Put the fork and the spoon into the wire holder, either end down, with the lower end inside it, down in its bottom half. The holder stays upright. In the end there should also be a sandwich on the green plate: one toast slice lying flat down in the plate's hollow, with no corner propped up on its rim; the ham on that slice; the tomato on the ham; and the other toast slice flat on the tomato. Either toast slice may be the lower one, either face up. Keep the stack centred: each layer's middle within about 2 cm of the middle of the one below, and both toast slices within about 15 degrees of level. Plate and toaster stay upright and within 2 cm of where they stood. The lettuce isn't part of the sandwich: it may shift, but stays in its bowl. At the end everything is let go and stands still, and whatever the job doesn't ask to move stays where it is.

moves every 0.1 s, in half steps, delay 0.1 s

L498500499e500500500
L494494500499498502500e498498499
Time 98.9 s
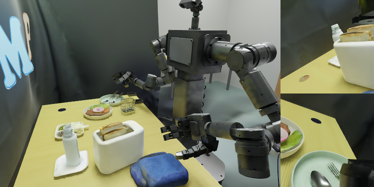C520 R452600593412535468523472407124e547600607 L526599392412537469467501594129e608585384

L485490501501496503500e498500499
L477488500502496505500e494498498
L470484502504494508500e494500500
L463480502504490508500e493500502
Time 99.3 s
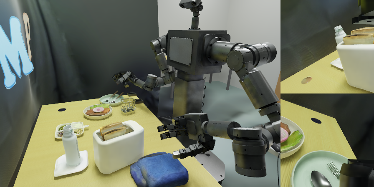C520 R452600593412535468523472407124e547600607 L522598393413535466464499593129e608585384

L458476504506490508500e491500501
L453470507507488509500e491500501
L447464505509486510500e489500500
L445460506510486512500e489498500
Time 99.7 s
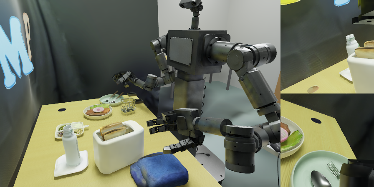C520 R452600593412535468523472407124e547600607 L512592394414531460455491589129e606586385

L442456507510486512500e489500502
L442452507513484511500e487500502
L440446506517482512500e489500502
L440444506519482513500e488500504
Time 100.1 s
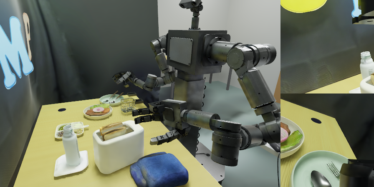C520 R452600593412535468523472407124e547600607 L499583396417528452446478581129e603586385

L443442505521482514500e486500503
L445438506523482513500e486498503
L446436504526482511500e484498503
L448434503528482510500e482498502
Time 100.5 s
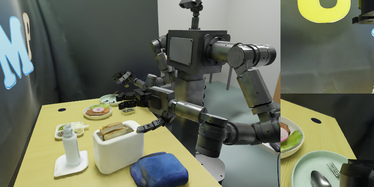C520 R452600593412535468523472407124e547600607 L486571397421530446438460568129e601586386

L453434502531482509500e484498503
L457436502533482510500e484498503
L460440498536482507500e484496503
L465444498537484505500e482496502
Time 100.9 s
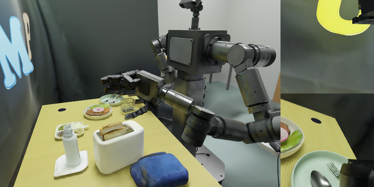C520 R452600593412535468523472407124e547600607 L476557398427539443433441546129e597586387

L467448499537484505500e482496502
L469454497539484503500e482494502
L474460497540486500500e480494501
L477468498541488498500e480494501
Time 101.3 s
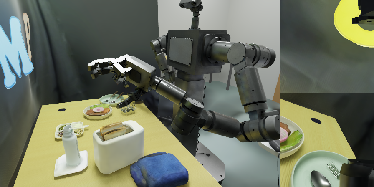C520 R452600593412535468523472407124e547600607 L469547397433554448430431517129e593585388

L479474499539488497500e480494501
L481482500540488495500e481492500
L483490500541488493500e481492500
L485498505541490491500e482492502
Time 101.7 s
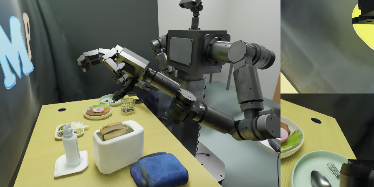C520 R452600593412535468523472407124e547600607 L464543397440571462427432488129e590584389

L489504507538492490500e483492500
L492512510538492488500e484492498
L493518513537490486500e484490498
L498522512533490486500e484490498
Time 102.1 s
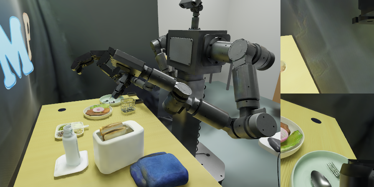C520 R452600593412535468523472407124e547600607 L462546400449584483424447464129e586582389

L500526517533494484500e485492499
L502530518529492483500e485492501
L505534521531492484500e485492499
L510534520527494484500e488492498
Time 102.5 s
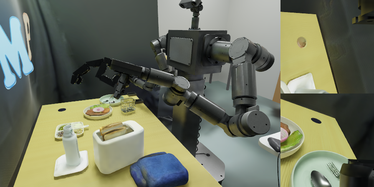C520 R452600593412535468523472407124e547600607 L462553404461592502421468448128e583581389

L512534521523494483500e488492498
L513536522521492482500e487492500
L516534521521494484500e490492499
L519532519518494485500e492492497
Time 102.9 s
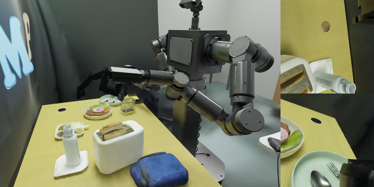C520 R452600593412535468523472407124e547600607 L465562409473595518421489439128e580579389

L519532518514494484500e490492499
L517528517514494486500e490492499
L518526515511496487500e492494499
L517522512508496488500e494494498
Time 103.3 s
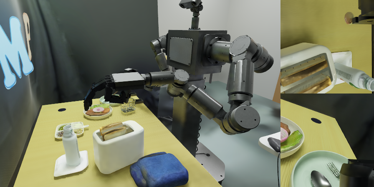C520 R452600593412535468523472407124e547600607 L469569413483595528424506435128e578578389

L516518510508496490500e494494498
L513516507505496491500e496496499
L511512506505496493500e496496499
L508506503e499498497
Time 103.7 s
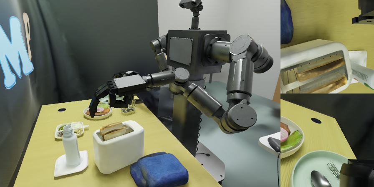C520 R452600593412535468523472407124e547600607 L473574415490594533427515434128e577577389

L502502501503500499500e501498498
Le499498497
hold
L499496497
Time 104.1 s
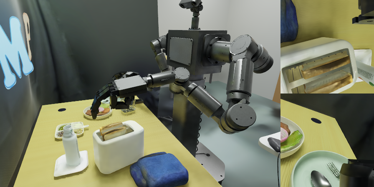C520 R452600593412535468523472407124e547600607 L474575416492594534427518434128e577577390

L499496497
L499496497
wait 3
L495534496493498495500e504506508
L491608495474498482500e509520522
L496658501460502475500e512526532
L503628510467506480500e510522525
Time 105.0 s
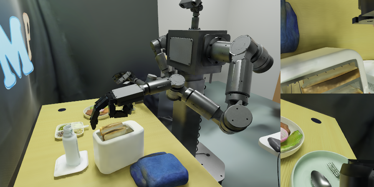C520 R452600593412535468523472407124e547600607 L472590415499598522429515431128e577579392

L504552506486504491500e504508512
L500506500
hold
hold
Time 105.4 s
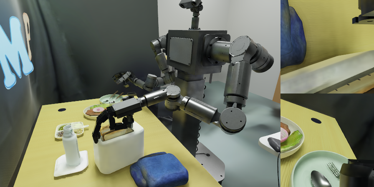C520 R452600593412535468523472407124e547600607 L473602416507599512429513431128e579581395

hold
L499500504500500500490
L496500505500500500490
L497500503500500500463
L500500500500500500460
hold
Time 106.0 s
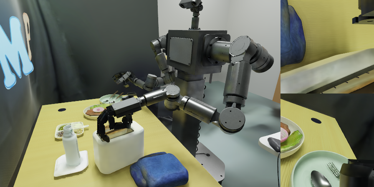C520 R452600593412535468523472407124e547600607 L473602417506599512428513431082e578581395

L500500500500500500506
L500500500500500500505
L500500500500500500505
L500500500500500500505
L500488500500500500505
L500476500500500500505
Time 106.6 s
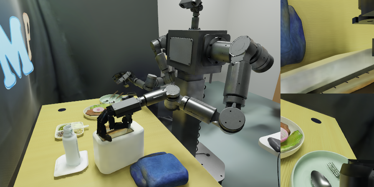C520 R452600593412535468523472407124e547600607 L473601417506599512428513431080e578581395

L500472500500500500505
L500472500500500500506
L500472500500500500506
L500472500500500500505
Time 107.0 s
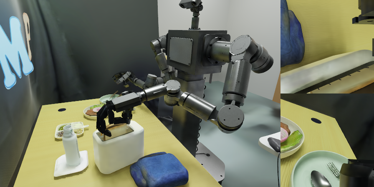C520 R452600593412535468523472407124e547600607 L473595417506599511428513432080e576579394

L498472499500500500505
L498480499500500500506
L499480502499500502506e495502509
L500474500500500500505e493502508
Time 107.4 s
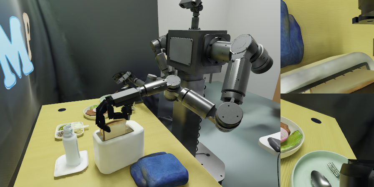C520 R452600593412535468523472407124e547600607 L472590417506599511428512432080e573577394

L500472500502500501505
L500474500502500501506
L500472500500500500506
L499472502500500500505
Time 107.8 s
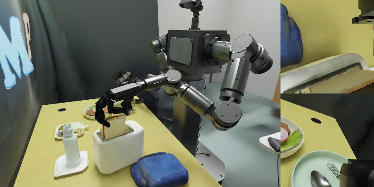C520 R452600593412535468523472407124e547600607 L473584416506599511428512432080e571576394

L499472502500500500505
L500480500500500500505
L500492500500500500505e498508512
L500498500500500500506e502510513
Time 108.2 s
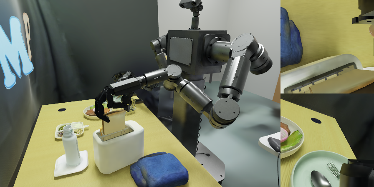C520 R452600593412535468523472407124e547600607 L472580417506599511428512431080e568575394

L499500502502500501506
L500500500500500500505
L500500500500500500505
L500500500500500500505
L498500499499500502505e499502502
L494496500497502503506e501504504
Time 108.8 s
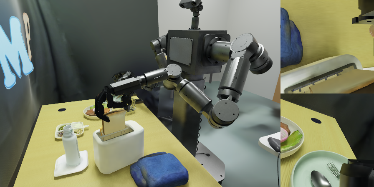C520 R452600593412535468523472407124e547600607 L473579416506599511428512431079e568576396

L487492502492504506506e501506509
L478488501488504509505e502510511
L474484501485506512505e503512514
L471480504482508515505e507516517
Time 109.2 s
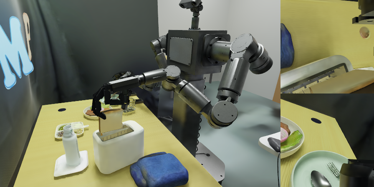C520 R452600593412535468523472407124e547600607 L469577417501600504426504433079e569577398

L468480506478510515505e509518522
L467478509471512515505e508520524
L467478514469512516505e510520527
L469480521465514515505e513522530
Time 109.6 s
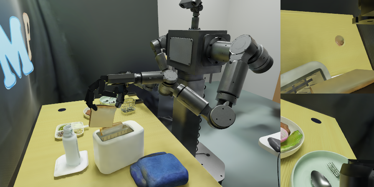C520 R452600593412535468523472407124e547600607 L462572418489598485421482441079e570581403

L472482526460516516500e514522533
L473486535459518515500e516522533
L476494544454520511500e515522535
L479500558454522511500e516520538
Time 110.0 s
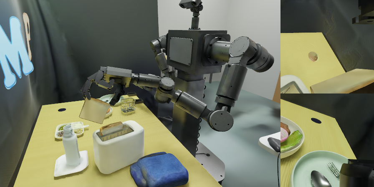C520 R452600593412535468523472407124e547600607 L456568425475587458418458461079e573586410

L484510569452522508500e516520538
L488520576449524507500e518518538
L492532588449528505500e520518539
L497546597451530501500e520516539
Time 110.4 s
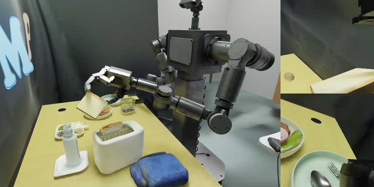C520 R452600593412535468523472407124e547600607 L452571440460564434418444496079e577590418

L505556604453534500500e521514537
L512568608456536497500e521514537
L521576607456534497500e519510536
L529580608459536496500e519508535
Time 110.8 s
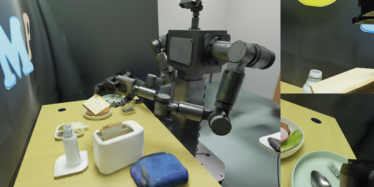C520 R452600593412535468523472407124e547600607 L454584462442538428422449536079e581593426

L536584606464538493500e518508534
L541584598468536495500e516506531
L546582591473534492500e516504527
L549578583477532492500e515504524
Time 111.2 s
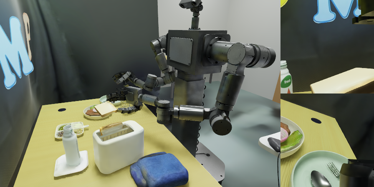C520 R452600593412535468523472407124e547600607 L462601485424522438435466568079e585594433

L549568571481530493500e513502522
L547558559486524493500e510502519
L539548546489520494500e510502514
L529534532491516495500e507500511
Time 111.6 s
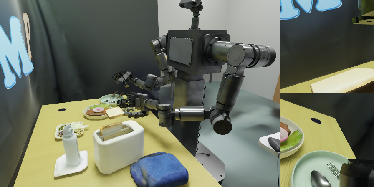C520 R452600593412535468523472407124e547600607 L471615499414519452449479583079e587595437

L517520519494508498500e504500506
L508510507e502500501
L504504501
hold
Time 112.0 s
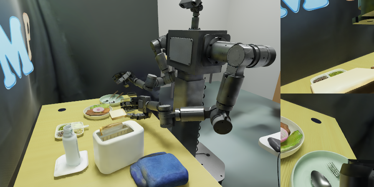C520 R452600593412535468523472407124e547600607 L474618502412518456453482587079e588595438

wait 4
L502512501
L502524501
L500528500
L500528500
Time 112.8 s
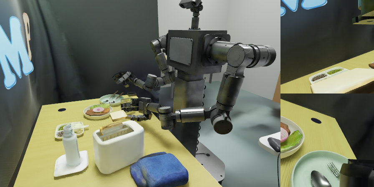C520 R452600593412535468523472407124e547600607 L475622503411518457454483587079e588595439

L500526500
L500522500
L499518502
L500518500
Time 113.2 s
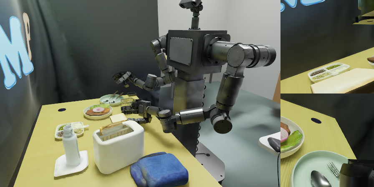C520 R452600593412535468523472407124e547600607 L475627503412518457454483587079e588595440

L500516500
L500514500
L500514500
L500514500
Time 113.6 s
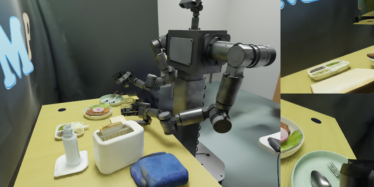C520 R452600593412535468523472407124e547600607 L474630502412518457454483587079e587594442

L500512500
L500510500
L500508500
L500508500
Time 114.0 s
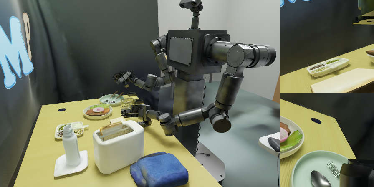C520 R452600593412535468523472407124e547600607 L474633502412518456454483587079e587594443

L500506500
L500506500
L500506500
L500506500
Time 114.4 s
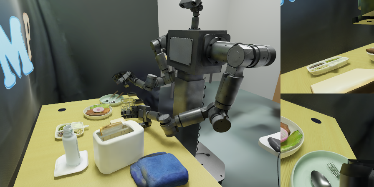C520 R452600593412535468523472407124e547600607 L474634502412518456454483587079e587594443

L500504500
L500504500
L500504500
L500504500
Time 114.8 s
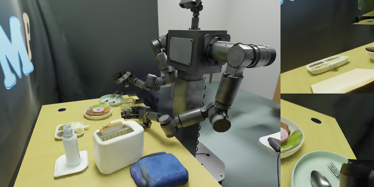C520 R452600593412535468523472407124e547600607 L474635502412518456454483587079e587594443

L500504500
L500506500
L499506502
L499504502
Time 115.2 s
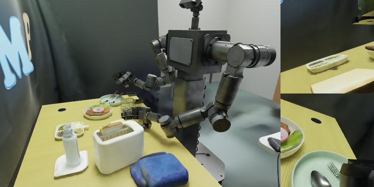C520 R452600593412535468523472407124e547600607 L475637502412518456454483587079e586594444

L500504500
L500504500
hold
hold
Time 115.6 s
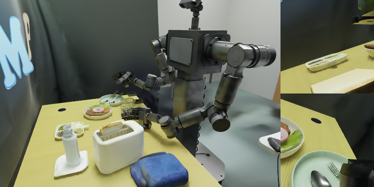C520 R452600593412535468523472407124e547600607 L475638502412519456453483587079e586594444

hold
hold
L500500500500500500540
L500500500500500500540
L500500500500500500523
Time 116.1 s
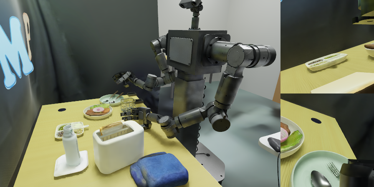C520 R452600593412535468523472407124e547600607 L475638502412519456453483587104e586594444

L500500500500500500514
L500500500500500500506
hold
hold
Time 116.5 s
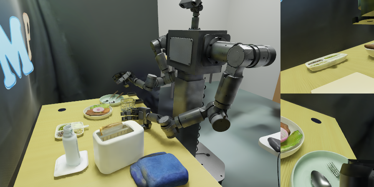C520 R452600593412535468523472407124e547600607 L475638502412519456453483587121e586594444

hold
L504488501
L508476503
L508474501
L508476503
L508476503
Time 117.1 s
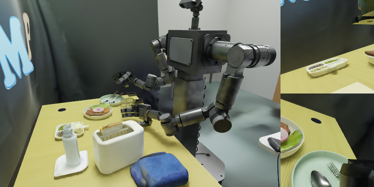C520 R452600593412535468523472407124e547600607 L475632503412519457454482587121e588594443

L508476503
L504488499
hold
hold
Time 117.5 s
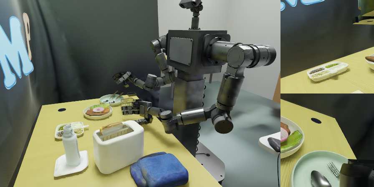C520 R452600593412535468523472407124e547600607 L477628503412518457454482587121e590595442

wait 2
L495496496502498501500e498500499
L480482484504492501500e496500501
L463462466507482505500e494498500
L448444449510476508500e492498499
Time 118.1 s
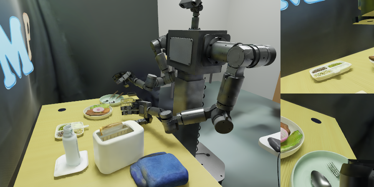C520 R452600593412535468523472407124e547600607 L474626501414519453450480584121e589595441

L438428431516468508500e487498500
L434416412520462509500e488496498
L435406398524458509500e485496499
L440400383529454508500e484496498
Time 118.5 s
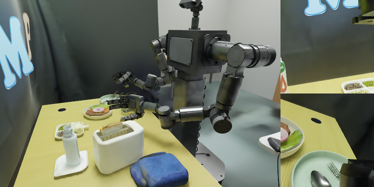C520 R452600593412535468523472407124e547600607 L461610484427521435432467565122e587594441

L449398371533452508500e482494498
L461400365540450508500e480494497
L477406362544450507500e480494497
L491420365549454505500e480492497
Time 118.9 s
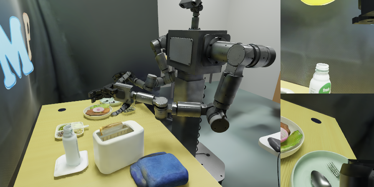C520 R452600593412535468523472407124e547600607 L451588455454539420417450524122e583593440

L504434372550456503500e478492496
L515448382552458502500e477490498
L522468404564464500500e478490501
L528476416558468499500e479490499
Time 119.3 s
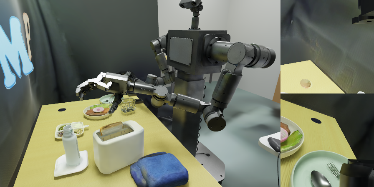C520 R452600593412535468523472407124e547600607 L452575429478569431418449475122e578591440

L530488439556474499500e480490497
L532496458556478497500e480490497
L530500477555484494500e477490498
L527504495551488493500e479490499
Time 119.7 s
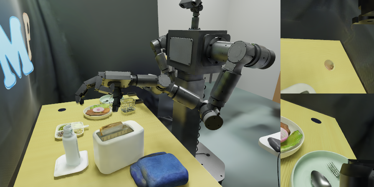C520 R452600593412535468523472407124e547600607 L459572416490593464426469441122e574589439

L527506508549492494500e484490498
L526504516543496494500e486492497
L523502525538498495500e488492498
L521502529534500495500e489494500
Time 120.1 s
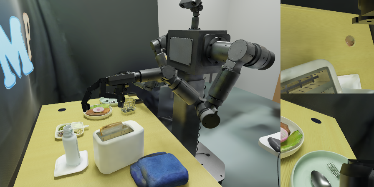C520 R452600593412535468523472407124e547600607 L464573418496600499428496430122e570587439

L518502526527502495500e492494499
L515500522521504495500e492496499
L510498519514502497500e494496500
L505500510507500498500e498498499
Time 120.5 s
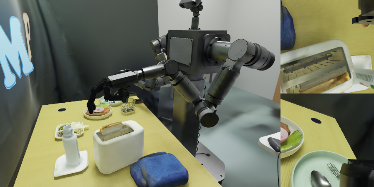C520 R452600593412535468523472407124e547600607 L468574423500598518428512432122e568586439

L503500503e500500500
hold
hold
hold
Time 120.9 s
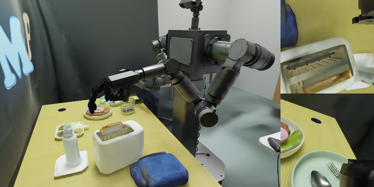C520 R452600593412535468523472407124e547600607 L469574424501598520428514432122e568586439

hold
L498512499e506504500
L492542497502498501500e525514507
L490578499502496501500e545524516
L494602504e560528522
L502610511e564526523
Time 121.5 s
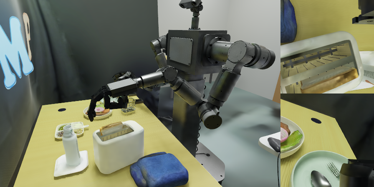C520 R452600593412535468523472407124e547600607 L467585425499598521429515431122e574589441

L508596518498504499500e556520520
L507562515e536512513
L504524506e513504505
L502504501
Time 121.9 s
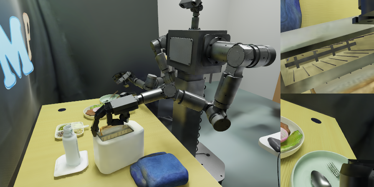C520 R452600593412535468523472407124e547600607 L468602428501598521428515433122e584593445

hold
hold
hold
L498500499500500500460
L498500499500500500460
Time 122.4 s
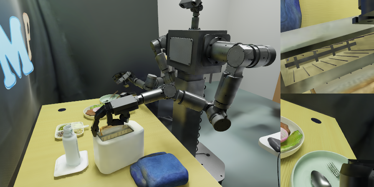C520 R452600593412535468523472407124e547600607 L468602428500598521428515433105e585593445

hold
hold
L500500500500500500496
L500488500
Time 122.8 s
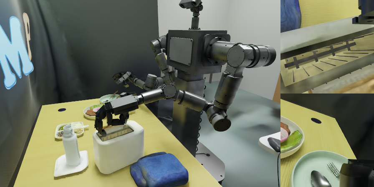C520 R452600593412535468523472407124e547600607 L468602428500598521428515433083e584593445

L500476500500500500506
L500472500500500500508
L500472500500500500505
L500472500500500500505
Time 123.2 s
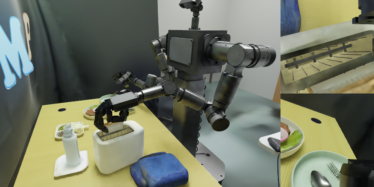C520 R452600593412535468523472407124e547600607 L468597427500598521428514432080e582593444

L500472500500500500506
L500472500500500500505
L498480499500500500505e488498485
L498480499500500500505e487498483
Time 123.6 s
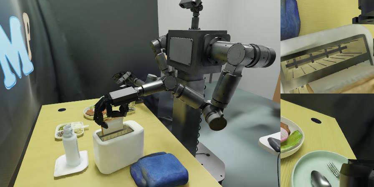C520 R452600593412535468523472407124e547600607 L468592427500598520428514432080e579592443

L500476500500500500505
L500472500500500500505
L500472500500500500505
L500472500500500500505
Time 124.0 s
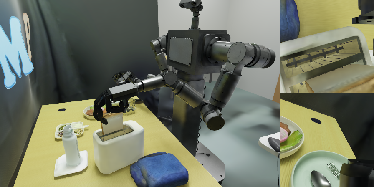C520 R452600593412535468523472407124e547600607 L468587427501598520428514432080e576590441

L500472500500500500505
L497472501500500500505
L497480501500500500505
L500490500502500501505
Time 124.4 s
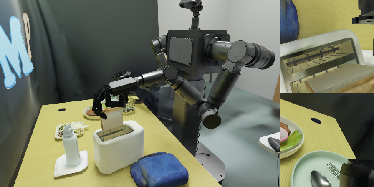C520 R452600593412535468523472407124e547600607 L468581427501598520428514432080e573589441

L500498500500500500505
L500500500500500500505
L500500500500500500505
L500500500500500500505
L497496503495504502500e502502494
L488486510483510507505e504504484
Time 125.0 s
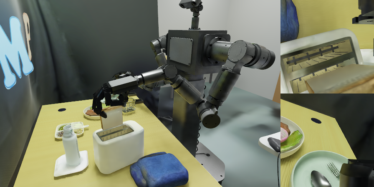C520 R452600593412535468523472407124e547600607 L468580427500598520428514432080e572588440

L479472524471520511505e502504471
L472462541456530516500e503504456
L470458559444538520500e506504443
L476464579436544524500e508502431
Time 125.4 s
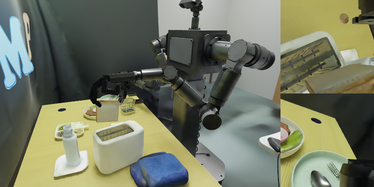C520 R452600593412535468523472407124e547600607 L463573435492599493416489446080e573589433

L486476597431550526500e511498421
L505496610425556526500e512492413
L525522620425558526500e514486407
L547552619428562523500e515478405
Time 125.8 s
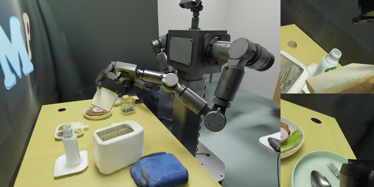C520 R452600593412535468523472407124e547600607 L462570457462579452410455499080e575588416

L568580605431564522500e519472407
L592604588439562516500e520466409
L608616566443560511500e520462416
L617618542450558508500e521460425
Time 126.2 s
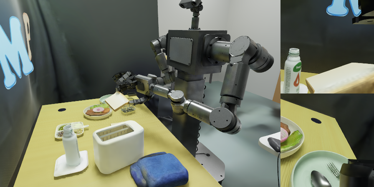C520 R452600593412535468523472407124e547600607 L479589479426544448432458561080e579582396

L619612517460552505500e522458433
L614604503474544497500e520460444
L598584493478534496500e516466457
L576558489484524496500e513474469
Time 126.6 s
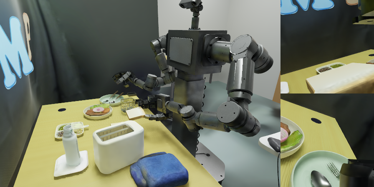C520 R452600593412535468523472407124e547600607 L504612483409529469462478590080e584574383

L542532490492514497500e509486482
L516512497e505494493
L503500499
hold
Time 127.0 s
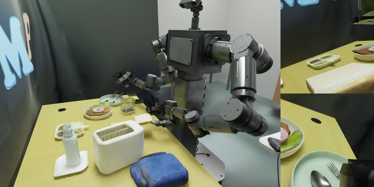C520 R452600593412535468523472407124e547600607 L512618481408529476470484594080e585571380

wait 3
L496524501e505514510
L493576502e518542534
L500612500e529558551
L510590501e526546541
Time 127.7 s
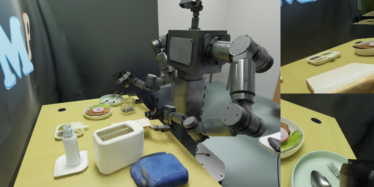C520 R452600593412535468523472407124e547600607 L511629481407528476471485594080e587575383

L509538503e513518517
L503506503
hold
hold
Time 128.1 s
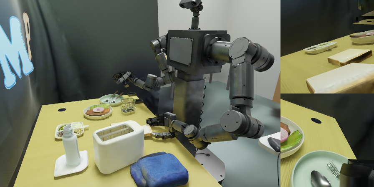C520 R452600593412535468523472407124e547600607 L512638481408529476470485594080e590581387

hold
L500500500500500500540
L500500500500500500540
L500500500500500500523
L500500500500500500513
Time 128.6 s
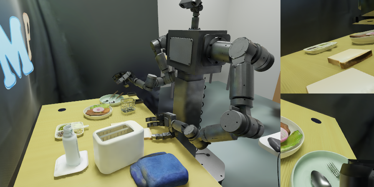C520 R452600593412535468523472407124e547600607 L512638481407529476471485594113e590581387

L500500500500500500505
hold
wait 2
L504488499
L508476501
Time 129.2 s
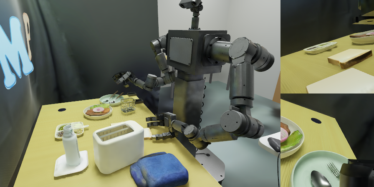C520 R452600593412535468523472407124e547600607 L512637481407529476470484594121e590580387

L506474500
L506474500
L506474500e510496491
L506476500e512496491
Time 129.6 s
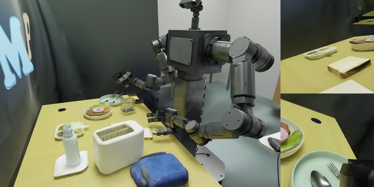C520 R452600593412535468523472407124e547600607 L514631482407530476471484594121e590578385

L504488499
hold
hold
hold
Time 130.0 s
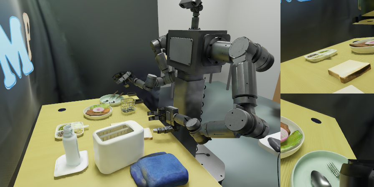C520 R452600593412535468523472407124e547600607 L515628482407529477471483594121e592578383

hold
L498498487e506498494
L490490450505494498500e525488479
L486482402508490496500e548476462
L491470365508490496500e563460448
L500456345505492498500e570446442
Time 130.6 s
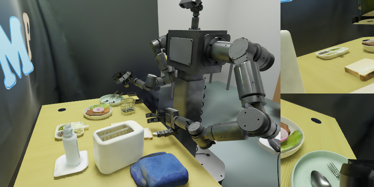C520 R452600593412535468523472407124e547600607 L512625467409531473466481592121e599573378

L511442345500498500500e569434444
L524434362494504504500e561428449
L531436390492508504500e548428460
L532450422491512501500e532440471
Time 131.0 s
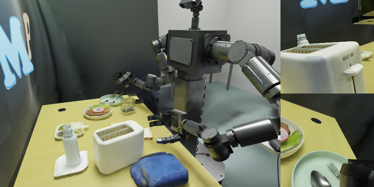C520 R452600593412535468523472407124e547600607 L515612436409530473466481592121e612560367

L522468457493508502500e519462483
L509488486e508486494
hold
hold
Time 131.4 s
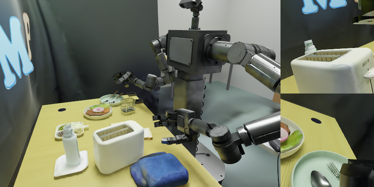C520 R452600593412535468523472407124e547600607 L519607427407529475470485594121e616553363

hold
hold
R501502504503498499460
R501506509505498498460
R501506509505498498460
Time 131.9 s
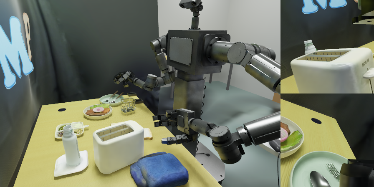C520 R452600594412535467524473407080e547600608 L519607427407529475470485594121e616553363

R500506506505498498460e517498500
R500506506504498499500e520498499
R502504505504498499492
R501504504505498498491
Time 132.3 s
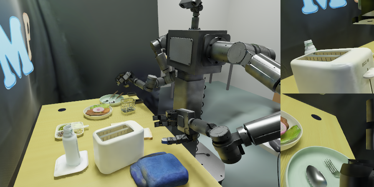C520 R452602595413538468525477406035e549600609 L519607427407529475470485594121e616553363

R501504504
R501502504
R501502504503500499500
R501504504504498499500
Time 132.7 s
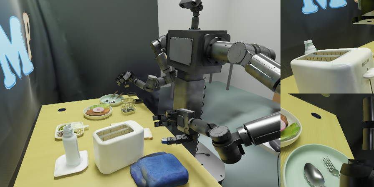C520 R452602596414539468525478406030e550600610 L519607427407529475470485594121e616553363

R501504504
R499502504503500499500
R499502504
R501502504503498499500
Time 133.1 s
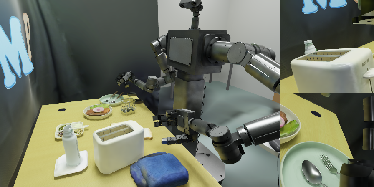C520 R452603597414540468526480405030e550600611 L519607427407529475470485594121e616553363

R501502503
R501504503503500499500
R501504504503500499500
R501502504503498499500
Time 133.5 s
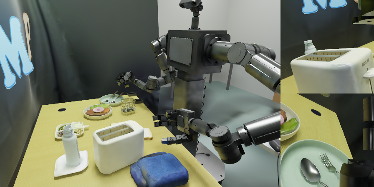C520 R452603598415541468526482405030e550600613 L519607427407529475470485594121e616553363

hold
hold
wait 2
R501502504503498499500e500500506
R500512517512494496500e504500529
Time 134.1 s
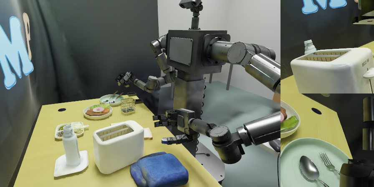C520 R452603599415543468527483405030e551600615 L519607427407529475470485594121e616553363

R503522533525490490500e509498557
R507528547536484488500e515492584
R506530553544478484500e516484603
R508530556551476482500e511472617
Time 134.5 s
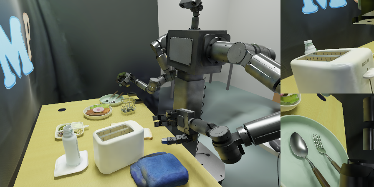C520 R453608607423556471536501407030e553599629 L519607427407529475470485594121e616553363

R508528554554472481500e505460623
R508526548556468480500e500448623
R510520538555466482500e492438618
R510518527553464483500e481434606
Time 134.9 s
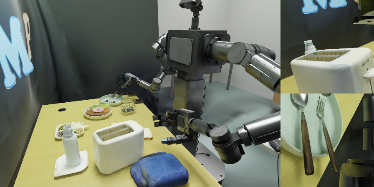C520 R455614618438576483557530424030e554590654 L519607427407529475470485594121e616553363

R509516516548466483500e474434591
R511514506541468485500e470438572
R511512498534472489500e472448556
R510510497526480492500e476462536
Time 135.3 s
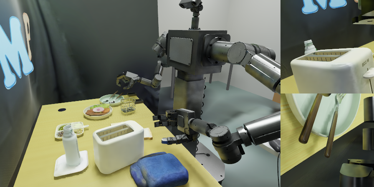C520 R457618621449586498577544454030e549577672 L519607427407529475470485594121e616553363

R506504496514488497500e484478520
R503502499504494499500e493490508
hold
hold
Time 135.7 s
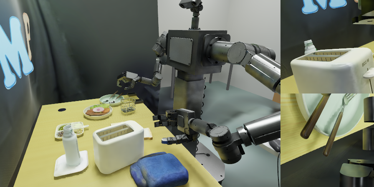C520 R458619620451587502581546464030e546573676 L519607427407529475470485594121e616553363

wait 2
R497514503501502496500e492504497
R492550516509506493500e473512492
R484582533516508491500e450520484
R474588548520510490500e440520483
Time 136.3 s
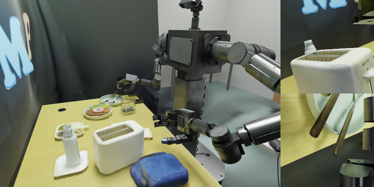C520 R457627623455589507582544464030e542574675 L519607427407529475470485594121e616553363

R473570552522512493500e444514484
R480540538516508497500e464508489
R490512516e487502495
R497500503
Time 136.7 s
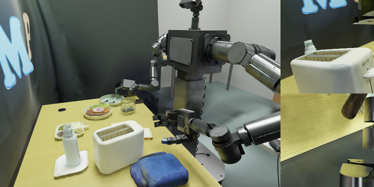C520 R453639632460589522582545465031e533577672 L519607427407529475470485594121e616553363

hold
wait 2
R493500502500500500495
R488500504498500499495
R491500501500500500481
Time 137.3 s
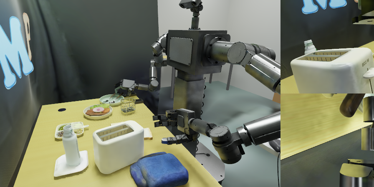C520 R452639632460589522582545465026e532577672 L519607427407529475470485594121e616553363

R498500499500500500481
R500500500500500500507
hold
hold
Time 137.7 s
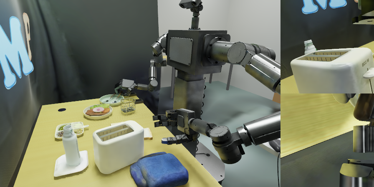C520 R451639632460589522582545465004e531577673 L519607427407529475470485594121e616553363

hold
R500488500
R500476500
R500474500
R500474500
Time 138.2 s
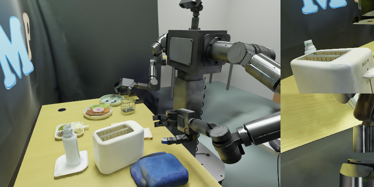C520 R451636632460589522582545465004e531575674 L519607427407529475470485594121e616553363

R500474500
R500474500
R502486501
hold
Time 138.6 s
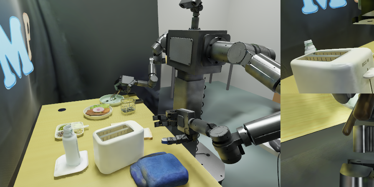C520 R451631632460589522582545465004e529572677 L519607427407529475470485594121e616553363

hold
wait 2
R492492499501498503500e497498501
R475468493505490510500e485488505
R455436484512480521500e471474511
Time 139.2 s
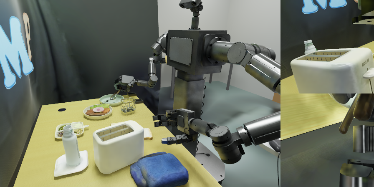C520 R450629632458588522581547466004e528570677 L519607427407529475470485594121e616553363

R440406472516470531500e459462515
R434380453522462540500e448450515
R438362431528452546500e438438514
R453350407531444549500e430426511
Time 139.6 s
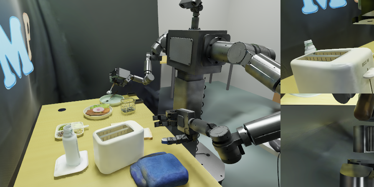C520 R437606624432571519571570494004e519561680 L519607427407529475470485594121e616553363

R478350384536438553500e427416503
R506360366540432555500e424410494
R536378358544430556500e423404483
R566402358546428557500e427400472
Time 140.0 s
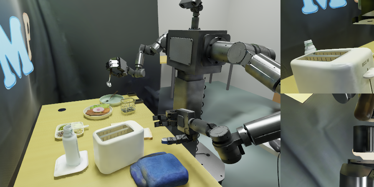C520 R434575597406534493528586542004e503543680 L519607427407529475470485594121e616553363

R588432366548426555500e433400461
R601460385548428555500e444404454
R616476395551424561500e443392435
R636496400557414567500e436374413
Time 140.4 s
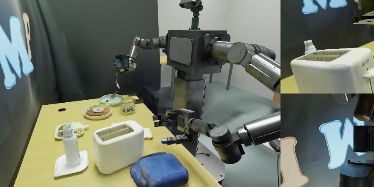C520 R450564574411510455474569567004e492528676 L519607427407529475470485594121e616553363

R631518426556418569500e435358392
R594528462543436558500e438344378
R563532484532452541500e444330367
R544528495523462532500e449312363
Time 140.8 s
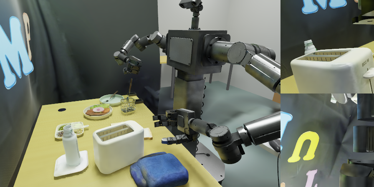C520 R474568561444503417420523555004e486525671 L519607427407529475470485594121e616553363

R530522498515472522500e458300362
R517512500509484512500e468294370
R506504500502494505500e476290379
Re479290382
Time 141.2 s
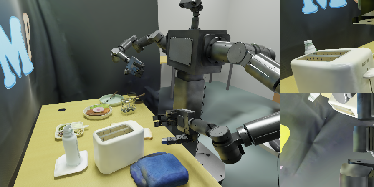C520 R480572561459505409409506541004e483526668 L519607427407529475470485594121e616553363

Re479290382
Re479290382
Re479290382
R506502502502498501536
R512504502501496503536
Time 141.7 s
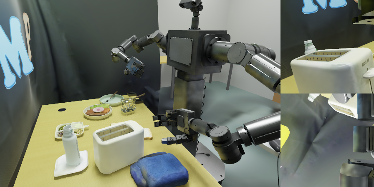C520 R480573561459505409409505541014e483527668 L519607427407529475470485594121e616553363

R512504502499494504514
R510504501499494502500e504526501
R510504501501496503500e504532501
R513504500499496502500
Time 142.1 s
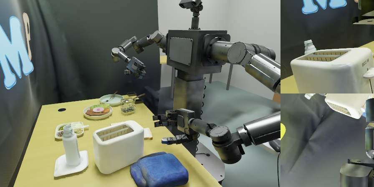C520 R482573562462505407407503538037e483529668 L519607427407529475470485594121e616553363

R508502501499496502500
R506502500
R506502500500496500500e504530499
R506502502e505538498
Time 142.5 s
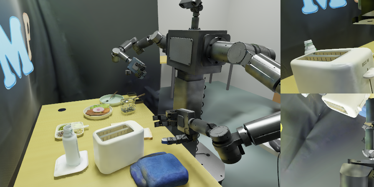C520 R484574562465504407406502535037e483531668 L519607427407529475470485594121e616553363

R508504501499496502500
R506502500
R504500501
R504502501500498500500e503516499
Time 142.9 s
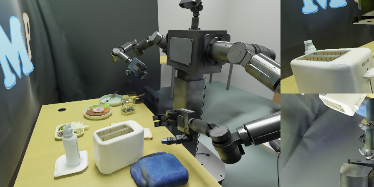C520 R485574562467504406406502533038e484536668 L519607427407529475470485594122e616553363

R504502499e503520497
R506502500499498502500
R504502501
R504502499500498500500
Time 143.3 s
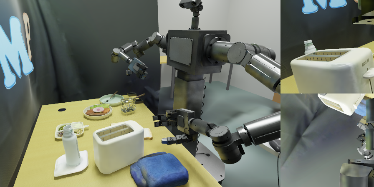C520 R486574562468504405405501532038e484538668 L519607427407529475470485594122e616553363

R504502499499496502500
R504500501
R504500501
hold
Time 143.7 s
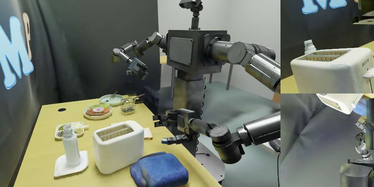C520 R487575562470503405405500530038e484538667 L519607427407529475470485594122e616553363

hold
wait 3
R504502499501496503500e499502497
R514508503501492504500e498504495
R525516507501486509500e499508497
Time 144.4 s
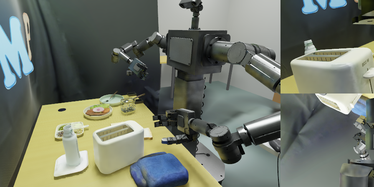C520 R488575562472503404404499528038e484538667 L519607427407529475470485594122e616553363

R536524511501480515500e498512495
R545530516500474519500e498514493
R548538521500468523500e497516490
R549542524501464526500e496520488
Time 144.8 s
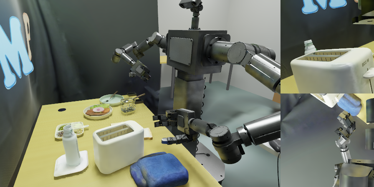C520 R496581566488500401402486511038e484541666 L519607427407529475470485594122e616553363

R546546527500462530500e496522488
R540552531499460533500e498522489
R533554533500458534500e498524487
R522554533500458536500e497526484
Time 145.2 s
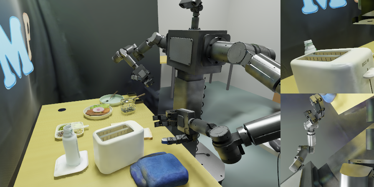C520 R506591572519501402409464482038e483545663 L519607427407529475470485594122e616553363

R510554531497460537500e500526487
R499552527498462540500e500524487
R488548521498464540500e499524485
R478542515498466540500e499524485
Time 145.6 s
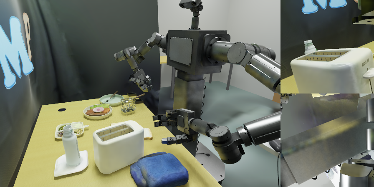C520 R507603579546509412432439458038e483551660 L519607427407529475470485594122e616553363

R471538511498470540500e501524485
R464530506497474537500e503524486
R461524503499478533500e502522488
R462518499497482531500e502518488
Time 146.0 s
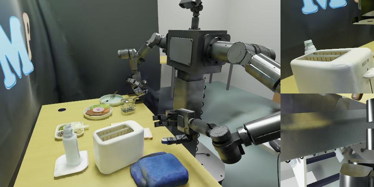C520 R500610581560524424463423447038e483556657 L519607427407529475470485594122e616553363

R463512495498486529500e501516490
R466506494499488525500e500514487
R472502494498490518500e503512492
R478502496497494514500e503508497
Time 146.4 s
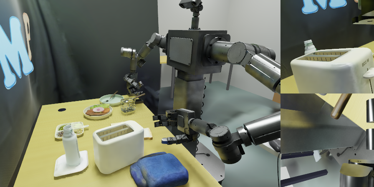C520 R493613580562535430486417445038e483559655 L519607427407529475470485594122e616553363

R488502498499498508500e501504496
R496500499e499502497
hold
hold
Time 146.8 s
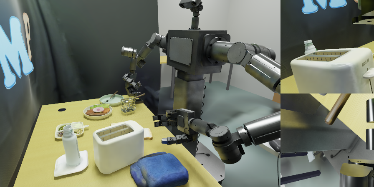C520 R491613580562538431491417446038e484561654 L519607427407529475470485594122e616553363

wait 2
R510512491496498501500e508508503
R536536470484496503500e523522513
R561544454473494503500e535530521
R556528463477494500500e529524519
R524510485490496499500e513510507
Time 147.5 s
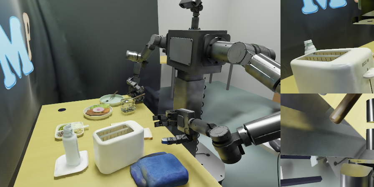C520 R500619572564529429493410457038e488564657 L519607427407529475470485594122e616553363

R503502499
hold
hold
hold
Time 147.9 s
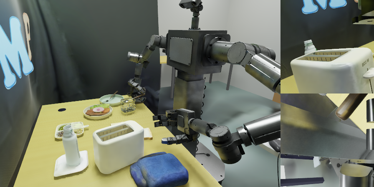C520 R501620571565527428494409460038e490565658 L519607427407529475470485594122e616553363

R500500500500500500467
R500500500500500500467
hold
R500500500500502500506
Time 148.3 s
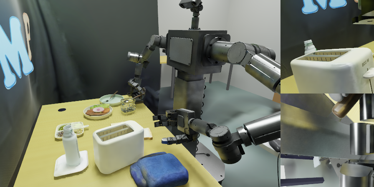C520 R501620571565527428494409460006e490565658 L519607427407529475470485594122e616553363

R500500500500500500506
R500500500500500500506
R500500500500502500506
R500500500500500500506
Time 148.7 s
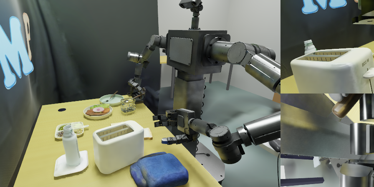C520 R501620571564527428494409460006e490565658 L519607427407529475470485594122e616553363

R500500500500500500506
R500500500500500500506
R509494503500500500506
R518488509500500500506
R522486510502500501506
R520486509502500501506e511516498
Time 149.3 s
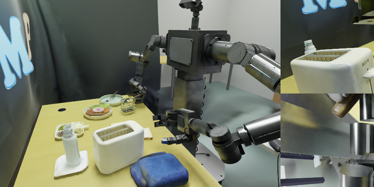C520 R504618573564527428494409460006e490565659 L519607427407529475470485594122e616553363

R508480503494502487506e513490524
R499476497487506476506
R496482499490506481506
R496482499490506480506
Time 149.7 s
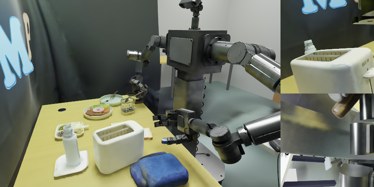C520 R505613573565517425484408465005e492562663 L519607427407529475470485594122e616553363

R493476495489508473506
R494480498490506480506
R492480497490508480506e503468520
R491478495489510473506
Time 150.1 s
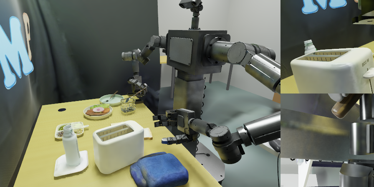C520 R504609572563500422466410473005e493556668 L519607427407529475470485594122e616553363

R492484497492508480506
R491484497493510478506
R486480493490512473506
R489486494494510481506
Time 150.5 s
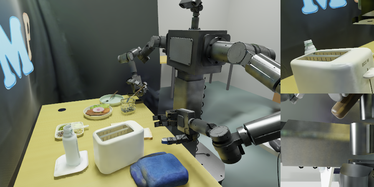C520 R502605571556484419449416482005e494552671 L519607427407529475470485594122e616553363

R489486494495510479506
R486482493493512472506
R489488494494510481506
R488490492494510481506
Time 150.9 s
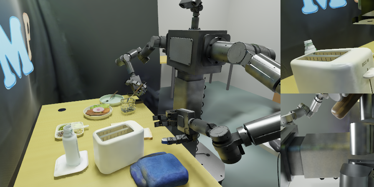C520 R499602570545472415434425490005e495553671 L519607427407529475470485594122e616553363

R483486489492514474506
R486490493496510482506
R486494493496512482506
R478492490494518475506
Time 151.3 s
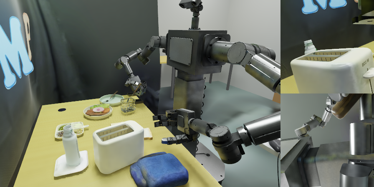C520 R496600569533462413423436499005e496555670 L519607427407529475470485594122e616553363

R486494493496512482506
R487496493498512482506
R480496491495516477506
R484496492495512483506
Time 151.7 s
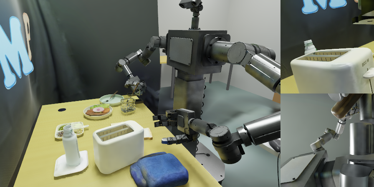C520 R492599567516456412414449510005e497558670 L519607427407529475470485594122e616553363

R486500493499512485506
R484502492500514483506
R486502493497512484506
R489502494498510489506
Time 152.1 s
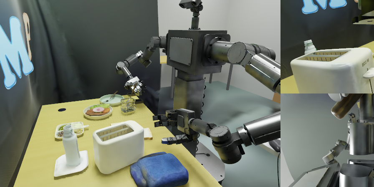C520 R489599565502453411410461519005e498561669 L519607427407529475470485594122e616553363

R489504494499510491506
R489504494500510489506
R491504495500508489506
R491502497499508491506
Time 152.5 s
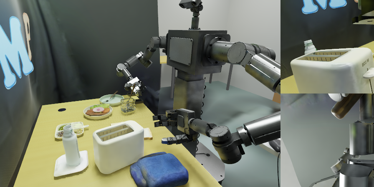C520 R487600564491453412409468526005e499563668 L519607427407529475470485594122e616553363

R491502497498508493506
R493504495498506493506
R495502496499504496506
R496502499501504496506
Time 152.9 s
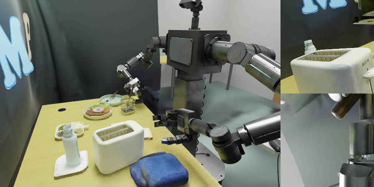C520 R485600563484453413409473531005e500564668 L519607427407529475470485594122e616553363

R494502498499504496506
R494502498499504496506
R496502499499504496506
R497502497499504497506
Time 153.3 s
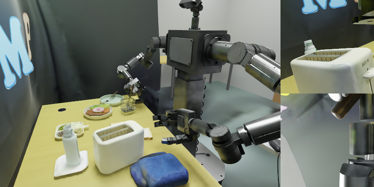C520 R484601563480454413409477533005e501565668 L519607427407529475470485594122e616553363

R495502496501504498506
R496502499501504496506
R496502499499504496506
R496502499499504497506
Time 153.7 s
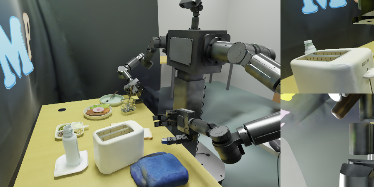C520 R483601562476455414409479536005e501566668 L519607427407529475470485594122e616553363

R496502499499504497506
R496502499499502496506
R497502497501502496506
R496502499501504498506
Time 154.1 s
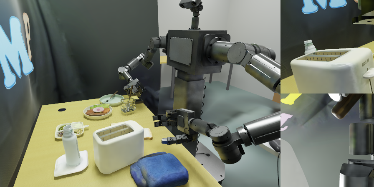C520 R482602562473455415410482539005e502566668 L519607427407529475470485594122e616553363

R496502499499504497506
R498502499499502497506
R498500499500500500506
R500500500500500500506
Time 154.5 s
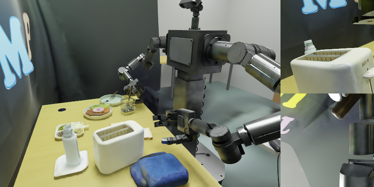C520 R482602561470456415410483540005e503567668 L519607427407529475470485594122e616553363

R500500500500500500506
R500500500500500500506
R500500500500500500540
R500500500500500500540
R500500500500500500519
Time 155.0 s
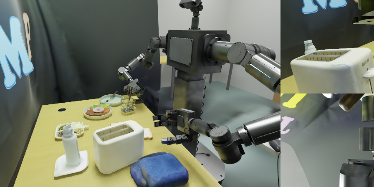C520 R482602561470456415410483540030e503567668 L519607427407529475470485594122e616553363

R500500500500500500507
hold
hold
hold
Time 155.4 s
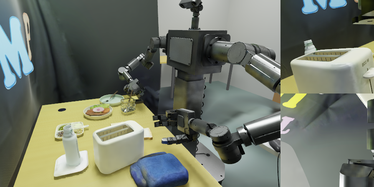C520 R482602561470456415410483540042e503567668 L519607427407529475470485594122e616553363

hold
R502490505
R505478510
R507476511
R507478511
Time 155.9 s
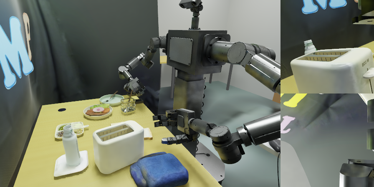C520 R482599563470455416410483541042e503565669 L519607427407529475470485594122e616553363

R509478512
R508476513
R506484508
R497484508500500500488
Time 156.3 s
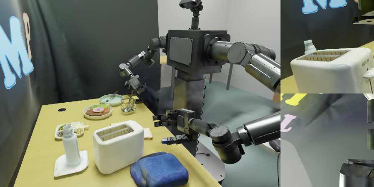C520 R484594565470455416410483541042e504561673 L519607427407529475470485594122e616553363

R492478510500500500488
R492478512
R493478513
R493476513
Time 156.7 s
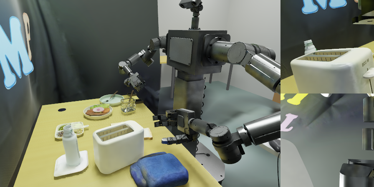C520 R482590567470455416410483541030e504559674 L519607427407529475470485594122e616553363

R492476512
R492478512
R494482511
R496492505
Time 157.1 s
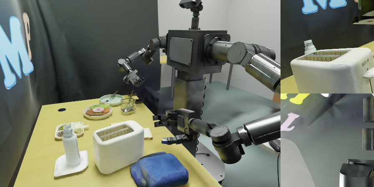C520 R481585570470455416410483541030e504556676 L519607427407529475470485594122e616553363

hold
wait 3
R501496498499502497500e502500501
R496488492496506492500e506506500
R490480488490510486500e509512499
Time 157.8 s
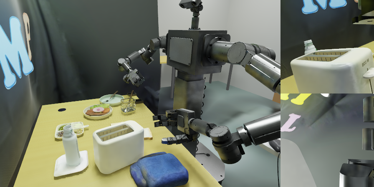C520 R480584570468456416410485542030e504555676 L519607427407529475470485594122e616553363

R485470484485516482500e513518498
R476462483482520474500e522524499
R469456487478524467500e525530496
R458454491474528461500e531532496
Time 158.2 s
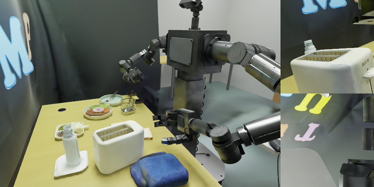C520 R476577567450454427416506554030e508559675 L519607427407529475470485594122e616553363

R449454501471530456500e534534495
R438458512469532451500e540536495
R431466526468534446500e544536495
R424478541466534441500e551534493
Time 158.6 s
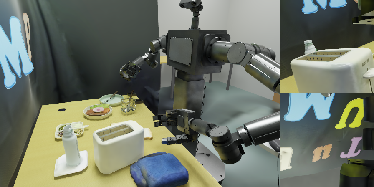C520 R463567568420464452440545566030e516567674 L519607427407529475470485594122e616553363

R421492555463534438500e554534492
R423510568464534434500e560530492
R429526581462534433500e565526491
R435542592460534435500e565522491
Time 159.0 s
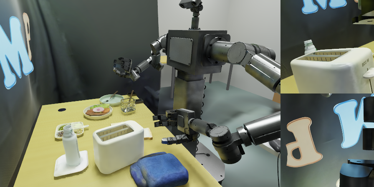C520 R446567581402500481489581558030e528573673 L519607427407529475470485594122e616553363

R445560599458532434500e565520489
R459574602457530436500e568516488
R474582601456530438500e566510488
R490588600457530442500e566506488
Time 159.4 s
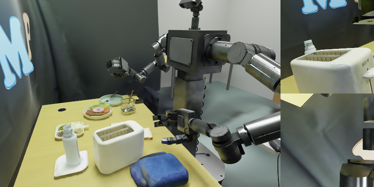C520 R436581602411545496543586526030e542577671 L519607427407529475470485594122e616553363

R502590594458528447500e562502486
R513588588458526451500e558500487
R523582578461524456500e555496488
R529576568465522462500e549494488
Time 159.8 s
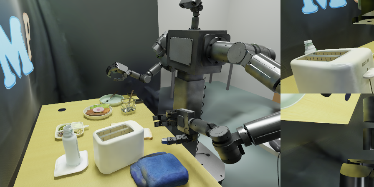C520 R437600622435575492576564489030e555578668 L519607427407529475470485594122e616553363

R532566558469520468500e542494490
R531556549473516473500e536494489
R527544537477514481500e529496491
R520530526484510486500e519496494
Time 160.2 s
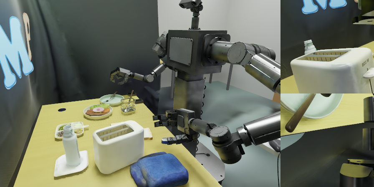C520 R443613634451585482585541466030e564577666 L519607427407529475470485594122e616553363

R512516515492506493500e511496498
R504506506e503500499
hold
hold
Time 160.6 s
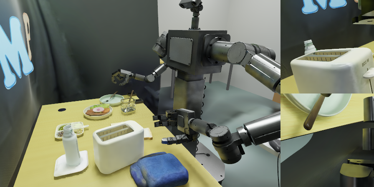C520 R445616636455586478585535460030e566576665 L519607427407529475470485594122e616553363

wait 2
R497510503505502498500e500506494
R489536513518510492500e502520475
R482560521530516487500e502538452
R481574517534518482500e500548436
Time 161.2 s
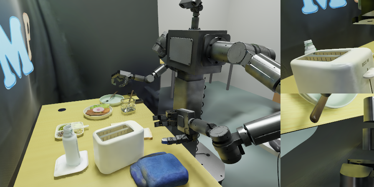C520 R444622638458590490584535459030e567579661 L519607427407529475470485594122e616553363

R485576507532516482500e495546432
R489562496525510483500e492538440
R492538493517504489500e493524459
R496514494e497510484
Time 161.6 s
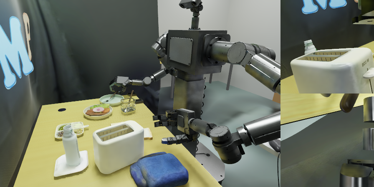C520 R441636640469594515585534459030e566587649 L519607427407529475470485594122e616553363

hold
hold
hold
hold
R500500500500500500475
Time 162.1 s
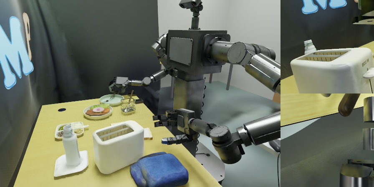C520 R440637639470594516585534460030e566588647 L519607427407529475470485594122e616553363

R500500500500500500475
R500500500500500500506
R500500500500500500505
R500500500500500500505
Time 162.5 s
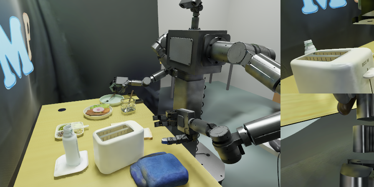C520 R440637639470594516585534460001e566588647 L519607427407529475470485594122e616553363

R500500500500500500505
hold
hold
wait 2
R500500500500500500527
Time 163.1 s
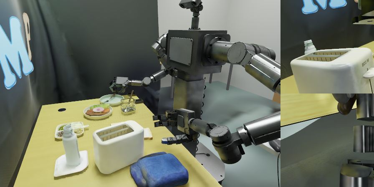C520 R440637639470594516585534460003e566588647 L519607427407529475470485594122e616553363

R500500500500500500527
R500500500500500500510
hold
hold
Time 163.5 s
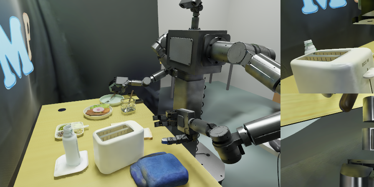C520 R440637639470594516585534460028e566588647 L519607427407529475470485594122e616553363

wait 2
R497502501
R497504501
R498504499
R498504499
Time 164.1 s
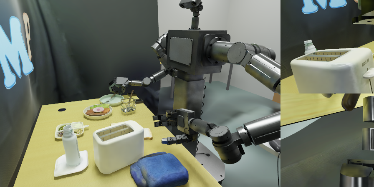C520 R440637640470594517585534459028e565589647 L519607427407529475470485594122e616553363

R498504499
R498502499
hold
hold
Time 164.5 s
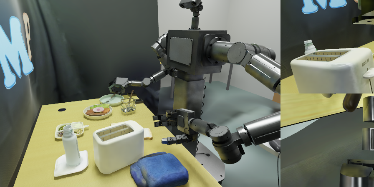C520 R440638640470594517585534459028e565589647 L519607427407529475470485594122e616553363

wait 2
R498502499
R496502499
hold
R498500499500500500477
R500500500500500500477
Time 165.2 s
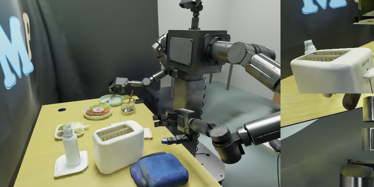C520 R439638640470594517585534459019e564589647 L519607427407529475470485594122e616553363

hold
R500502500500500500506
R498502499500500500505
R500500500500500500505
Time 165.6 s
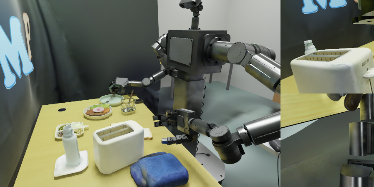C520 R439638639470594516585534459007e564589647 L519607427407529475470485594122e616553363

R500500500500500500506
R500500500500502500506
R500500500500500500505
R500500500500500500505
R500500500500500500506
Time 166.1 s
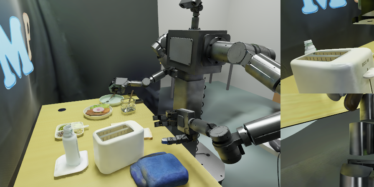C520 R439638639470594517585534459007e564589647 L519607427407529475470485594122e616553363

R500500500500500500506
R500500500500500500505
R500500500500500500505
R500500500500500500505
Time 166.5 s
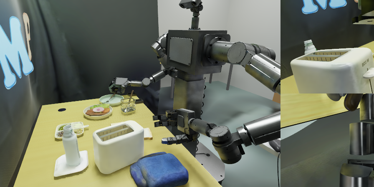C520 R439638639470594517585534459007e564589647 L519607427407529475470485594122e616553363

R500488500500500500505
R500476500500500500505
R500478500500500500506
R500480500500500500506
R498476499500500500505
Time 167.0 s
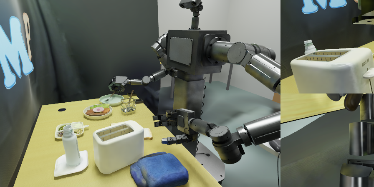C520 R439634639470594517585534460007e566589646 L519607427407529475470485594122e616553363

R496474499500500500505
R496474499498500499505
R499480497498500499505
R497478497500500500506
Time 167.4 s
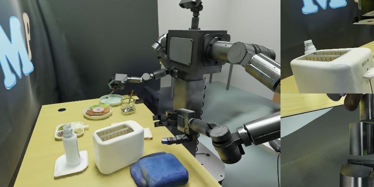C520 R438629639470594517585534460007e567589644 L519607427407529475470485594122e616553363

R494474498500500500506
R494474498500500500505
R494474498500500500505
R494476498498500499505
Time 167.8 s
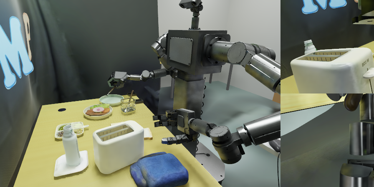C520 R437624639471594517585534460007e568590640 L519607427407529475470485594122e616553363

R496488499498500499505
R498498499499500502506
R500500500500500500506
R500500500500500500505
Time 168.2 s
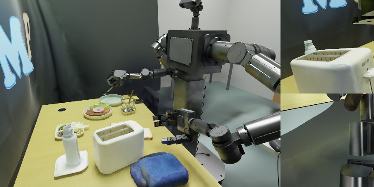C520 R436621639470594517585534459007e568591638 L519607427407529475470485594122e616553363

R503500499500500500505
R500500500500500500506
R500500500500500500506
R500500500500500500505
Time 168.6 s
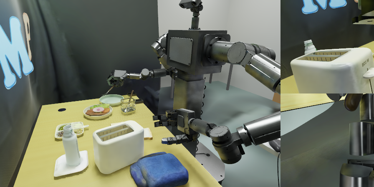C520 R436621639470594517585534459007e568591638 L519607427407529475470485594122e616553363

R500500500500500500505
R500500500500500500506
R500500500500500500506
R500500500500500500505
R500500500500500500505
R500500500500500500505
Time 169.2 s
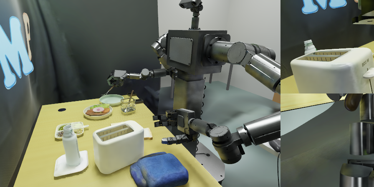C520 R436621639470594517585534459007e568591638 L519607427407529475470485594122e616553363

R498498495500498500505e496502499
R488494481504494499506e489504502
R473488463509486499506e474506512
R462478440506476500505e462508518
R457470423512470502505e451508523
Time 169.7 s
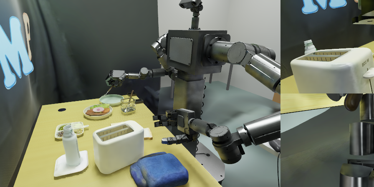C520 R433619633470594518588535468007e564592640 L519607427407529475470485594122e616553363

R454460409520462503506e439508527
R456448391521454506506e428504529
R463434378526448511505e422500534
R476426370530444517505e415494535
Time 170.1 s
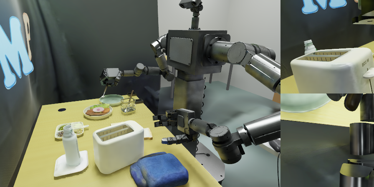C520 R423610611460589522591541503007e550593646 L519607427407529475470485594122e616553363

R492418368536438524505e411486536
R512412366539434529505e407478535
R531410371540430536506e407470535
R553414381541428540506e407462535
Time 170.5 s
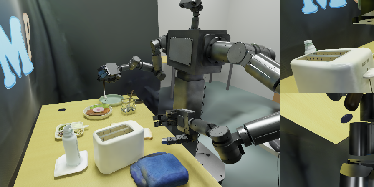C520 R423592582432571519567549556007e531589653 L519607427407529475470485594122e616553363

R575420393539428544505e413454535
R590430409536426547505e418446532
R604440429534426546506e425442531
R614452449531430545506e435438528
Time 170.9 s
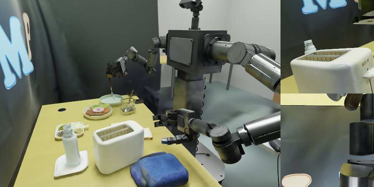C520 R441575560409540490507540591007e513579660 L519607427407529475470485594122e616553363

R616464467527432544505e444436527
R615474486524434540505e451436523
R607480502521440535505e461440520
R595488513518448528506e468444518
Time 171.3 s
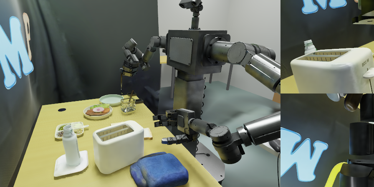C520 R466567554416515448450515585007e501566666 L519607427407529475470485594122e616553363

R582492521513454522506e478452515
R567496522511462517505e483462511
R547498517506474513505e488472509
R526498511504486508506e495484507
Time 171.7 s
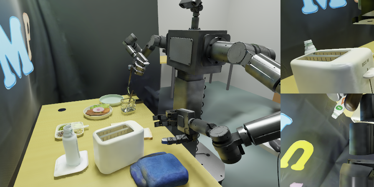C520 R482565558435509425424498565007e496557668 L519607427407529475470485594122e616553363

R509500505502496501506e497494501
R500500500500500500505
R500500500500500500505
R500498500500500500505
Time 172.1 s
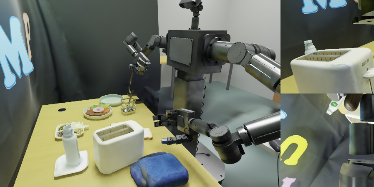C520 R485565559438509422422495562007e495555669 L519607427407529475470485594122e616553363

R500500500500500500505
R500500500500500500506
R500500500500500500506
R500500500500500500505
R500500500500500500505
R500500500500500500506
R500500500500500500506
R500500500500500500505
R500500500500500500505
R500500500500500500506
R500500500500500500506
R500500500500500500506
R495516496500500500506e501510496
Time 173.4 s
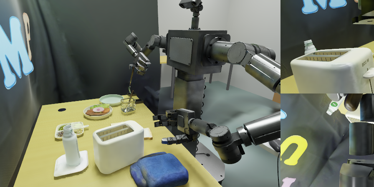C520 R485565559438509422422495562007e496556669 L519607427407529475470485594122e616553363

R481562487498502499505e512536490
R477614481498502499505e528564482
R490646481501500498505e538576477
R509642486503500499505e543568479
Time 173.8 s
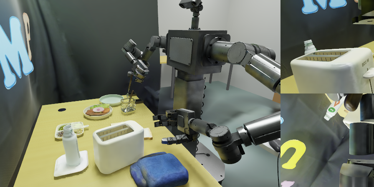C520 R482582556438507422422496562007e499563667 L519607427407529475470485594122e616553363

R515596493503500499506e534544489
R510536497503500499506e512516496
R502506501500500500506
R502500501500500500506
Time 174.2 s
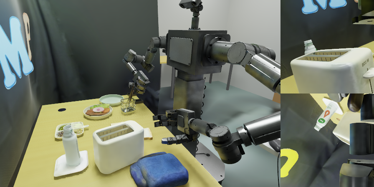C520 R483599555438508422422495562006e504572664 L519607427407529475470485594122e616553363

R500500500500500500506
R500500500500500500506
R500500500500500500506
R500500500500500500506
R500500500500500500540
R500500500500500500540
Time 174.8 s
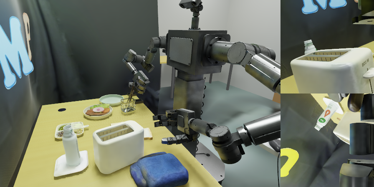C520 R483599555438508422422495562015e505572664 L519607427407529475470485594122e616553363

R500500500500500500519
R500500500500500500507
hold
hold
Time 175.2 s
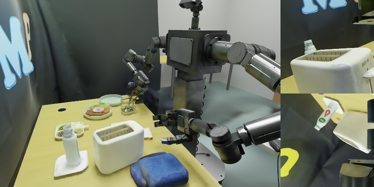C520 R483599555438508422422495562042e505572664 L519607427407529475470485594122e616553363

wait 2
R503488503
R507478505
R507476505
R506474506
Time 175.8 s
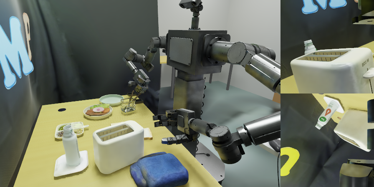C520 R484596555438508422422495562042e504571665 L519607427407529475470485594122e616553363

R508474507
R508476507
R505486504
R499484497500500500540
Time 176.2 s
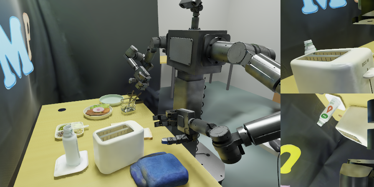C520 R486590557438508422422495562042e504568667 L519607427407529475470485594122e616553363

R496476494500500500540
R496474494500500500540
R496474494500500500540
R496472494500498500525
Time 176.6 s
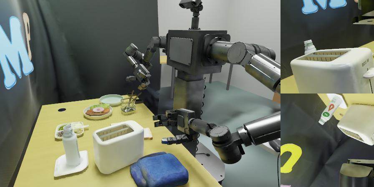C520 R485586556437509423422495563105e501567666 L519607427407529475470485594122e616553363

R496472492500498500509
R496474492
R497484497
R500496500
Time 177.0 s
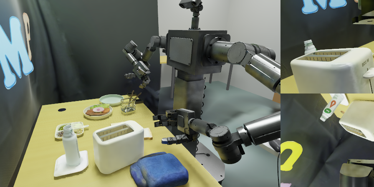C520 R484580554438509422422495562121e498564665 L519607427407529475470485594122e616553363

hold
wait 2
R499498497498502499500e502502501
R495496490497504497500e501506496
R492492480492508493500e501510492
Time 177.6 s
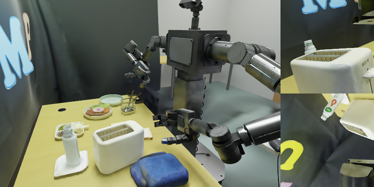C520 R484580554438508422422496562121e498565665 L519607427407529475470485594122e616553363

R489486471487510489500e503514491
R486484463485514484500e501520485
R479482457481518481500e504524482
R473480452480520478500e504528478
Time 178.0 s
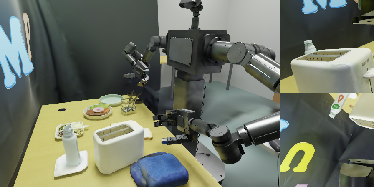C520 R481577547431507428428510569121e498568662 L519607427407529475470485594122e616553363

R468478448477522475500e503530474
R462476446476526472500e506532470
R458480447476528466500e508536467
R453482447474528465500e509536463
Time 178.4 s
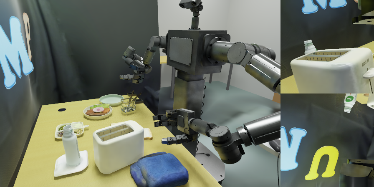C520 R473572535421511440447536577121e500575657 L519607427407529475470485594122e616553363

R449486448475530463500e510536459
R444494450474532459500e514538456
R442502454475534457500e514538454
R443510456478534454500e516536450
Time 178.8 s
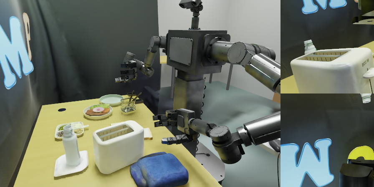C520 R462570524414526457481562576121e502583648 L519607427407529475470485594122e616553363

R446520461478532454500e517534447
R450528463480532455500e520532445
R456538463482532451500e520530444
R461544467483534453500e521526442
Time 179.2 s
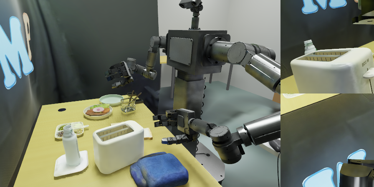C520 R450575516419552472524572565121e506590636 L519607427407529475470485594122e616553363

R473554469485532452500e521524442
R484560469487530453500e523520442
R489560473490530456500e522516440
R502562471491528454500e523514440
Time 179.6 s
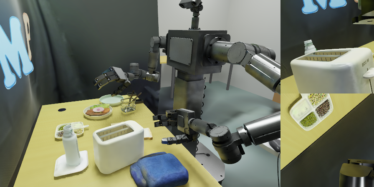C520 R444587509437576483563562547121e511595624 L519607427407529475470485594122e616553363

R512562472492528457500e523510440
R521560476494526457500e523508442
R527556478495524460500e522504444
R533552478496522464500e521502448
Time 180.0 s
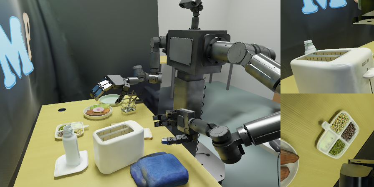C520 R447601503463592489588539528121e516597611 L519607427407529475470485594122e616553363

R536546481499522468500e520500450
R540540484500520470500e519498452
R541534485499518472500e517496457
R540528489501516475500e516494461
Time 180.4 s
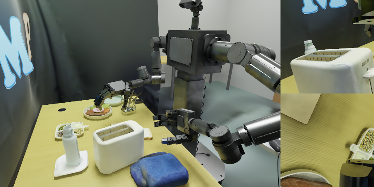C520 R455611500485598492598516513121e520597601 L519607427407529475470485594122e616553363

R537524492501514479500e514494467
R534520493500512481500e513494471
R530514494501510485500e511494474
R523508495501508490500e507496479
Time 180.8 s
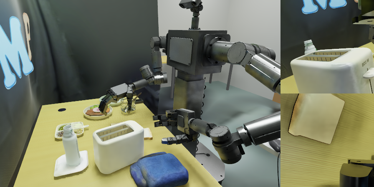C520 R463616498500600493600501503121e523596594 L519607427407529475470485594122e616553363

R516508497501506492500e505496487
R509504499e503498492
R504500499e501500498
hold
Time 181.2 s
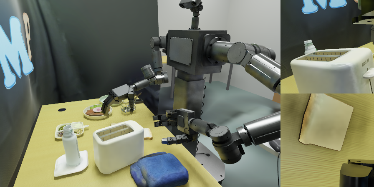C520 R466617497504600494600496500121e524595591 L519607427407529475470485594122e616553363

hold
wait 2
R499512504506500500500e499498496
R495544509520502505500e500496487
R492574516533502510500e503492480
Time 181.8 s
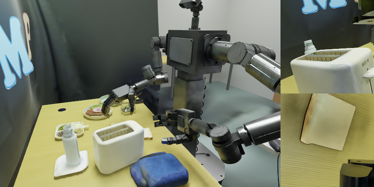C520 R466620498503600498600497499121e524595590 L519607427407529475470485594122e616553363

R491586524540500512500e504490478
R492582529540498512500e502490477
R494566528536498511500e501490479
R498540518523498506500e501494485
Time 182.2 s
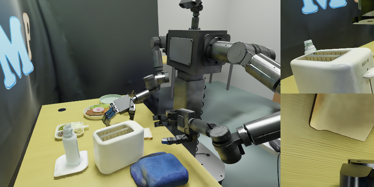C520 R465638503495596527600505500121e525593586 L519607427407529475470485594122e616553363

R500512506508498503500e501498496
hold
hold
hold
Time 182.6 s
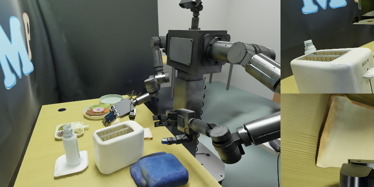C520 R464641505493594533600507501121e525592585 L519607427407529475470485594122e616553363

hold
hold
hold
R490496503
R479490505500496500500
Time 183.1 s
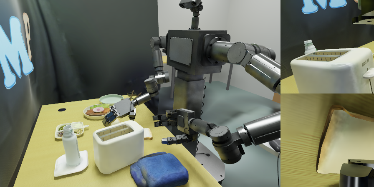C520 R464641505493594533600507501121e525592585 L519607427407529475470485594122e616553363

R476488506500492500500
R478490507e517510512
R482496515500496500500e528512516
R489500519498494499500
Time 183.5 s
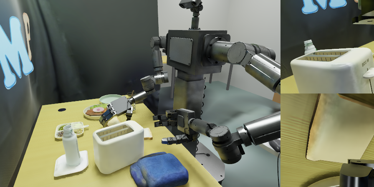C520 R459638507491594533600508506121e524594588 L519607427407529475470485594122e616553363

R487500523500494500500
R487500523500496500500
R489502519500496500500e507508522
R489502517500496500500e510508519
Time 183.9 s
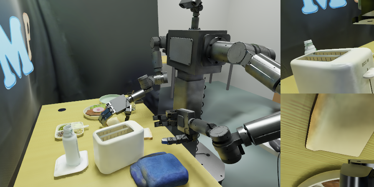C520 R456638511489594533599508509122e524596594 L519607427407529475470485594122e616553363

R492502516499496497500
R493500514
R494500511500498500500
R495502509
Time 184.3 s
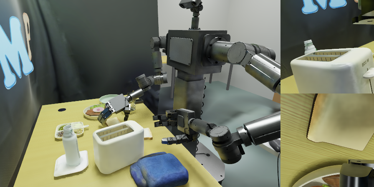C520 R455639515490594532599507512122e524597598 L519607427407529475470485594122e616553363

R496504511e509504510
R496504511500498500500e511504510
R497504509
R497502508
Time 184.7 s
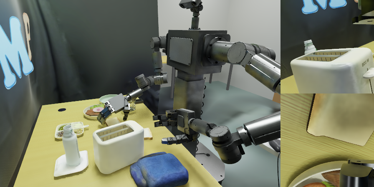C520 R453639517489594532599508513122e525598600 L519607427407529475470485594122e616553363

R497504508
R497504508500498500500
R498502506
R498502506
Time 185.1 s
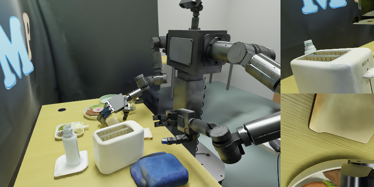C520 R453640518488594532599507514122e524598602 L519607427407529475470485594122e616553363

R498502506
R498502506
R499502504
R499502504
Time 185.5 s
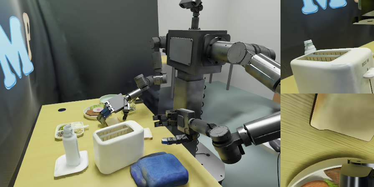C520 R452640519488594532599508514122e524598603 L519607427407529475470485594122e616553363

R499502504
R499502504500498500500
R499502504
R499502504
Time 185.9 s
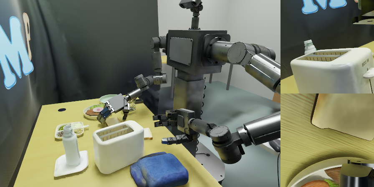C520 R452641520488594532599507515122e524598604 L519607427407529475470485594122e616553363

R499500504
R498500506
R499502504
R499502504
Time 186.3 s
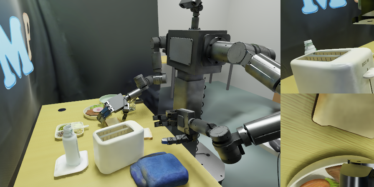C520 R452641521488594532599508515122e523598605 L519607427407529475470485594122e616553363

hold
hold
hold
hold
R499502497500498500472
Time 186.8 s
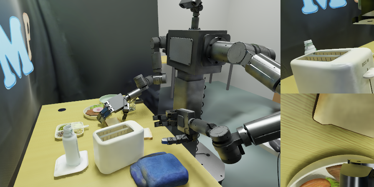C520 R452641521488594532599508515122e523598605 L519607427407529475470485594122e616553363

R499502496500498500472
R499502497499500502507
R497502497
R497502497
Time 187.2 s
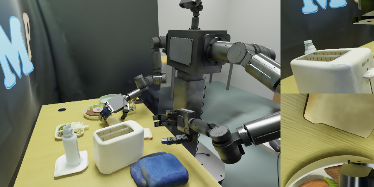C520 R451641521487594532598508515093e523598605 L519607427407529475470485594122e616553363

R499502497500498500500
R497502497
R497502497
R499502497
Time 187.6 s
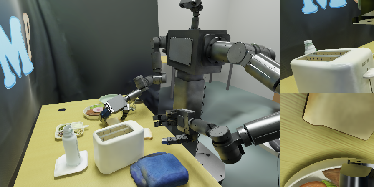C520 R451642520487594532598508516093e523598605 L519607427407529475470485594122e616553363

R501502498499500502476
R500500500499500502476
hold
hold
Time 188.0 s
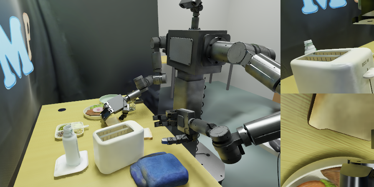C520 R451642520486594531598510516072e523598605 L519607427407529475470485594122e616553363

hold
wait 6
R500488500
R500476500
R500474500
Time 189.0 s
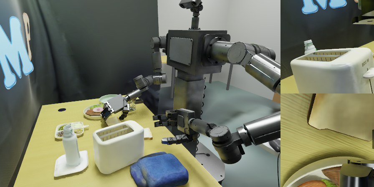C520 R451641520486594531598509516072e523598605 L519607427407529475470485594122e616553363

R500486500
R500484500
R500476500
R500472500
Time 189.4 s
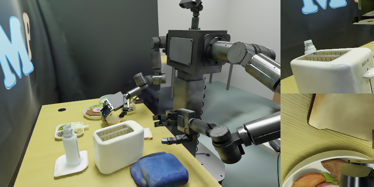C520 R451636520486594531598509516072e522598605 L519607427407529475470485594122e616553363

R500472500
R500474500
R500482500
R500492500
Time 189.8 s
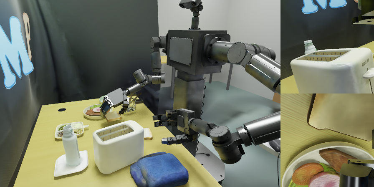C520 R451631520486594531598509516072e520598605 L519607427407529475470485594122e616553363

hold
hold
hold
R488496509500504500500e499500497
R454484532497520501500e502498488
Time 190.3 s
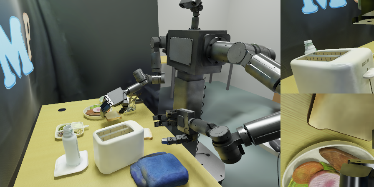C520 R451630520487594531598509516072e520598604 L519607427407529475470485594122e616553363

R418470568494542504500e509496476
R400464607494560506500e513494464
R400466643494572504500e518492455
R421472672493580502500e522488451
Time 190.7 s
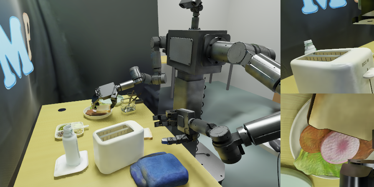C520 R432623539495595531597512479072e522596599 L519607427407529475470485594122e616553363

R455486690494584500500e523486447
R496502694497584497500e526482446
R533514680500582494500e523478447
R559518655503572492500e522478451
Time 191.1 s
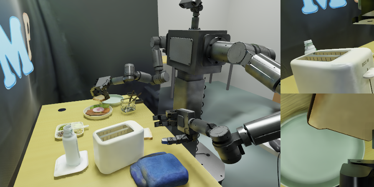C520 R426622581515596525565510425072e527593588 L519607427407529475470485594122e616553363

R571518621503560491500e521480459
R565516585503544492500e515484469
R541508546501524496500e511490483
R516502514501508498500e505496493
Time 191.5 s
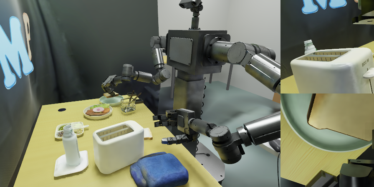C520 R439626605529594518531509405072e531589580 L519607427407529475470485594123e616553363

hold
hold
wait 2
R498518499e497500503
R494558500e490504509
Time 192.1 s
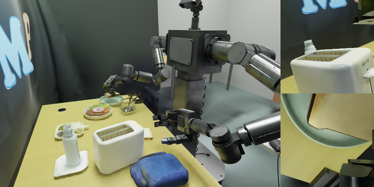C520 R440626605529594518529509405072e531589580 L519607427407529475470485594123e616553363

R495584502e486504514
R501568504e490504511
R501528503e494502504
R499504502
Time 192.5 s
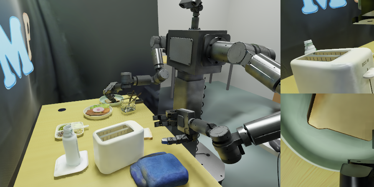C520 R440640605530594517529508405072e530590582 L519607427407529475470485594123e616553363

hold
hold
hold
R500500500500500500540
R500500500500500500540
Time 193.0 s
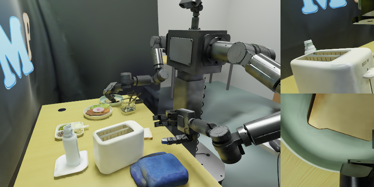C520 R440641606530594518529509405082e530590582 L519607427407529475470485594123e616553363

R500500500500500500512
hold
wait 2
R500488500
R500476500
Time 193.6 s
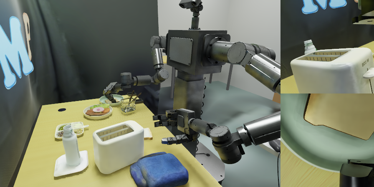C520 R439640606530594518529509405103e530590582 L519607427407529475470485594123e616553363

R500474500
R501474498e495510515
R500482500e489512524
R501484503500502500491
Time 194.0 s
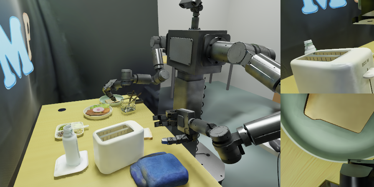C520 R439634605529594518529509405103e530590582 L519607427407529475470485594123e616553363

R502476501500500500491
R500472500
R498486499e489508517
Re487508519
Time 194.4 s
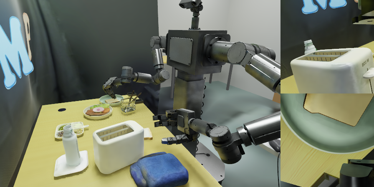C520 R439629606529594517529509405094e530591583 L519607427407529475470485594123e616553363

hold
hold
hold
R485496476496496505500e492498499
R444482414484484520500e471496503
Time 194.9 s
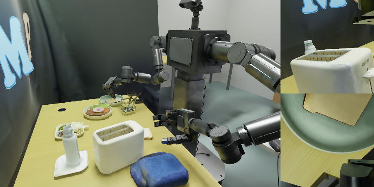C520 R439629605528594517530508405094e527592586 L519607427407529475470485594123e616553363

R410466347473470533500e449494505
R409456310470462536500e438490507
R432454312471462532500e438486507
R459462349477468524500e449486507
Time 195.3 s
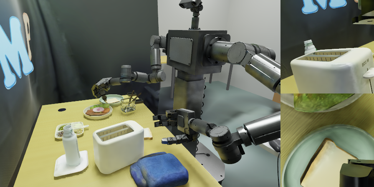C520 R422622570503600500550499413094e518590586 L519607427407529475470485594123e616553363

R479478410486480514500e468490506
R494492470496492505500e489496502
hold
hold
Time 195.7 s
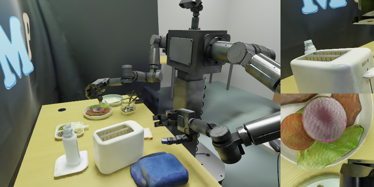C520 R417618554494599491561496421094e511588587 L519607427407529475470485594123e616553363

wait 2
R501506498503500499500e497498497
R499520497508498494500e492492493
R499536497517498489500e486486486
R502548501520498486500e479478482
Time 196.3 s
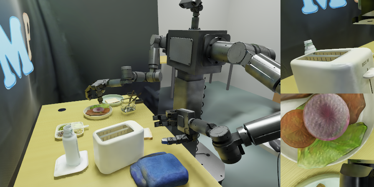C520 R417621554497600496561499421094e510587586 L519607427407529475470485594123e616553363

R505552504523496483500e477476481
R507554509526498482500e476472479
R512550515526498482500e476470477
R513540517522498485500e481476482
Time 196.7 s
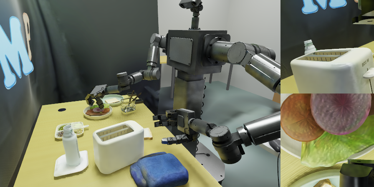C520 R419633555510598515563505423094e505582582 L519607427407529475470485594123e616553363

R512530515515500488500e486480486
R507516511510500491500e492488493
R503504503e497496497
hold
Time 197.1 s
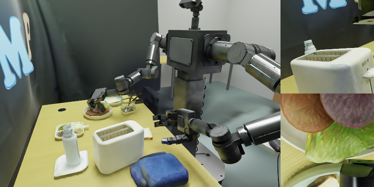C520 R421638558518595525564508423094e503578579 L519607427407529475470485594123e616553363

hold
hold
hold
R498502499499498502490
R496504501499498502490
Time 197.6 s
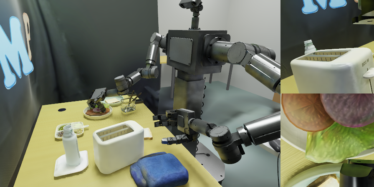C520 R421638558518595525564508424089e503578579 L519607427407529475470485594123e616553363

R497504501
hold
R498500499502498501482
R498500499502498501482
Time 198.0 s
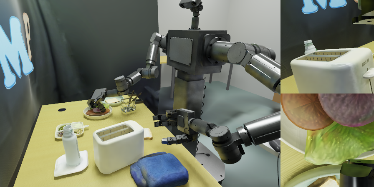C520 R421639558518595525565508424075e503578579 L519607427407529475470485594123e616553363

R500500500500500500505
hold
hold
hold
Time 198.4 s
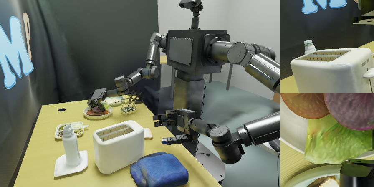C520 R421639558518595526565508424067e503578579 L519607427407529475470485594123e616553363

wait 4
R500490500
R500476500
R500480500
R500482500
R500476500
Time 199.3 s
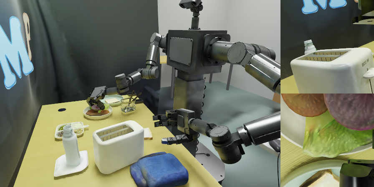C520 R420635558517595526565508425067e503579580 L519607427407529475470485594123e616553363

R500474500
R500474500
R500482500
R501494498
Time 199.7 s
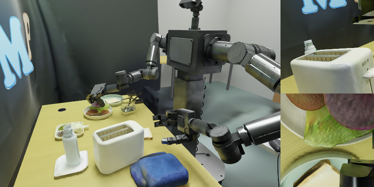C520 R420629558517595526565509424067e504580581 L519607427407529475470485594123e616553363

hold
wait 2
R504496529499512502500e502506505
R519488600499540502500e510514514
R548482674500570500500e517522523
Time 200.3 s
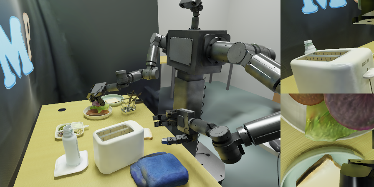C520 R422628564519595524558509419067e504581582 L519607427407529475470485594123e616553363

R581482701500586500500e521526529
R599486676500582500500e521522525
R575492610500554500500e514514515
R531498539500520500500e504504506
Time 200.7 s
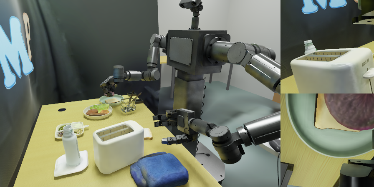C520 R438625602529595510505509400067e508586587 L519607427407529475470485594123e616553363

R504500506
hold
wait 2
R498516499e496498499
R496552499e494494498
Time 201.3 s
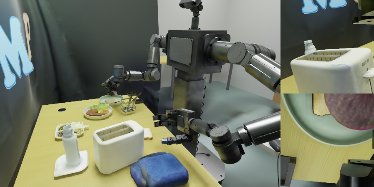C520 R440626604530595508500509400067e509587588 L519607427407529475470485594123e616553363

R501576498e493492495
R504562499e493494495
R504524501e496496499
hold
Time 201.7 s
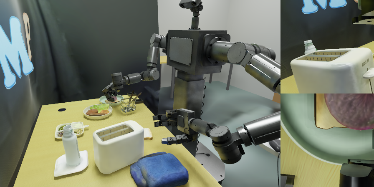C520 R440638604530595508500509400067e508586588 L519607427407529475470485594123e616553363

hold
hold
hold
R500500500500502500538
R500500500500500500538
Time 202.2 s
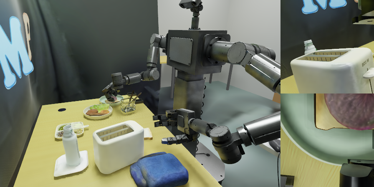C520 R440638604530595508500509400076e508586588 L519607427407529475470485594123e616553363

R500500500500500500512
hold
hold
hold
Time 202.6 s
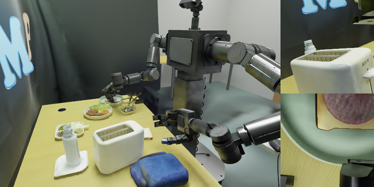C520 R440638604530595508500509400097e508586588 L519607427407529475470485594123e616553363

R500488500
R500476500
R500474500
R500474500
R500474500
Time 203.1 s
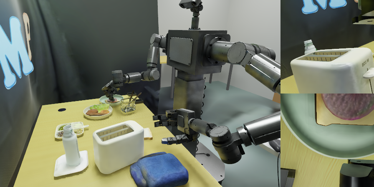C520 R440633604530595508499509400097e508586588 L519607427407529475470485594123e616553363

R498478499
R500488500
hold
hold
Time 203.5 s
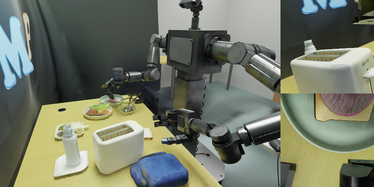C520 R440629604530595508499508400097e509586588 L519607427407529475470485594123e616553363

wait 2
R485498495499492502500e499502504
R449494475501472509500e500510517
R416488444503446516500e502518530
R407484405503426520500e506524543
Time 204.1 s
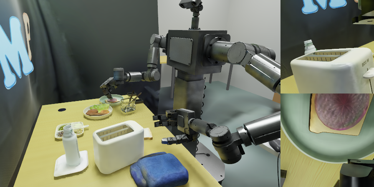C520 R432628599523596513515509402097e509588590 L519607427407529475470485594123e616553363

R423488364502414518500e508526548
R459498336502410513500e511524546
R499508332501416509500e512520545
R525514358501432504500e511516536
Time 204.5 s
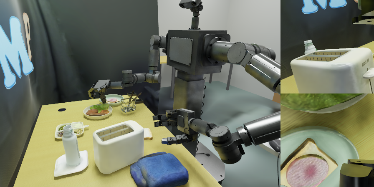C520 R420626568499598521570516430097e511592599 L519607427407529475470485594123e616553363

R527512412499458502500e507510522
R513506471500486500500e503504510
R501502496
hold
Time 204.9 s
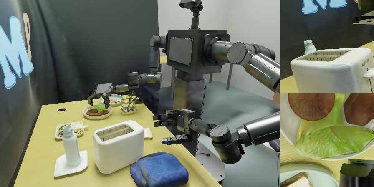C520 R424628552493598520585516451097e512594604 L519607427407529475470485594123e616553363

hold
hold
R500510500507502498525
R500522500517502495525
R499522497517502495510
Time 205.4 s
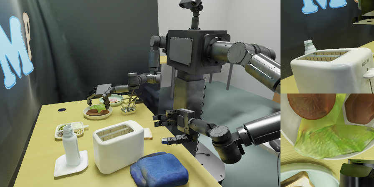C520 R424630553494597524585517450116e512594602 L519607427407529475470485594123e616553363

R498518499514502497500
R500510500509502499500
R500510500507502498500
R500514500510500497500
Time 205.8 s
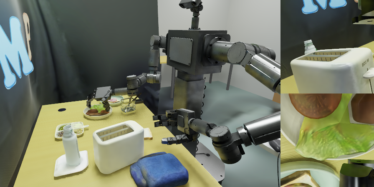C520 R423634553497594533585520451120e510592597 L519607427407529475470485594123e616553363

R500514500509500499500
R500512500507502498500
R500510500507502498500
R500506500
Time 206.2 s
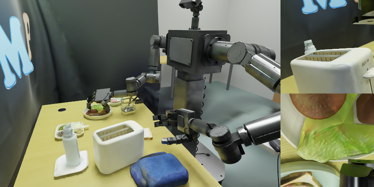C520 R424637553498592539585522452120e510591594 L519607427407529475470485594123e616553363

R499504502
R499502504500504500500
R500500506502508501500
R500500506502510501500
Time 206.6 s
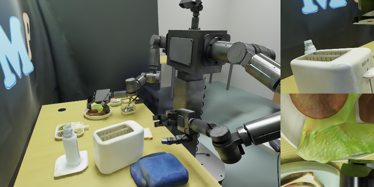C520 R423637554499591541584523450121e509590593 L519607427407529475470485594123e616553363

R500500506499510502500
R500498506499508502500
R500500506502508501500
R501500504499508502500
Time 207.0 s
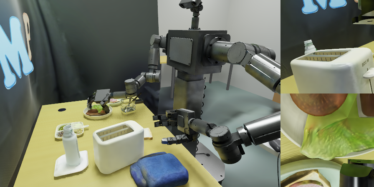C520 R423637555501591541580524444121e509588589 L519607427407529475470485594123e616553363

R501498504499506502500
R501498504499506502500
R499500504499506502500
R499500504499506502500
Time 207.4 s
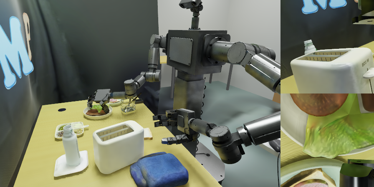C520 R423637556502592540576524440121e508587586 L519607427407529475470485594123e616553363

R501498504499506502500
R501498504500506500500
R501500504498506499500
R501500504497506501500
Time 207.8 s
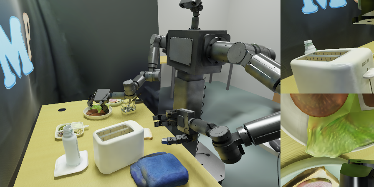C520 R423637557503592540573525437121e508585584 L519607427407529475470485594123e616553363

R499500504499506502500
R499500504499506502500
hold
hold
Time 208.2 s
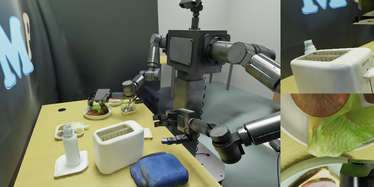C520 R423637558504592538570525433121e507583582 L519607427407529475470485594123e616553363

hold
hold
hold
R504500499495504502500
R506500500490506505500
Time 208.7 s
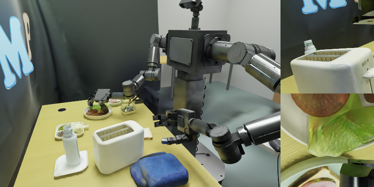C520 R423637558504593537570525433121e507583582 L519607427407529475470485594123e616553363

R504500506491510507500
R503500514495514507500
R501498509499510504500
R501498509498506506500
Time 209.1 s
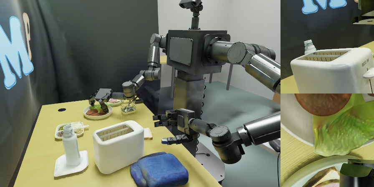C520 R424637560502595532563524426121e507582580 L519607427407529475470485594123e616553363

R502500511496504505500
R502500511496504505500
R503500510498504506500
R503500510499504504500
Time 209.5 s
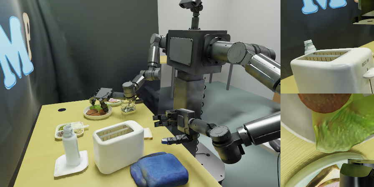C520 R424637561499596529559524423121e508583580 L519607427407529475470485594123e616553363

R501500509
R500500506
R498500506
R500500506
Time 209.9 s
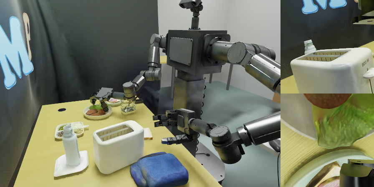C520 R425637563498596529558525422121e508583581 L519607427407529475470485594123e616553363

R500500506
R501500504501500503500
R501500504
R499500504
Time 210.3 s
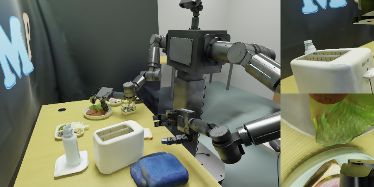C520 R424637564497596529558525422121e508584582 L519607427407529475470485594123e616553363

R499500504
R501494498503500497500
R503490492505498493500
R502494494
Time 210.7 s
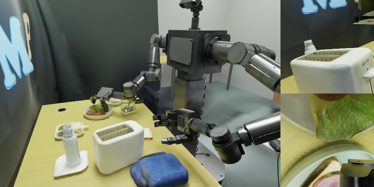C520 R425636565499595531558526423121e509584583 L519607427407529475470485594123e616553363

hold
hold
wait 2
R499488497496498501500
R499476497491496501500
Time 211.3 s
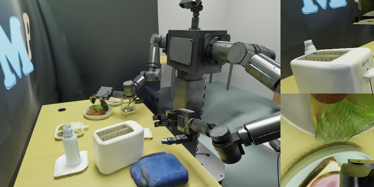C520 R425635563500595531559525423121e509585583 L519607427407529475470485594123e616553363

R499474497489496502500
R501476498489496502500
R501484498493498502500
R499490491490498503495
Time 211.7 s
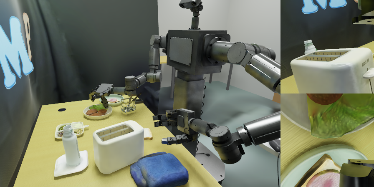C520 R424629563497597523561520423121e511589589 L519607427407529475470485594123e616553363

R497486480486494503495
R495488483489494502500
R495488483489496502494
R497484480486496503494
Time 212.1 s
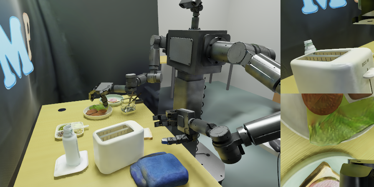C520 R424627560495599515563515424114e512590591 L519607427407529475470485594123e616553363

R498486482489496502500
R498494489491496501490
R497498490493498502490
R497500490493498502500
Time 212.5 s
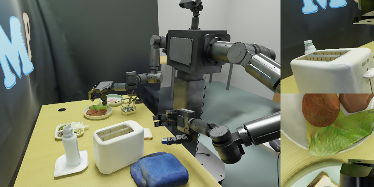C520 R423624556493600507565510425098e512591592 L519607427407529475470485594123e616553363

R499500491493498502500
R498500493
R498500495496500501500
R499498496
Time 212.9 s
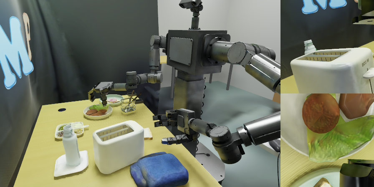C520 R423625555492600503566507425098e512591592 L519607427407529475470485594123e616553363

R499498496497500501490
R498500495496498501490
R498500495
R499500496497500501500
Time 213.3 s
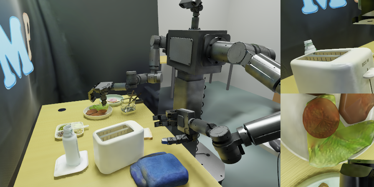C520 R423624553492600500566505425087e513591592 L519607427407529475470485594123e616553363

R499500497
R499498496497500501500
R499498496496498501500
R499500497
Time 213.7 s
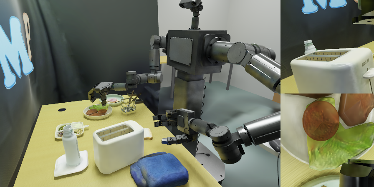C520 R422624552491600497567504425088e513591592 L519607427407529475470485594123e616553363

R497500497497500501500
R498498495496500501500
R499500496
R499500496497500501500
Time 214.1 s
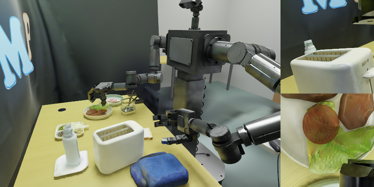C520 R422624552491599495567503426088e513591592 L519607427407529475470485594123e616553363

hold
hold
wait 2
R506506496505498493500e495496496
R519522483518492479500e482486485
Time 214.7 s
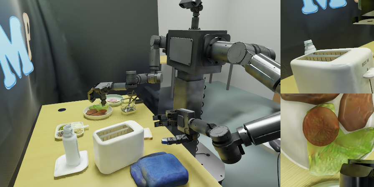C520 R422624551491599495567502426088e512591592 L519607427407529475470485594123e616553363

R535534472534484465500e470474470
R549532471543480458500e463464461
R550522478545480457500e461458461
R543510488541482464500e470462466
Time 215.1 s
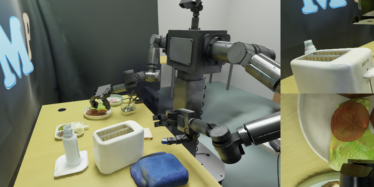C520 R431631547517596524576502435088e507586586 L519607427407529475470485594123e616553363

R525500494525488479500e481476481
R508498496507496492500e493492495
hold
hold
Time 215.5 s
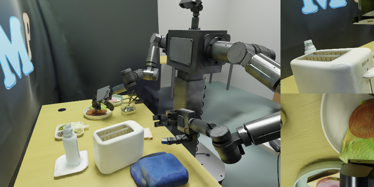C520 R436632545528588539581501441088e503581582 L519607427407529475470485594123e616553363

hold
hold
R502510501500500500521
R503516499500500500521
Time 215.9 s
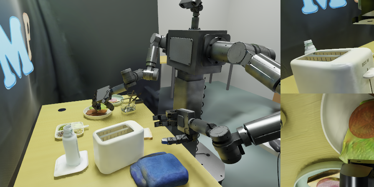C520 R435632545528588539581501441094e503581582 L519607427407529475470485594123e616553363

R501516498500500500508
R500512500
R500512500
R500512500
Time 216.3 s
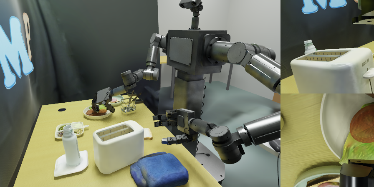C520 R436635545528588539581501441106e503581581 L519607427407529475470485594123e616553363

R502510501
R501506503
R502502505
R503500503
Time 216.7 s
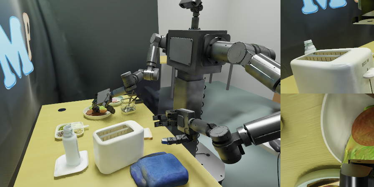C520 R436637545528588539581500441106e504581581 L519607427407529475470485594123e616553363

R504500506
R504500508
R502500507
R502500505
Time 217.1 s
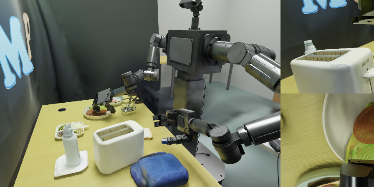C520 R436637547528588539581501441106e504582583 L519607427407529475470485594123e616553363

R502500505
R502500505
R502502505
R503502503
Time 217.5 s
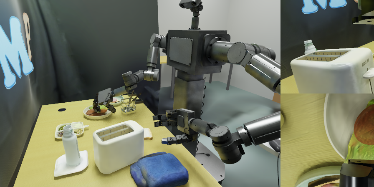C520 R437637548528588539581501441107e504583584 L519607427407529475470485594123e616553363

R502500505502500501500
R502500505
R503502503
R503502503502498501500
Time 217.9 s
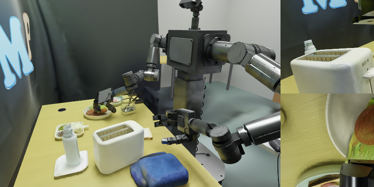C520 R437637548527588540581501442107e504584585 L519607427407529475470485594123e616553363

R502500505
R502500505
R501500503502502501500
R501500503
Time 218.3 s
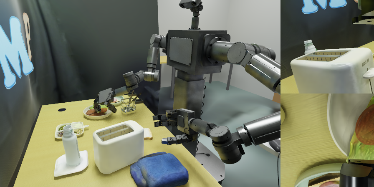C520 R438637549527587541582502442107e505585586 L519607427407529475470485594123e616553363

hold
hold
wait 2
R502500501
R503502503
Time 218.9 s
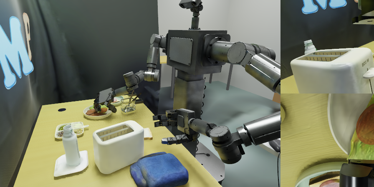C520 R438637550527587541581503442107e505584586 L519607427407529475470485594123e616553363

R503502503
R503500503503498499500
R503500503
R503500503
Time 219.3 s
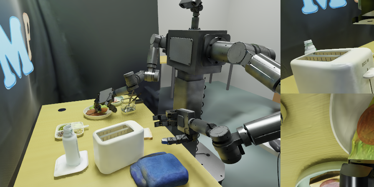C520 R439637550526587542582503442107e505585586 L519607427407529475470485594123e616553363

R503500503
R503500503
R503500503
hold
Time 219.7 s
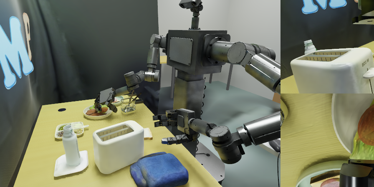C520 R439636550527587542582503442107e505585587 L519607427407529475470485594123e616553363

hold
hold
R500492500
R500482500
R491486507504504501491
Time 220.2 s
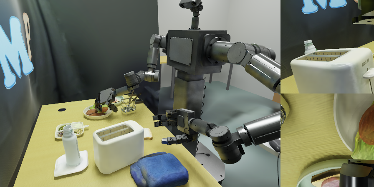C520 R440636551527586543582503442107e505585587 L519607427407529475470485594123e616553363

R483490513506508502491
R479490516506510502500
R483490513505508504500
R486492510503506503500
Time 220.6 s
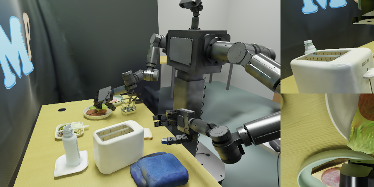C520 R436634554529585545578506438097e503583585 L519607427407529475470485594123e616553363

R488498510504504501477
R488504510503504503477
R488504509503504503507
R490502509503502503500
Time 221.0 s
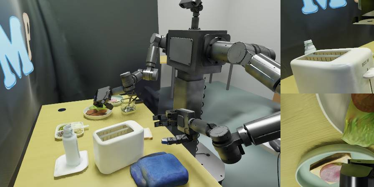C520 R434634557529584546576509435073e502581583 L519607427407529475470485594123e616553363

R491502507503502503500
R493504508
R493504508501502503500
R494502506503502503500
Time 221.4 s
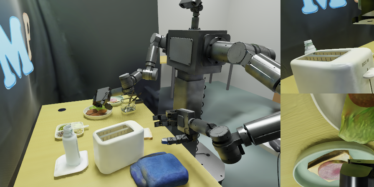C520 R432635558528584547575512434074e501580583 L519607427407529475470485594123e616553363

R494502506
R494502504502502501500
R494500504
R495500502501502503500
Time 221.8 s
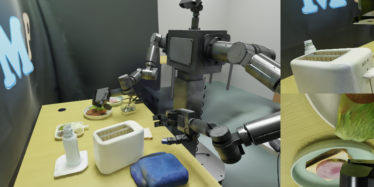C520 R431635560528583548573514434074e501579582 L519607427407529475470485594123e616553363

R497500503
R497500503
R497502503
R497502503502502501500
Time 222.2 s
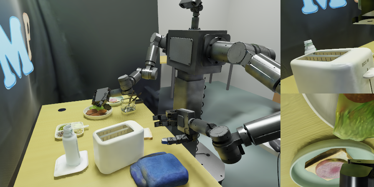C520 R430636560527583548573515433074e501579581 L519607427407529475470485594123e616553363

R497500503
R497500501
R497502503501500503500
R495500502
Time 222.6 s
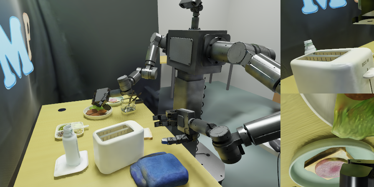C520 R430636561527583549572516433074e500578580 L519607427407529475470485594123e616553363

R495500502
R497500501499502502500
R497500503
hold
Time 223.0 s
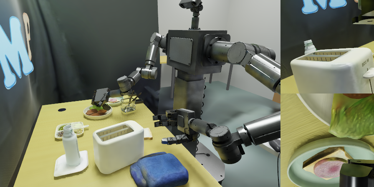C520 R429636562527583549571517432074e500577580 L519607427407529475470485594123e616553363

hold
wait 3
R499500497497502501500
R498502495494504504500
R498500495494504504500
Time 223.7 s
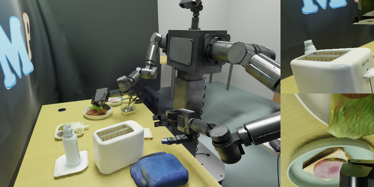C520 R428636562526584547570517431074e500577580 L519607427407529475470485594123e616553363

R498500495492504504500
R498500495492504504500
R499502497494504504500
R499502497
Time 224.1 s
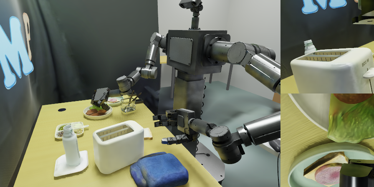C520 R428636561525587542568515428074e500577579 L519607427407529475470485594123e616553363

R499500497495502502500
R499500497492502504500
R497500497494504504500
R498502495494504504500
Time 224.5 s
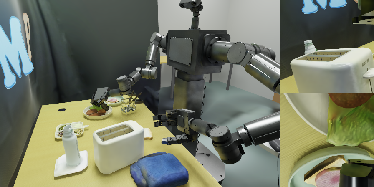C520 R427636560524589538566514426074e500577580 L519607427407529475470485594123e616553363

R498500495492504504500
R498500495492504504500
R499500497495502502500
hold
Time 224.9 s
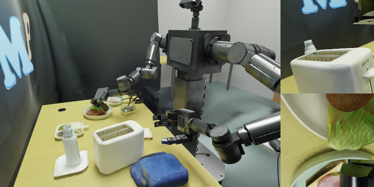C520 R427636559522592533564512424074e500577579 L519607427407529475470485594123e616553363

hold
hold
hold
R500506500
R501508498
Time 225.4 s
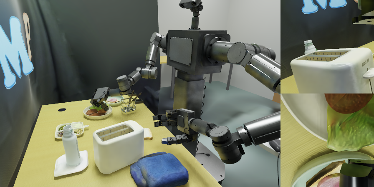C520 R427637559522592533564512424074e500577579 L519607427407529475470485594123e616553363

R500508500
R500506500
R500506500
R500506500
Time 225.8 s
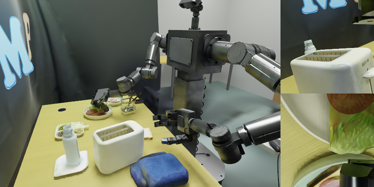C520 R427639559522592533564512424074e501577579 L519607427407529475470485594123e616553363

R500504500
R500504500
R500504500
R500504500
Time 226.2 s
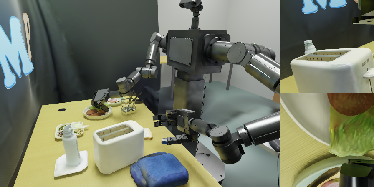C520 R427640559522592533564512424074e501576578 L519607427407529475470485594123e616553363

hold
R500502500
R500504500
R500504500498500499500
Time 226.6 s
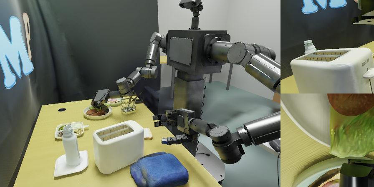C520 R427640559522592533564512424074e501576578 L519607427407529475470485594123e616553363

R500504500
R498506499
R498504499499500497500
R500502500
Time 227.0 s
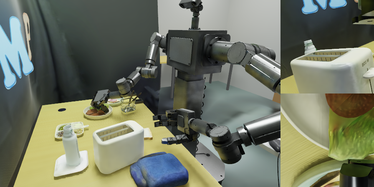C520 R427641559522592532564511424074e500576578 L519607427407529475470485594123e616553363

hold
hold
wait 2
R501504498500500500494
R501504498500500500494
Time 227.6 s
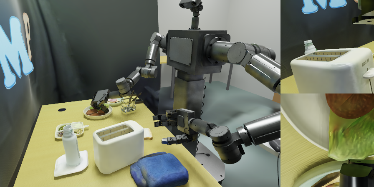C520 R427641559523592532564510424072e500575578 L519607427407529475470485594123e616553363

hold
R498502499
hold
R500500500500498500485
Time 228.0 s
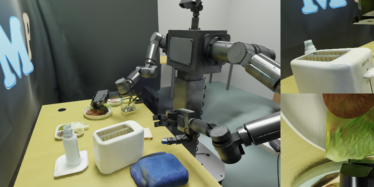C520 R426642559523592532564511424068e500575577 L519607427407529475470485594123e616553363

R500502500498498499485
hold
hold
hold
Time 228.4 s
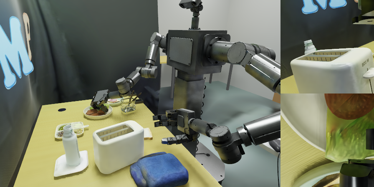C520 R427641559523592531565510424055e500576578 L519607427407529475470485594123e616553363

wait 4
R500490500
R500478500
R500486500
hold
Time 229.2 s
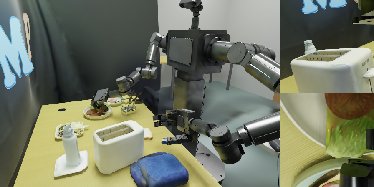C520 R427639559523592531565509424055e500577580 L519607427407529475470485594123e616553363

hold
hold
R498488499
R500476500
R500474500
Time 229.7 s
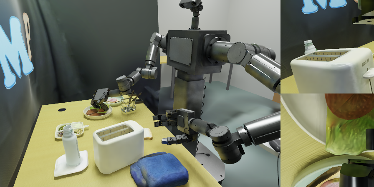C520 R427638559523592531565509424055e500578580 L519607427407529475470485594123e616553363

R500474500
R500472500
R498472499
R500474500
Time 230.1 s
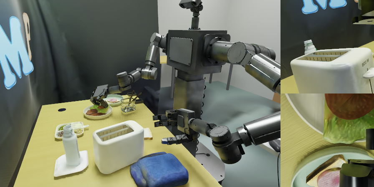C520 R427631559523592531565509424055e500579582 L519607427407529475470485594123e616553363

R500476500
R500486500
hold
hold
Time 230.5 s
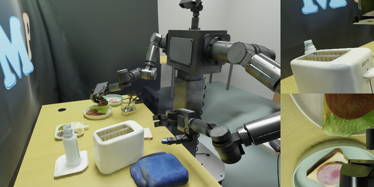C520 R427628559523592531565509424055e500579584 L519607427407529475470485594123e616553363

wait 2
R500500530500512500500e501502504
R508500601500538500500e501514526
R527500673501562498500e501526549
R549496702503576499500e506530561
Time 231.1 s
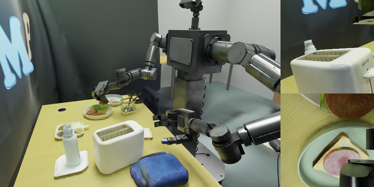C520 R429628574529592526548509413052e500581587 L519607427407529475470485594123e616553363

R559492678502572501500e506526555
R546492614499546502500e507518539
R519498543499518502500e505508517
R502500507
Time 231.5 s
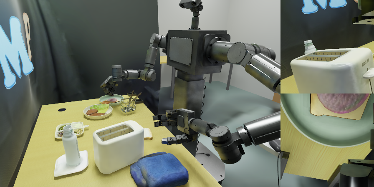C520 R438626605537592512508510401053e501586597 L519607427407529475470485594123e616553363

hold
hold
hold
R490498499500496506500e502504507
R463492497497484520500e503512529
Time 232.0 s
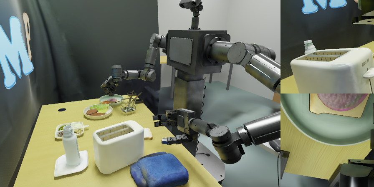C520 R438626606536592512508510401053e501586598 L519607427407529475470485594123e616553363

R434482487492470535500e505518553
R429476466487458542500e507522570
R443476439481450540500e510520580
R470482417477444534500e513516583
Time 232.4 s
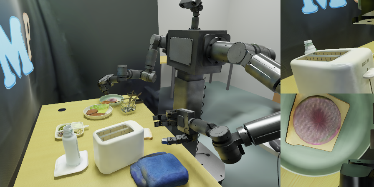C520 R425622599507599508531506405053e502590609 L519607427407529475470485594123e616553363

R503490410477444524500e515512578
R525498420481454512500e513506560
R522500451488474504500e507502534
R510502484496490501500e502500513
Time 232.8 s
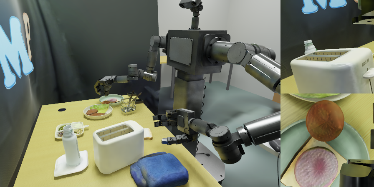C520 R426620581492599491562498422053e505592623 L519607427407529475470485594123e616553363

hold
hold
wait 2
R495500502504496501500e497498508
R486502510510484501500e492490533
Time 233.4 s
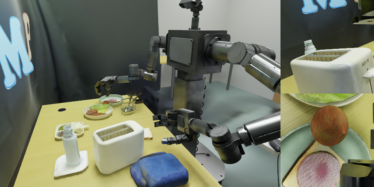C520 R426620580491599490565498424053e504592626 L519607427407529475470485594123e616553363

R479508516521468501500e486480567
R479512522529454502500e482466591
R487516523532446499500e482452604
R500522523534444495500e481440601
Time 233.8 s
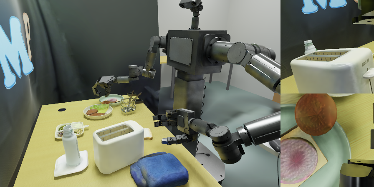C520 R422622583491600504583509445053e502586640 L519607427407529475470485594123e616553363

R515526524532446493500e481432593
R523526525531454492500e485434577
R524522521524464492500e489444555
R519514513513478494500e492464533
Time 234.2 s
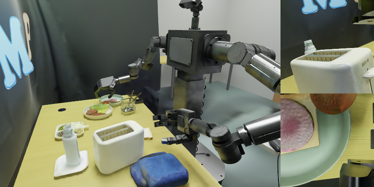C520 R425627588491597523598513483053e498574658 L519607427407529475470485594123e616553363

R506504506505492498500e497486514
hold
hold
hold
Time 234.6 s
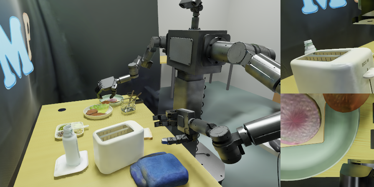C520 R427628589491596527599512490053e497570662 L519607427407529475470485594123e616553363

hold
R503506499500500500528
R503512499500500500528
R503508499500500500511
R501508498
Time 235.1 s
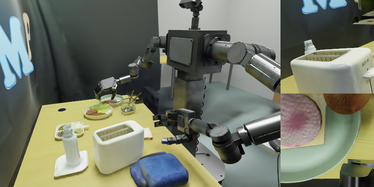C520 R427629589491596527599512490078e498571661 L519607427407529475470485594123e616553363

R500510500e518516498
R500510500e520516499
R502510501
R502508501
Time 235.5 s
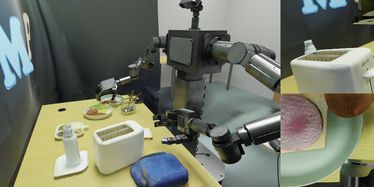C520 R428631589492596527599512490079e500573661 L519607427407529475470485594123e616553363

R500506500
R500504500
R500504500
R500506500
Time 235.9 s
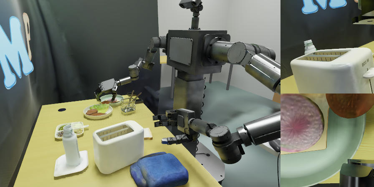C520 R428633589491596527599512490079e501574661 L519607427407529475470485594123e616553363

R500506500
R500504500
R500504500
R500504500
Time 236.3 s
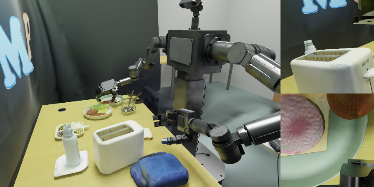C520 R428634589491596527599512490079e501574660 L519607427407529475470485594123e616553363

R500504500
R500504500
R500506500
R500506500
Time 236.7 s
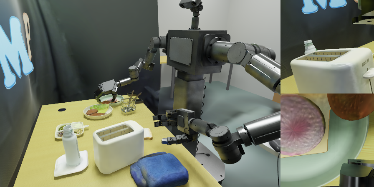C520 R428635589491596527599512490079e502575660 L519607427407529475470485594123e616553363

R500504500
R500504500
hold
hold
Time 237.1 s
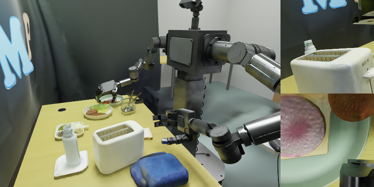C520 R428636589491596527599512490079e502575660 L519607427407529475470485594123e616553363

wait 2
R498502499500500500495
R498502499500500500495
R499504502
R497504501
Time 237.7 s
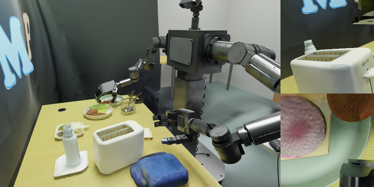C520 R428636589492596527599512490074e502575660 L519607427407529475470485594123e616553363

R498504499500498500493
R499504497499498502493
R498502499499500502488
R500502500500500500486
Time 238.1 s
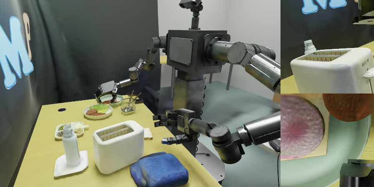C520 R427637589491596526599512491062e502575660 L519607427407529475470485594123e616553363

hold
hold
hold
hold
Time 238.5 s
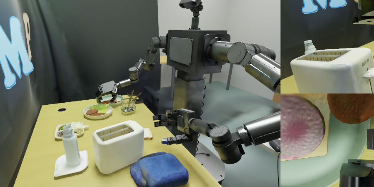C520 R427637589490596526599512491055e502576660 L519607427407529475470485594123e616553363

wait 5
R497494501
R499490502
R500486500
R500480500
R500488500
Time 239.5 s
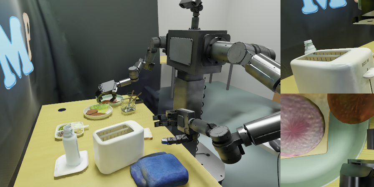C520 R427635589491596526599512490055e502575660 L519607427407529475470485594123e616553363

hold
hold
hold
R505498510
R510496520503500499500
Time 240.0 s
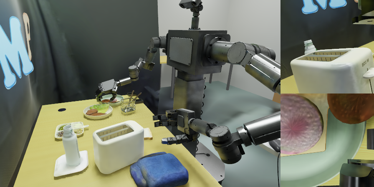C520 R427634589491596526599512491055e501574661 L519607427407529475470485594123e616553363

R509498516
R508500518
R511500523503500499500
R512500526
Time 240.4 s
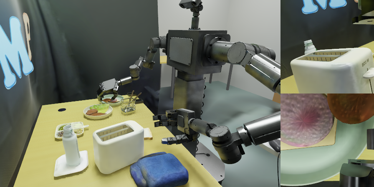C520 R429633593492596528599511491055e502571664 L519607427407529475470485594123e616553363

R512500526
R507500515503500499500
R506502513
R509502516
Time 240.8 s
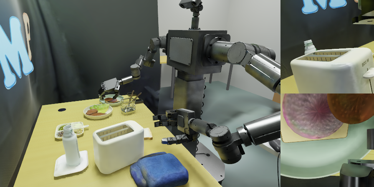C520 R431633598492595529599511491055e503569667 L519607427407529475470485594123e616553363

R510502519502500501500
R508502518504500499500
R507502515
R506502513
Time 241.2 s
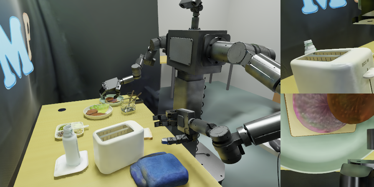C520 R433634601493595531599511491055e504567670 L519607427407529475470485594123e616553363

R505502510
R505502510
R505502510
R505502510503500499500
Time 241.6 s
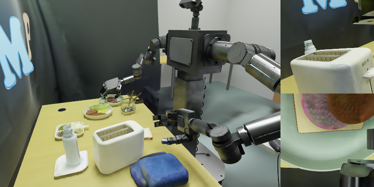C520 R434634604493595531599511491055e504565671 L519607427407529475470485594123e616553363

R504502508
R504502506
R504502508
R502502507
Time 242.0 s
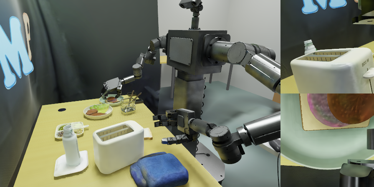C520 R435635605493595532599510491055e504564672 L519607427407529475470485594123e616553363

R502502505
R503500503
R502500505
R502502505
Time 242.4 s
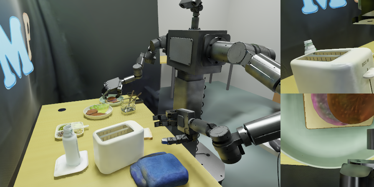C520 R436635606493595532599510491055e505563673 L519607427407529475470485594123e616553363

R503502503
R501502503502498501500
R501502503
R501502503
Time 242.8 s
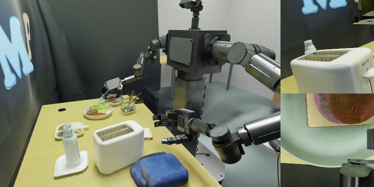C520 R436635607493594532599511492055e505563673 L519607427407529475470485594123e616553363

R501504503
R503504503
R503504503
R501504504
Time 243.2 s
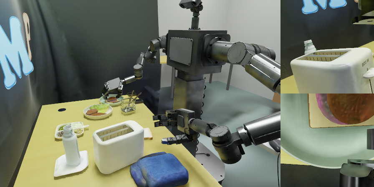C520 R437636607493594532599510492055e505563673 L519607427407529475470485594123e616553363

hold
hold
hold
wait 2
R500500500501500498530
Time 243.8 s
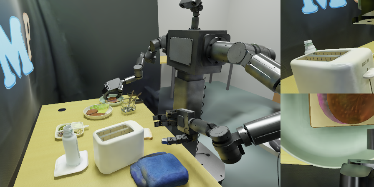C520 R437636608493594532599511492055e505563674 L519607427407529475470485594123e616553363

R500498500501502498530
R500496500500502500509
R501496498
R500486500
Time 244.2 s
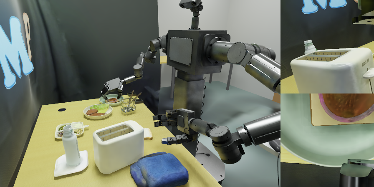C520 R437636608493594533599510491077e505562674 L519607427407529475470485594123e616553363

R499474502
R499478502
R501480498500500500523
R501474498500500500523
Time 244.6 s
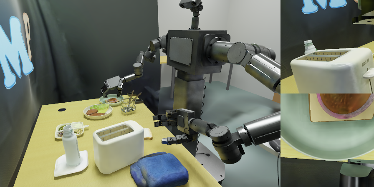C520 R437631608493594532599510491084e504560674 L519607427407529475470485594123e616553363

R501472498501500498509
R501474496
R501472498
R501476498
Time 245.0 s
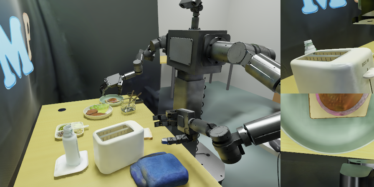C520 R437626607494594532599510491098e502556675 L519607427407529475470485594123e616553363

R502478494502500501524
R501476492502500501524
R501474490500500500509
R501474490
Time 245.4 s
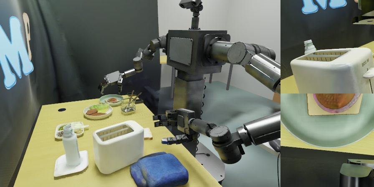C520 R437620606493594533599511491120e501554675 L519607427407529475470485594123e616553363

R501476490
R501474490e482486496
R501474490e482484496
R500482494
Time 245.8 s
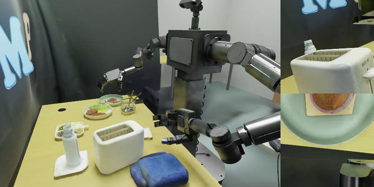C520 R437615604493594533599511491121e498552675 L519607427407529475470485594123e616553363

R501486490
R504484482
R504482478
R503482480
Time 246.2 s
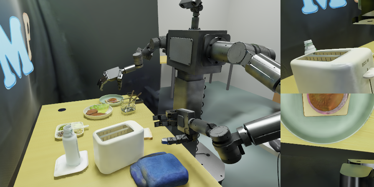C520 R437611601492594533599511492121e497553673 L519607427407529475470485594123e616553363

R503482480
R503482480
R503482480
R502490488
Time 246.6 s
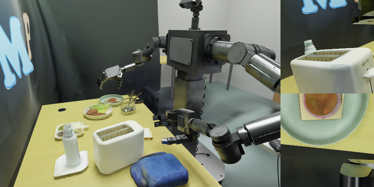C520 R438607597492594533599511491121e496556671 L519607427407529475470485594123e616553363

R501498496
hold
hold
R500500494e498500499
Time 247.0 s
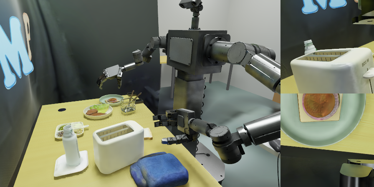C520 R438606596493594533599511491121e495557670 L519607427407529475470485594123e616553363

R499502480496496501500e498504495
R495502462489492500500e500508494
R492504444487488502500e498516489
R491506425482482502500e496520482
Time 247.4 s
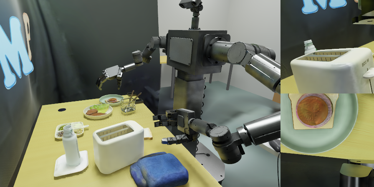C520 R437607589491596528599511495121e495559668 L519607427407529475470485594123e616553363

R494506411480478501500e494524476
R499504397480476501500e491528471
R504502382478472501500e489530464
R514500373477466500500e486528461
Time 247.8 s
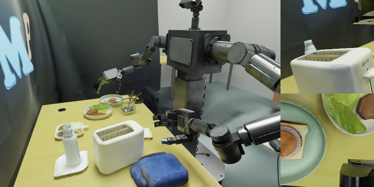C520 R437608569487599511599512511121e493564663 L519607427407529475470485594123e616553363

R526498367477462498500e486526457
R536496364478460496500e484526450
R549494363480456495500e482524445
R562496367485454495500e481522440
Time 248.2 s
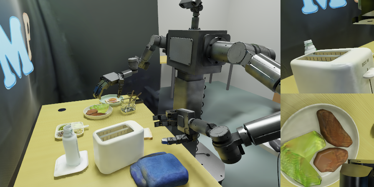C520 R443608539490599489592513537121e490570653 L519607427407529475470485594123e616553363

R575498374487452493500e480518438
R584498384489452494500e479512435
R590500396494452494500e479508433
R593504412500450494500e480504431
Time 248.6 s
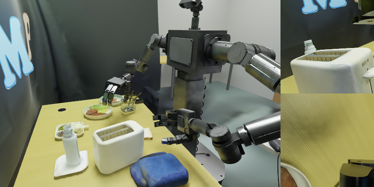C520 R461608513502598479574513566121e486573639 L519607427407529475470485594123e616553363

R595506426503452492500e479498433
R596508441505454491500e481496434
R588512457508456494500e482490438
R581512470512460496500e487490442
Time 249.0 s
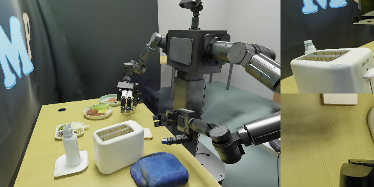C520 R481610498514598485546507589121e482573625 L519607427407529475470485594123e616553363

R571512481512464496500e489490447
R557512491511470500500e491488454
R551510495512476496500e493488461
R537510498511480500500e495490466
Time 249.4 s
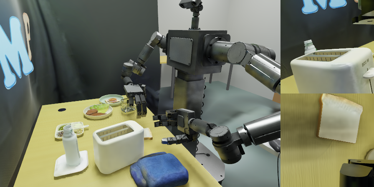C520 R496613495520598499522497597121e479571615 L519607427407529475470485594123e616553363

R523506500509486499500e495492477
R513502500504492499500e498494487
R504500501e499498496
hold
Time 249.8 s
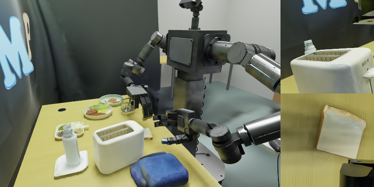C520 R501615495520598506513492599121e479570610 L519607427407529475470485594123e616553363

hold
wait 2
R496508492499500508500
R493516485498500516500
R492520482498500518500
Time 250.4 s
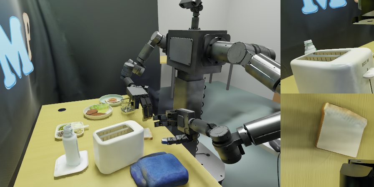C520 R500616494516599505513493599121e479570609 L519607427407529475470485594123e616553363

R493516485497500514500e516520491
R494516487497500514500
R494520487496500516500
R495522485498500516500
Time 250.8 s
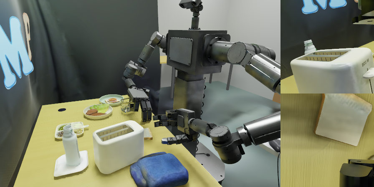C520 R498620491504600503514496599121e481572607 L519607427407529475470485594123e616553363

R493522485499500515500
R493516489498500512500
R496514492499500508500
R494516492499500510500e528528493
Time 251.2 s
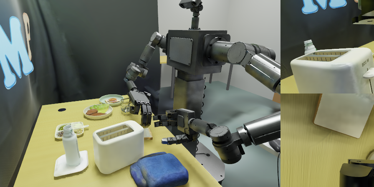C520 R497624488494600502514499599121e484576605 L519607427407529475470485594123e616553363

R497516490497500508500e534534493
R498516493499500508500
R498512493500500506500
R496512492498500506500e531526492
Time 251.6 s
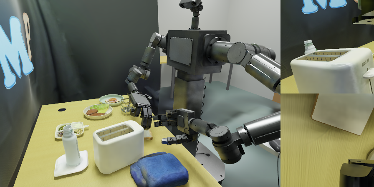C520 R496627486488599501514501599121e489580604 L519607427407529475470485594123e616553363

R498510495498500506500e539532493
R501510496
R499508496501500504500
R499506496
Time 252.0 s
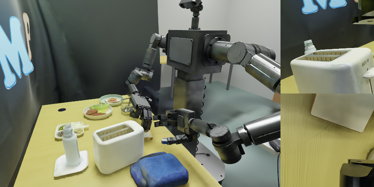C520 R496629485484599500514503599121e495584602 L519607427407529475470485594123e616553363

R499506497e538524490
R500506500e546530489
R504508499499500502500
R501506498
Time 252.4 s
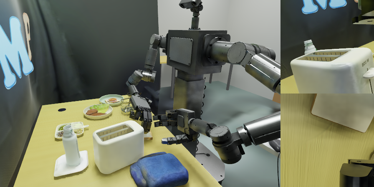C520 R496631485482598500514502599121e500587600 L519607427407529475470485594123e616553363

R499506497
R499504497e525512490
R500504500e529514489
R503504499499500502500
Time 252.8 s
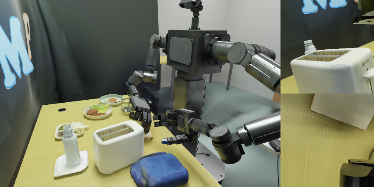C520 R495632484481598500515503599121e502589599 L519607427407529475470485594123e616553363

R501504498
R498504499
R499504497
R501506498e517508493
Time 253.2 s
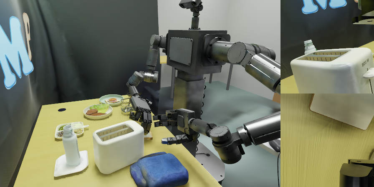C520 R495633484480598499514504599121e504590599 L519607427407529475470485594123e616553363

R500504500499500502500e520508492
R501504498
R500504500
hold
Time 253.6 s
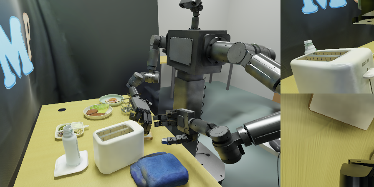C520 R495634484479598499514504599121e507591597 L519607427407529475470485594123e616553363

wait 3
R500508500
R501516498
R502516501
R502514501
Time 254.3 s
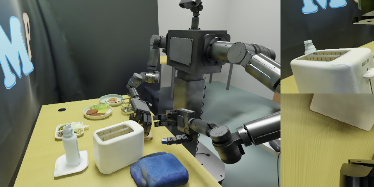C520 R495636484479598499514504599121e507591597 L519607427407529475470485594123e616553363

R502512501
R502510501
R500510500
R500510500
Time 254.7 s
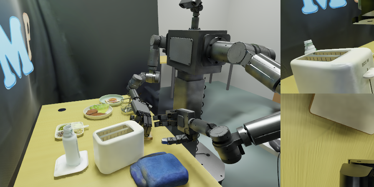C520 R495638484479598499514504599121e508591597 L519607427407529475470485594123e616553363

R502508501
R502506501
R500506500
R501506498
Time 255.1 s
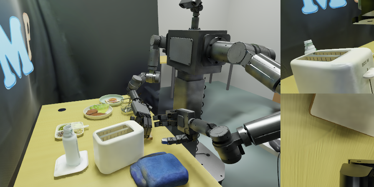C520 R495640484479598499514504599121e508591597 L519607427407529475470485594123e616553363

R501506498
R500504500
R500504500
R500504500
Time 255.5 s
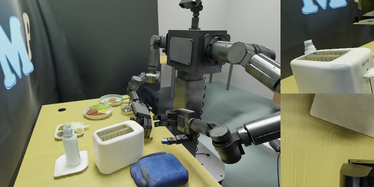C520 R495641484479598499514504599121e508591596 L519607427407529475470485594123e616553363

R500504500
R500504500
R502504501500500500479
R503502499500500500479
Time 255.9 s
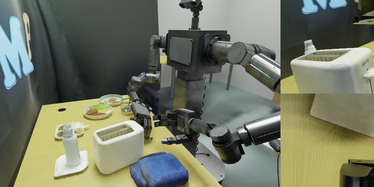C520 R495642484479598499514504599109e509591596 L519607427407529475470485594123e616553363

R503502497500498500507
R503502497
R505504498498498499500
hold
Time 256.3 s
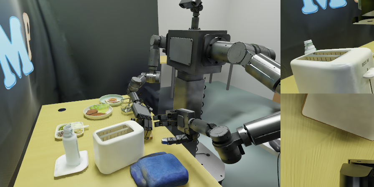C520 R496643483479598498513504599100e509591595 L519607427407529475470485594123e616553363

R502500501500500500476
R500500500500500500476
hold
hold
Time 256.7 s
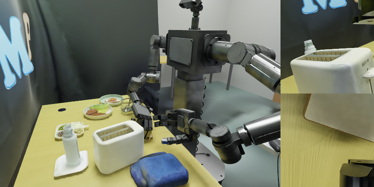C520 R496643483479598498513505599087e509591595 L519607427407529475470485594123e616553363

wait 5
R500488500
R500476500
R498484499
hold
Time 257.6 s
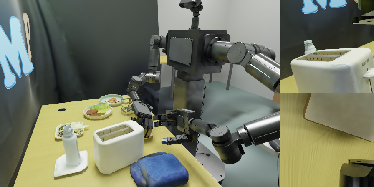C520 R497640483480598498513505599087e509591596 L519607427407529475470485594123e616553363

hold
hold
R499488502
R499476504
R496474505
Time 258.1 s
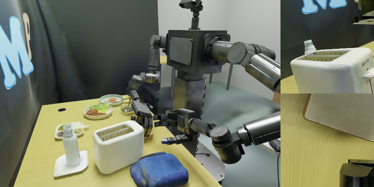C520 R497638483480598498513505599087e508591596 L519607427407529475470485594123e616553363

R497474503
R499478504
R496478505
R494476506
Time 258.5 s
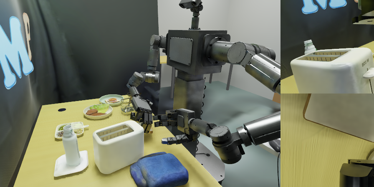C520 R496633484480598498513505599087e507591598 L519607427407529475470485594123e616553363

R494474506
R494474506
R494474506e506504502
R494474506e506504500
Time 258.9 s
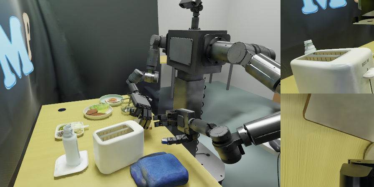C520 R495627485479598498513505599087e505590599 L519607427407529475470485594123e616553363

R495474507
R495476509
R492478510
R490476511
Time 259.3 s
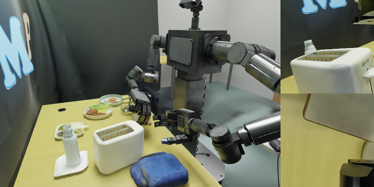C520 R494621487480598498513505599087e505590600 L519607427407529475470485594123e616553363

R490476511
R492476512
R492476512
R492478510
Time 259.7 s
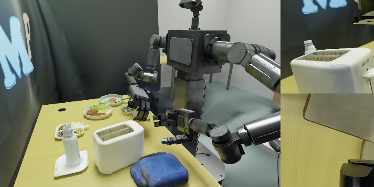C520 R492616489480598498513505599087e503589601 L519607427407529475470485594123e616553363

R494484506
R492486510
R489482513
R486482514
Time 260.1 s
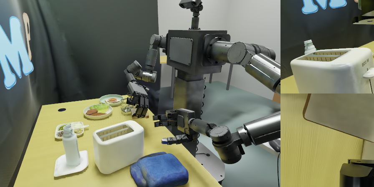C520 R490612492479598498513505599087e501589603 L519607427407529475470485594123e616553363

R488480515
R488480515
R488480515
R492488510
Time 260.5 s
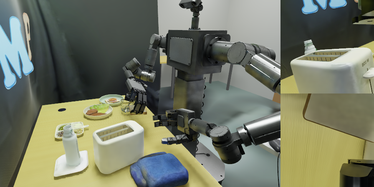C520 R488608495479598498513505599087e499588605 L519607427407529475470485594123e616553363

R497498503
hold
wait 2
R499498502498502499500e502502505
R496498505493504495500e505506515
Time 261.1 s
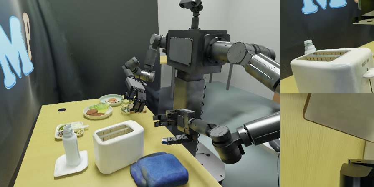C520 R487607496479598497513505599087e498587606 L519607427407529475470485594123e616553363

R488496510487508493500e509510529
R481492519483514489500e514514545
R472490526479520486500e518514557
R459488538478526486500e522514569
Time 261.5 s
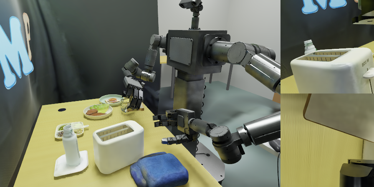C520 R483605498485598488522515597087e500589613 L519607427407529475470485594123e616553363

R443486552475530487500e527512580
R431486567475536487500e530506587
R420486582478544486500e533500592
R412490598481548489500e536492596
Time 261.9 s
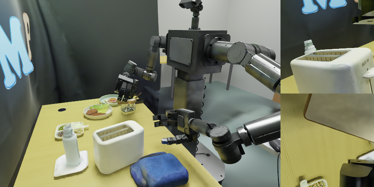C520 R470601511489596473547529583087e506591630 L519607427407529475470485594123e616553363

R406494615486552491500e535484598
R407500628491554488500e533474597
R411504640498554493500e531464592
R425508645503552491500e528456589
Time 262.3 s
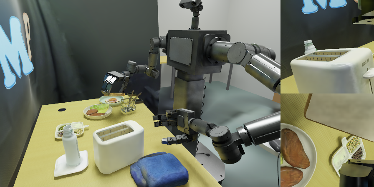C520 R448600536482594470577532555087e513587651 L519607427407529475470485594123e616553363

R437514645510548491500e524450581
R451518644516546491500e519446573
R469520633517542487500e513444564
R486524622522536487500e508442556
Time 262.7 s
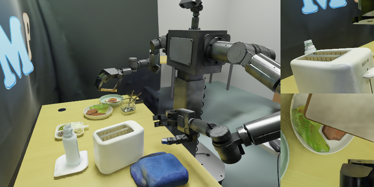C520 R435603568480597486594523525087e518576667 L519607427407529475470485594123e616553363

R499524610524530487500e503444546
R508522596524526487500e499446538
R515520582524520487500e496452530
R521518567519514488500e496458522
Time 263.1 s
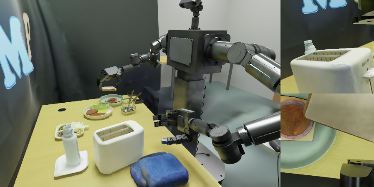C520 R434608591488599508599512507087e518565677 L519607427407529475470485594123e616553363

R520516550517510489500e496468516
R517512536513508492500e494478511
R510506519508504496500e496486505
R504502506e497494501
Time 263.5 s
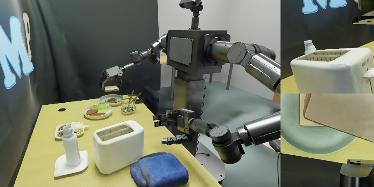C520 R438611601495598519600505500087e518559680 L519607427407529475470485594123e616553363

hold
hold
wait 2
R500510506500496500500
R498520512500490500500
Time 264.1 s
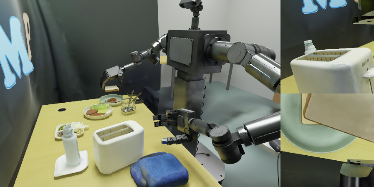C520 R438611602495598520600505501087e518558680 L519607427407529475470485594123e616553363

R496524516500488500500
R497526514500490500500
R499520510500492500500
R499518510500492500500
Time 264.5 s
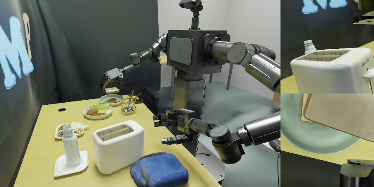C520 R437616604494598519599505509087e522557682 L519607427407529475470485594123e616553363

R498524512500490500500
R498526512500490500500
R499522510502492501500
R499520510502492501500
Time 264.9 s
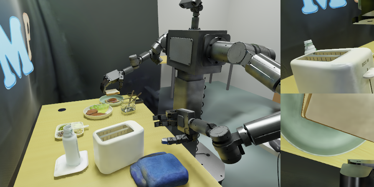C520 R437620606492598519599505516087e525559682 L519607427407529475470485594123e616553363

R499518510500492500500
R500518506
R499516504500496500500
R499514504
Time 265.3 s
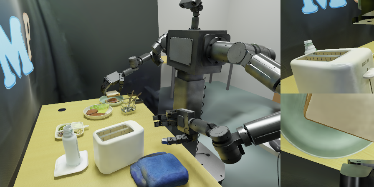C520 R437625608491598519598505521087e528562681 L519607427407529475470485594123e616553363

R499514504500498500500
R499512504500496500500
R499510502
R499510502
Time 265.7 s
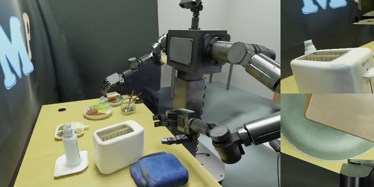C520 R437628609491598519597505523087e530564680 L519607427407529475470485594123e616553363

R499508502500498500500
R499506504
R499506502
R500506500
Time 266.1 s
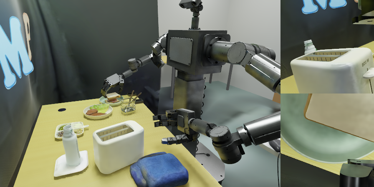C520 R437629610491598519597504524087e530566679 L519607427407529475470485594123e616553363

R500506500
R500506500
R500504500
R500504500
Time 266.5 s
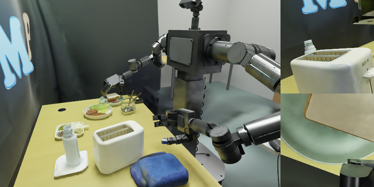C520 R437630610491598519597505524087e531567678 L519607427407529475470485594123e616553363

R500504500
R500504500
R500504500
R500504500
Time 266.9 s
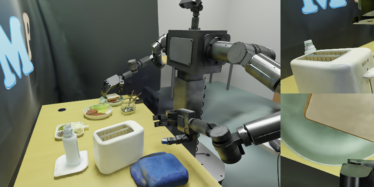C520 R437631610491598519597505524087e531568677 L519607427407529475470485594123e616553363

R500506500
R500506500
R500504500
R499504502
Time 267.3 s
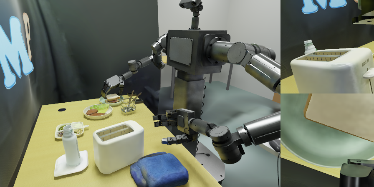C520 R437632610491598519597505524087e532569677 L519607427407529475470485594123e616553363

hold
hold
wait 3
R500500500500498500527
R500500500500498500527
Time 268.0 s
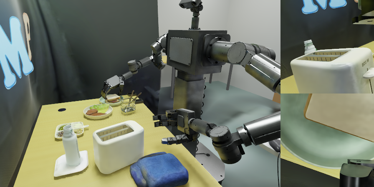C520 R437633610491598519597504524089e532569677 L519607427407529475470485594123e616553363

R500500500500500500510
hold
hold
hold
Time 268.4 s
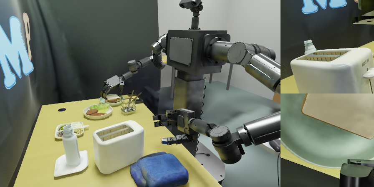C520 R437633610491598519597505524099e532569677 L519607427407529475470485594123e616553363

R501498504501502498523
R504496508501504496523
R502492505501504498509
R501492503
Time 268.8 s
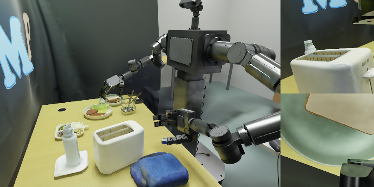C520 R437632611492598519597503523120e531567678 L519607427407529475470485594123e616553363

R500484500
R500474500
R500472500
R500474500
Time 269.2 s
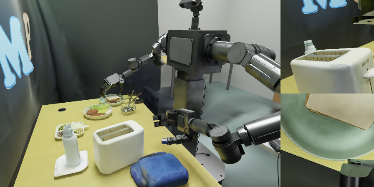C520 R437628611492598519597503522121e530563680 L519607427407529475470485594123e616553363

R500474500
R502484501
R500484500
R497476501
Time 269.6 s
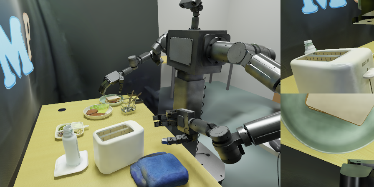C520 R437623611492598519597503522121e528558682 L519607427407529475470485594123e616553363

R497474501
R497474501
R498474499
R498474499
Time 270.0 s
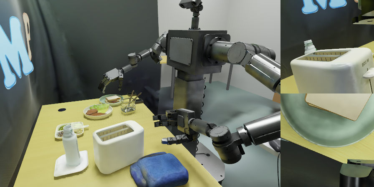C520 R436617611492598519598503522121e526553684 L519607427407529475470485594123e616553363

R497474501
R500476500
R498476499
R496474501
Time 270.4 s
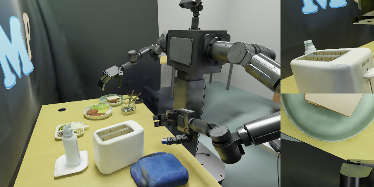C520 R435612611492598520598503522121e524547685 L519607427407529475470485594123e616553363

R496474501
R496476499
R496476499
R496476501
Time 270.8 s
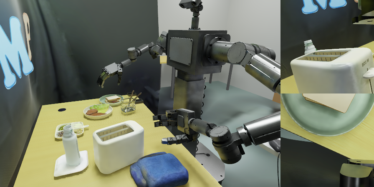C520 R434606611492598519597504522121e522541686 L519607427407529475470485594123e616553363

R496476501
R498484499
R503496499
hold
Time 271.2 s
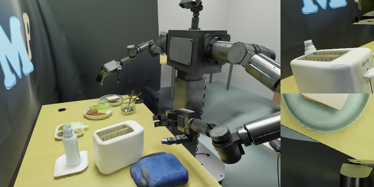C520 R433601611492598519598503522121e521537686 L519607427407529475470485594123e616553363

hold
hold
hold
hold
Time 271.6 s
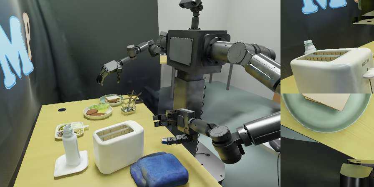C520 R434601611493598519598503522121e521537686 L519607427407529475470485594123e616553363

hold
hold
hold
hold
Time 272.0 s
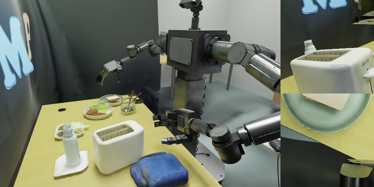C520 R434601611493598519598503522121e521537686 L519607427407529475470485594123e616553363

hold
hold
hold
hold
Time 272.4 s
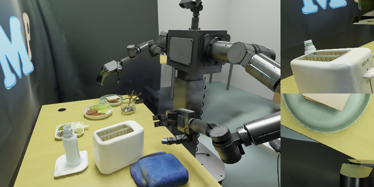C520 R434601611493598519598503522121e521537686 L519607427407529475470485594123e616553363

done
